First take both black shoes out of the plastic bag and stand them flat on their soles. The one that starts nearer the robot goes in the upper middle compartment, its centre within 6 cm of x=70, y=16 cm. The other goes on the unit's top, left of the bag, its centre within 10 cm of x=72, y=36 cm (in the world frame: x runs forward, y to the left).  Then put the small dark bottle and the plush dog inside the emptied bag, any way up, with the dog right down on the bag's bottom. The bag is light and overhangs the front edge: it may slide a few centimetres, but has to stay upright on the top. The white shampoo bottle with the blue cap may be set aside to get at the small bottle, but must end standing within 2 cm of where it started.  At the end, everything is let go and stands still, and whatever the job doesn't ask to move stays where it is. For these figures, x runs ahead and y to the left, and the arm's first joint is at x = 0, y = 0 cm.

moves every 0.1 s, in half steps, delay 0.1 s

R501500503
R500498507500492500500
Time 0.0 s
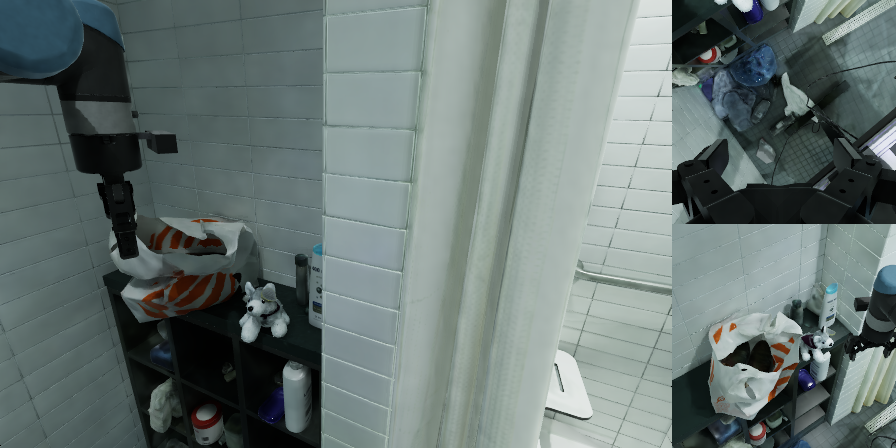C520 R424551359499600498559499420085

R503496515500484500500
R502496524500474500500
R502496536503468499500
R500496544503460499500
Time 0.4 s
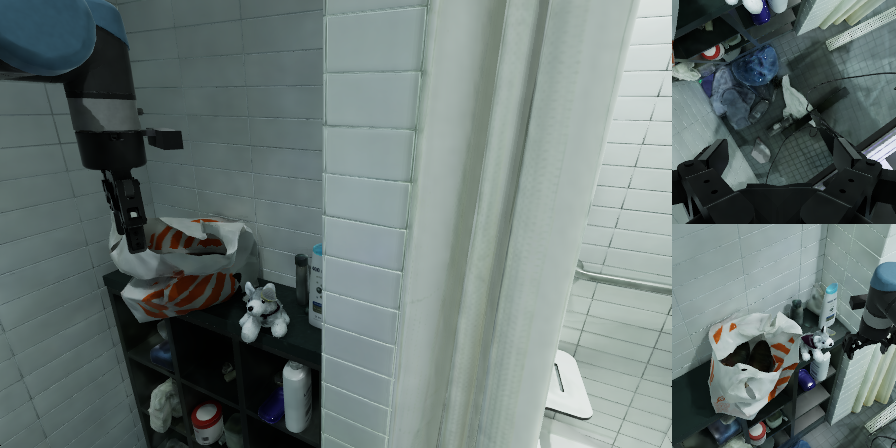C520 R424550362499600498567499426085

R500494551503454499500
R499494560501446498500
R498496566501440498500
R494498573501436498500
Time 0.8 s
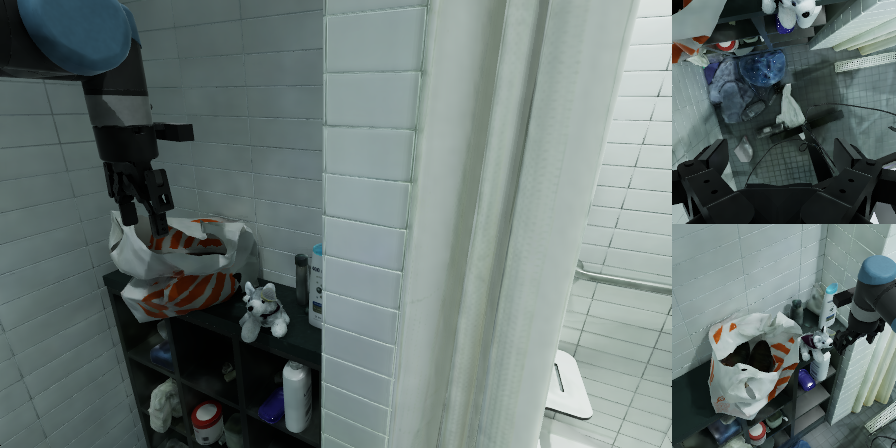C520 R425549371500600500586500449085

R491500578503432499500
R488502583504430498500
R485504589504426498500
R479508590502426497500
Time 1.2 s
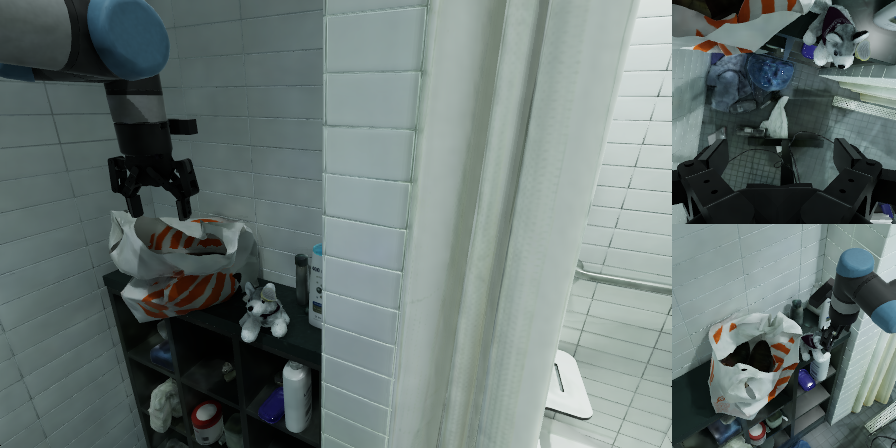C520 R424549385501600502599499488085

R476510592502422497500
R470514594503422495500
R467518595503422495500
R463522594501424494500
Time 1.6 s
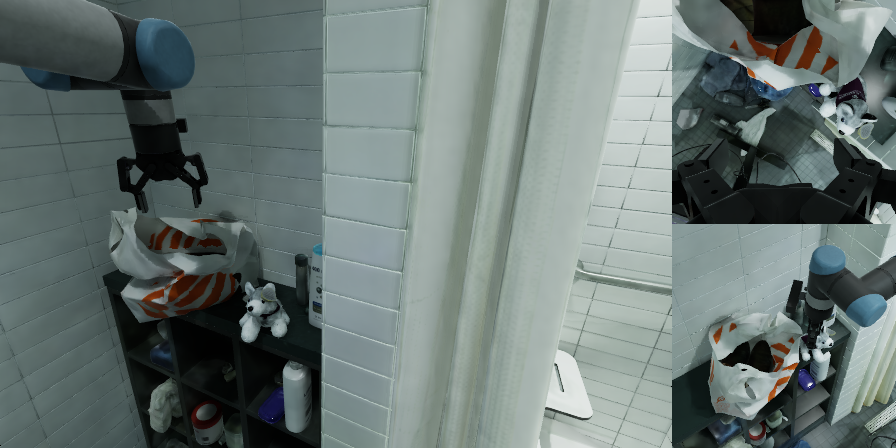C520 R420550402502600505594496535085

R461524591500426496500
R455526587501426494500
R454528582501430494500
R452530578501432494500
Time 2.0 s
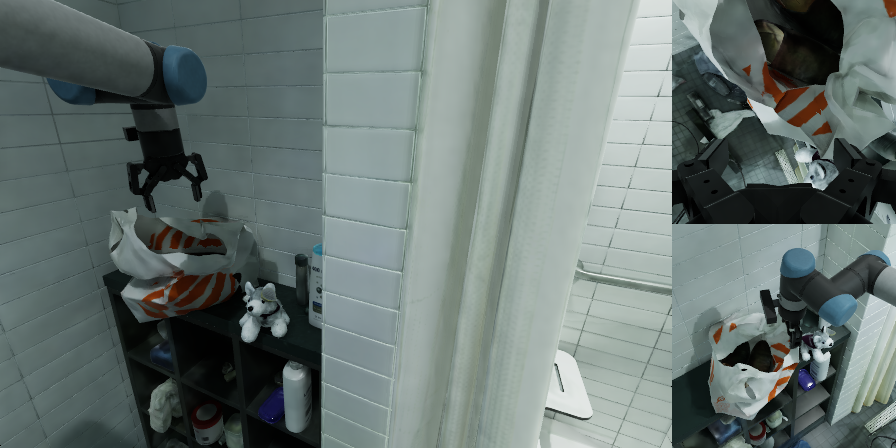C520 R414554418503600508568492573085

R453530572500438496500
R454530566502442497500
R456530560502448497500
R459528550500454496500
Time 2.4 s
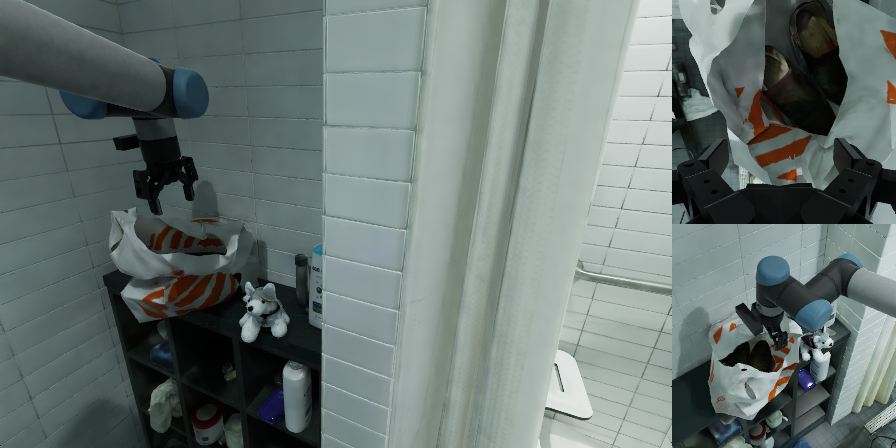C520 R406559431503599510536489593085

R461524542500460496500
R467520532499468497500
R474516524501476498500
R483512513500486500500
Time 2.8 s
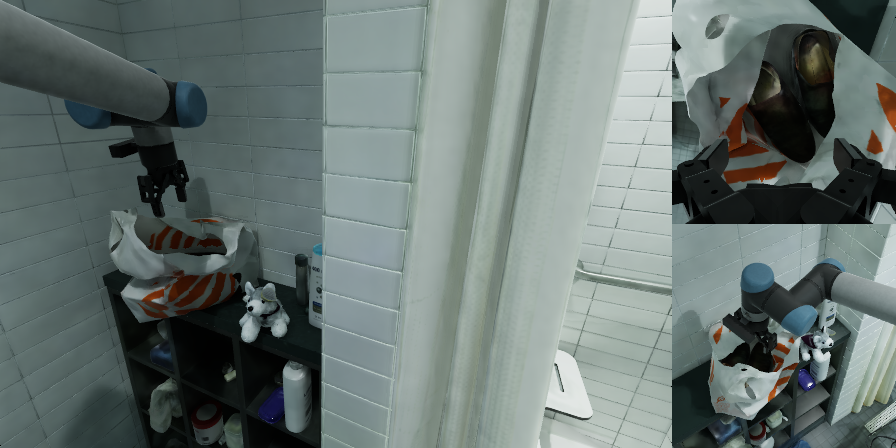C520 R401562439502599512513488598085

R490508506500494500500
R495506501
R496506500
R496506500
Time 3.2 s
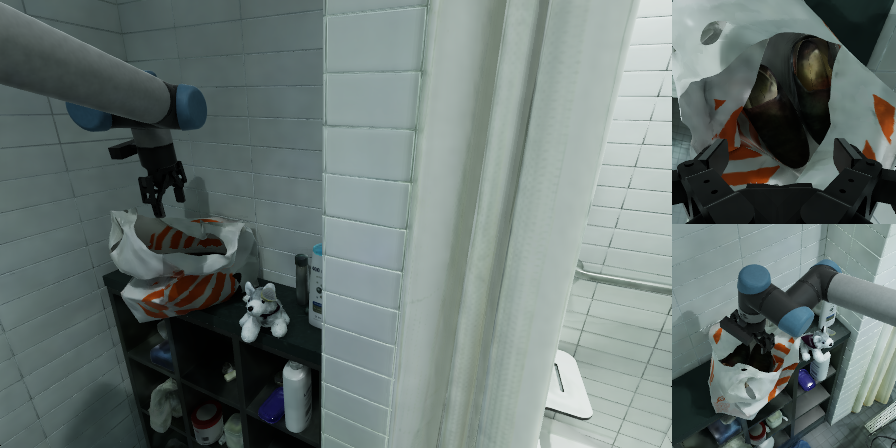C520 R400563440502599512509488599085

R496504500
R496504500
hold
hold
hold
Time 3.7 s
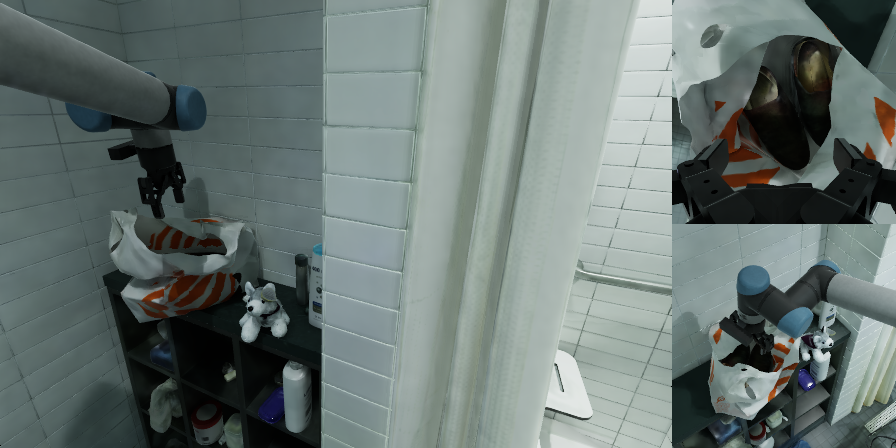C520 R399563440502599512509488599085

hold
R503516502497494498500
R513558510490480497500
R525612517480462495500
R534652518473448495500
R540664512470446499500
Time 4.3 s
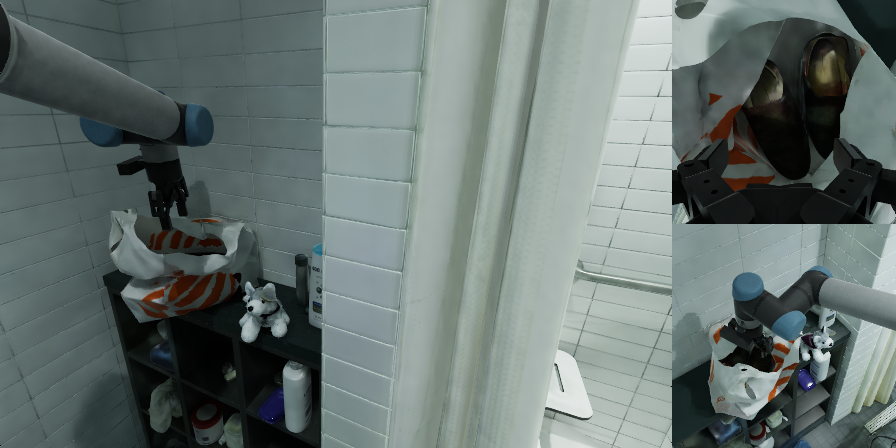C520 R401576442503600504493496600085

R536648505474452501500
R528602503483468501500
R518548501491484499500
R512510503
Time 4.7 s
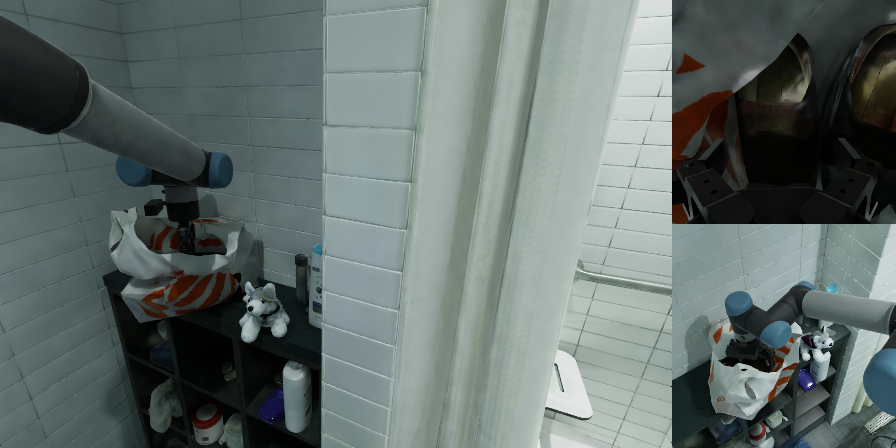C520 R405600443503599490466510594085

R511498502
R510498503
R509498501
R509498501
R507498500
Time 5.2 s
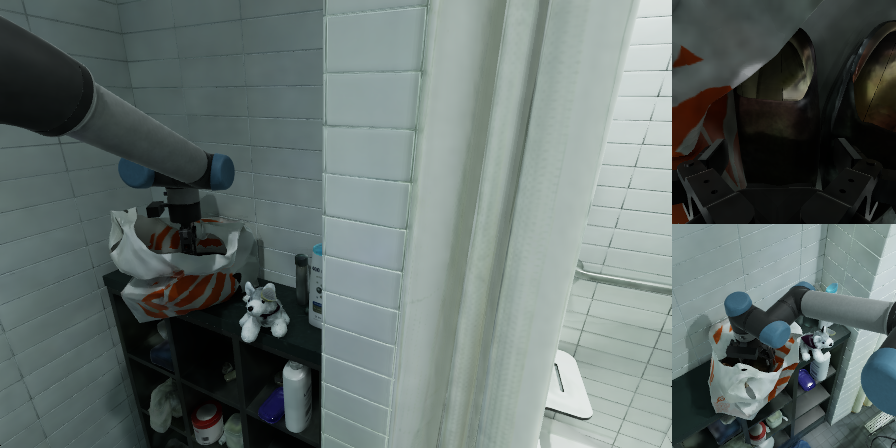C520 R406600443504599490466511593085

R504498500
hold
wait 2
R503518499
R503554495500502500500
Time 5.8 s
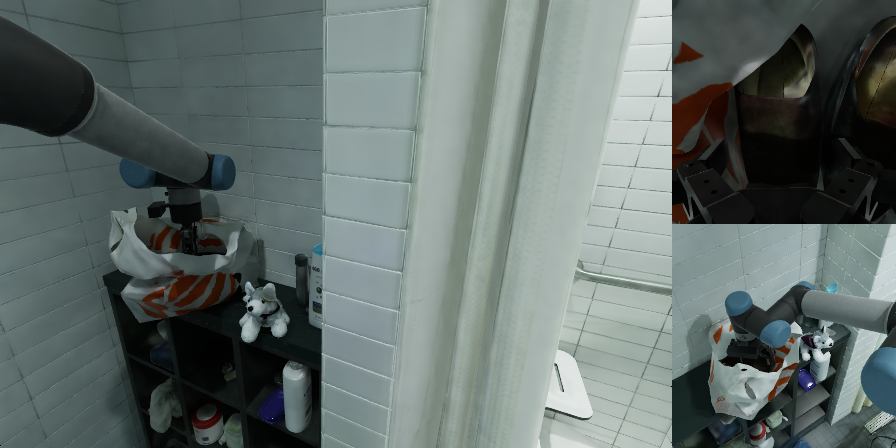C520 R407600443504599490466511593085

R502572492
R501550494
R499520497
R501506498
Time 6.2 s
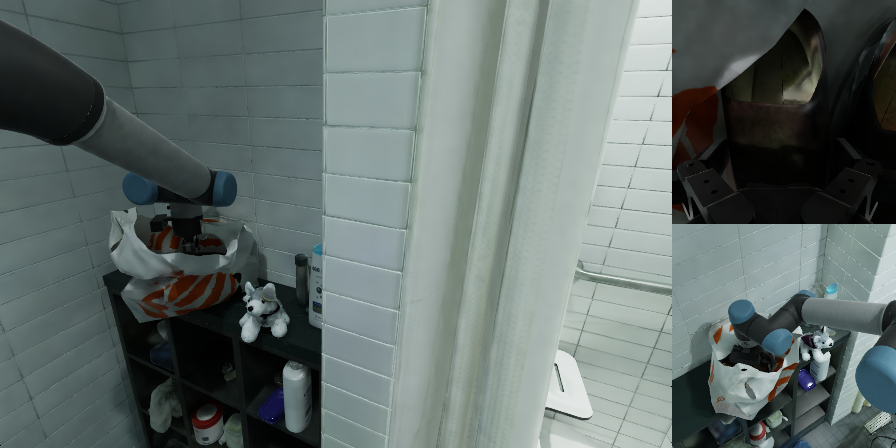C520 R407609442504599490467511594085

R499506497
R499506497
R498504499
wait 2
R498502499500502500460
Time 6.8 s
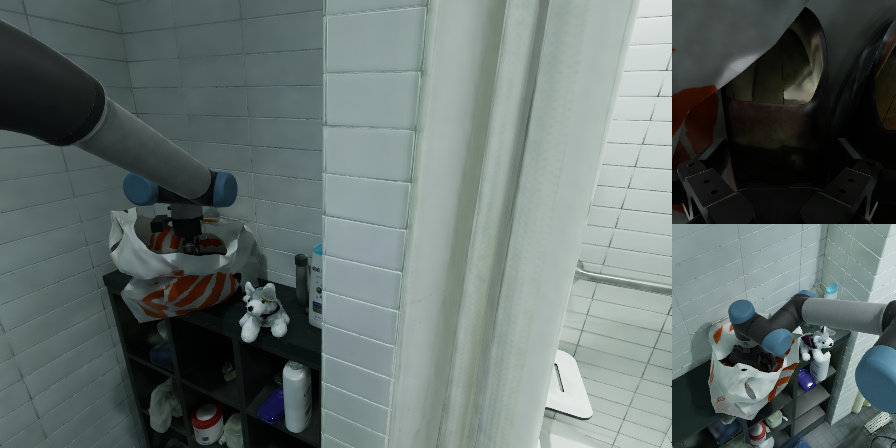C520 R407609442504599490467511594085

R500502500500502500460
R500500500500500500460
R500500500500500500460
R498498499500500500460
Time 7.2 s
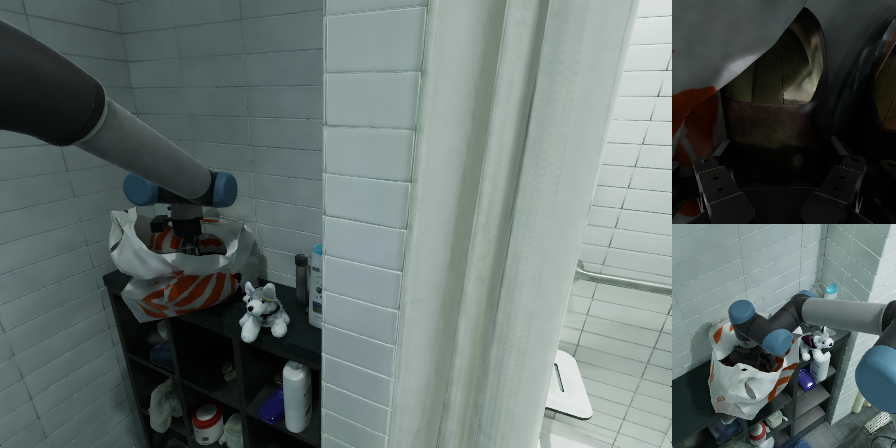C520 R407609442504599490467511594070

R498498499500500500460
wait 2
R497498501500504500490
R489498503500518500490
R482500508500534500490
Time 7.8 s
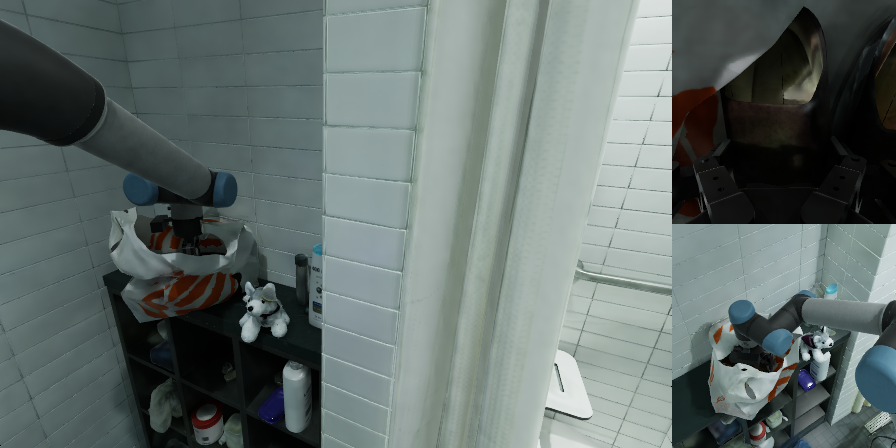C520 R407609442503599490469511595070

R474500513500546500490
R474500513500544500490
R479500508500532500490
R486500504500514500490
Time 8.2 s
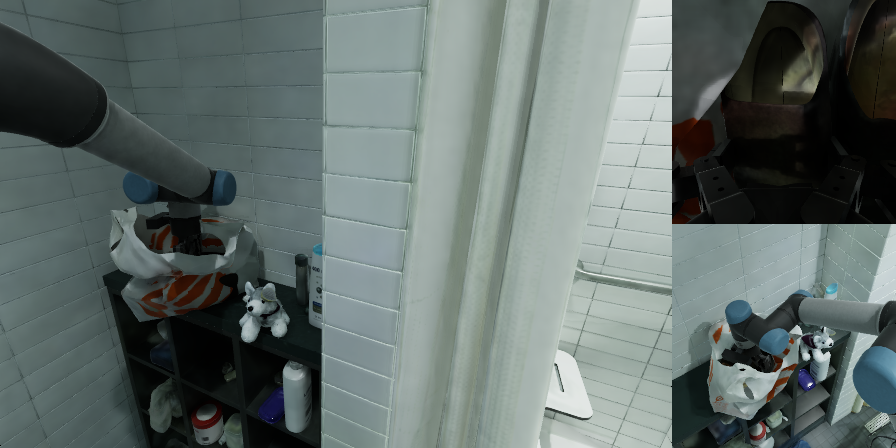C520 R404609443501599489494511599070

R491500504
R494500503
R494500503
R495500501
R495500501
R496500502
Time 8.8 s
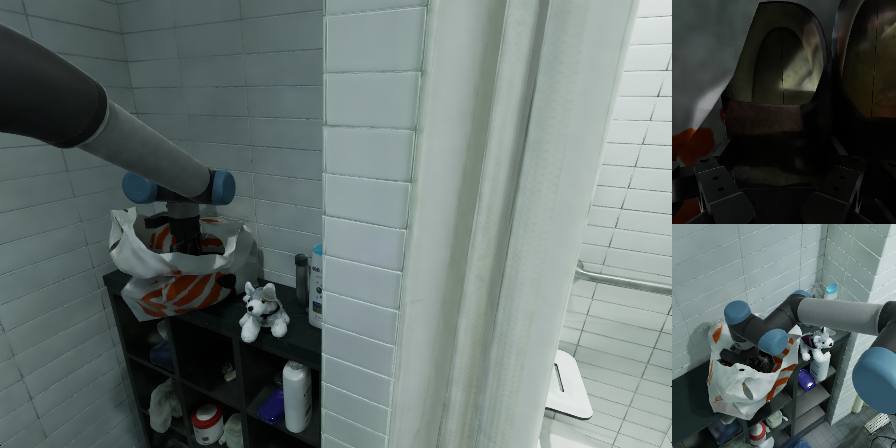C520 R403609443500599489498511599070

hold
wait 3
R498500503500508500490
R494498510500524500490
R494498515500532500490
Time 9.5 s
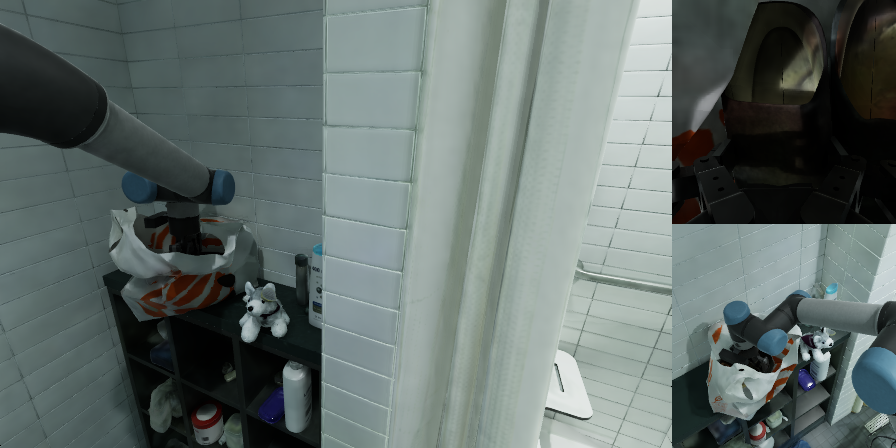C520 R402609444500599489501511599070

R496498511500522500490
R500500504500508500490
hold
hold
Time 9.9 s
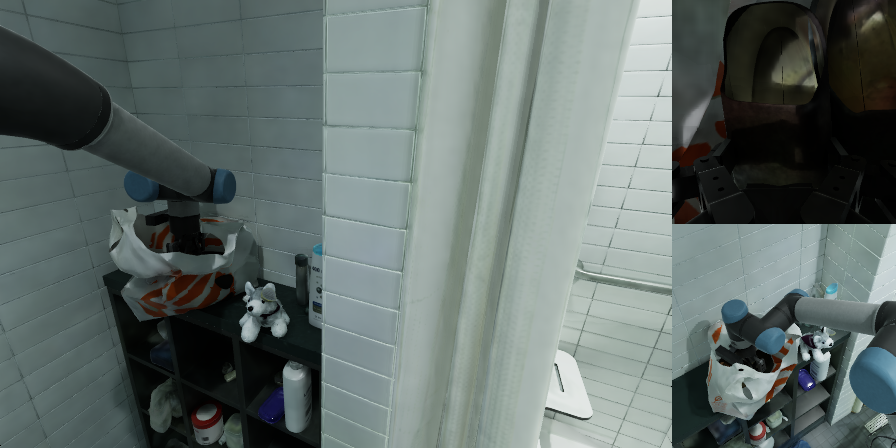C520 R401609446499599489512511599070

hold
R503486506498498511490
R506472510496498523490
R503454511497496537490
R503448506498496543490
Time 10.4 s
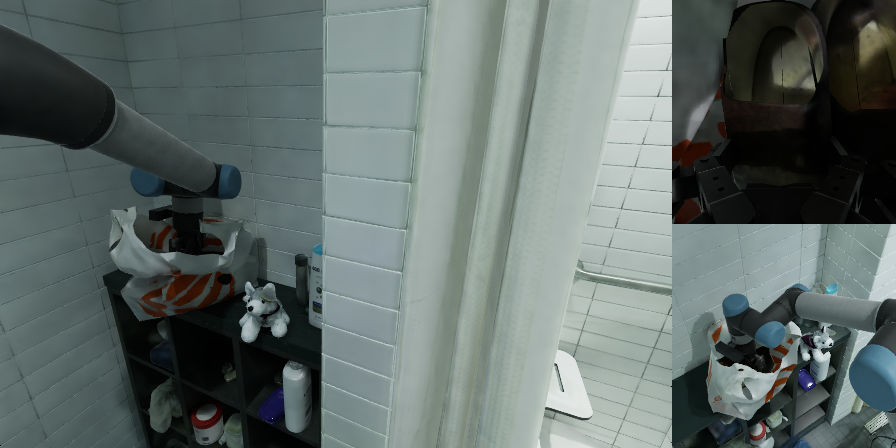C520 R401606447490599487510514599070

R502440504503496546490
R505436503506498545490
R505432503510502543490
R507430504511502544490
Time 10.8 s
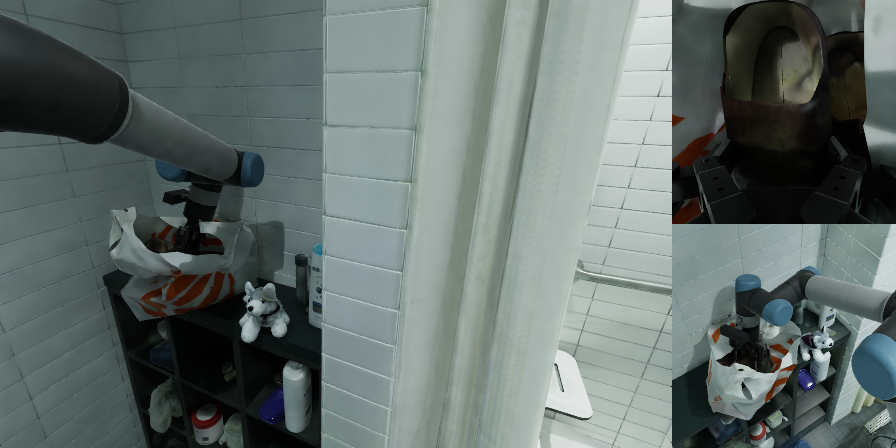C520 R400597447463592487503515599070

R509430505511502544490
R511430504512500547490
R520428498510504543490
R527426490507508544490
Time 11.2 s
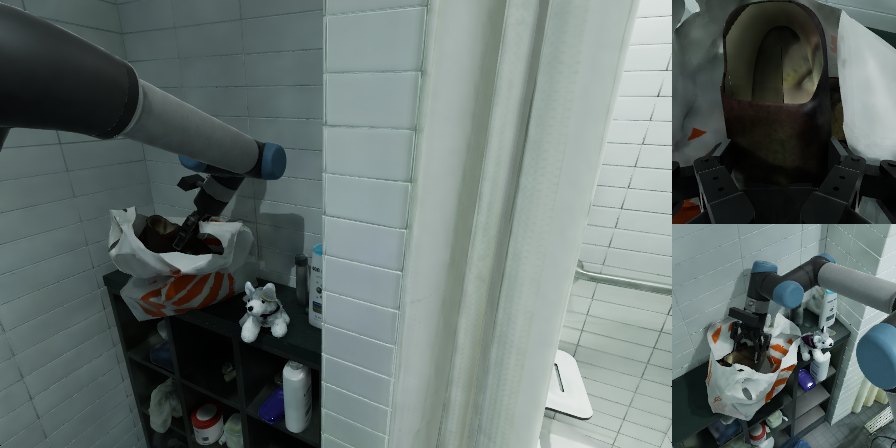C520 R400586447439579492500510600070

R519406479501510531490
R508388475497510521490
R492370479495506504490
R484366488497502498490
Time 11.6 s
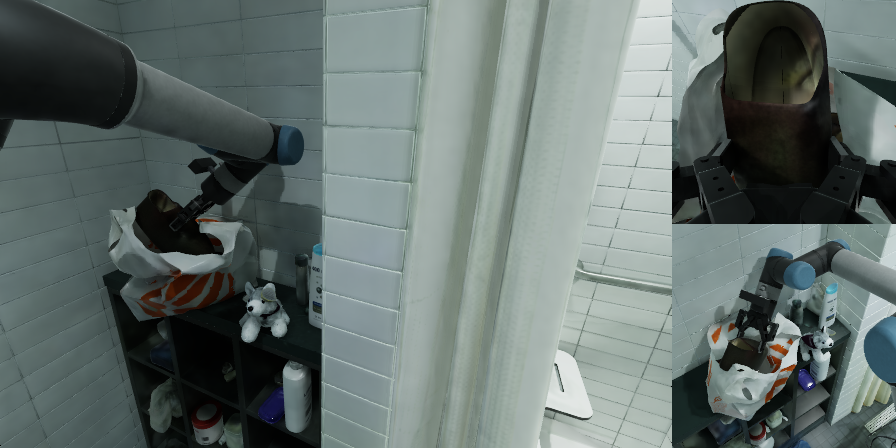C520 R401570444425566495503511599070

R466366503502496489490
R450372510506494485490
R429384521511492481490
R419394527514492480490
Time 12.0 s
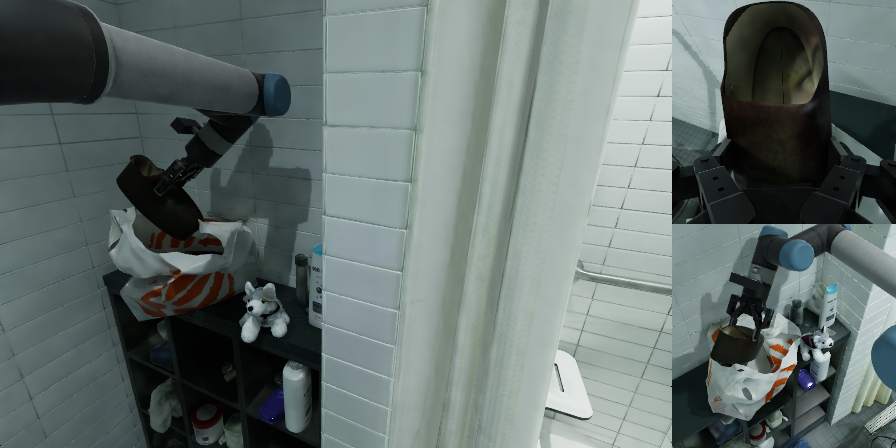C520 R394548445429570494502510599070

R409402532519492479490
R407406536522492478490
R405410539526490476490
R406412545526490476490
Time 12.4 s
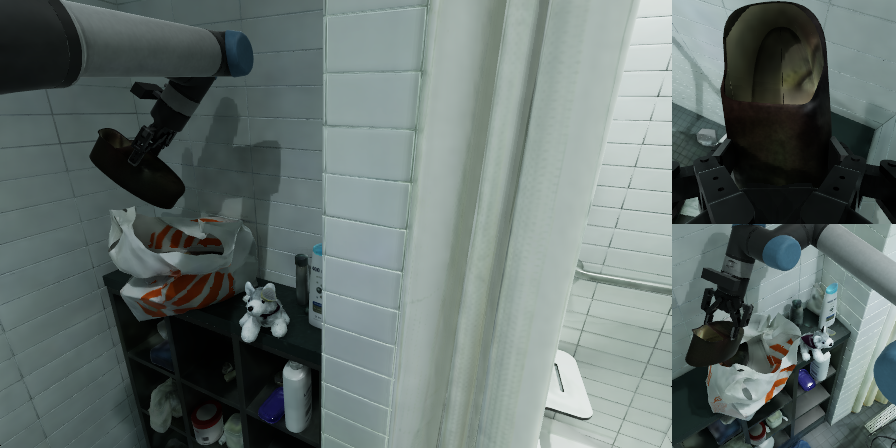C520 R378532451439579499497499600070

R412422543526490476490
R418430545523490477490
R451458527515494486490
R478482513506498494490
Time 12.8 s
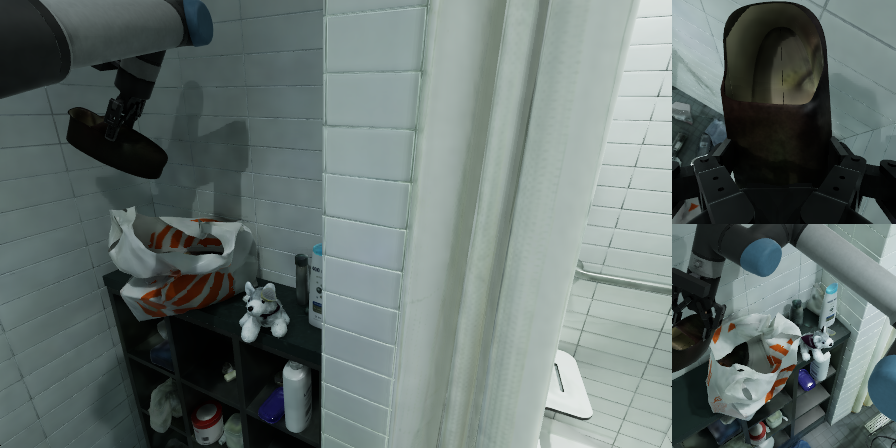C520 R363518459451587508489485598070

R501498498
R503496499
R504496500
R504498500
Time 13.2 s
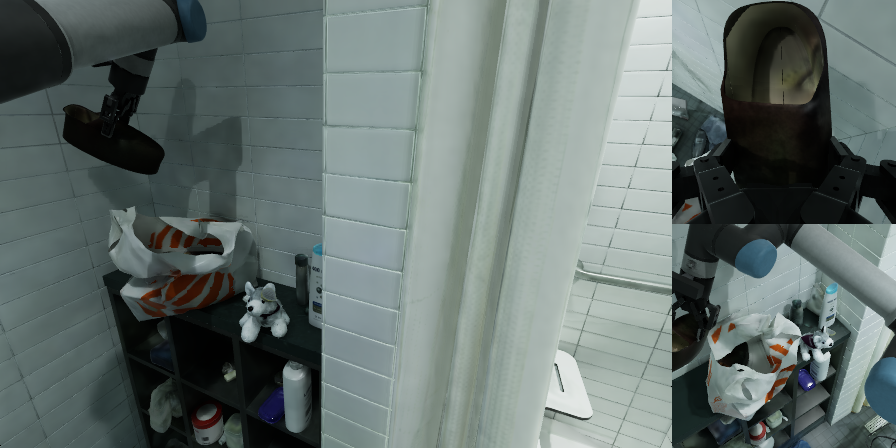C520 R361518460451587509489484598070

R503498499
hold
R503498499
R503496499
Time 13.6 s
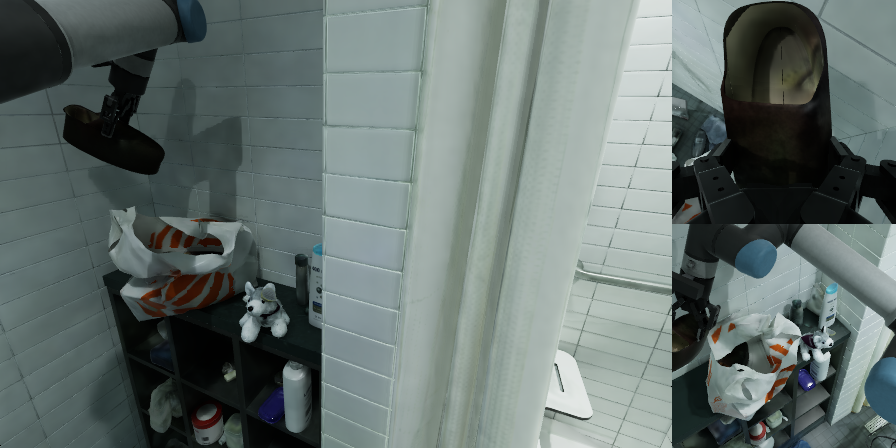C520 R361517460452587509489484598070

R503496499
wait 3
R499522506502494497490
R489580523505478484490
R475662543507456469490
R457738553508436456490
R444790551507420448490
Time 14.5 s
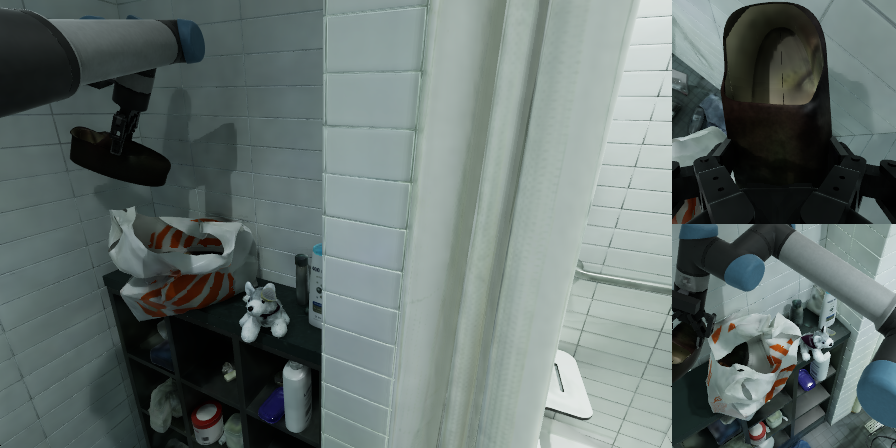C520 R360534464461592505471483594070

R458702528504444465490
R454708519502440464490
R451718508499436462490
R440772504498416452490
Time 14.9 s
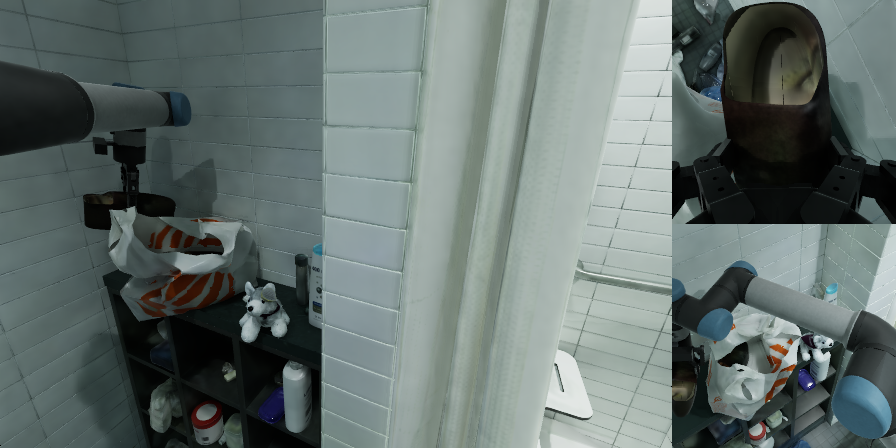C520 R353573471485599498434492575070

R450720491496432460490
R463646488496454475490
R477572491497478489490
R487526495499492497490
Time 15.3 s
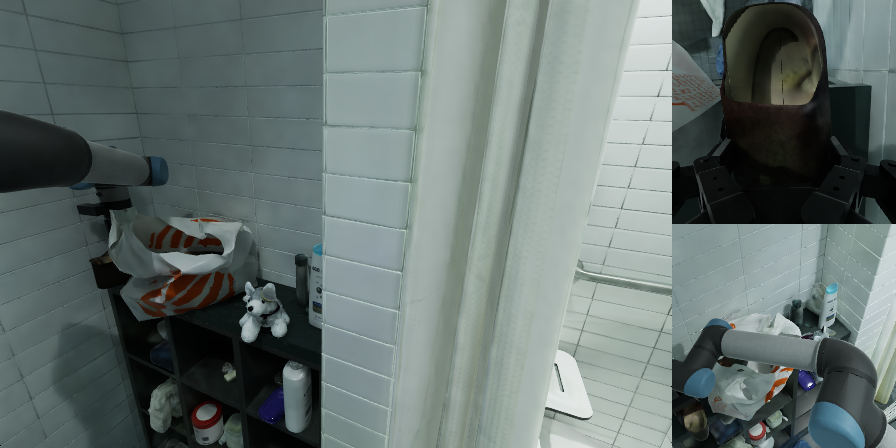C520 R346608471509600496411510545070

R491512495
R491512495
R491508495
R490506497
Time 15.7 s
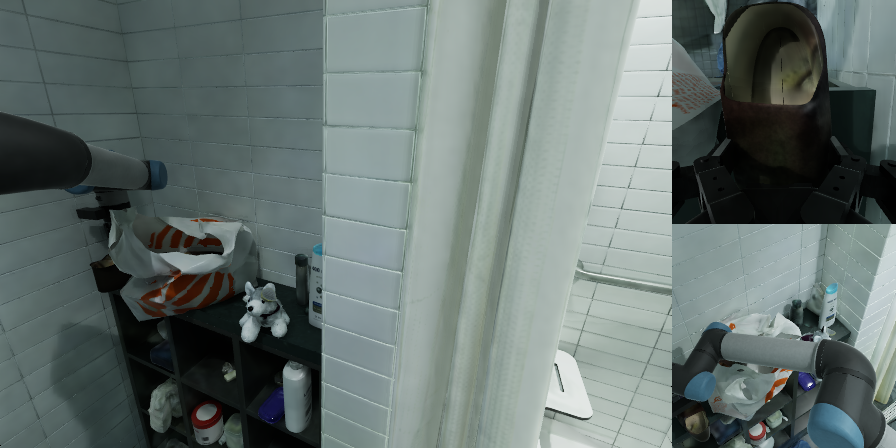C520 R346609470510599496411511544070

R492504498
R496504500
R498504499
hold
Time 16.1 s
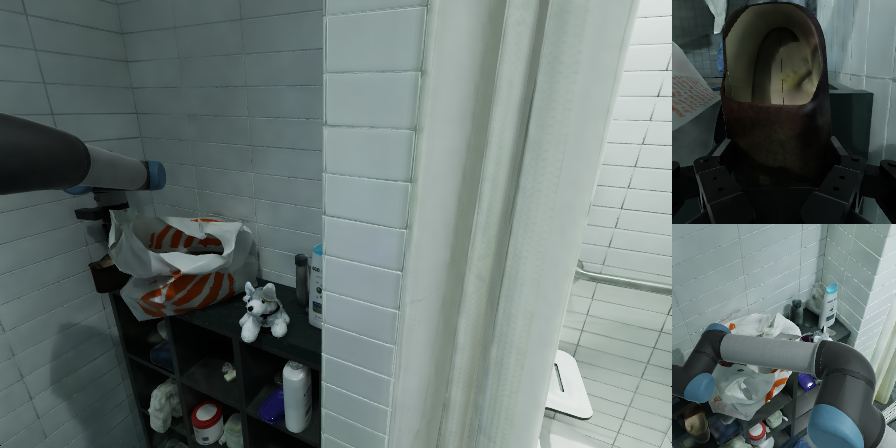C520 R345610470510599496410511543070

hold
hold
R498500499500500500515
R498498499500500500515
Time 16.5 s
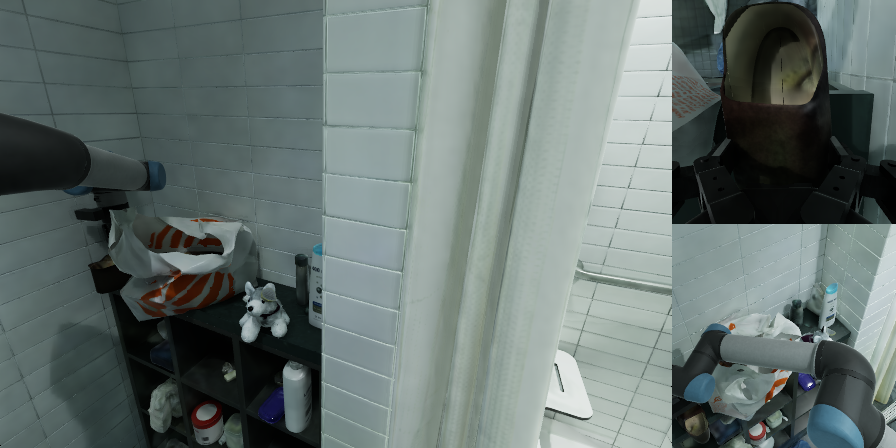C520 R345610470510599496410511543070

R500496500500500500515
R500496500500500500511
R496488491505500499500
R492480482511500497500
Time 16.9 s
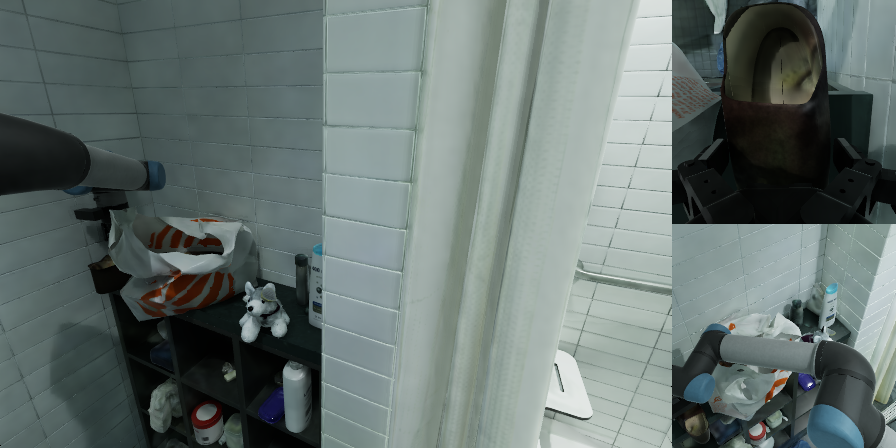C520 R345610470510599496410511543085

R486468469523500493500
R483458462531498491500
R480456456538498487500
R480456456538498487500
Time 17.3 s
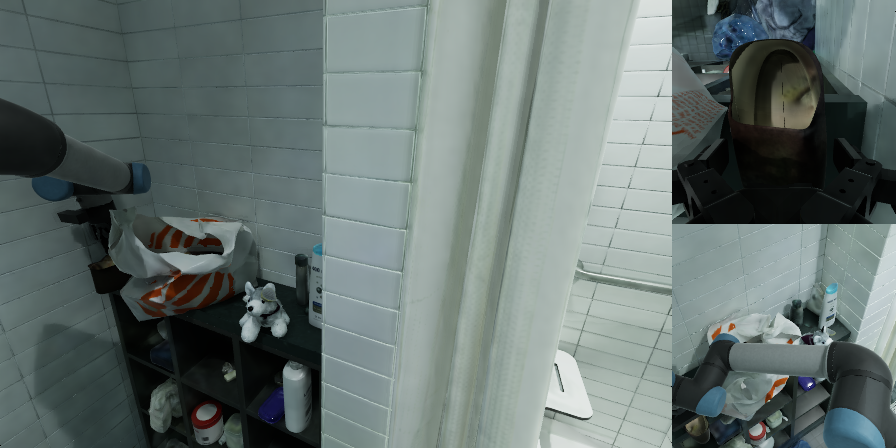C520 R342606464514598510410509544085

R482464464532500489500
R487470471526498492500
R490476478522498494500
R492478479519498495500
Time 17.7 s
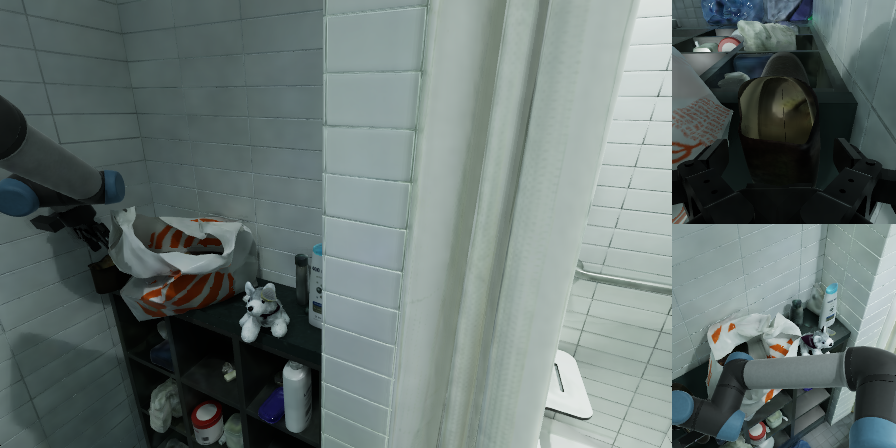C520 R339601458520594528410506544085

R495482488512500495500
R497484489511500497500
R495484488511500497500
R493482484514500496500
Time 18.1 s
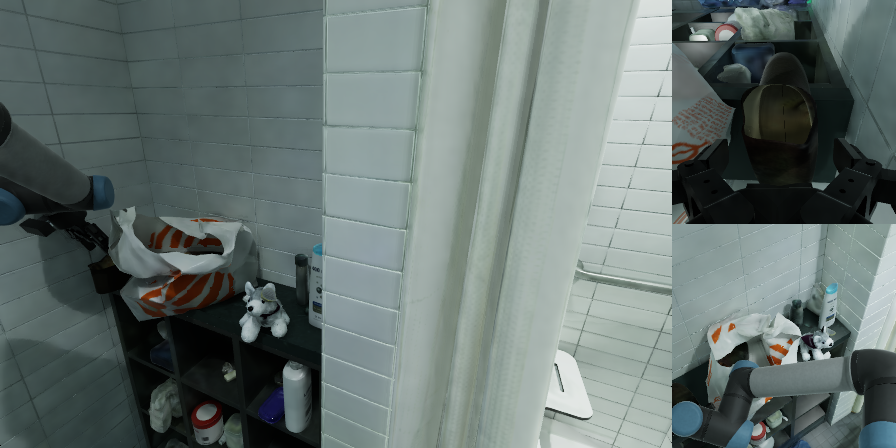C520 R338599456523591536410505544085

R494482487512500495500
R495484488512500495500
R497486489511500497500
R497486489510500499500
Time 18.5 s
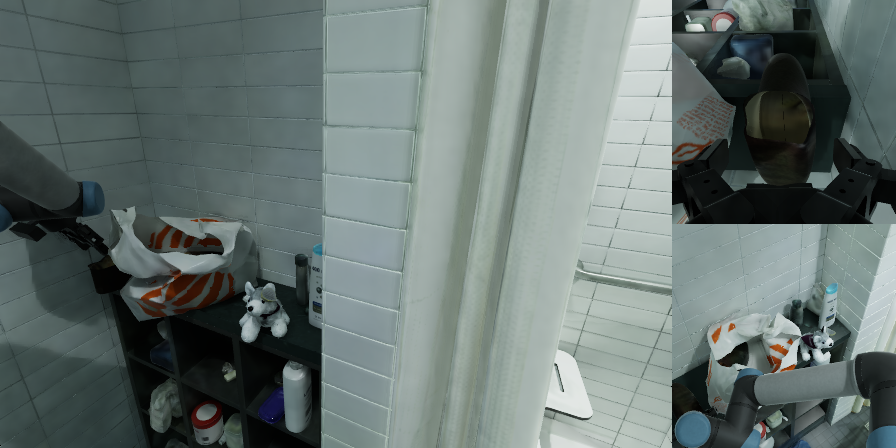C520 R337597453525587542410504544085

R498486492510500499500
R498486492508500498500
R498488492508500498500
R498488492505500499500
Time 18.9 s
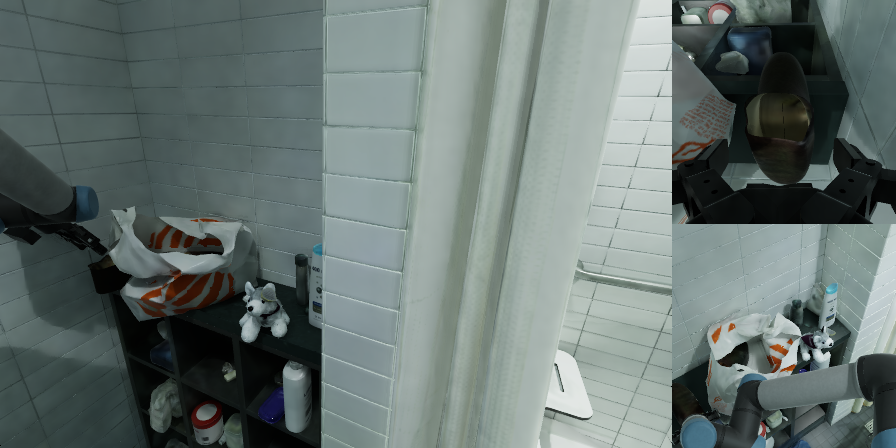C520 R336596452526585547410503543085

R497488494505500499500
R499488495505500499500
R499488495505500499500
R499490495505502499500
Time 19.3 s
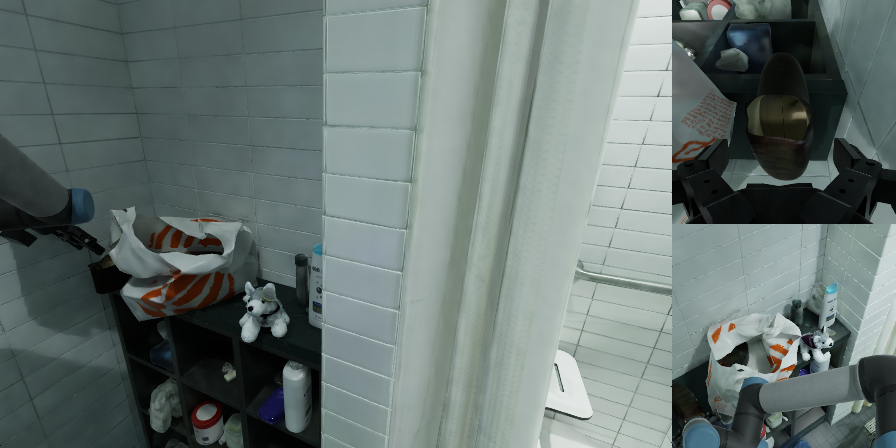C520 R336596451526583549410503543085

R499488495505502499500
R499490495505500499500
R500490493
R499492495505500499500
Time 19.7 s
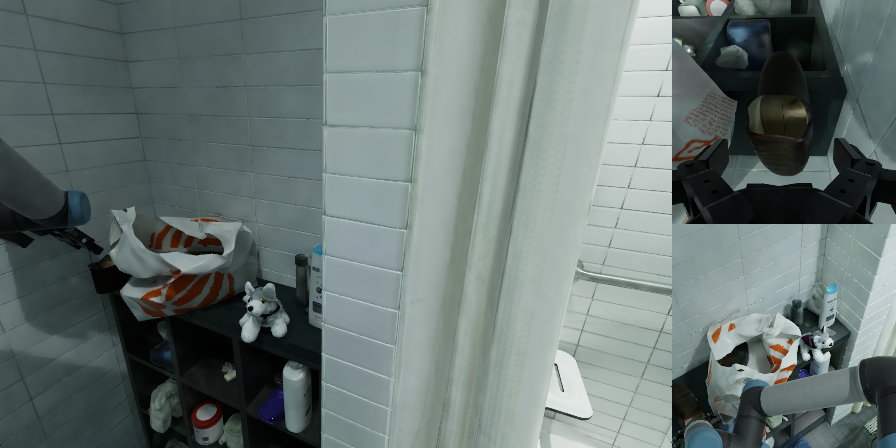C520 R335595450527581551410503544085

R499490495
R500490496505500499500
R500492496504500500500
R500492493
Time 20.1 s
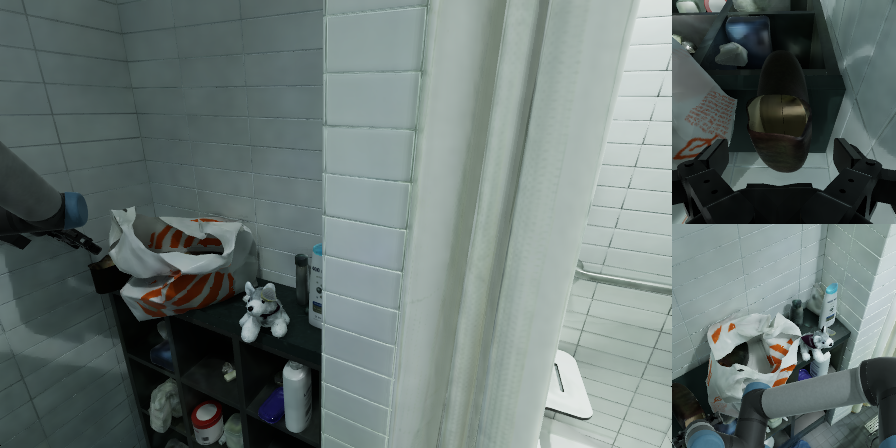C520 R335594449528580553410502543085

R500492496504500500500
R499492497
R501492498
R501494498
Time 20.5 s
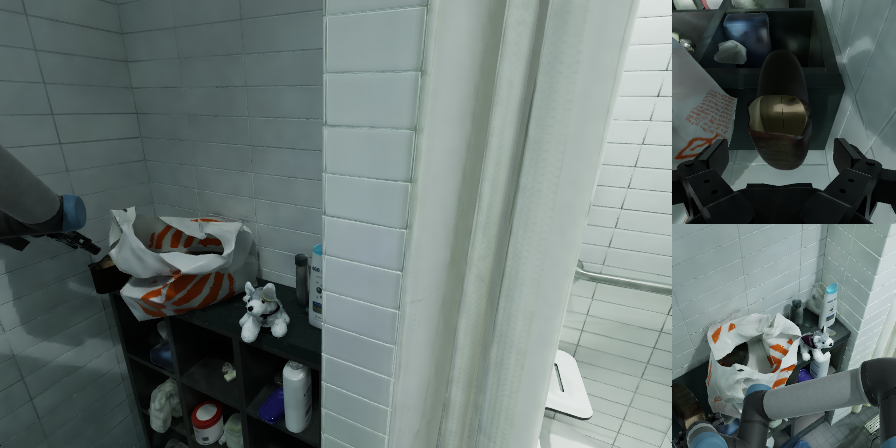C520 R335594449528579555410502543085

R503496499
R502494501
R502496501
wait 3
R500504500501500498500
R499516506508500495500
R497534510516498493500
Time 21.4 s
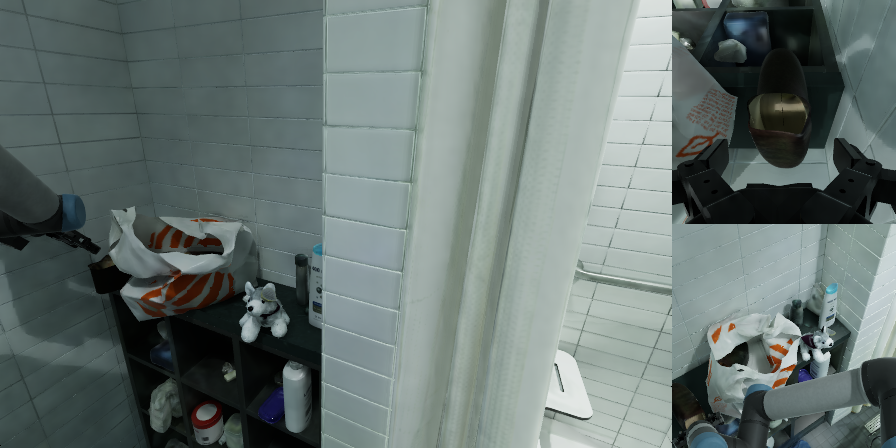C520 R335593449528578556410502543085

R495554509522498490500
R496564500526498487500
R496564491526500487500
R500560484525500489500
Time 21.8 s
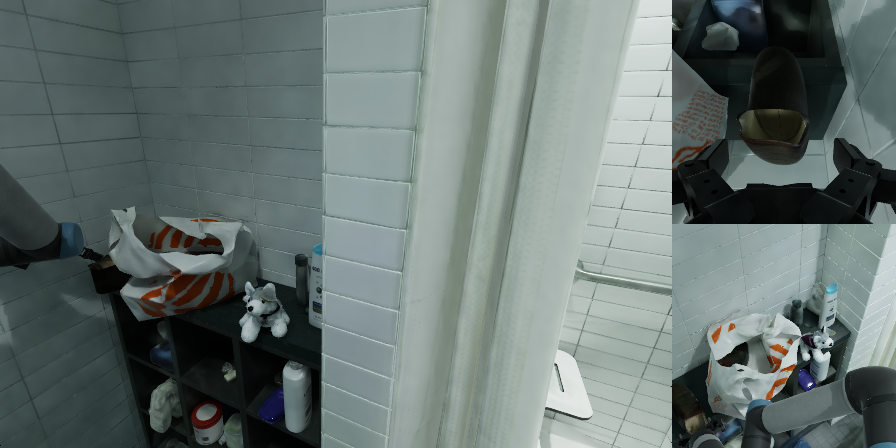C520 R335601450532567567410501543085

R501550482519500491500
R502538485513500494500
R499522490
R499514495
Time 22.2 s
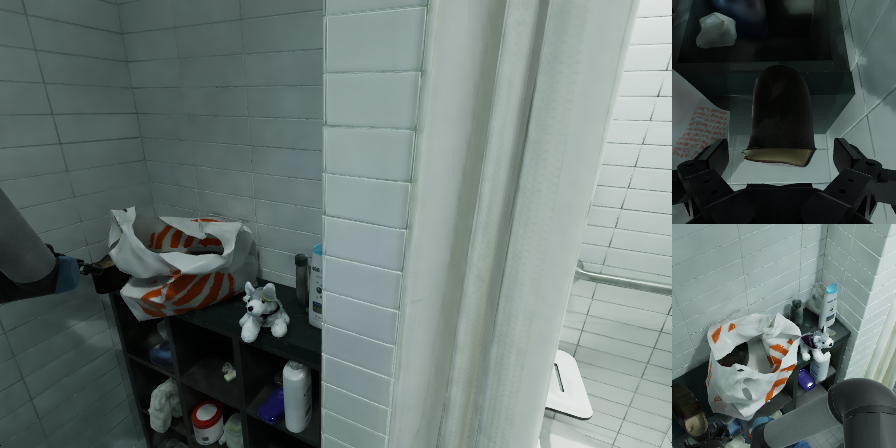C520 R335607448535557574410499544085

R498510496
R498510496
R498510496
R498510496
R498506499
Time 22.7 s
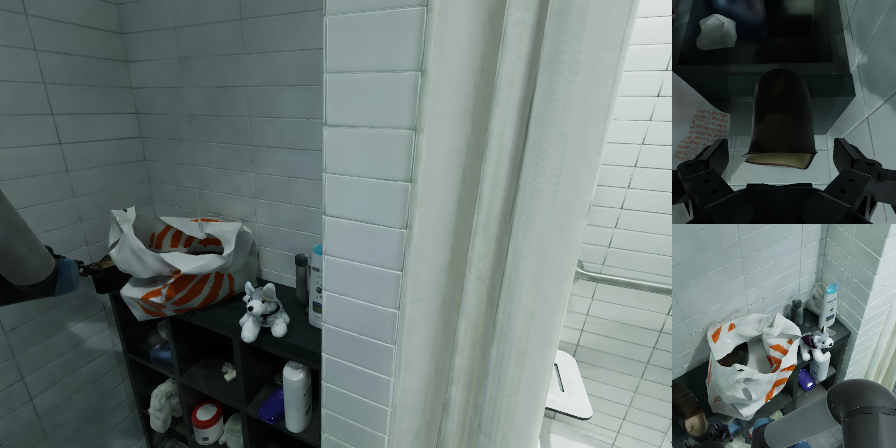C520 R335608448535557574410500543085

R500504500
hold
hold
R510518522
R528550563
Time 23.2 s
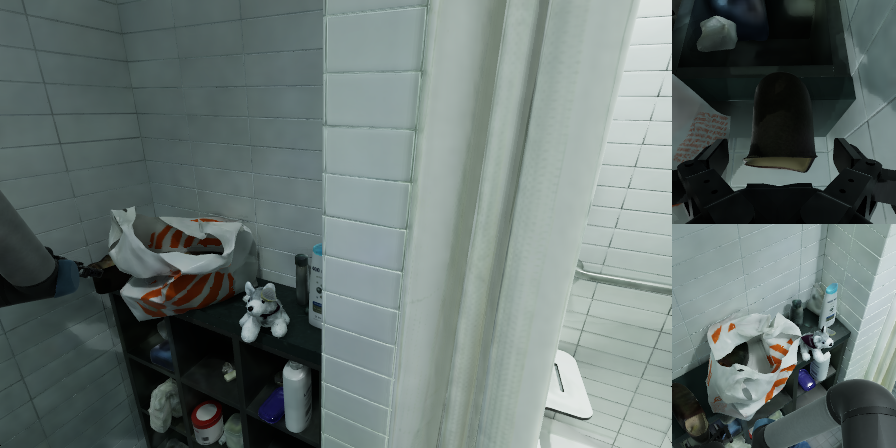C520 R335609448535557574410500543085

R538562581
R531542558
R516512521
R507498504
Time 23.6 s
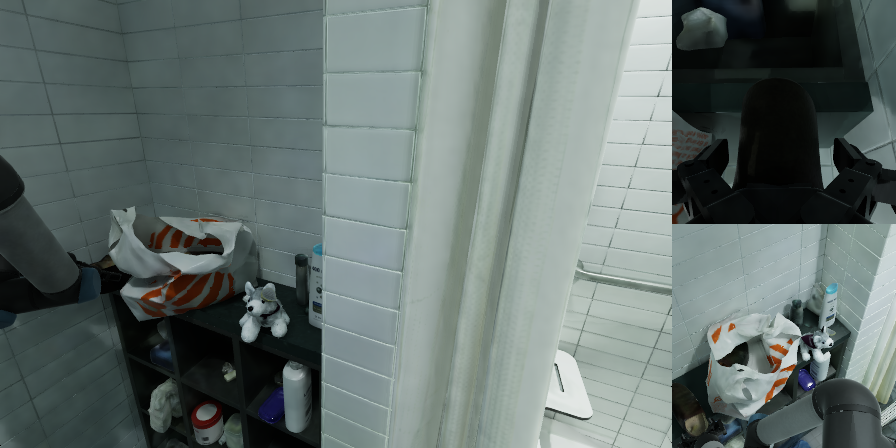C520 R339617458535557574410500543085

R507498504
R507498504
R505498503
R503498502
hold
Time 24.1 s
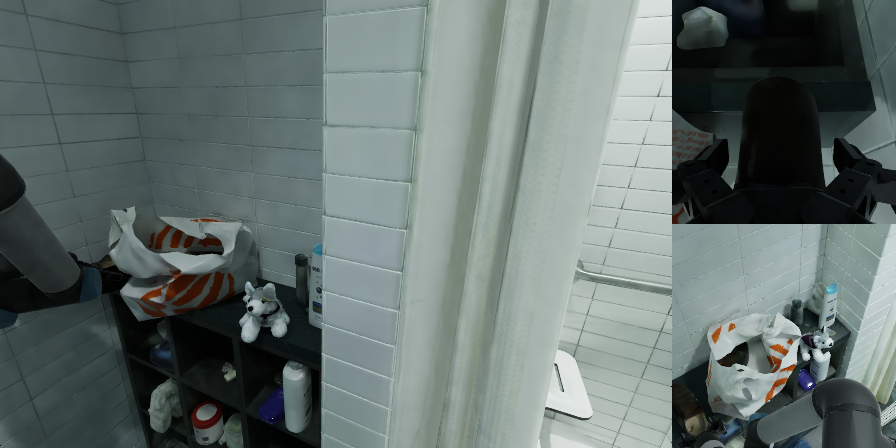C520 R340617458535557574410500543085

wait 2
R500498500500500500460
R500498500500500500460
R500498500500500500460
R500498500500500500460
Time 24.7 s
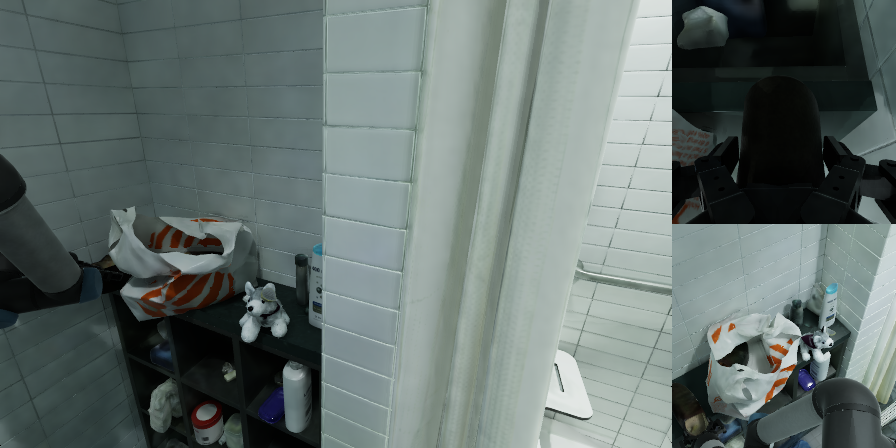C520 R340617458535557574410500543066

R500498500500500500460
R500498500500500500460
R500498500500500500460
hold
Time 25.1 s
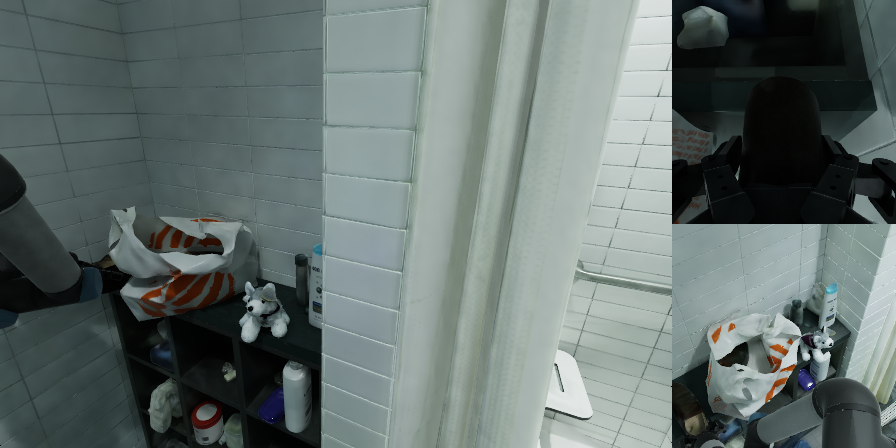C520 R340617458535557574410500543063

R491488488505494503490
R484478476511488509490
R474462457520480514490
R467452446525476517490
R467446434527472518490
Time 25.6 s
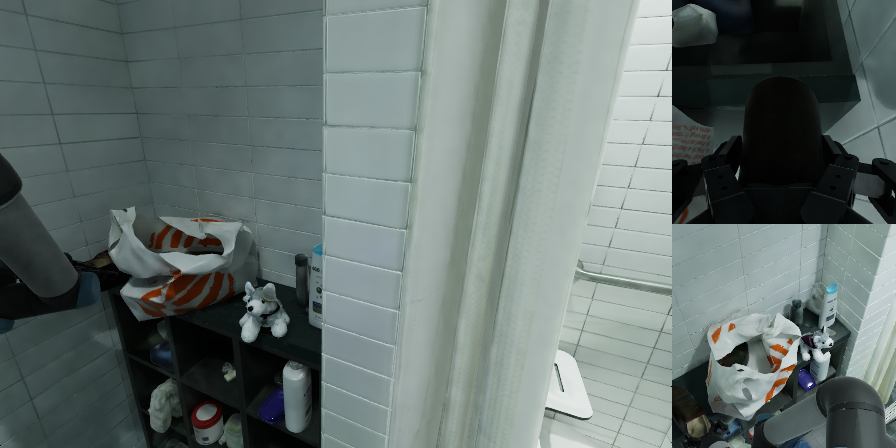C520 R337613453526553581407492536063

R469444431527472521490
R475444427527470521490
R480442428527472521490
R488446430527474518490
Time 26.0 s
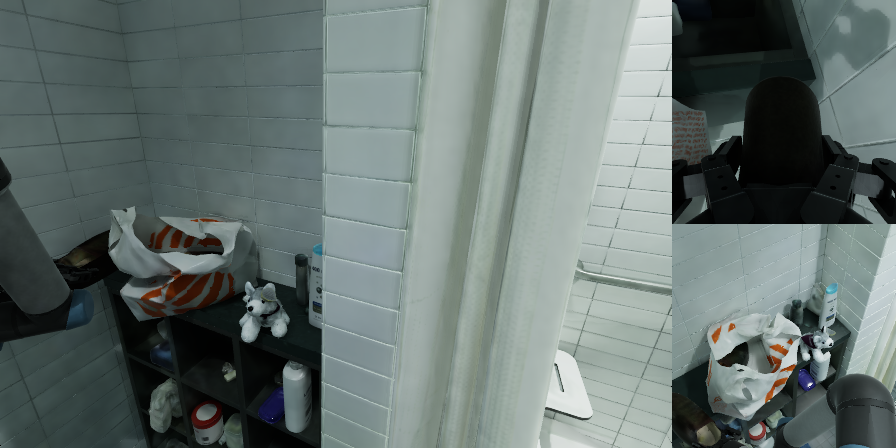C520 R333603441505541591405475516063

R492448435525476517490
R498468460514486511490
R499486483507494504490
hold
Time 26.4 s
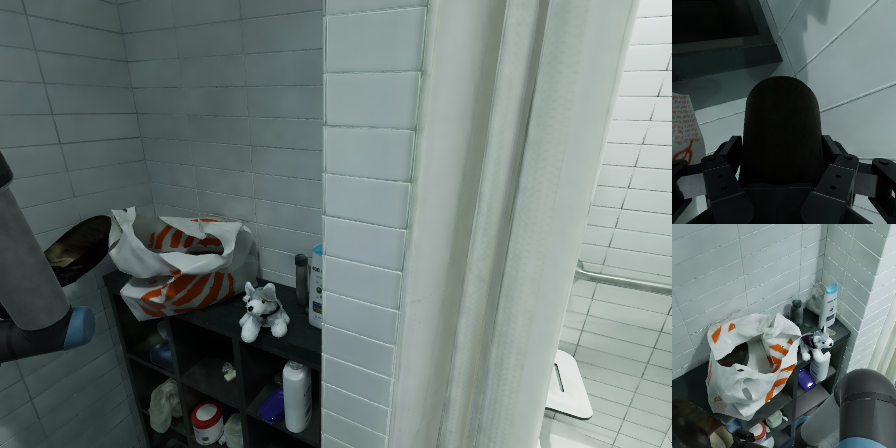C520 R331596431490529595406465501062

hold
hold
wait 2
R499538478492498498490
R507630421471498494490
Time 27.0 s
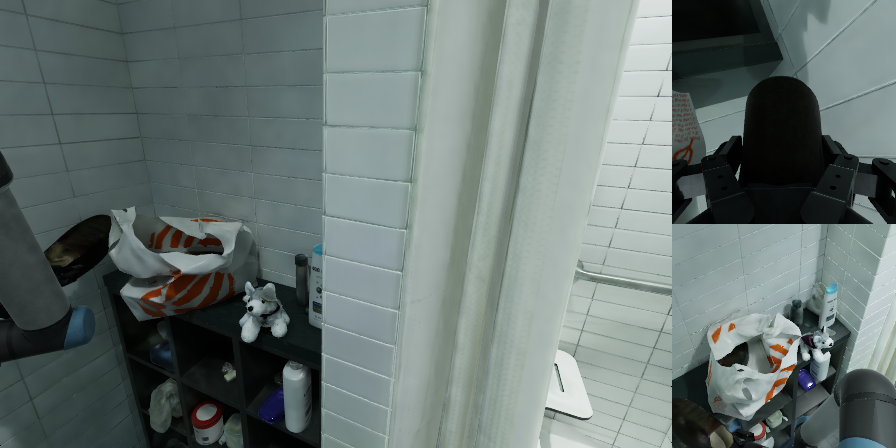C520 R332596431491528595406466501062

R521730343447496487490
R516680370457498491490
R530680343454496487490
R538658334454498487490
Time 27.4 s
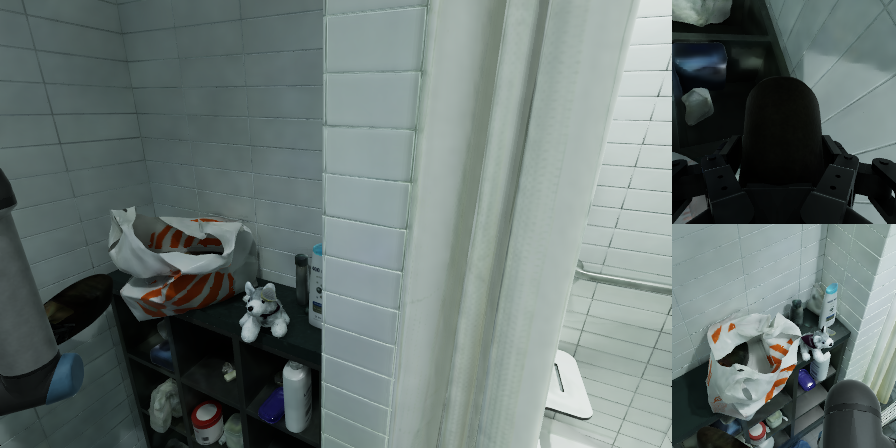C520 R335626410492551585404472507062

R535638351460498488490
R521572410476500493490
R508524467492500498490
R507522472492500498490
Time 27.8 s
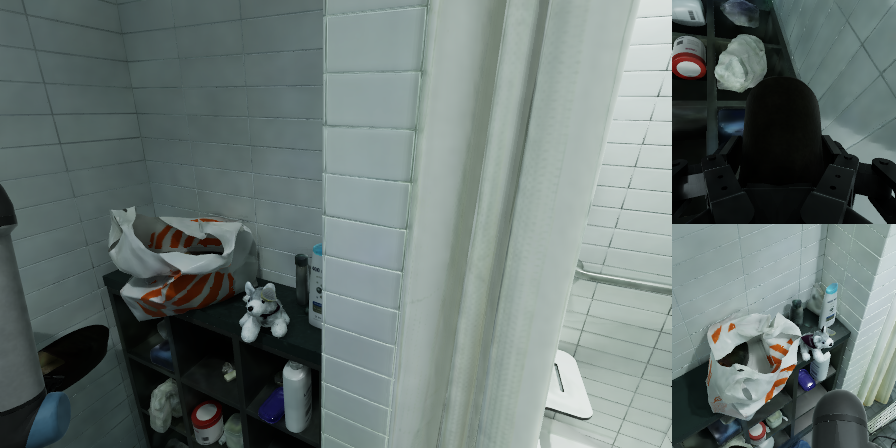C520 R340646389495568573403480511062

R499504497
R499504497
hold
hold
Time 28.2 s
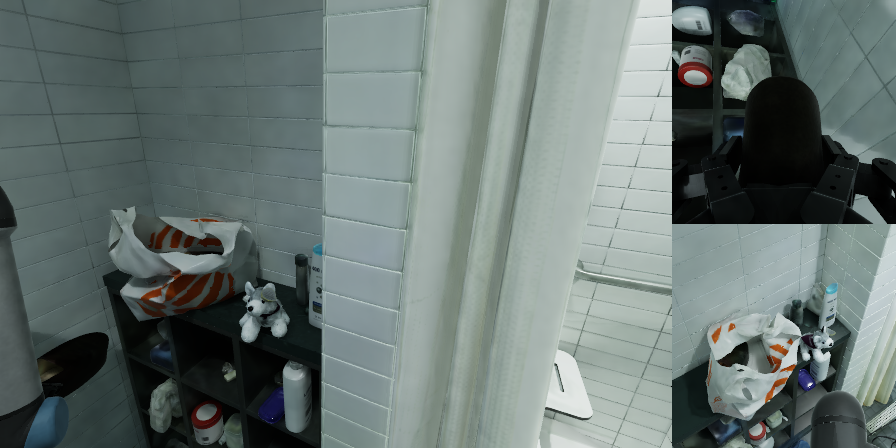C520 R341647387495569572403481512062

hold
R559498507501516498490
R690488512506556494490
R804472501510590492490
R732478493507570492490
R657480481504548493490
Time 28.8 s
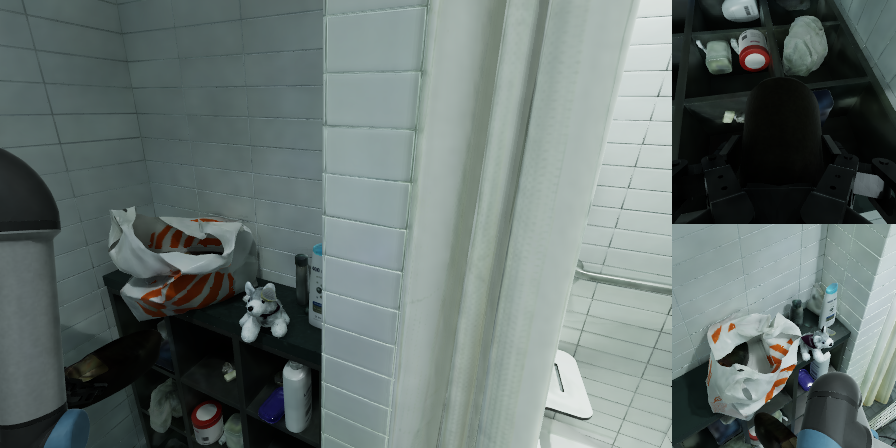C520 R374644388522566571411483543062

R559492491502518497490
R547494491501514498490
R504500500
R504502500
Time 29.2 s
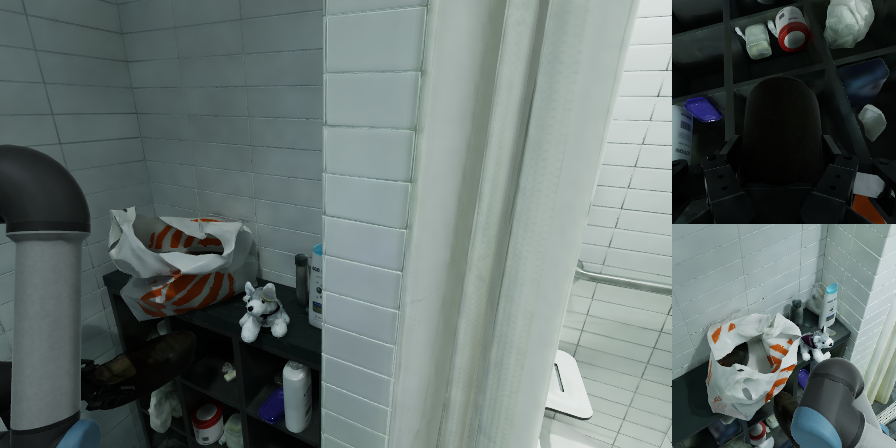C520 R386643386533565569418484555062

R504500500
R504500500
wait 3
R501506510
R500528535501498498490
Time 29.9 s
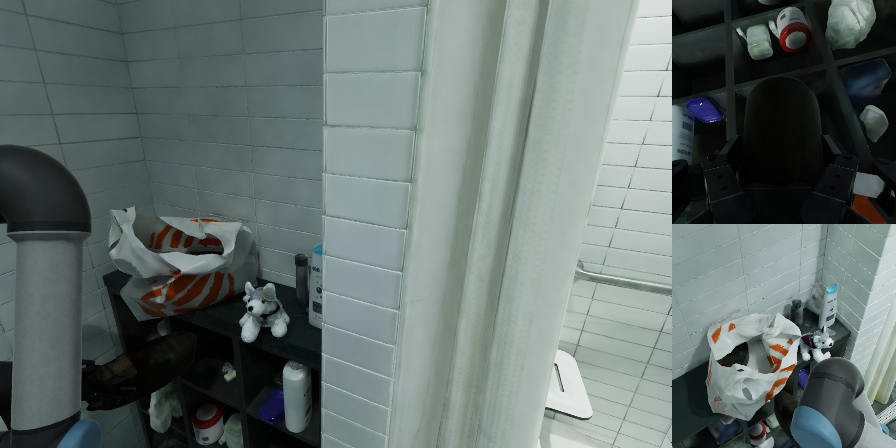C520 R387643386533565568418484555062

R501558570501494494490
R502590603501490491490
R506612624500486488490
R510624636499486486490
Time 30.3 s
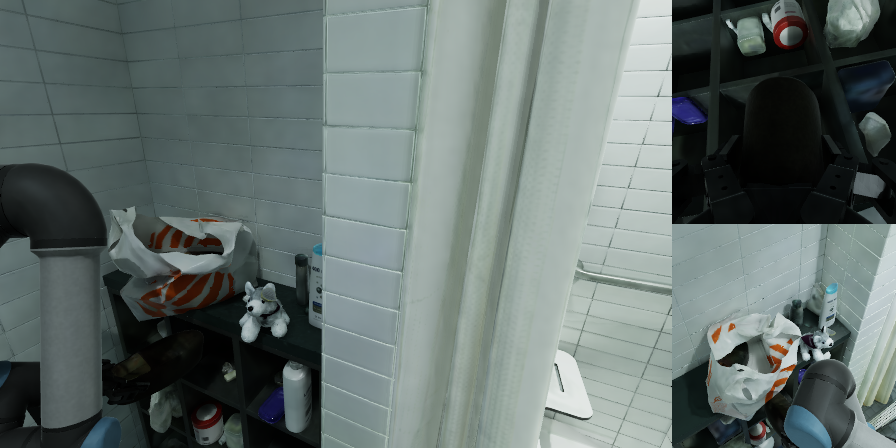C520 R387653399533563570416486552062

R515630636500484484490
R518628631500486484490
R521620617502486485490
R522602597501488487490
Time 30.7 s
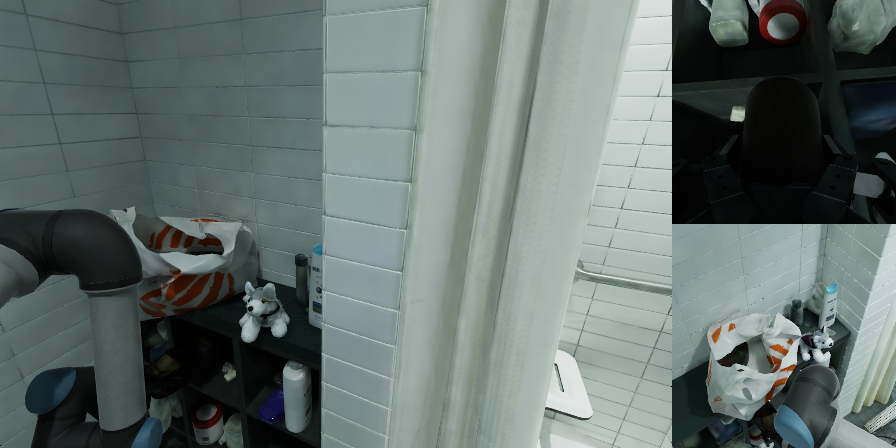C520 R390676424532559574410494544062

R520580572500490488490
R511552544500494493490
R505526519
R501508503
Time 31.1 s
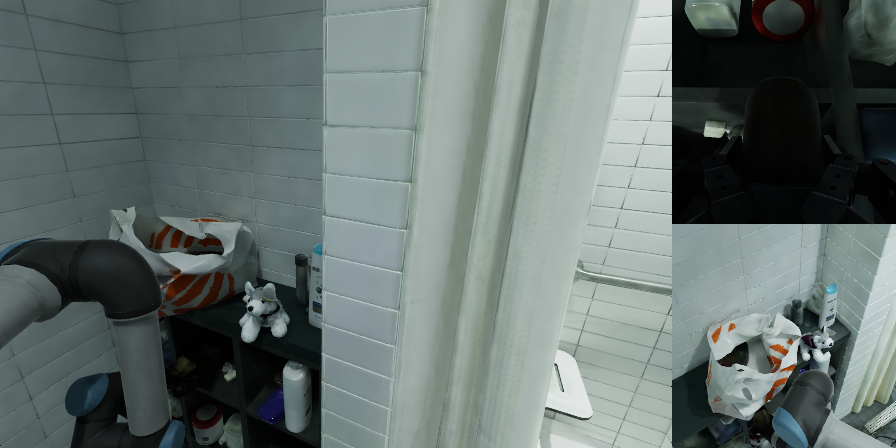C520 R393688436532557576408500539062

hold
hold
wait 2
R498502499500500500523
R499500497500500500523
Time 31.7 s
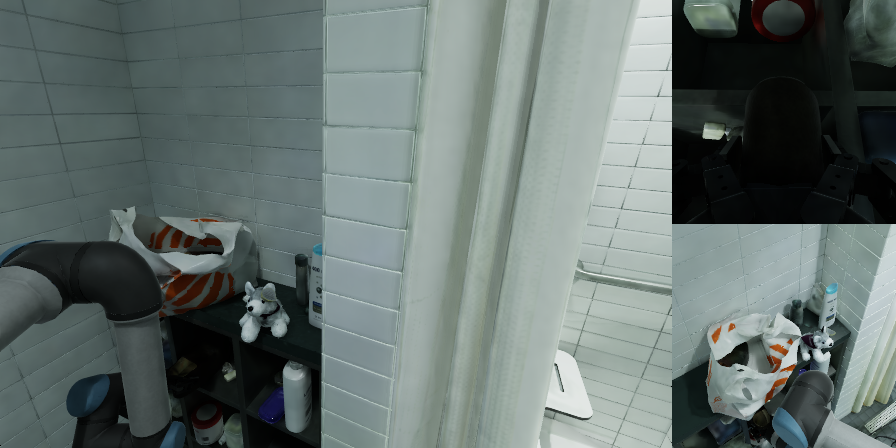C520 R393689436532557576408500539062

R499500497500500500523
R498498496500500500517
R491484483500500500505
R484472465
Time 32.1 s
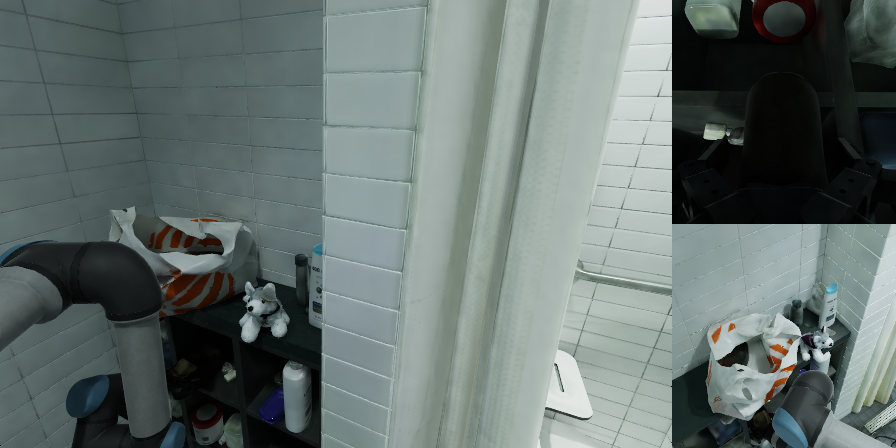C520 R393689436532557576408500539085

R473442440498498503500
R469420426496496507500
R479392429490492513500
R489380440487488518500
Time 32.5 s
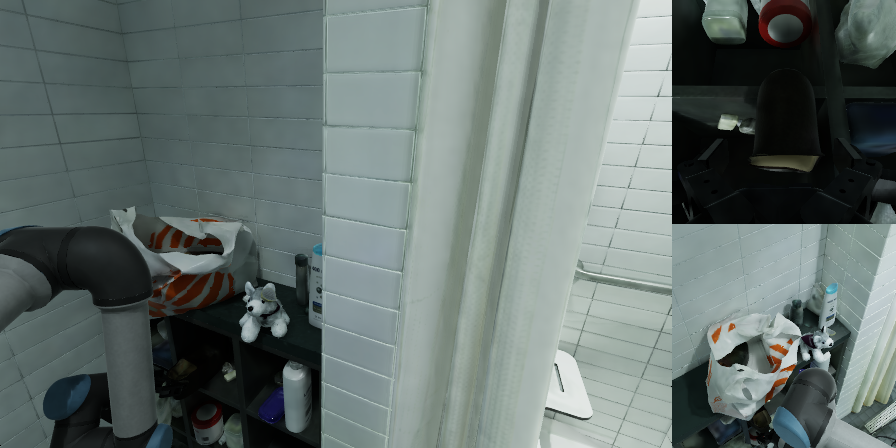C520 R390679425530560574408499538085

R505368456483484525500
R513366461481482528500
R523364469480482530500
R524366470481482533500
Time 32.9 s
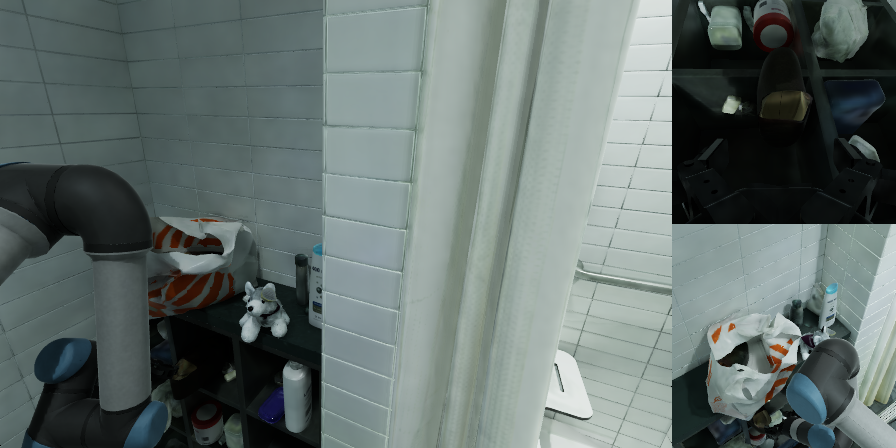C520 R391657416513571569405488530085

R526368471481484533500
R529366471482486534500
R531366467485488533500
R531368463486490536500
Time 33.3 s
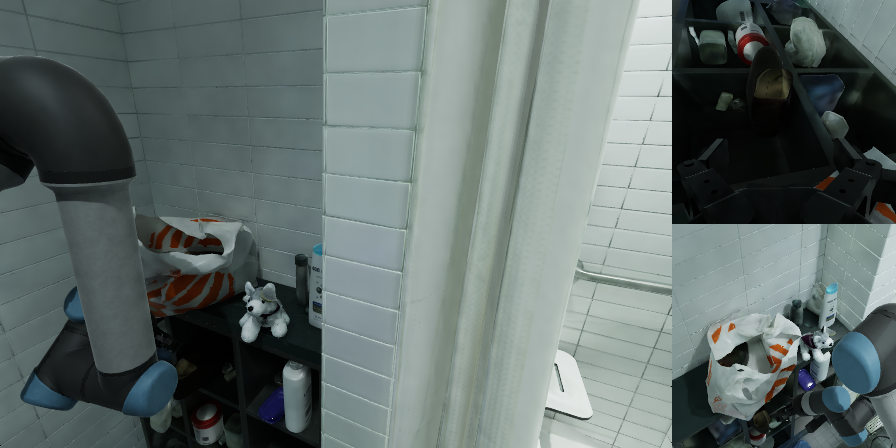C520 R395634411491579560407472523085

R530368462489492538500
R531368463489496538500
R531368467493504540500
R529370471493510540500
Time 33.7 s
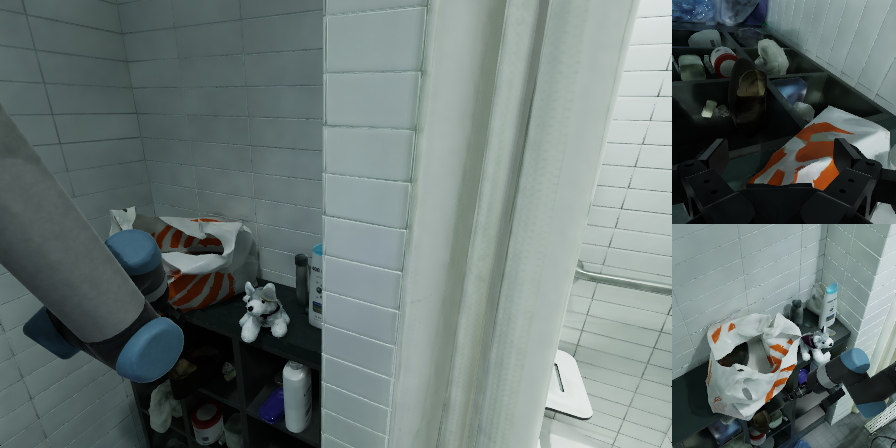C520 R401611404469579553415452522085

R520386489492522537500
R515400502492528533500
R505422524490538524500
R501430533489540519500
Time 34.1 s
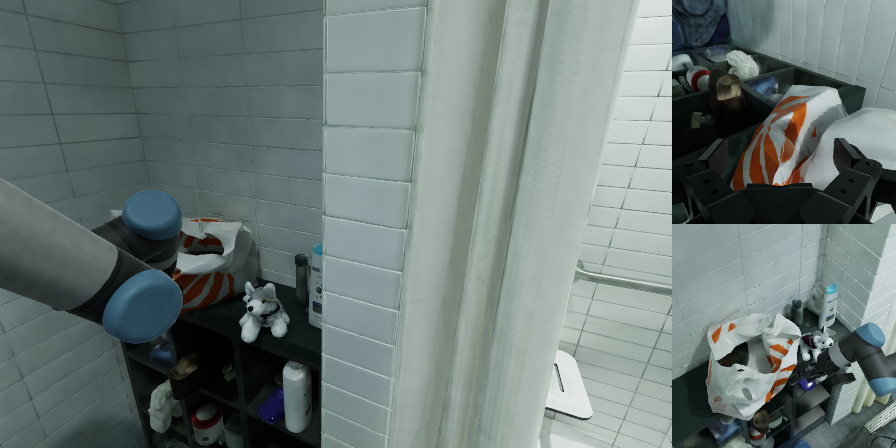C520 R404591402459574554432436535085

R492440549484544511500
R489442554483542506500
R483446560481542500500
R481446561479542499500
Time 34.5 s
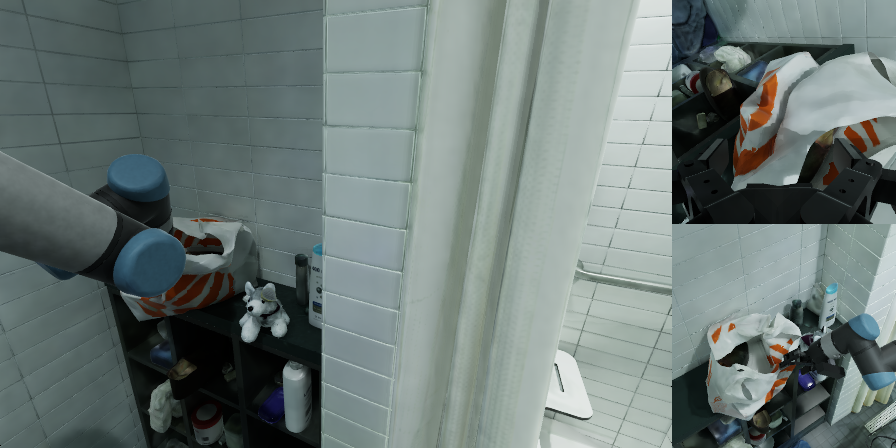C520 R404580410469576557449436558085

R477448563478542498500
R477450563477540496500
R478452566475540495500
R476452565475540495500
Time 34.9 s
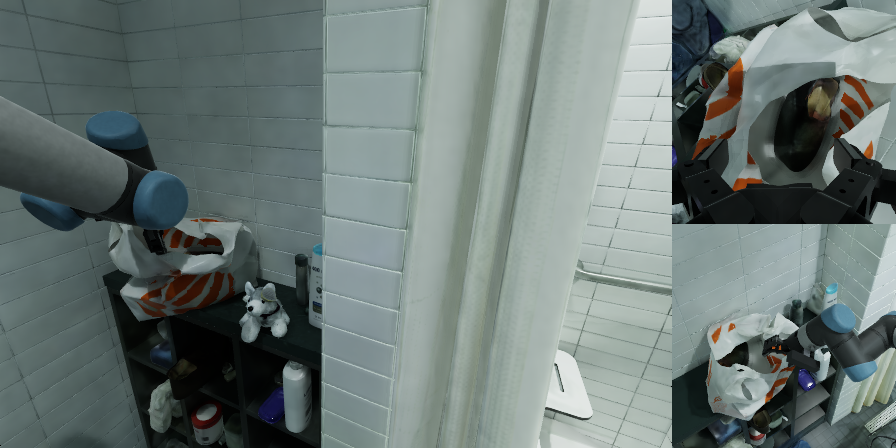C520 R401571422485584552466446577085

R475450566475540495500
R474452564475538495500
R474452564475538495500
R474454564475538495500
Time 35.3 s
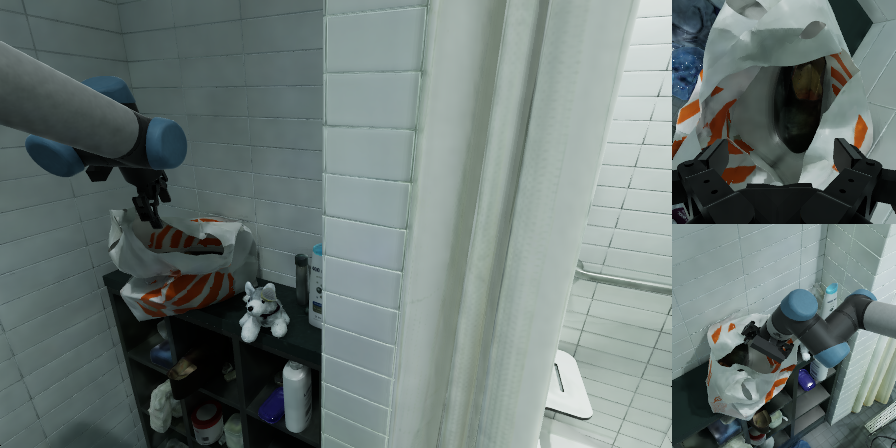C520 R398562434500592540486460591085

R480470542484524495500
R487488518494510499500
R492502498
R492500498
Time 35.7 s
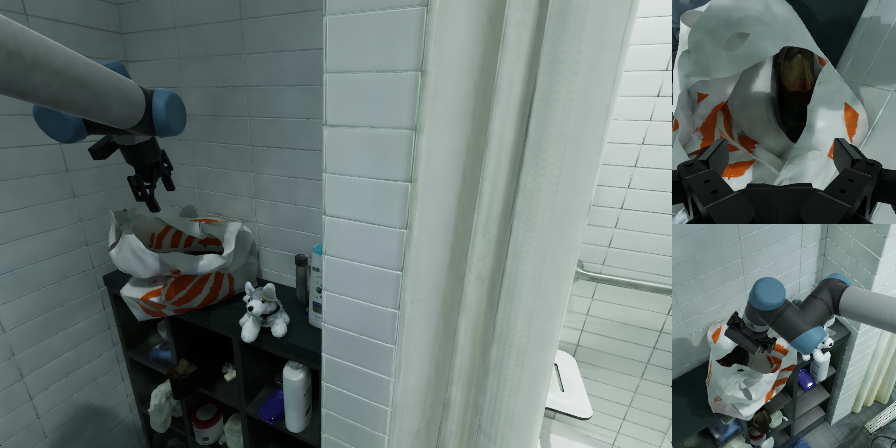C520 R396557440506595532498468595085

R495500497
R495500497
R497500498
R497498498
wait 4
R501524517501498503500
R508588558500492512500
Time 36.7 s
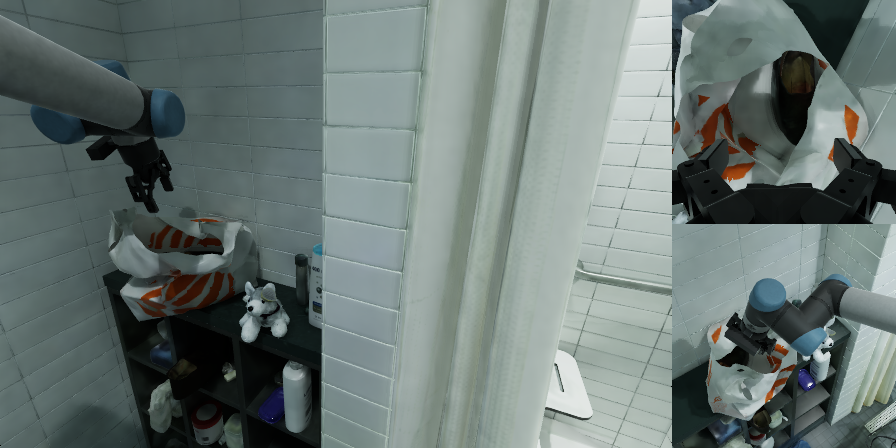C520 R395557440506595532498468595085

R517670601500484523500
R528724618501480531500
R532722600503482530500
R527664565503488523500
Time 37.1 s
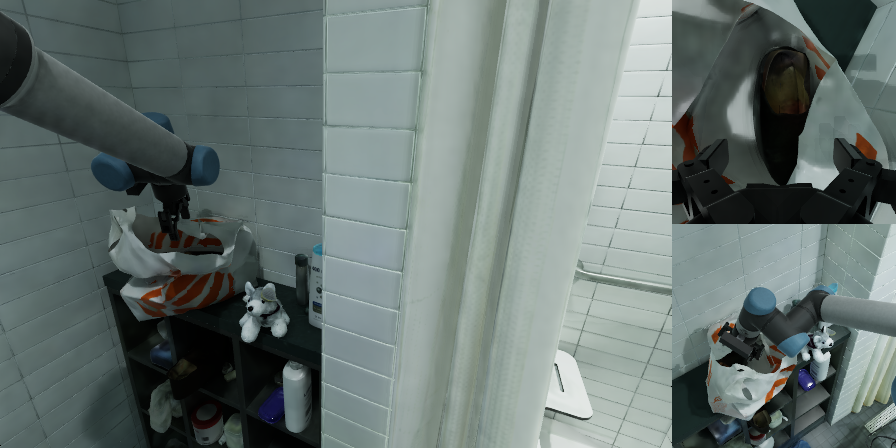C520 R397586456490594533493467594085

R519582527503496511500
R512524507
R509504501
R508504502
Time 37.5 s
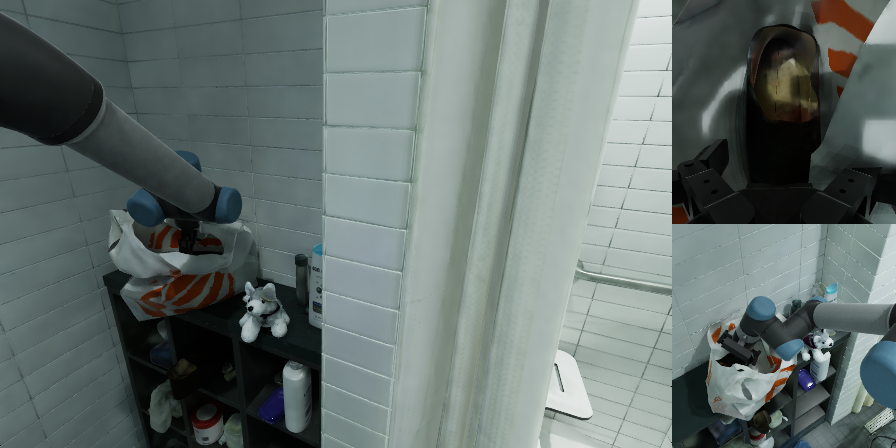C520 R399601462482592534492465593085

R508504502
R506502501
hold
hold
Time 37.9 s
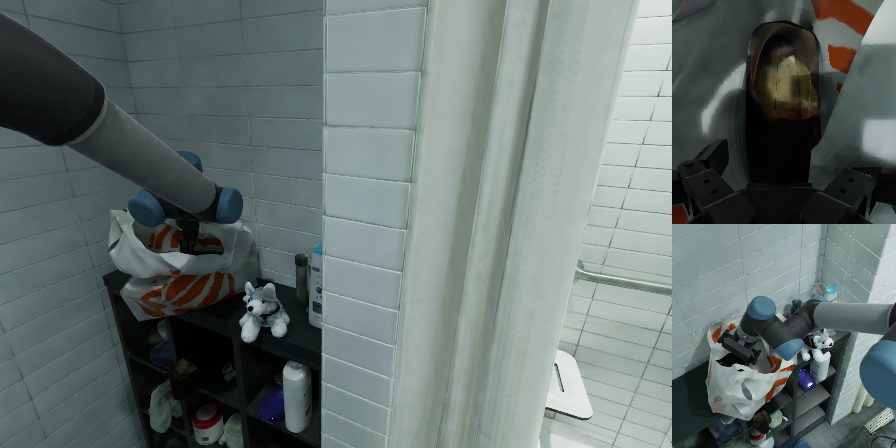C520 R400601462482592534492465593085

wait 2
R495530513
R483582532499496502500
R478606538
R480572523
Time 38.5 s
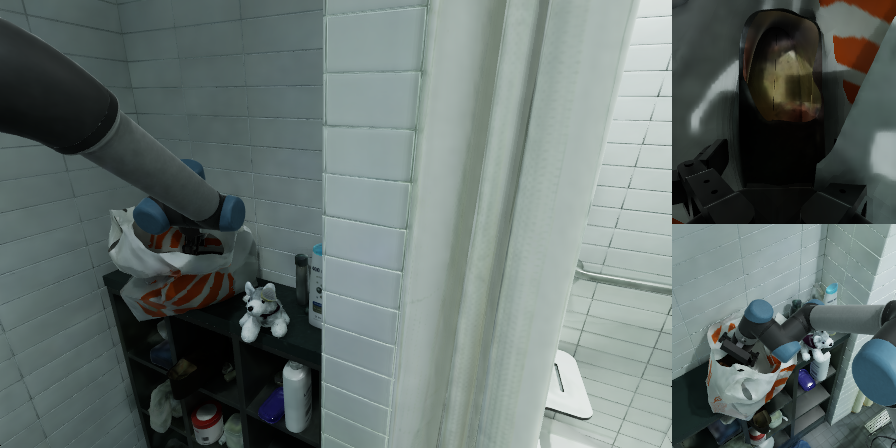C520 R399609465482592533492465593085

R487524506
R491500499
R491498499
R494500499
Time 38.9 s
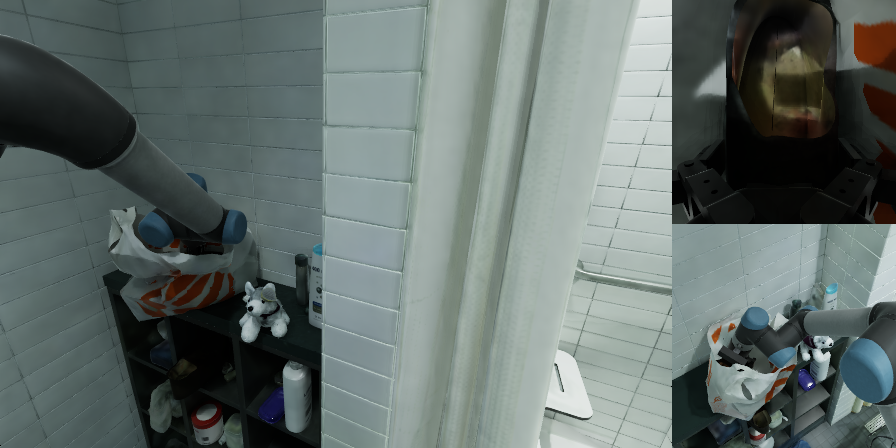C520 R398615467481592533491465593085

R496500500
hold
hold
R500500500500500500460
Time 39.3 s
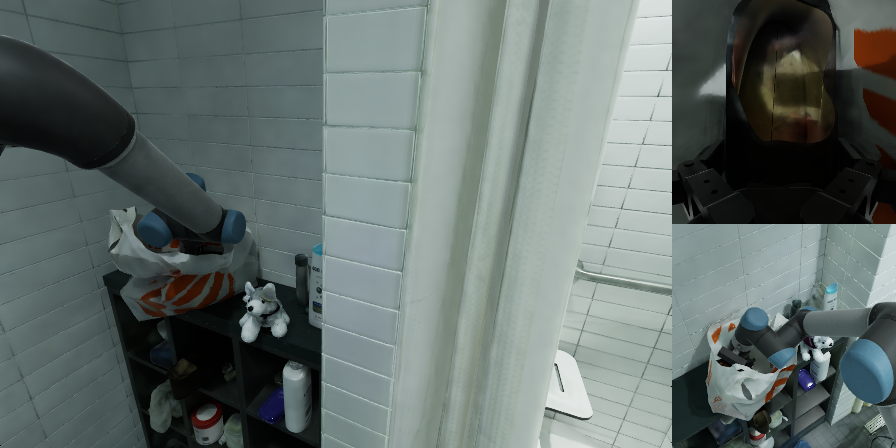C520 R397615467481592533491465593085

R500498500500500500460
R500498500500500500460
R500494496500500500460
R501496498500500500460
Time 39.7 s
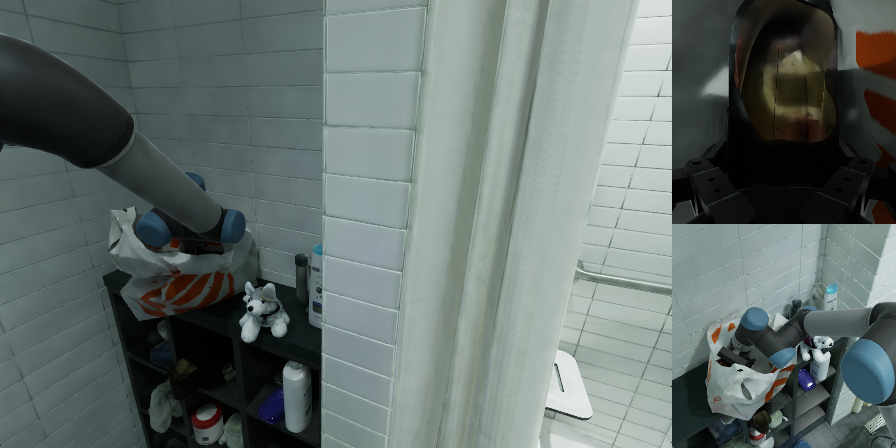C520 R397615467481592533491465593078

R502496497500500500460
hold
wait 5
R503478490502502501490
R507460481503506502490
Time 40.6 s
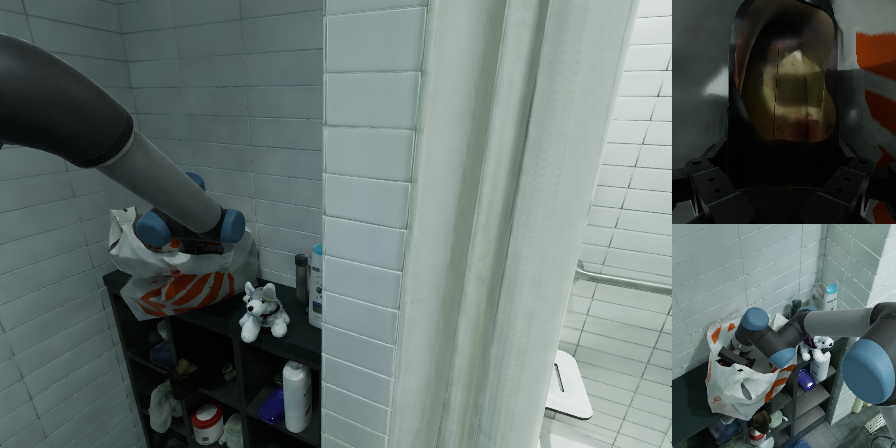C520 R397614466481592533491465593078

R512436452507512504490
R517428431511516509490
R511412425510512518490
R504404438510504527490
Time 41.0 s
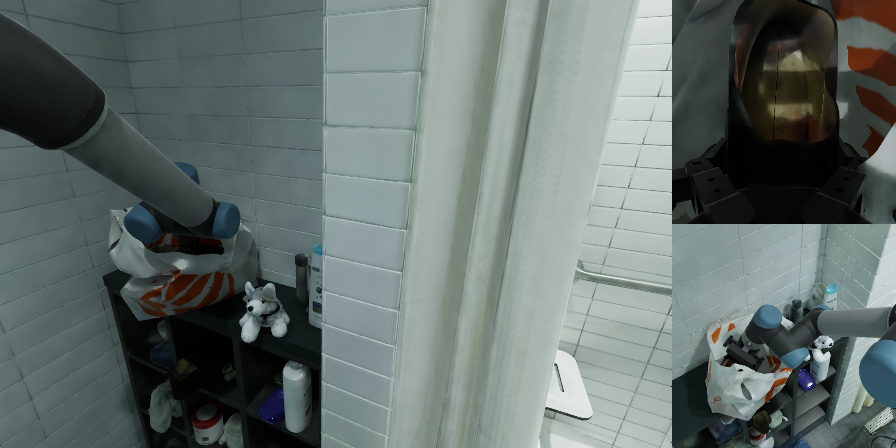C520 R398604457480590538498461592078

R497410454504498537490
R496424460499496541490
R500444472493496543490
R505454475491496543490
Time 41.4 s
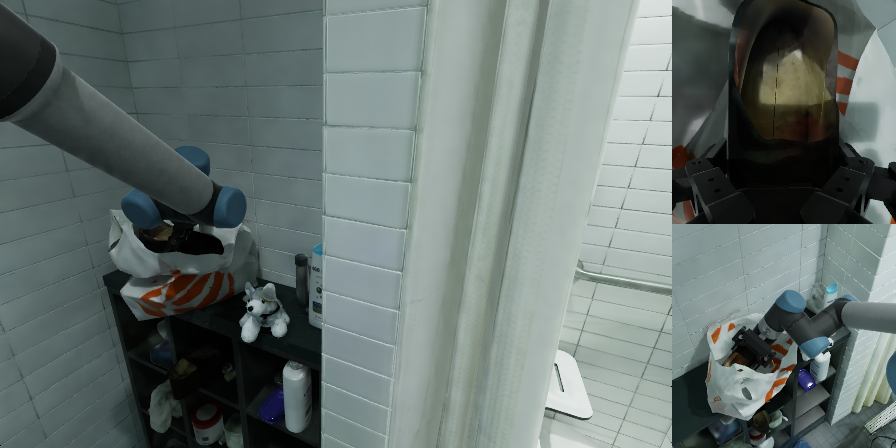C520 R397589448460583539507460591078

R512464484490498545490
R515466486489500547490
R517466491488504544490
R517468494486506543490
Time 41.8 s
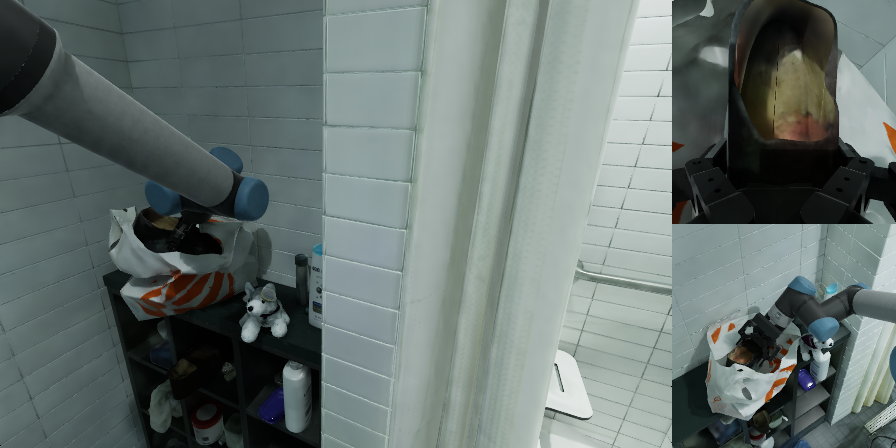C520 R398582445438571533515470594078

R510452499485510542490
R503440502485512542490
R483408506487510530490
R470388508491504516490
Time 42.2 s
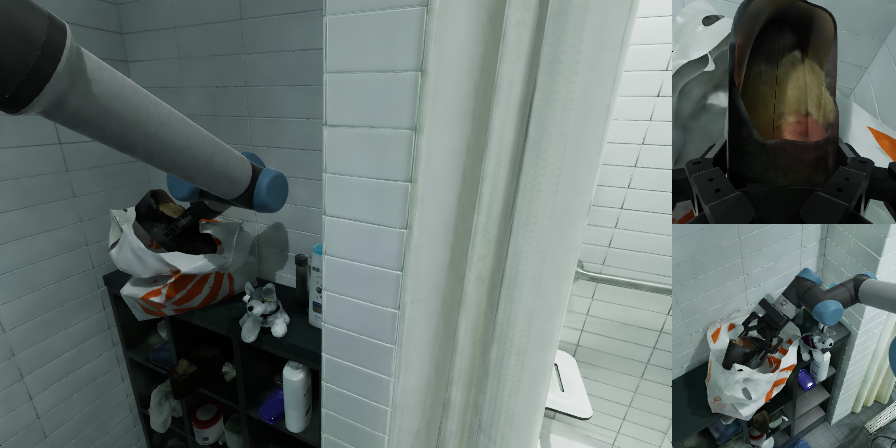C520 R399573444423556531527484595078

R452374511495496504490
R443376510497490498490
R432382513496478495490
R426384515496470491490
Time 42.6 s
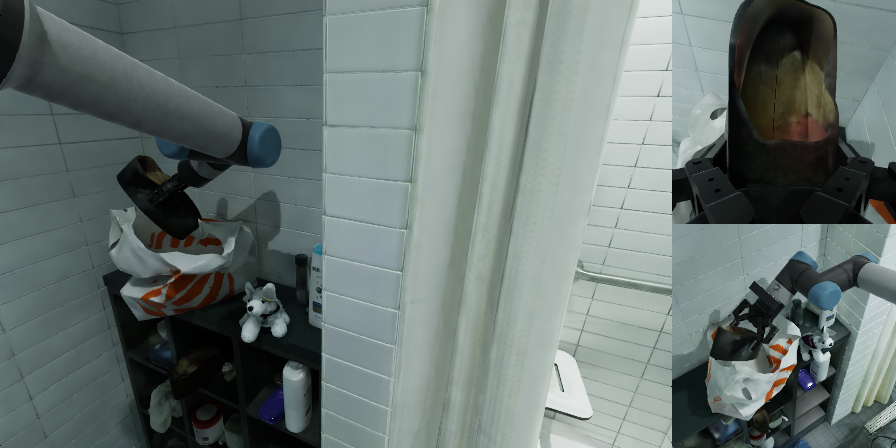C520 R391552446420554527525489596078

R430398517494464490490
R437414516495464488490
R463454511497478494490
R481484505499490497490
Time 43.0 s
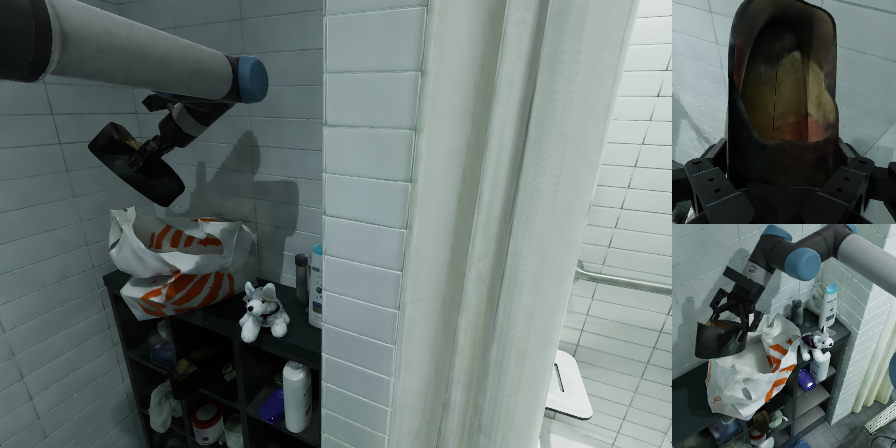C520 R380534448421560509504491599078

R495506501
R496502502
R496502502
R496502502
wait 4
R486506496504492493490
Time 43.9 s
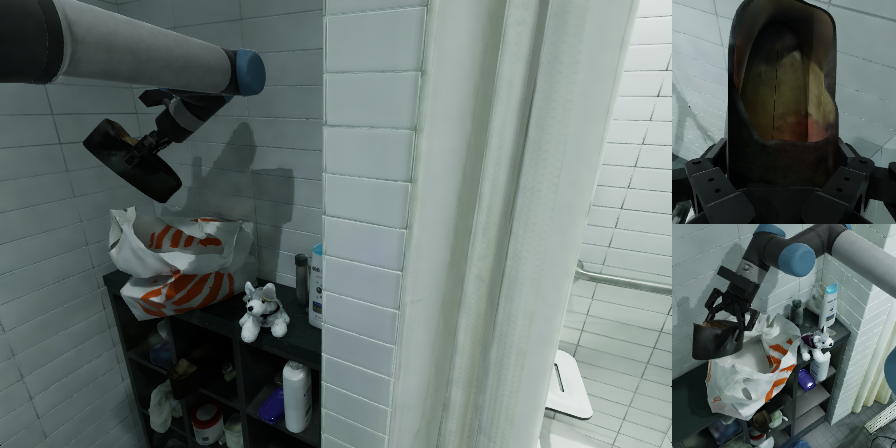C520 R378533449421560507502491600078

R446520489515470479490
R401538479532442458490
R371546475541420445490
R368540476546412441490
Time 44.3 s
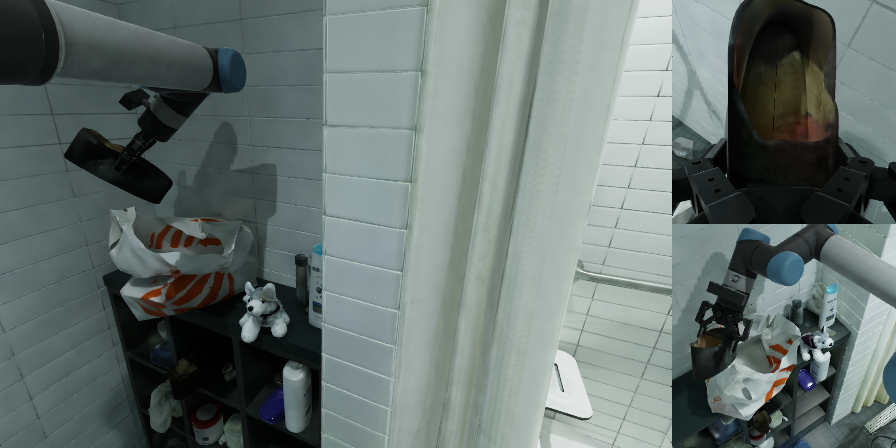C520 R367537446431572498477481596078

R385528483541422450490
R423516489529444466490
R465506496514474485490
R493500500502492497490
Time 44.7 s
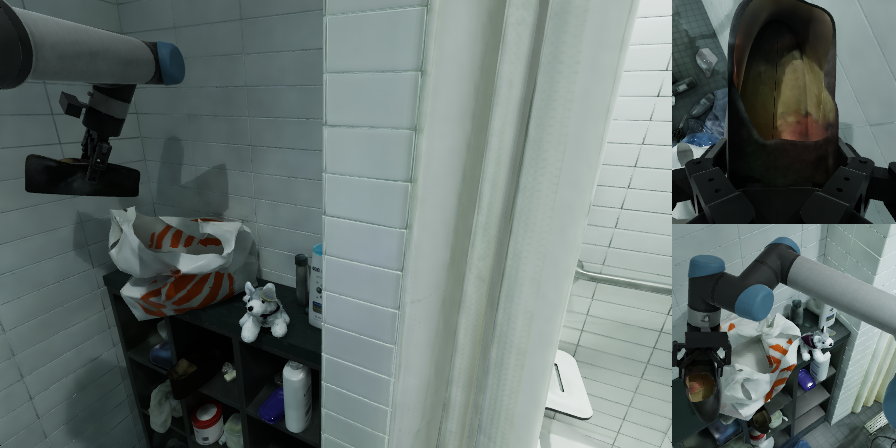C520 R349542444457590492434474571078

hold
hold
hold
hold
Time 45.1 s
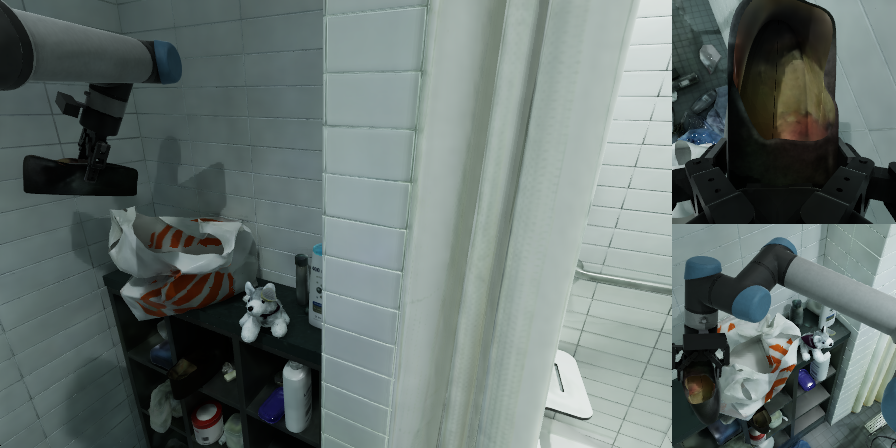C520 R348542444457590491433475569078

R501518514503496499490
R496564554507486500490
R491630602514470499490
R483694639519456500490
R478742647523448500490
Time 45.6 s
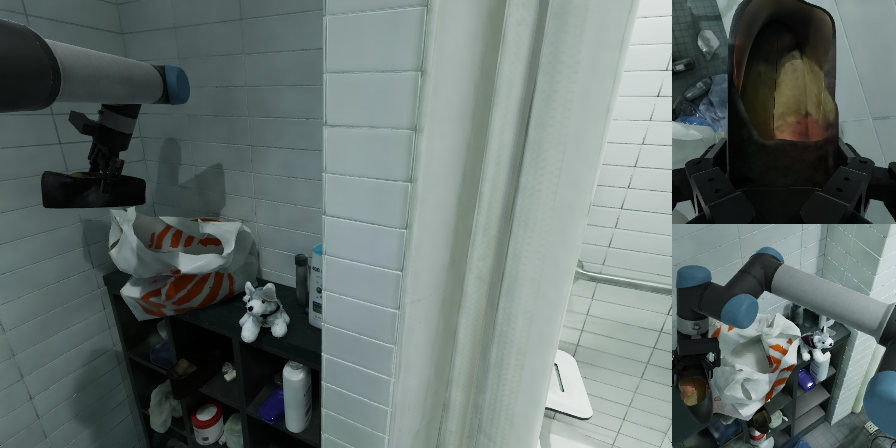C520 R347556455458591492425471560078

R474766638523446500490
R473760612523448500490
R477724579517456499490
R484652544513472498490
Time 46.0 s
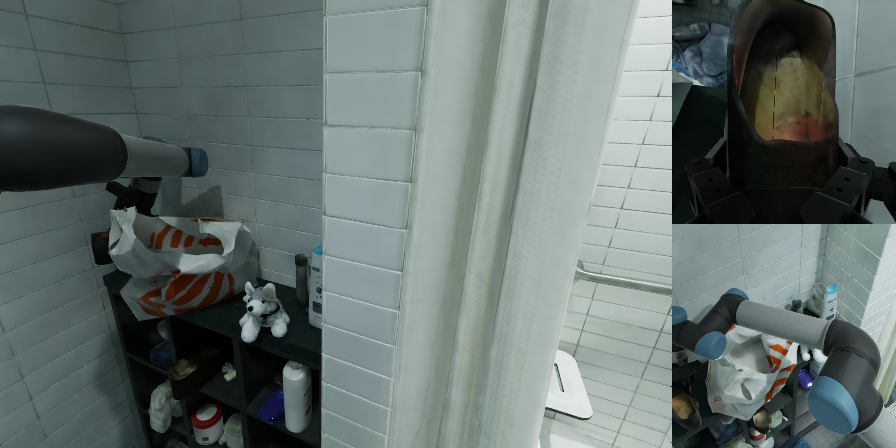C520 R344602478461592492411465528078

R492570518505488499490
R495518504
hold
R497502498
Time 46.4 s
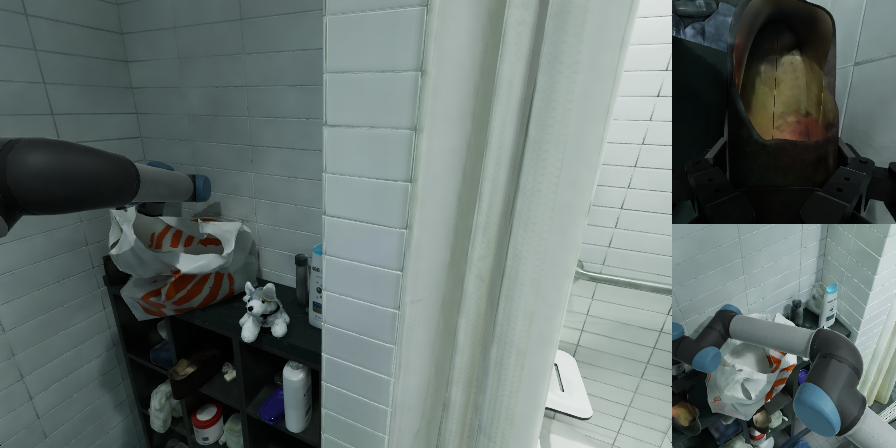C520 R342615483462592492409464519078

hold
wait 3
R500500500500500500514
R500498500500500500507
R502498501500500500507
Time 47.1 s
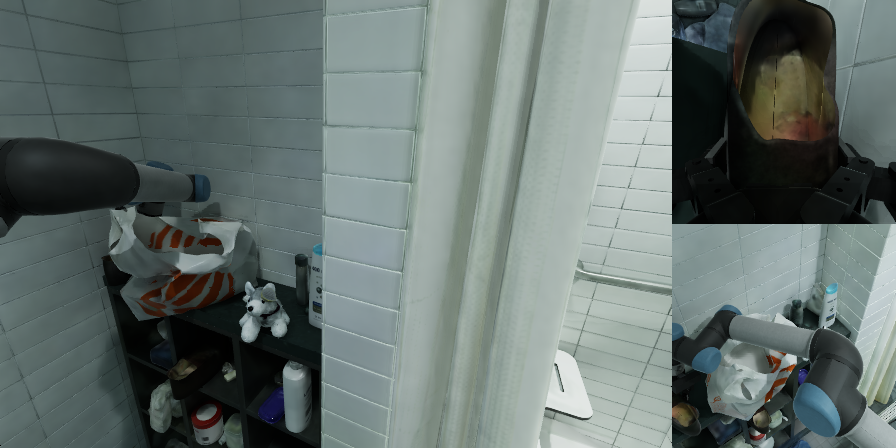C520 R342615482462592492409464519079

R503496499
R506480501501500498500
R508464502500502496500
R510430503503506488500
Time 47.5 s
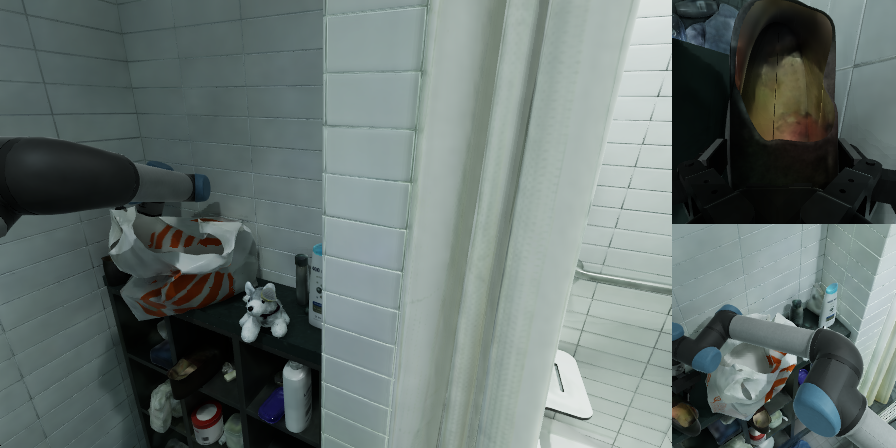C520 R342614482463593492408465519085

R506406501504510481500
R504390498508512475464
R502392492511514474464
R506394485515516471465
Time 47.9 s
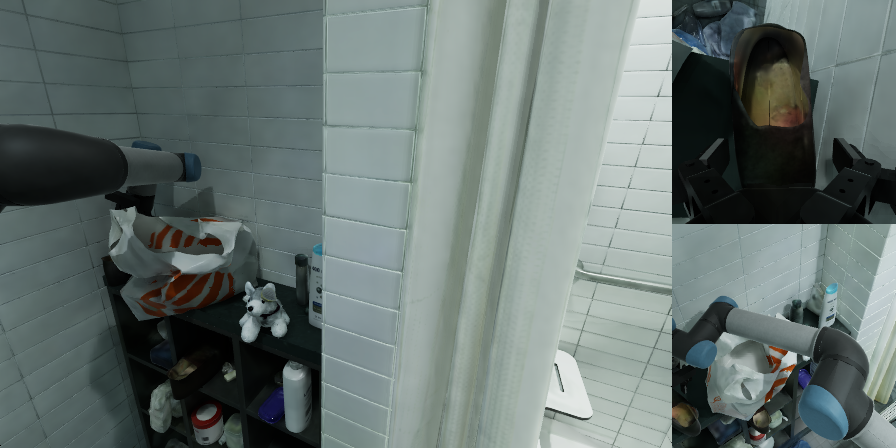C520 R343600482474596496406476524076

R509396480516516472480
R518394469522518471495
R525392461525518473500
R534400455528518477500
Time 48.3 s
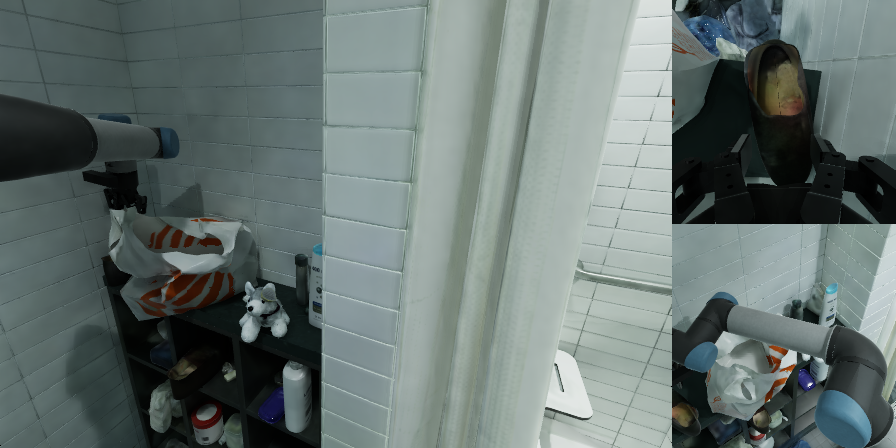C520 R346583478492599508406490532049

R534414458525514482500
R523448472515508490500
R510472487506504497500
R501490498
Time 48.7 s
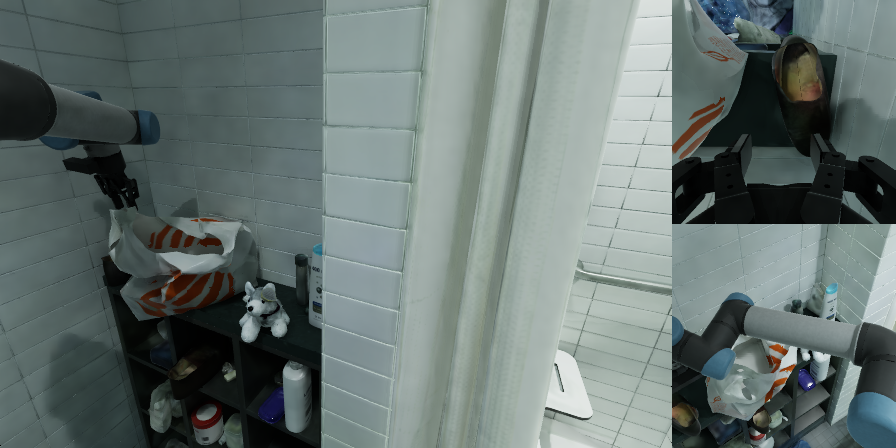C520 R351571472503598520408495538049

R501494498
R500492500
R500492500
R501494498
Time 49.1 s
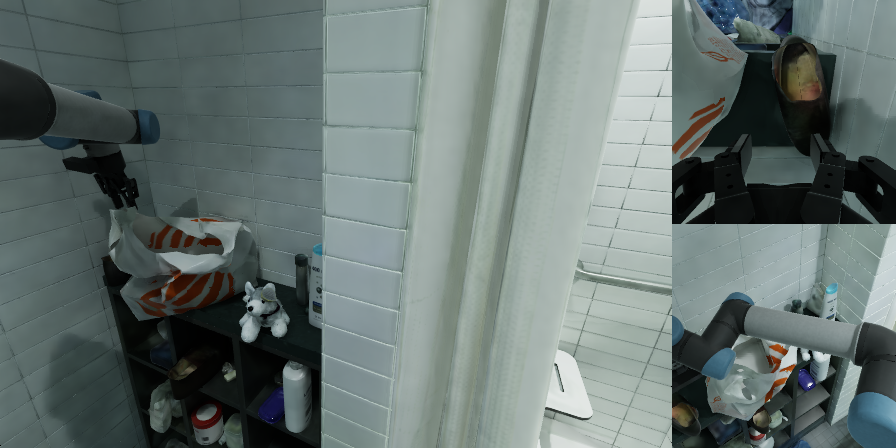C520 R350571472503598520408495538049

hold
hold
hold
R530496504501504498500
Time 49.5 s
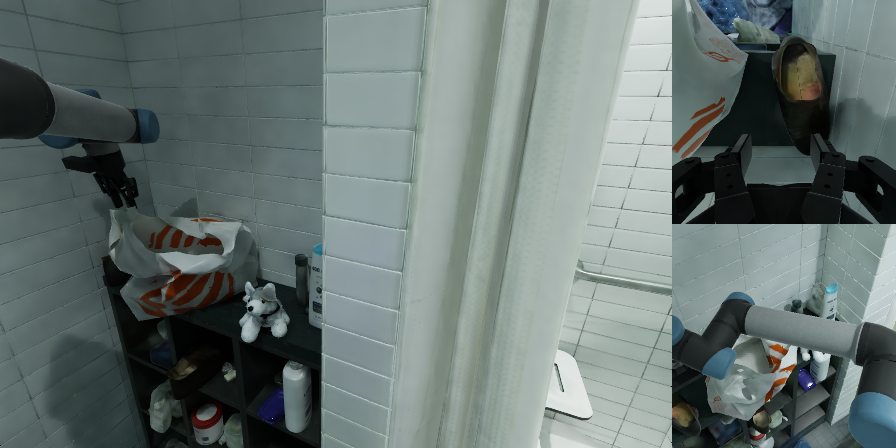C520 R350571471503598520408495538049

R612486508502514497500
R724476502506530494500
R828468482508544491500
R740476479506532494500
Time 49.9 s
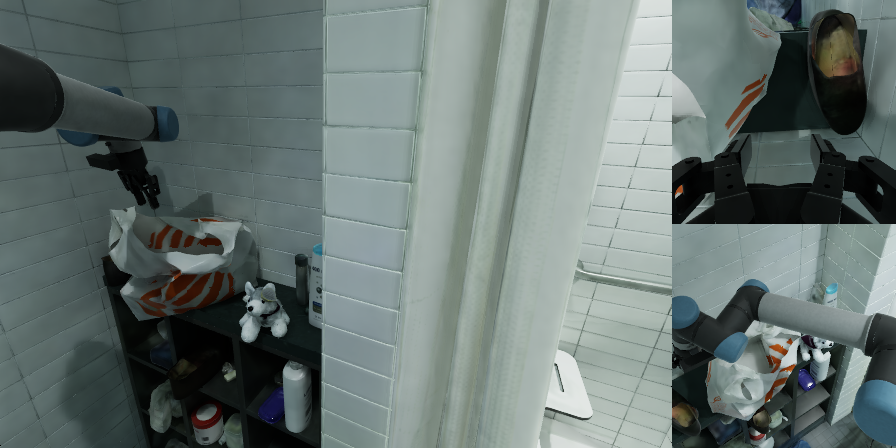C520 R374568472507597522412496548049

R763476451505536491500
R792476414503542490500
R761480420503540490500
R735480402503538490500
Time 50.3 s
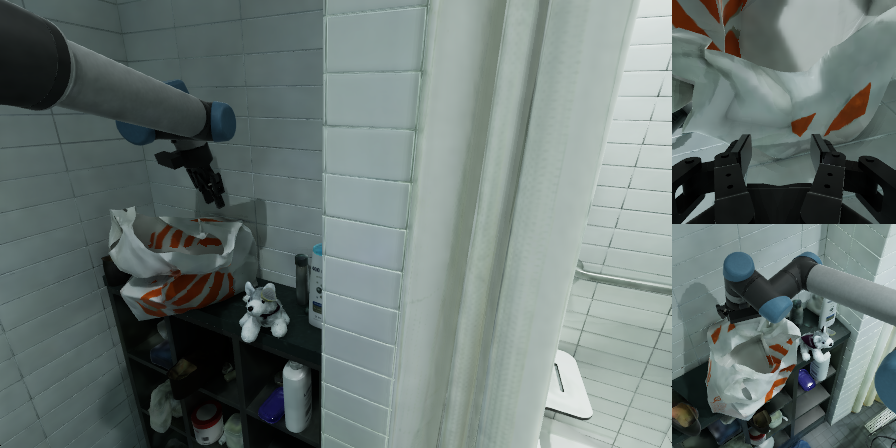C520 R425564461518596522427498568049

R716486386503536490500
R691488397502532492500
R635492413501524494500
R584496440499516497500
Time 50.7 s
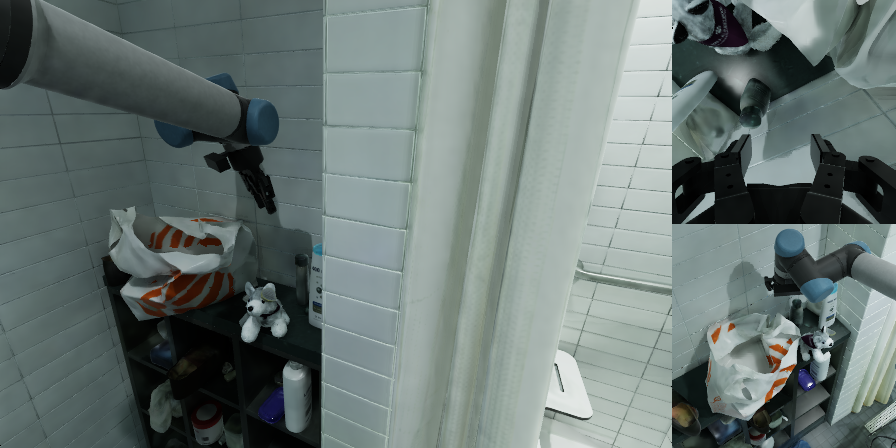C520 R458561444527594519442500581049

R573498448499514497500
R523500485
R506502497
R505502499
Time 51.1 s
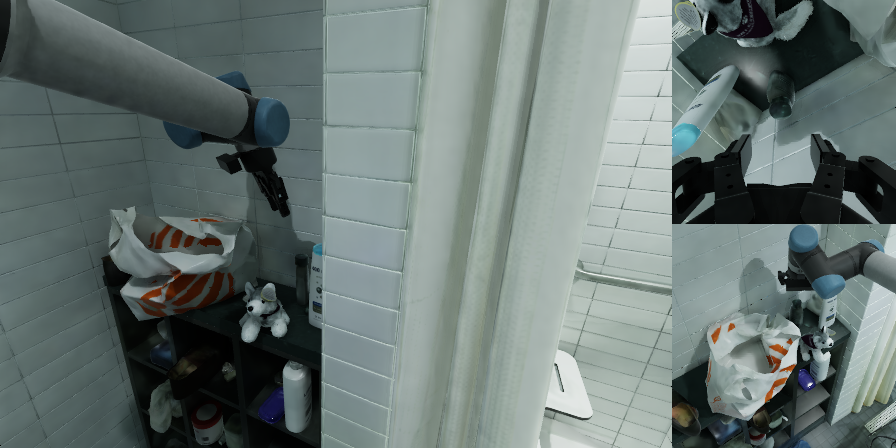C520 R467560437529594517447501585049

R504502498
R504502498
R504502498
hold
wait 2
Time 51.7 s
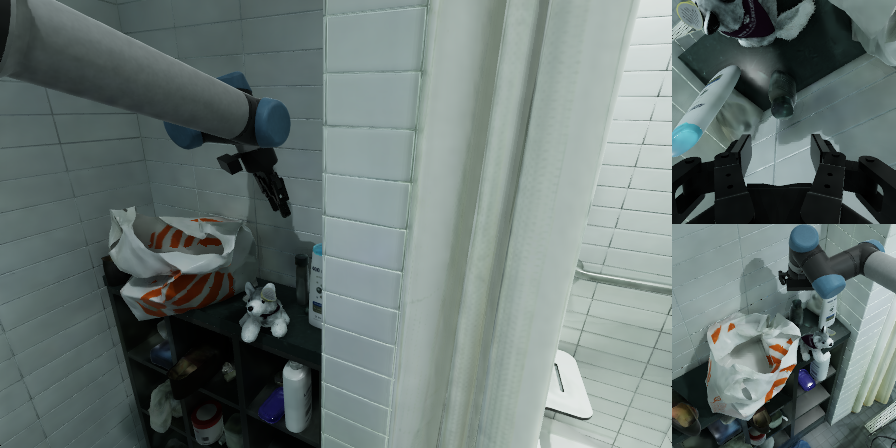C520 R468561437529594517447501585049

hold
R513534510
R535608528498496499500
R553678536498494499500
R548672528497494501500
R526598511
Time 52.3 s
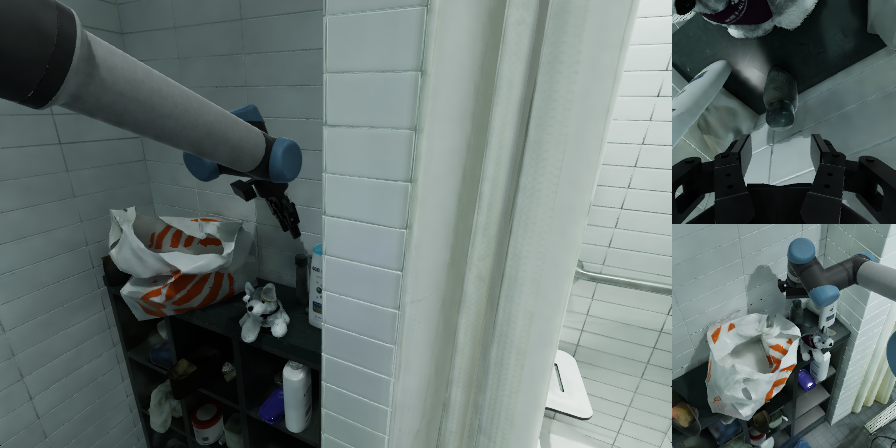C520 R474580441530594517445502584049

R506530501
R498506499
R498504499
hold
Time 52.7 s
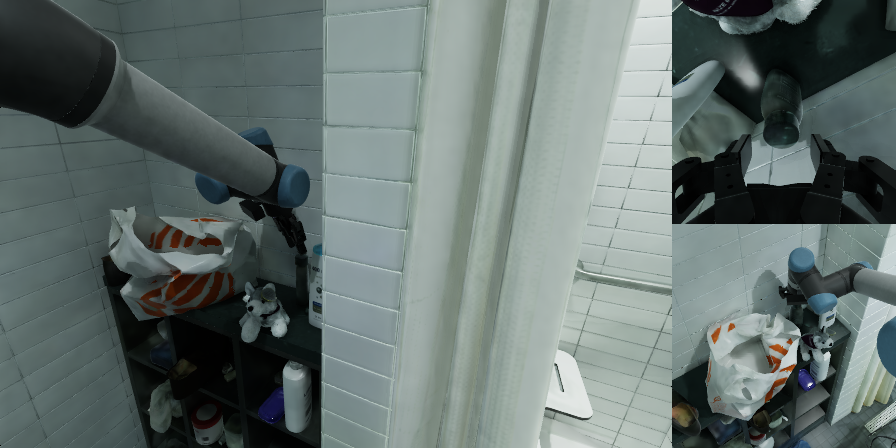C520 R476587442529594517445502583049

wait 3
R506524506
R516564512501504503500
R522582513501506503500
R515556506
R506520501
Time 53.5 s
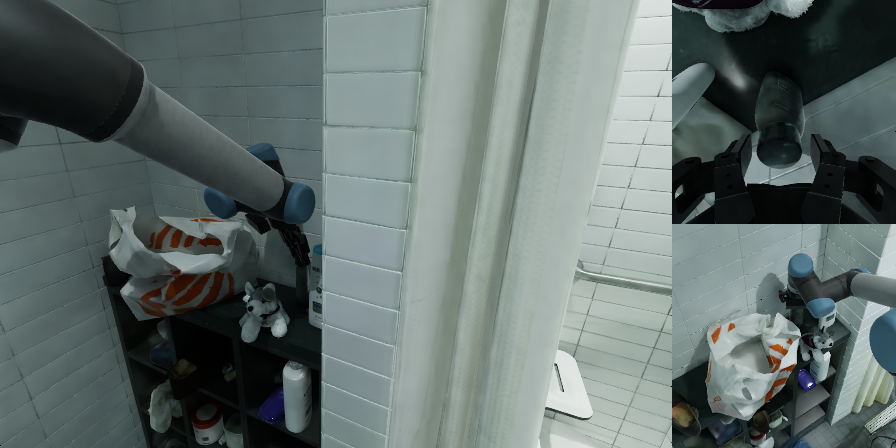C520 R479597444528594517446501584049

hold
hold
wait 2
R500500500500500500460
R500500500500500500460
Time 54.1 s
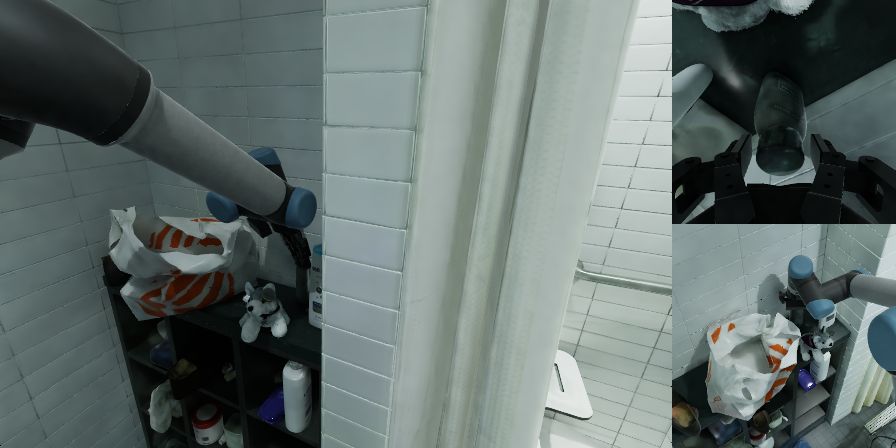C520 R479598444528595517447501585049

R500498500500500500460
R498498499500500500466
R498498499500500500466
R500498500500500500466
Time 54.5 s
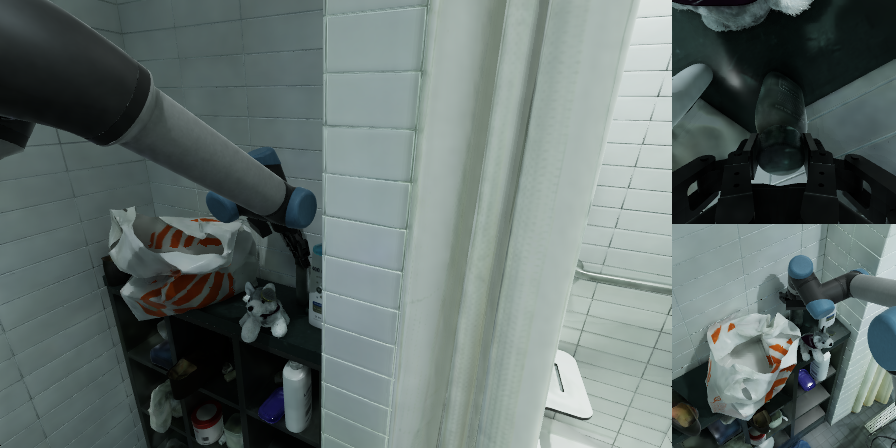C520 R479598444528594517447501585034

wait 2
R488478497501494498490
R477460496502488497490
R460424493504478493490
R448404493504472493490
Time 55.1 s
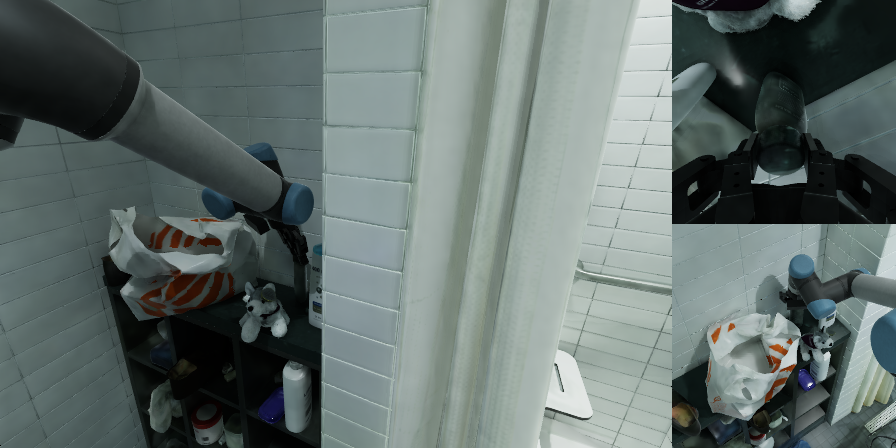C520 R477594443529594518443501582034

R438382496508466491490
R433378500510464492490
R428376508512462491490
R426378515512462491490
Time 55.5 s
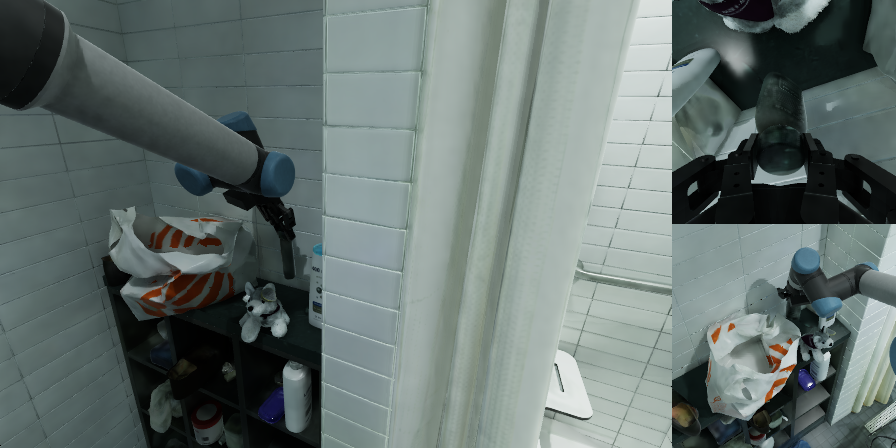C520 R468575442529592528429501570034

R422380521514462492490
R422380526514462492490
R415384529515462495490
R412386532516462496490
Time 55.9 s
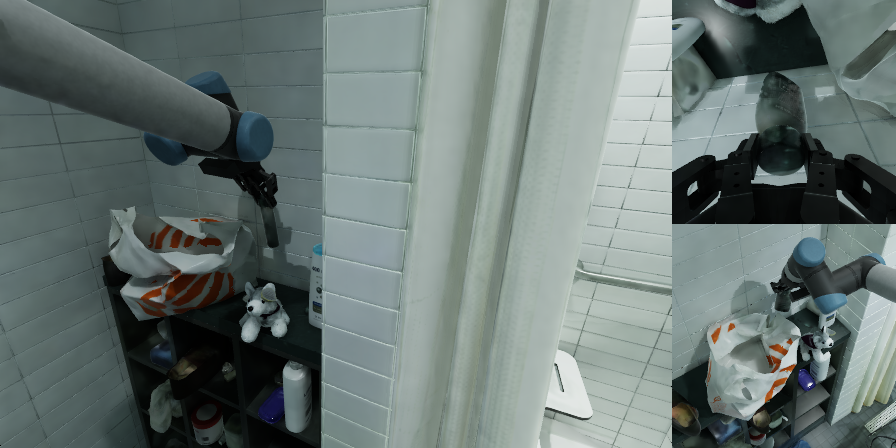C520 R456555445525588541415500552034

R404392529517462499490
R399394529515462497490
R394402526514462499490
R390404526513462501490
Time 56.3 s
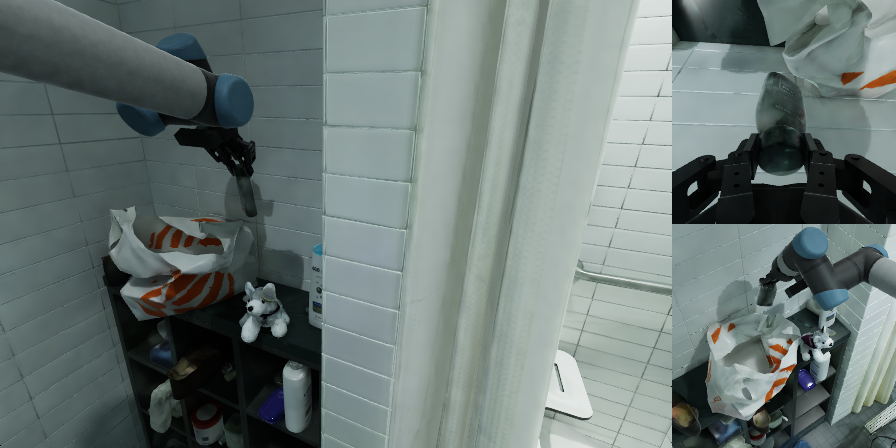C520 R440538450515583553405497532034

R397416521512466503490
R406424517510470503490
R443452510506482501490
R469472505504490500490
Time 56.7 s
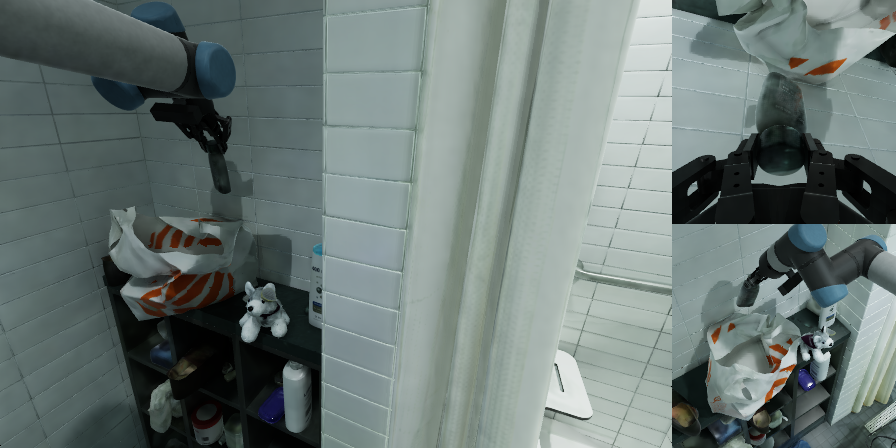C520 R424525454503580560401494513034

R490490501
R491490499
R491492499
R491492499
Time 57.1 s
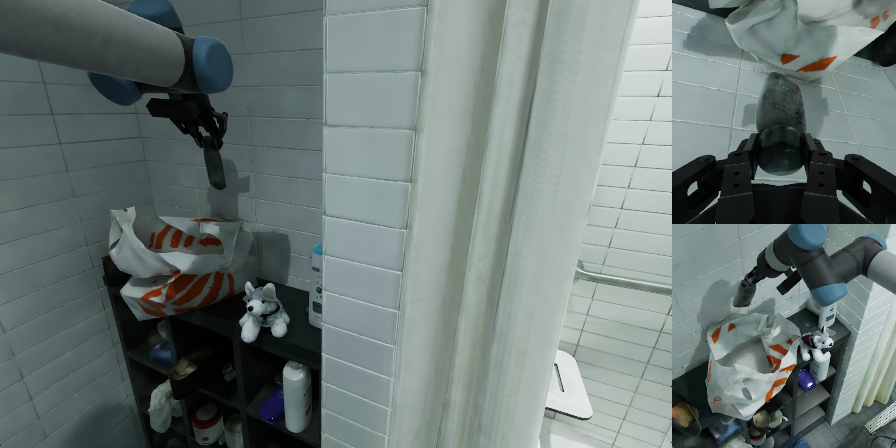C520 R423523454501580560401494510034

R493494500
R497496501
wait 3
R464588509484488500490
R382786503449460500490
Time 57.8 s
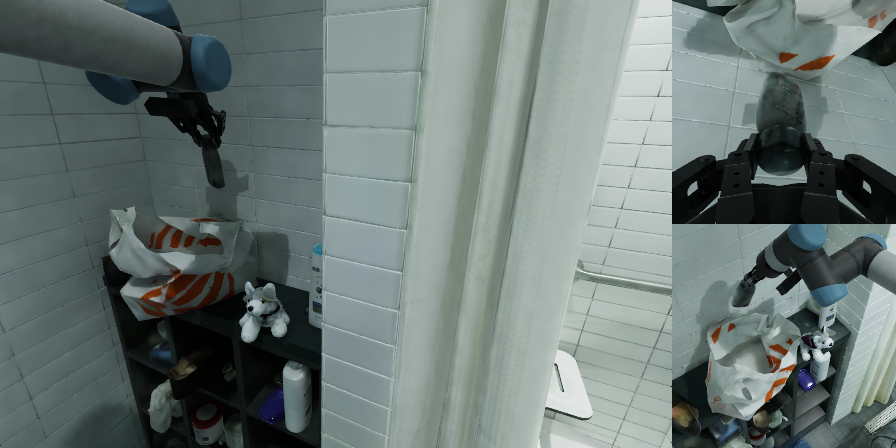C520 R421524454501580560401494509034

R388768501452462499490
R345848455437448500490
R413692463465470500490
R392738439455462501490
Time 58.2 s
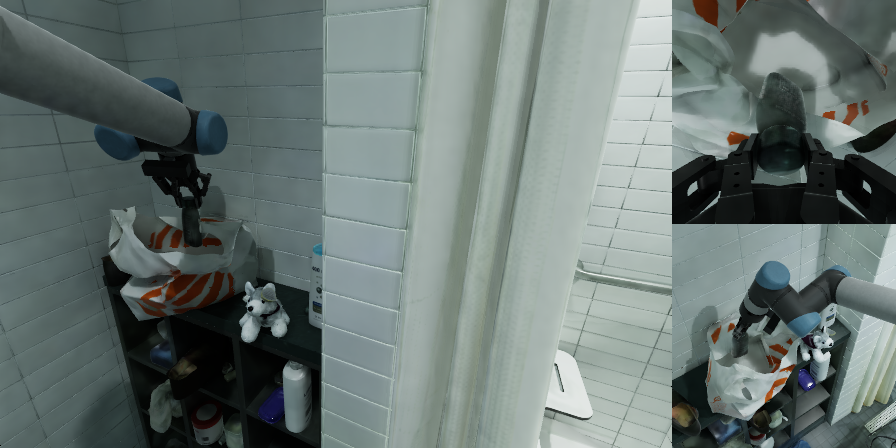C520 R400572452489594533401494486034

R462588470482486499490
R470572476486490501490
R502508497
R502508497
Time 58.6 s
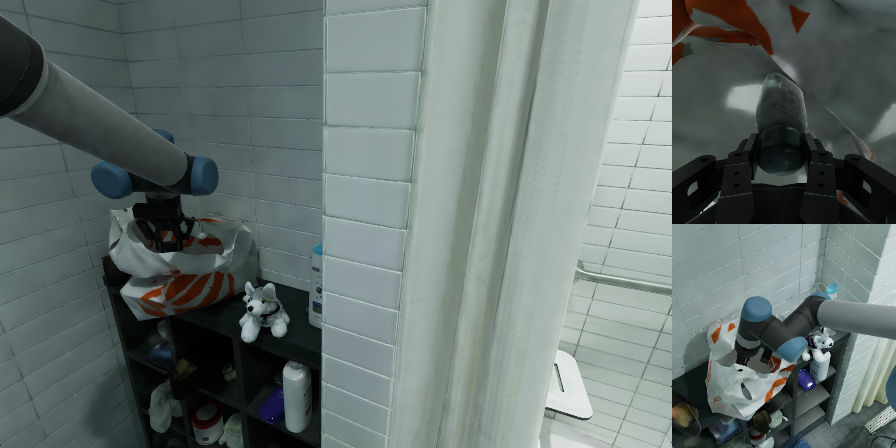C520 R391591447486597519403491476034

R504506498
R504506498
R504506498
R504506498
R503504499
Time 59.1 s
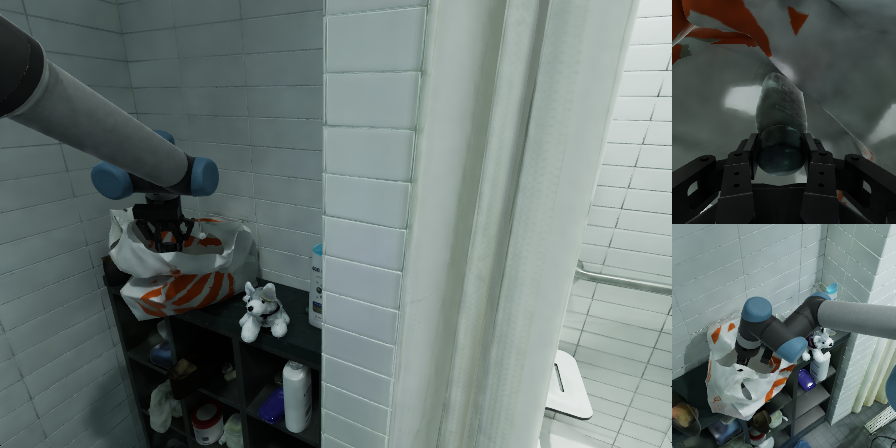C520 R391592447486597519403491476034

hold
hold
R504504533505490499490
R506512601517470494490
R508524660527452490490
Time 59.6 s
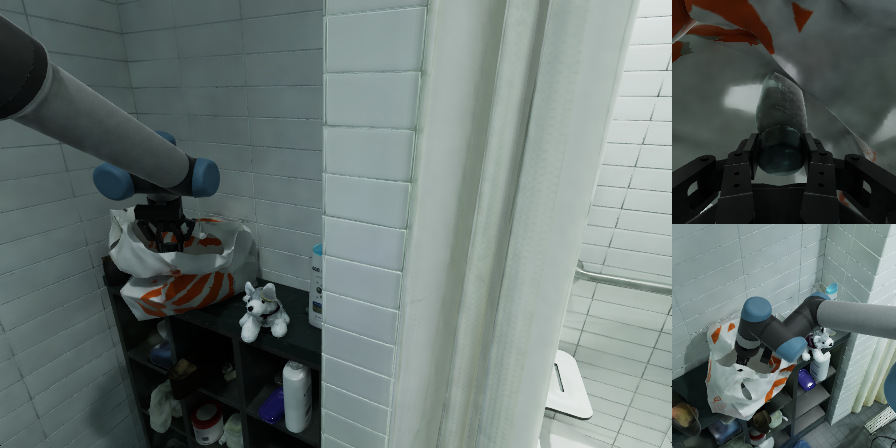C520 R391593450486597520404492473034

R507526650527454490490
R499516581515474495490
R494504522505492499490
R495498501
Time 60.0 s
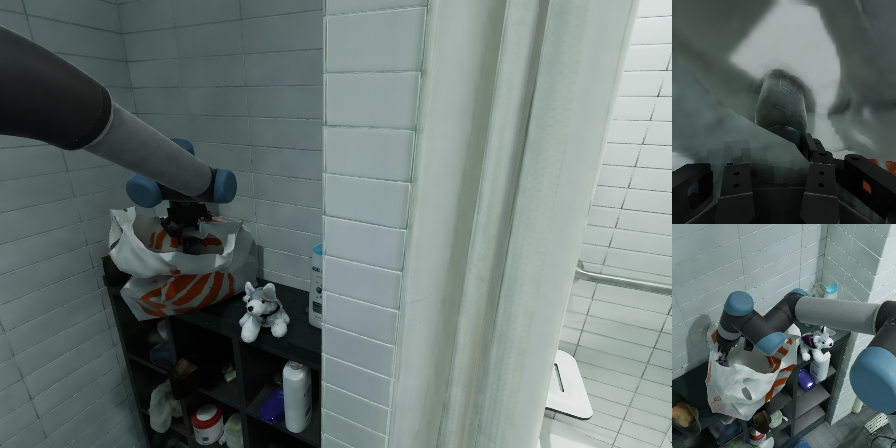C520 R393596471485595529412501452034

R495498501
R496498500
R494498499
R496498500
R496498500
R497498501
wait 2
R498496499500500500521
R498496499500500500521
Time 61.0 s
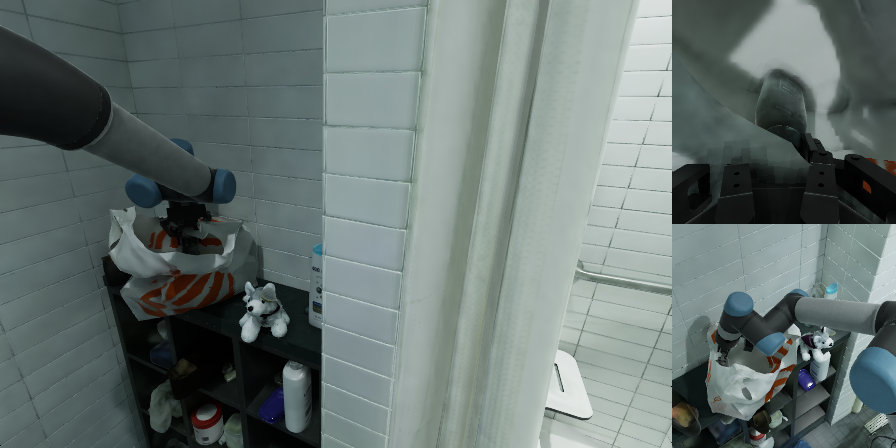C520 R392596471485594529413501452034

R500494500500500500521
R500496500500500500515
R506484482
R512474468
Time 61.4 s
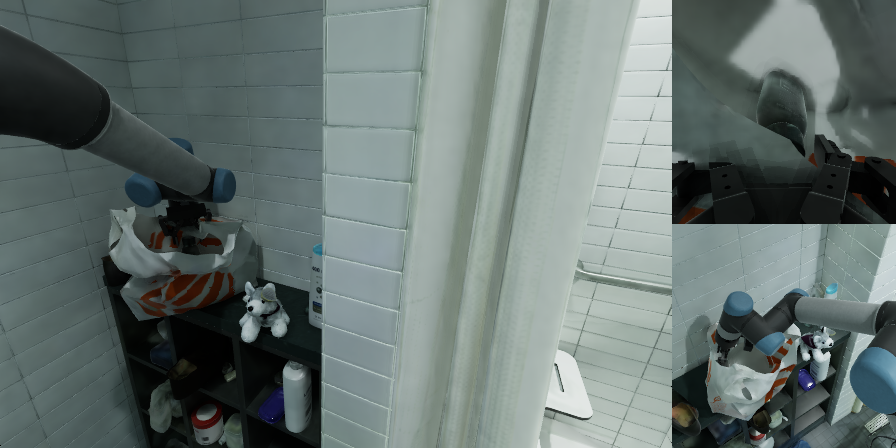C520 R392596471485594529413501451055

R532446447498502496500
R548430438496504495500
R568412431495508492500
R579410433495508492500
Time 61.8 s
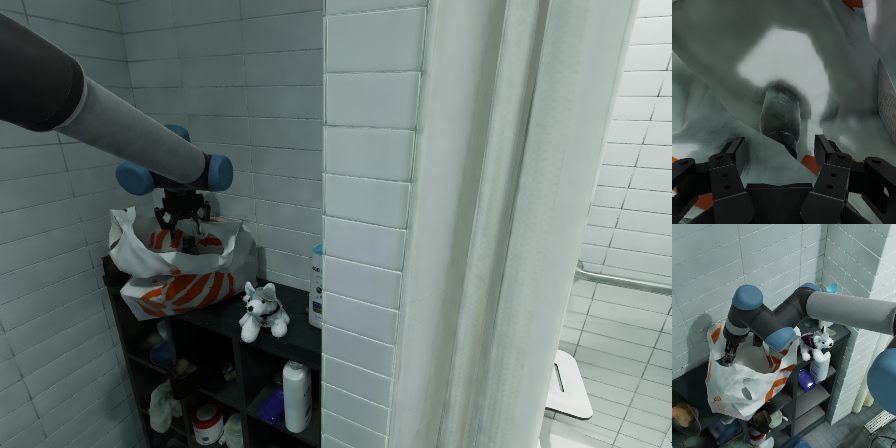C520 R397586462487595528412502452055

R588408438493508491530
R589410439493508491530
R592412443493510491529
R594410444494510490517
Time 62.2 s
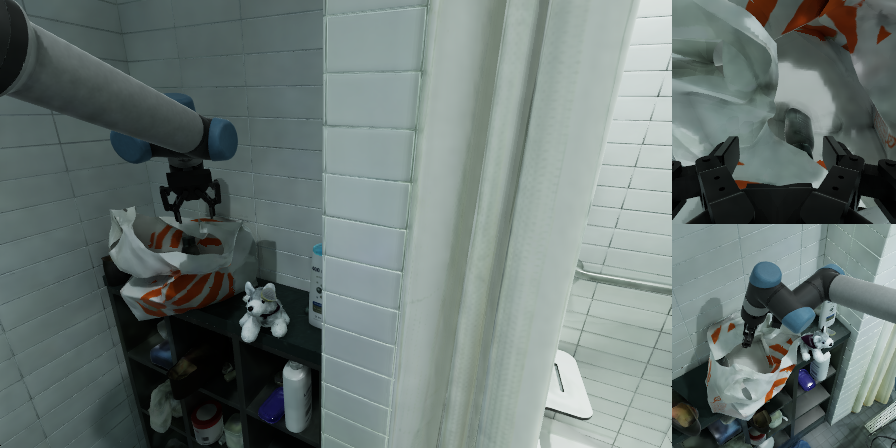C520 R410570451493597525410505456074

R597410446492510490505
R597410446492510490500
R599410450492510490500
R599412450493510491500
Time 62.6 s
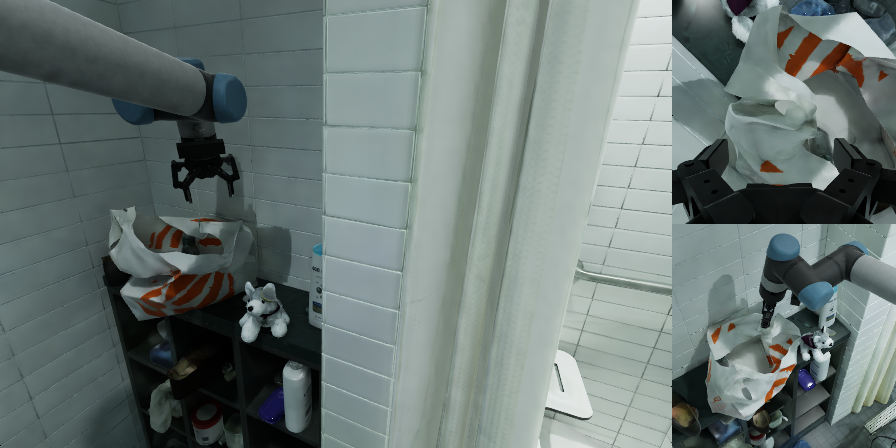C520 R426554441499598521408508460085

R603412452493510491500
R603414452492510490500
R595420456492510490500
R586430460493510491500
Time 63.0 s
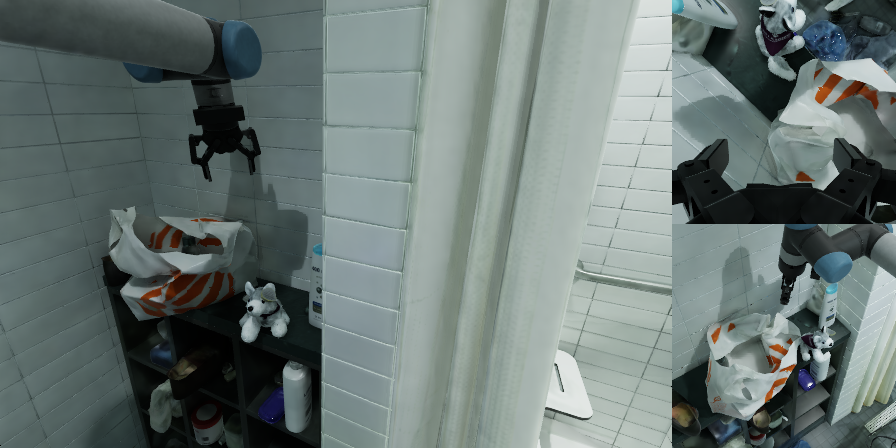C520 R442539433506599516407511465085

R555458474496506495500
R529480487
R509498496
R508500498
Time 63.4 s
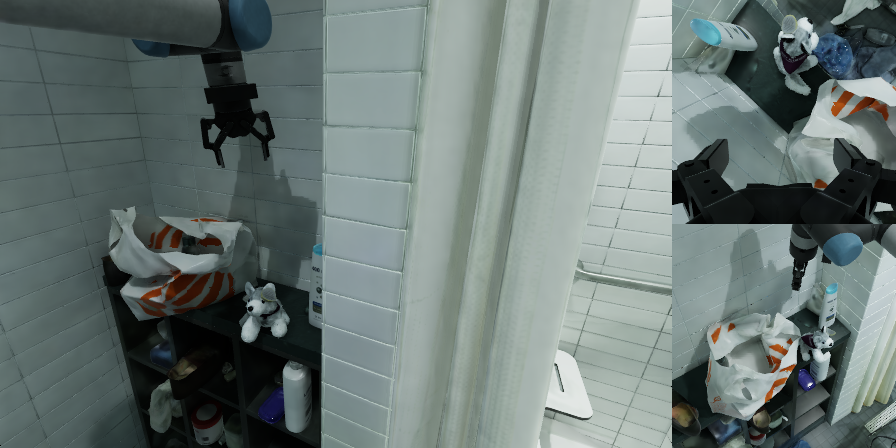C520 R450532429509599513406513467085

R508500498
R509500496
R506502497
R504502498
hold
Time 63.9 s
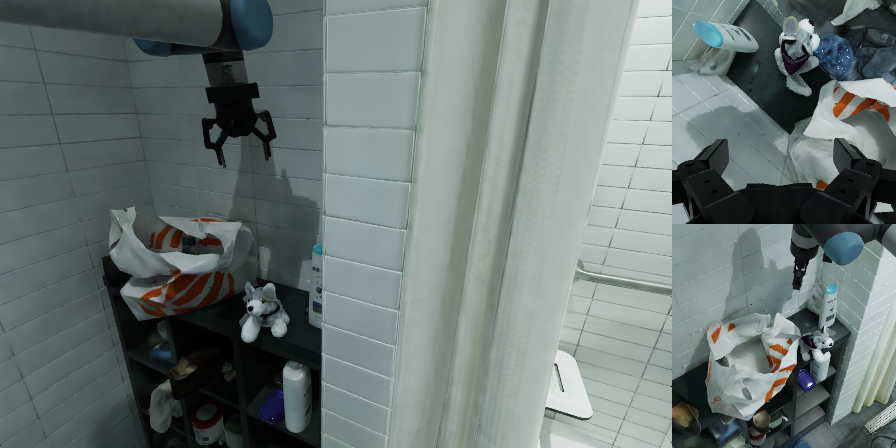C520 R451532429509599513406513467085

hold
R514536504495508501500
R543626509477524503500
R574736504459542503500
R586806488445552502500
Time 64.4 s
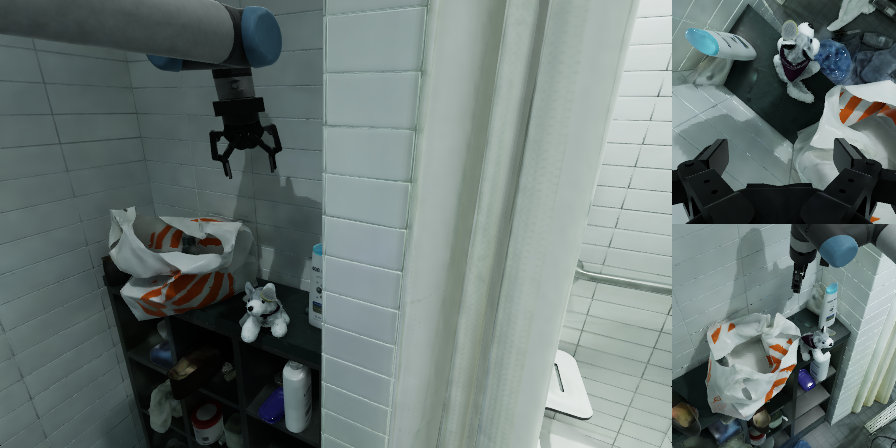C520 R456544430509599505404510475085

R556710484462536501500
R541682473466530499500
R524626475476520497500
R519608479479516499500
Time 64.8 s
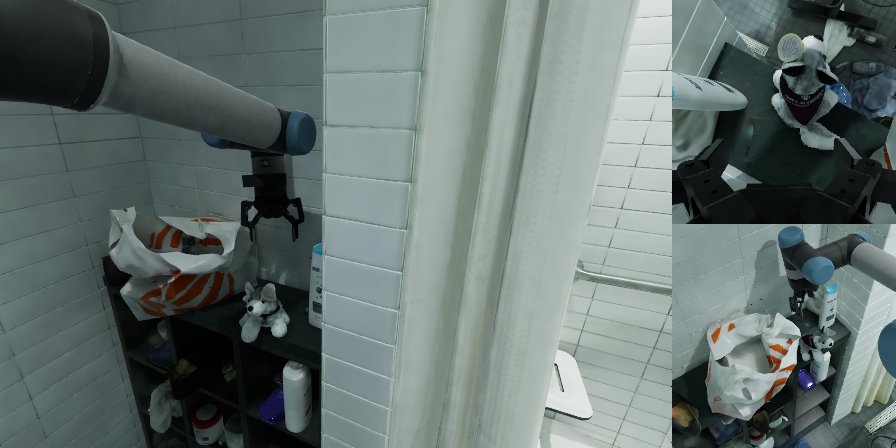C520 R466583427507597478400506496085

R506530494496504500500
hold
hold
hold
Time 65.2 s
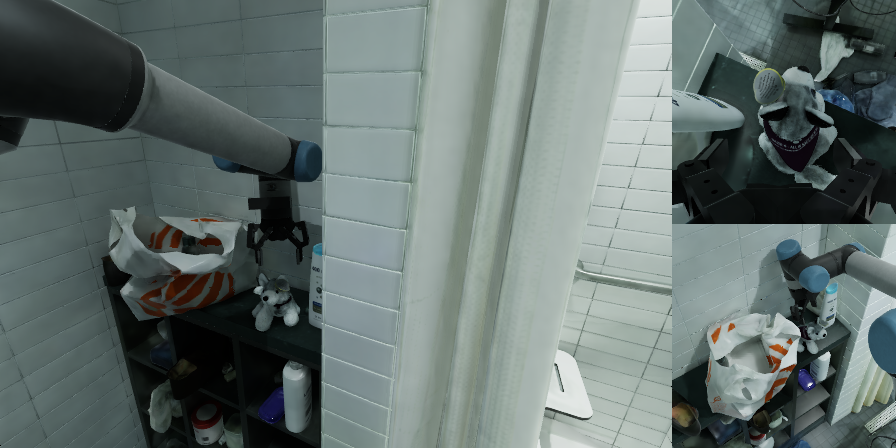C520 R468592425506596473400506499085

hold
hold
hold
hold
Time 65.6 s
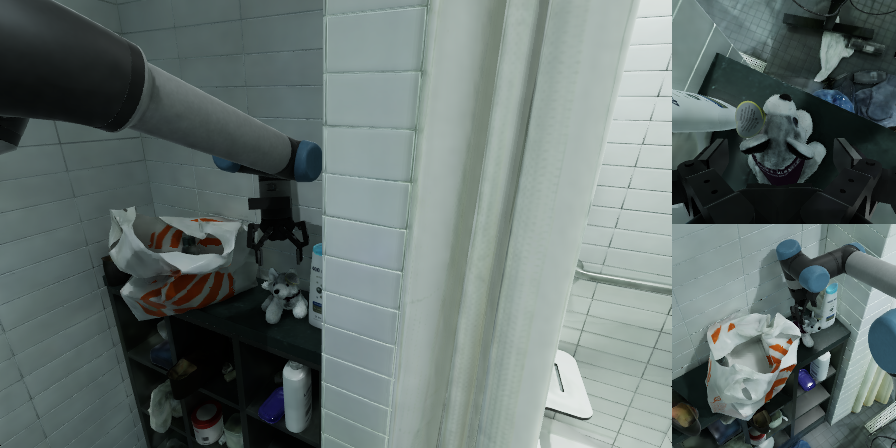C520 R468592425506596473400506499085

hold
R502510520506506497500
R507522560522514487500
R506528576525518485500
R500518551518512490500
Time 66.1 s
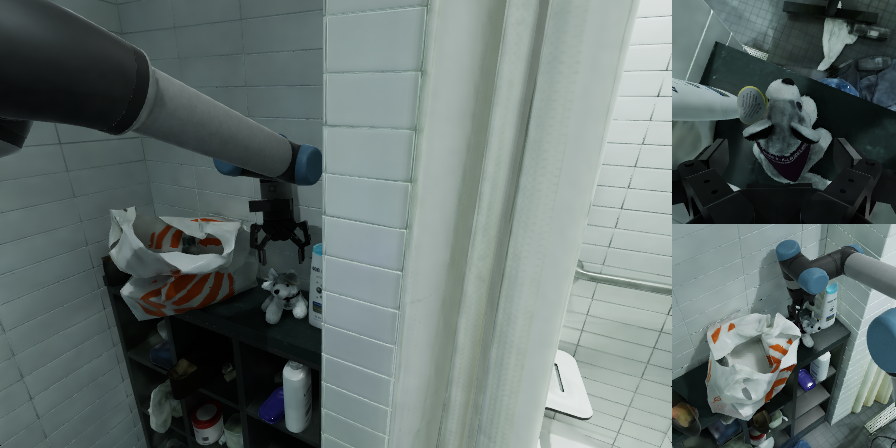C520 R469594431509597479401511505085

R494508518505504499500
R494502503
R494500503
R496500502
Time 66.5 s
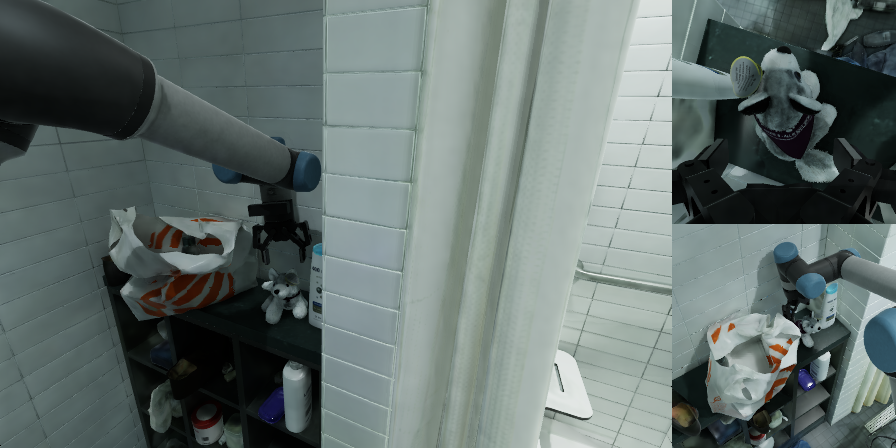C520 R469596435511598484401513510085

R496500502
R496500502
R496500502
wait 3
R505542496
R515618483
R517648475
R513600478
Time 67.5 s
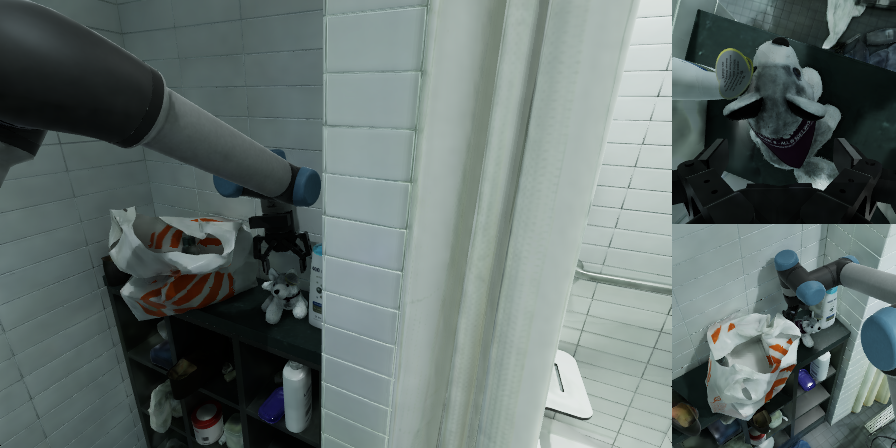C520 R470607434511598485401513509085

R509532489
R506502494
R508502495
R508502495
R508502495
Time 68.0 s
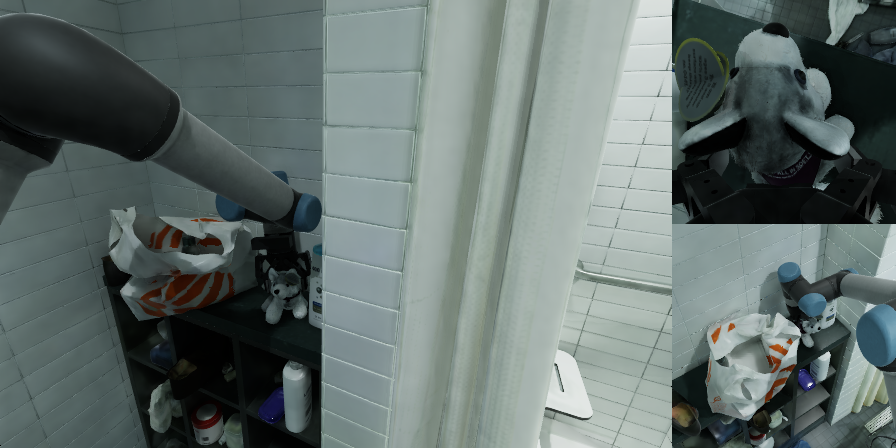C520 R470615432511598485401513509085

R505500496
hold
hold
hold
R500500500498500499460
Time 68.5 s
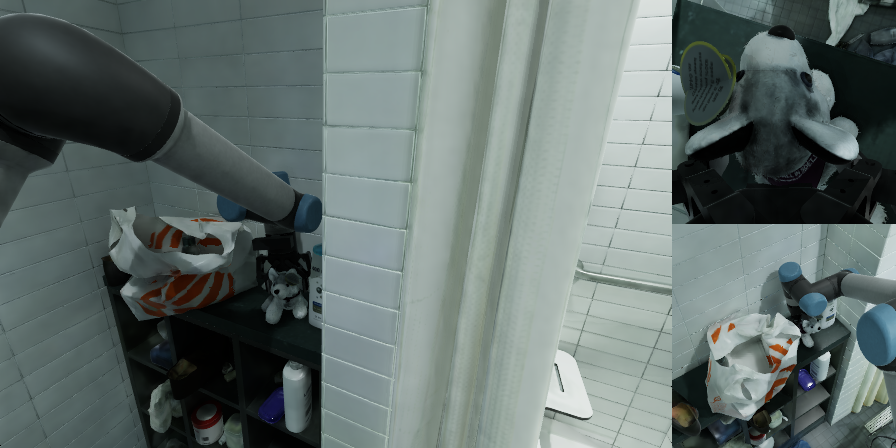C520 R471615432511598484401513509085

R500500500498500499460
R499498502500500500460
R496498502500500500460
R496498502500500500460
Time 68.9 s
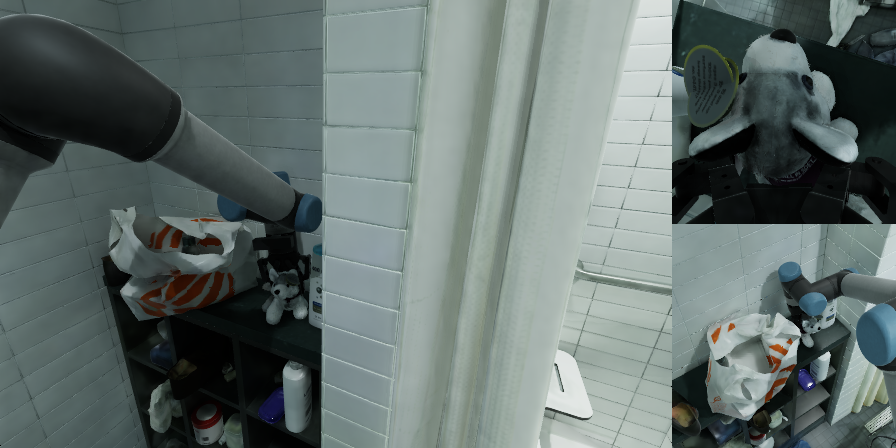C520 R471615431511598484401513510056

R500498500500500500460
R499500502500500500460
hold
hold
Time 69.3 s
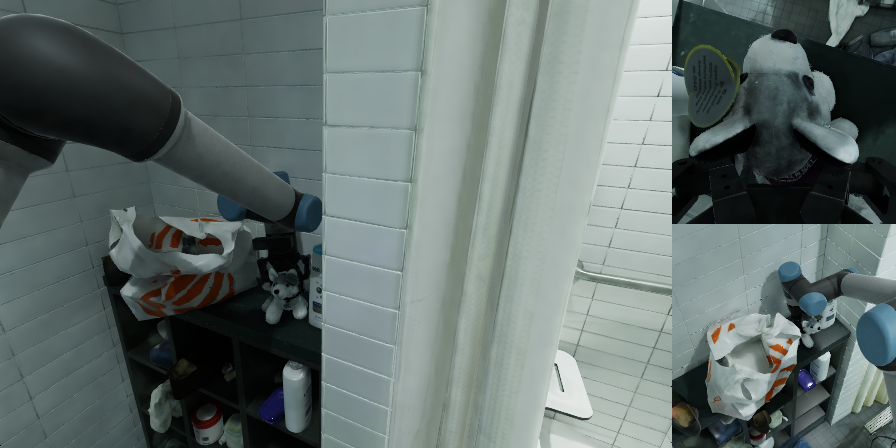C520 R471615432511598484401513510056

hold
hold
R495476504501500498490
R493452508502502497490
R491410511503504495490
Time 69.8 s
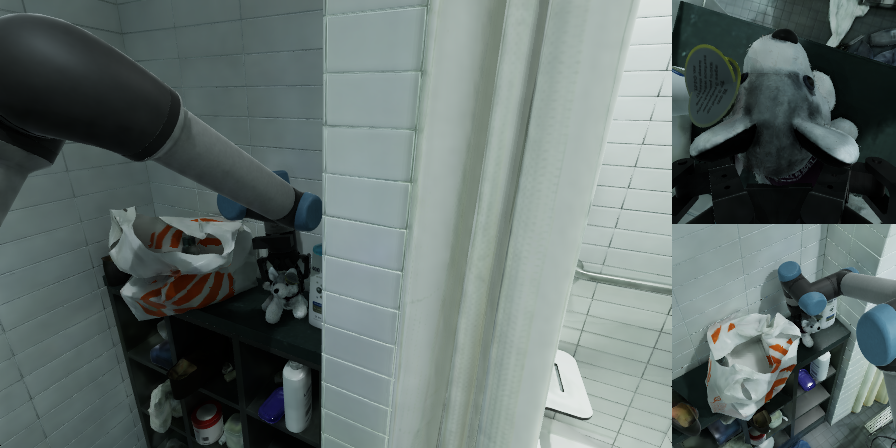C520 R471613432512598484401513510056

R492386514504506493490
R493364512507504492490
R494360510507502492490
R498358503510498492490
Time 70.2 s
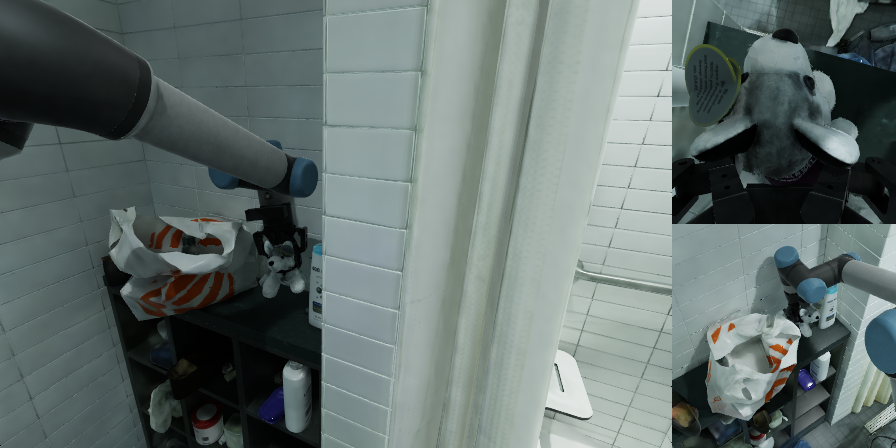C520 R470594434515598485402517513056

R499358497511496490490
R491362488514490488490
R482362483515484486490
R453374481516476484490
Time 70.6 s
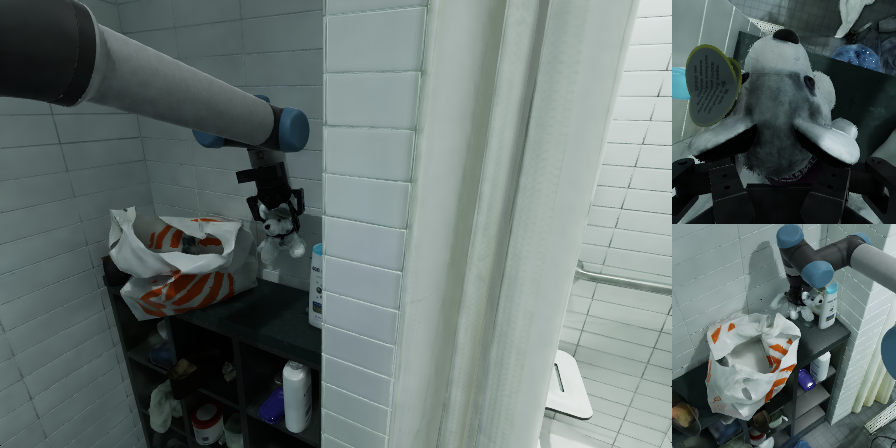C520 R469570433521598493403522511056

R430384484516474484490
R404400490515474483490
R396408495514476485490
R390416498512476484490
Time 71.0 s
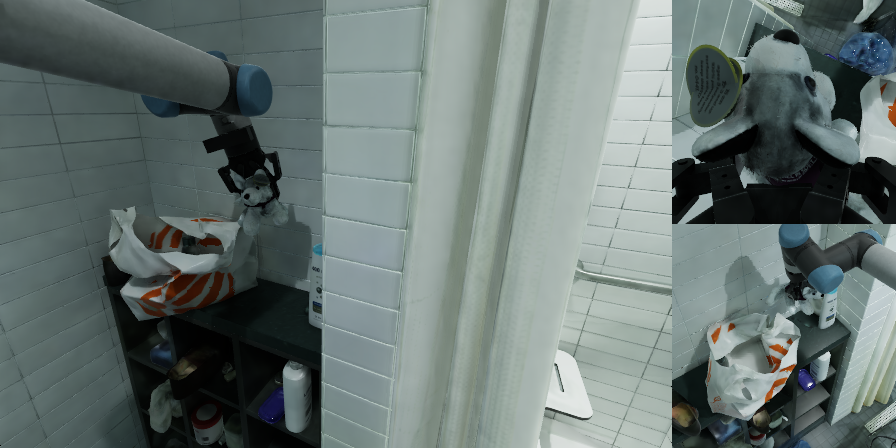C520 R456551430530595505405530499055

R389420499511476486490
R386422500511478486490
R386424500511478486490
R385424502511478486490
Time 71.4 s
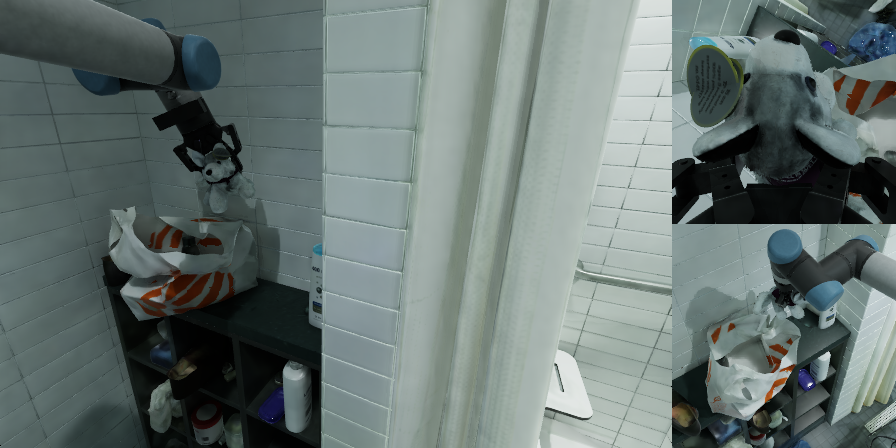C520 R436537430537591516409539487055

R387424503511478486490
R394428502510480487490
R404434501509484489490
R442458500506490494490
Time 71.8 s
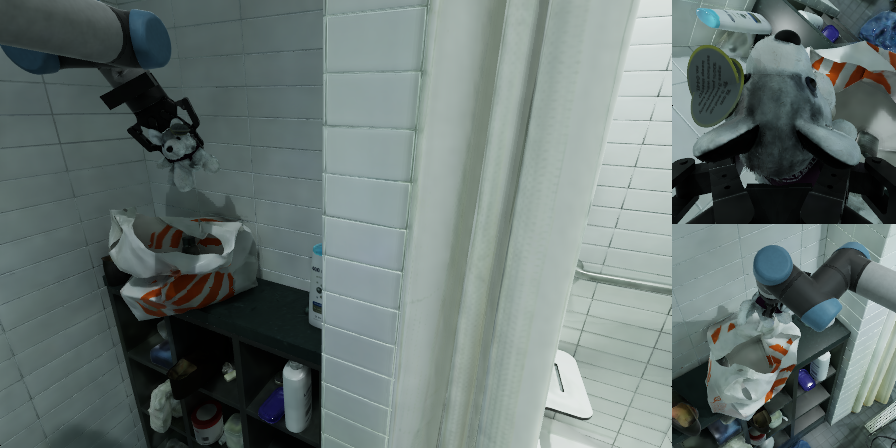C520 R417525431542587527415547478055

R474478501
R498494499
R501494498
R501494498
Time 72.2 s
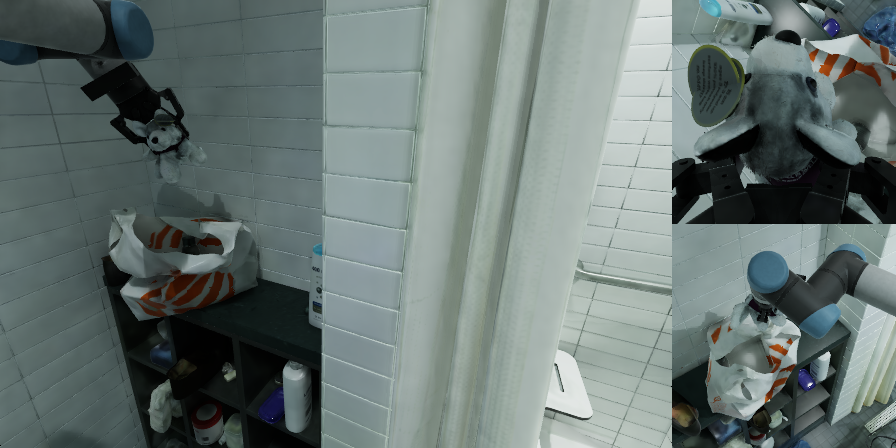C520 R412522431542586529416549476055

R501494498
R501496498
hold
hold
hold
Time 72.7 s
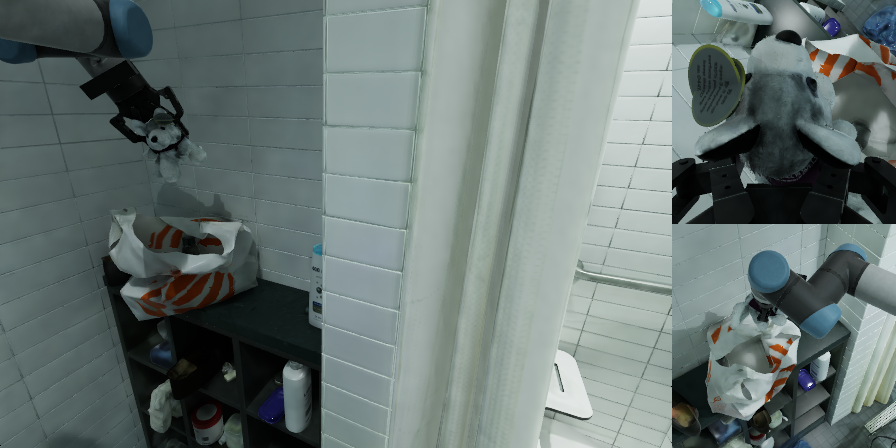C520 R412521431542586530416549477055

hold
R497522512496498500490
R492586542486492504490
R483676576472482509490
R474762596461472514490
R481694563471480511490
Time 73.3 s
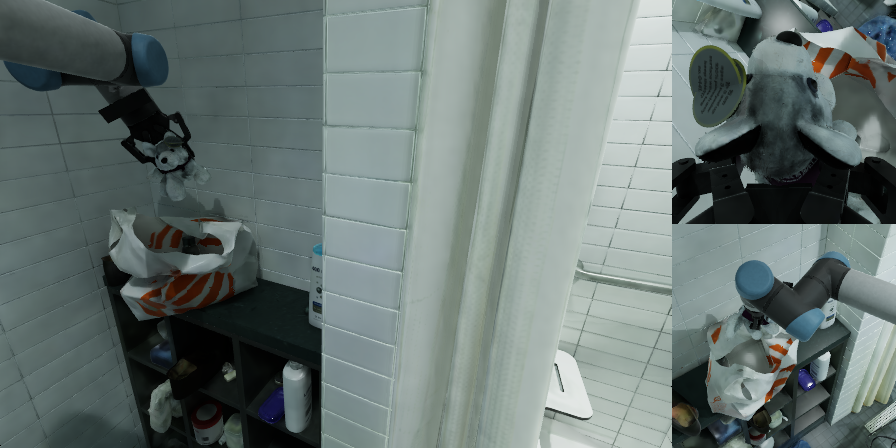C520 R410540439538590523417544466055

R478720552469480514490
R475748539465478516490
R478722533469480514490
R481702512471482513490
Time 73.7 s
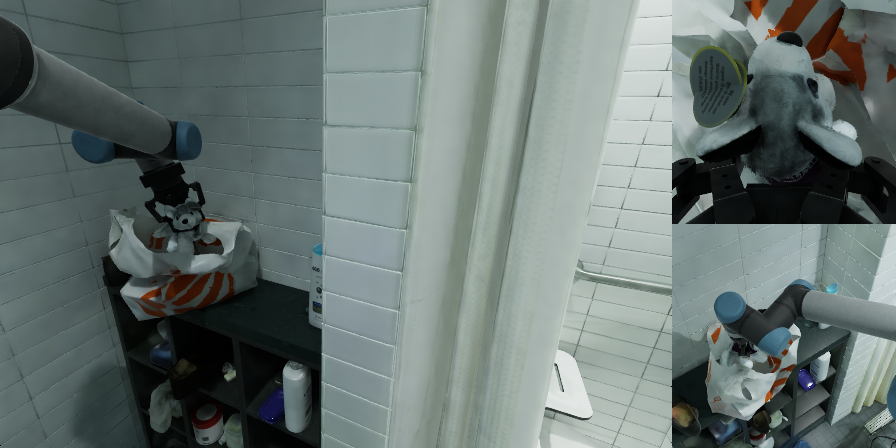C520 R405582449527596509420527447055

R484676500477486512490
R482682499476486514490
R493588496489494507490
R499528497
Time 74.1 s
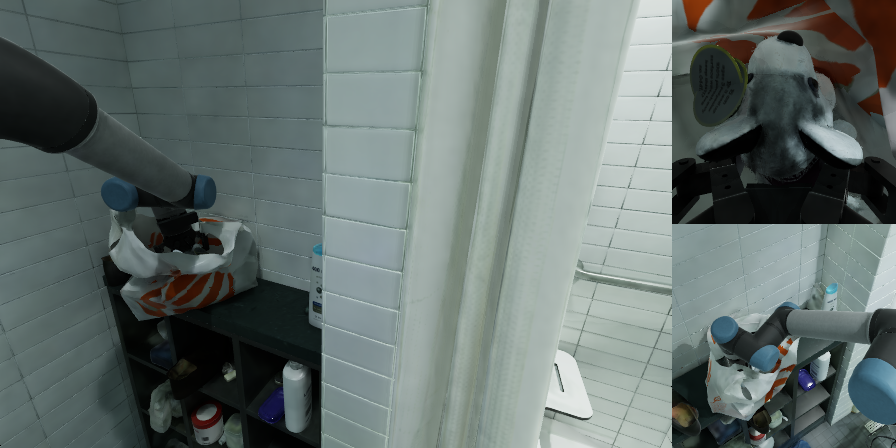C520 R401610450520598498424514437055

R504508498
R504508498
R504508498
R501506498
R501506498
R501504498
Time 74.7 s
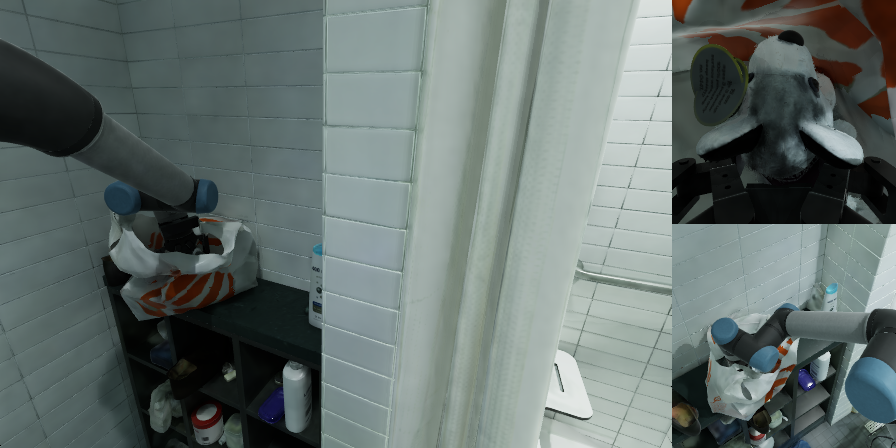C520 R401612450519598497424513437055

hold
hold
hold
R500500500500500500522
R500498500500500500522
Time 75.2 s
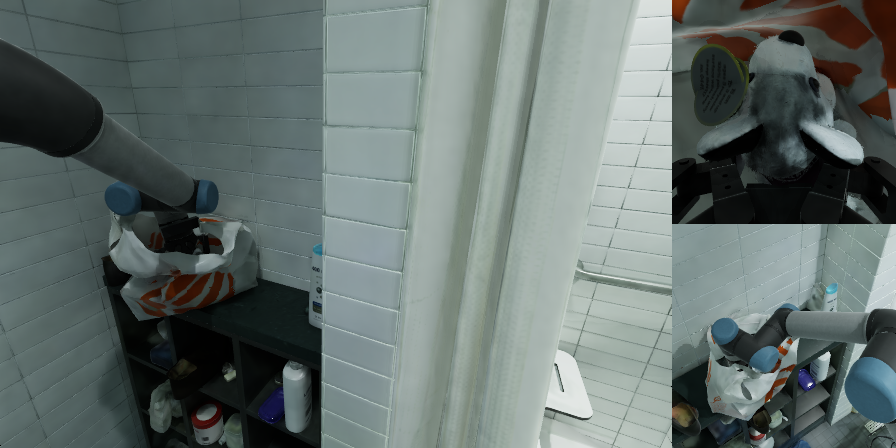C520 R401612450519598497424513437054

R500498500500500500522
R500496500500500500516
R497476501
R493458500
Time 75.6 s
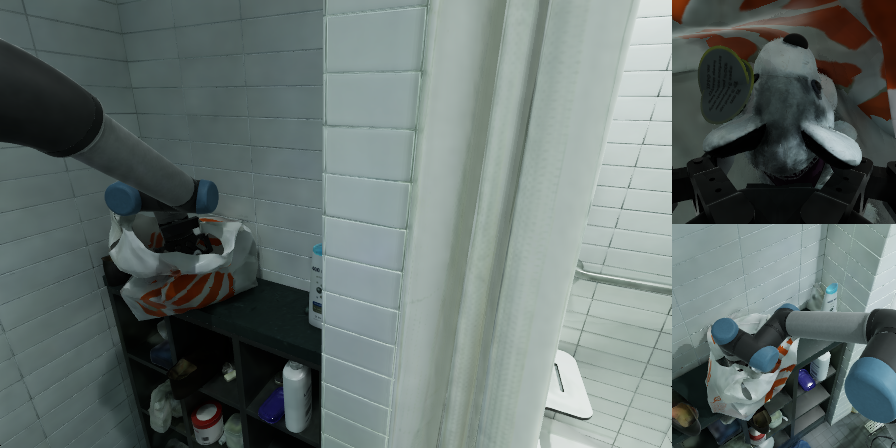C520 R401612450519598497424513437076

R490416497
R487390495
R488366488
R488362486
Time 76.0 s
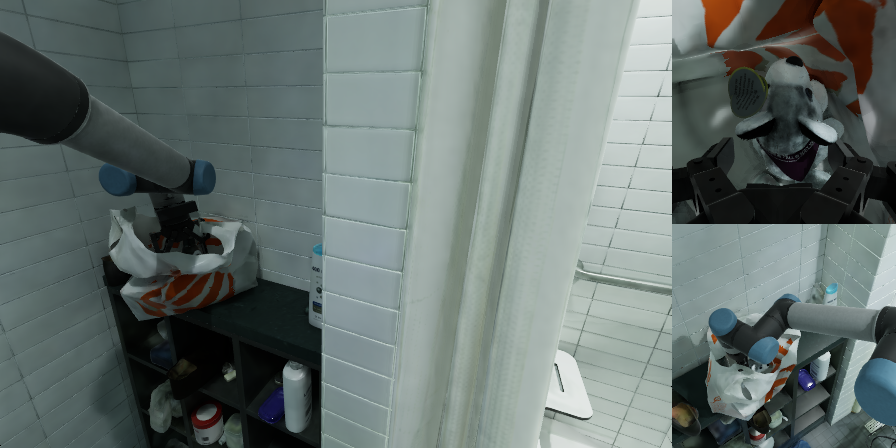C520 R401599449519598496423512437076

R488358481503500499509
R489356480503500499509
R489358475503498499509
R490358473
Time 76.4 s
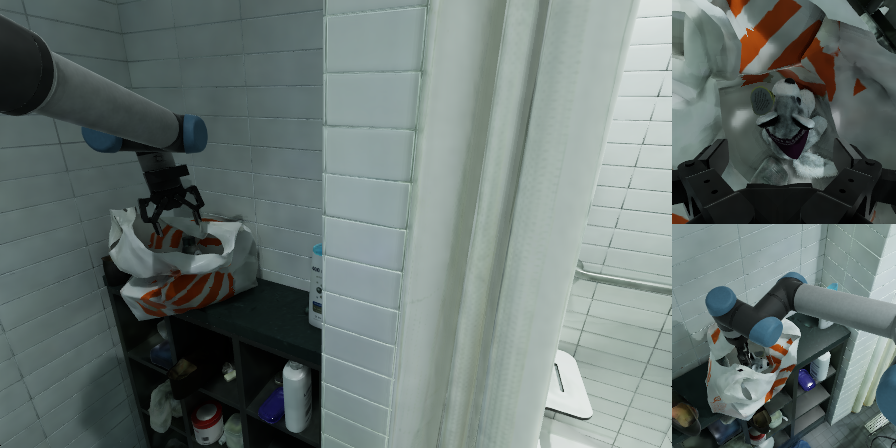C520 R400576445519598496423512437085

R491372476
R493382477
R492428486
R492462493
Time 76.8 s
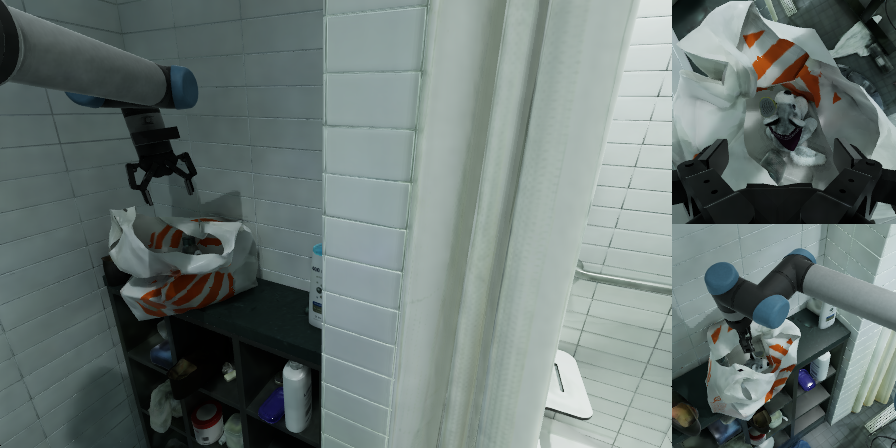C520 R400555441519598496424513437085

R494490499
R494492499
R493492500
R496494500
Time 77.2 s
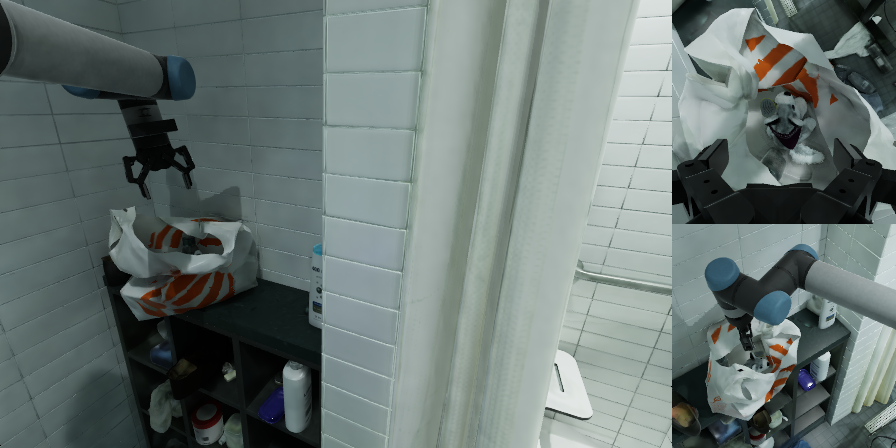C520 R400553441519598497424513437085

R496496500
hold
hold
hold
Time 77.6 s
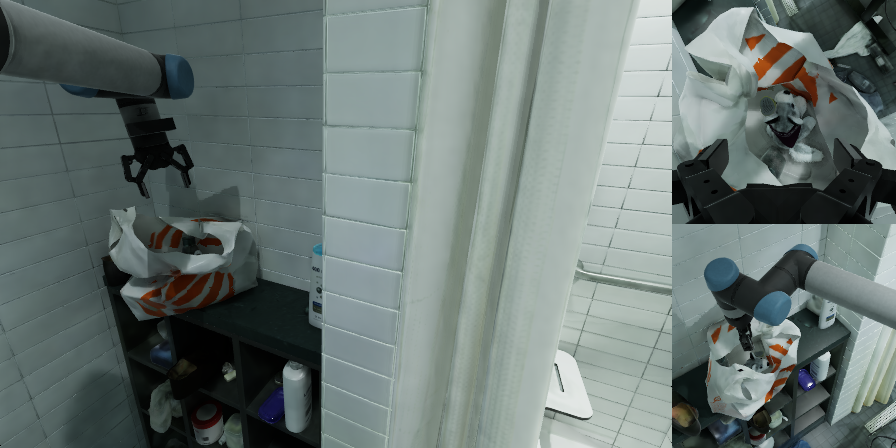C520 R399552441519598497424513436085

hold
hold
hold
hold
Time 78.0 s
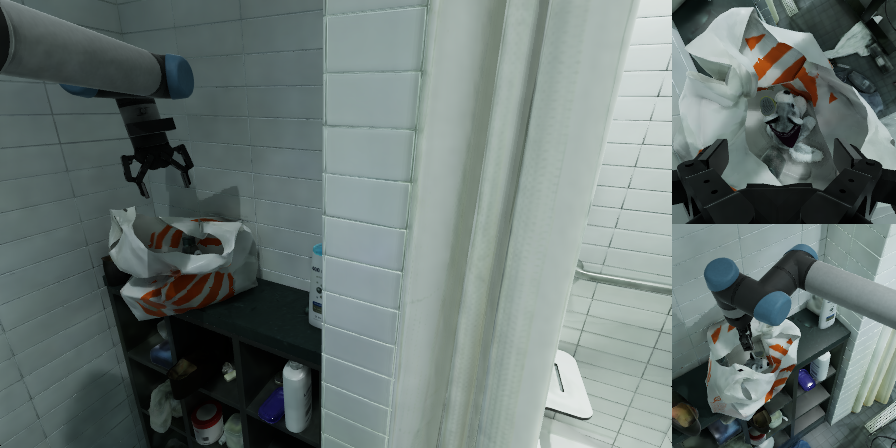C520 R399552441519598497424513436085

hold
hold
hold
hold
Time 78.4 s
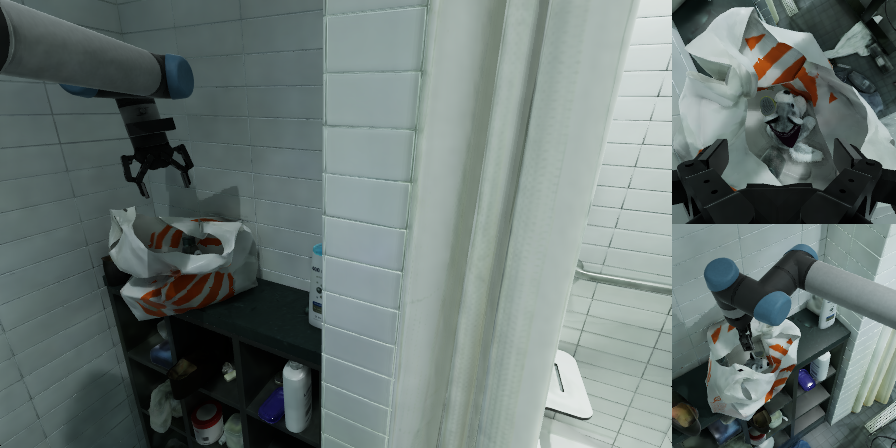C520 R399552441519598497424513436085

hold
hold
hold
hold
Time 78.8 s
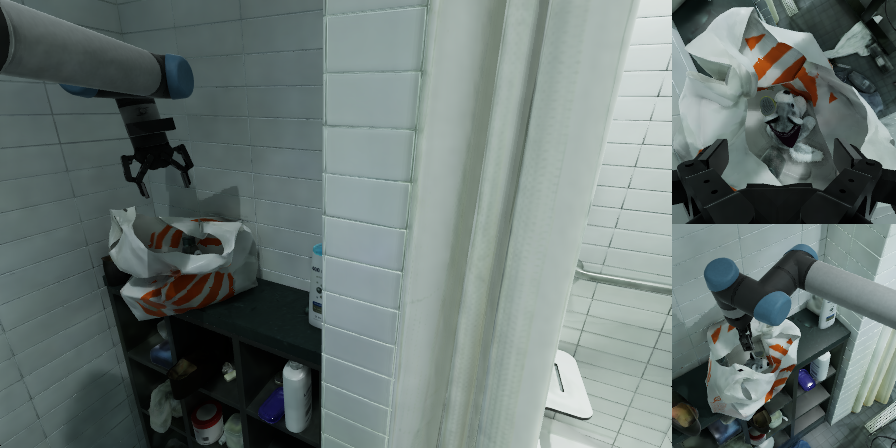C520 R399552441519598497424513436085

done
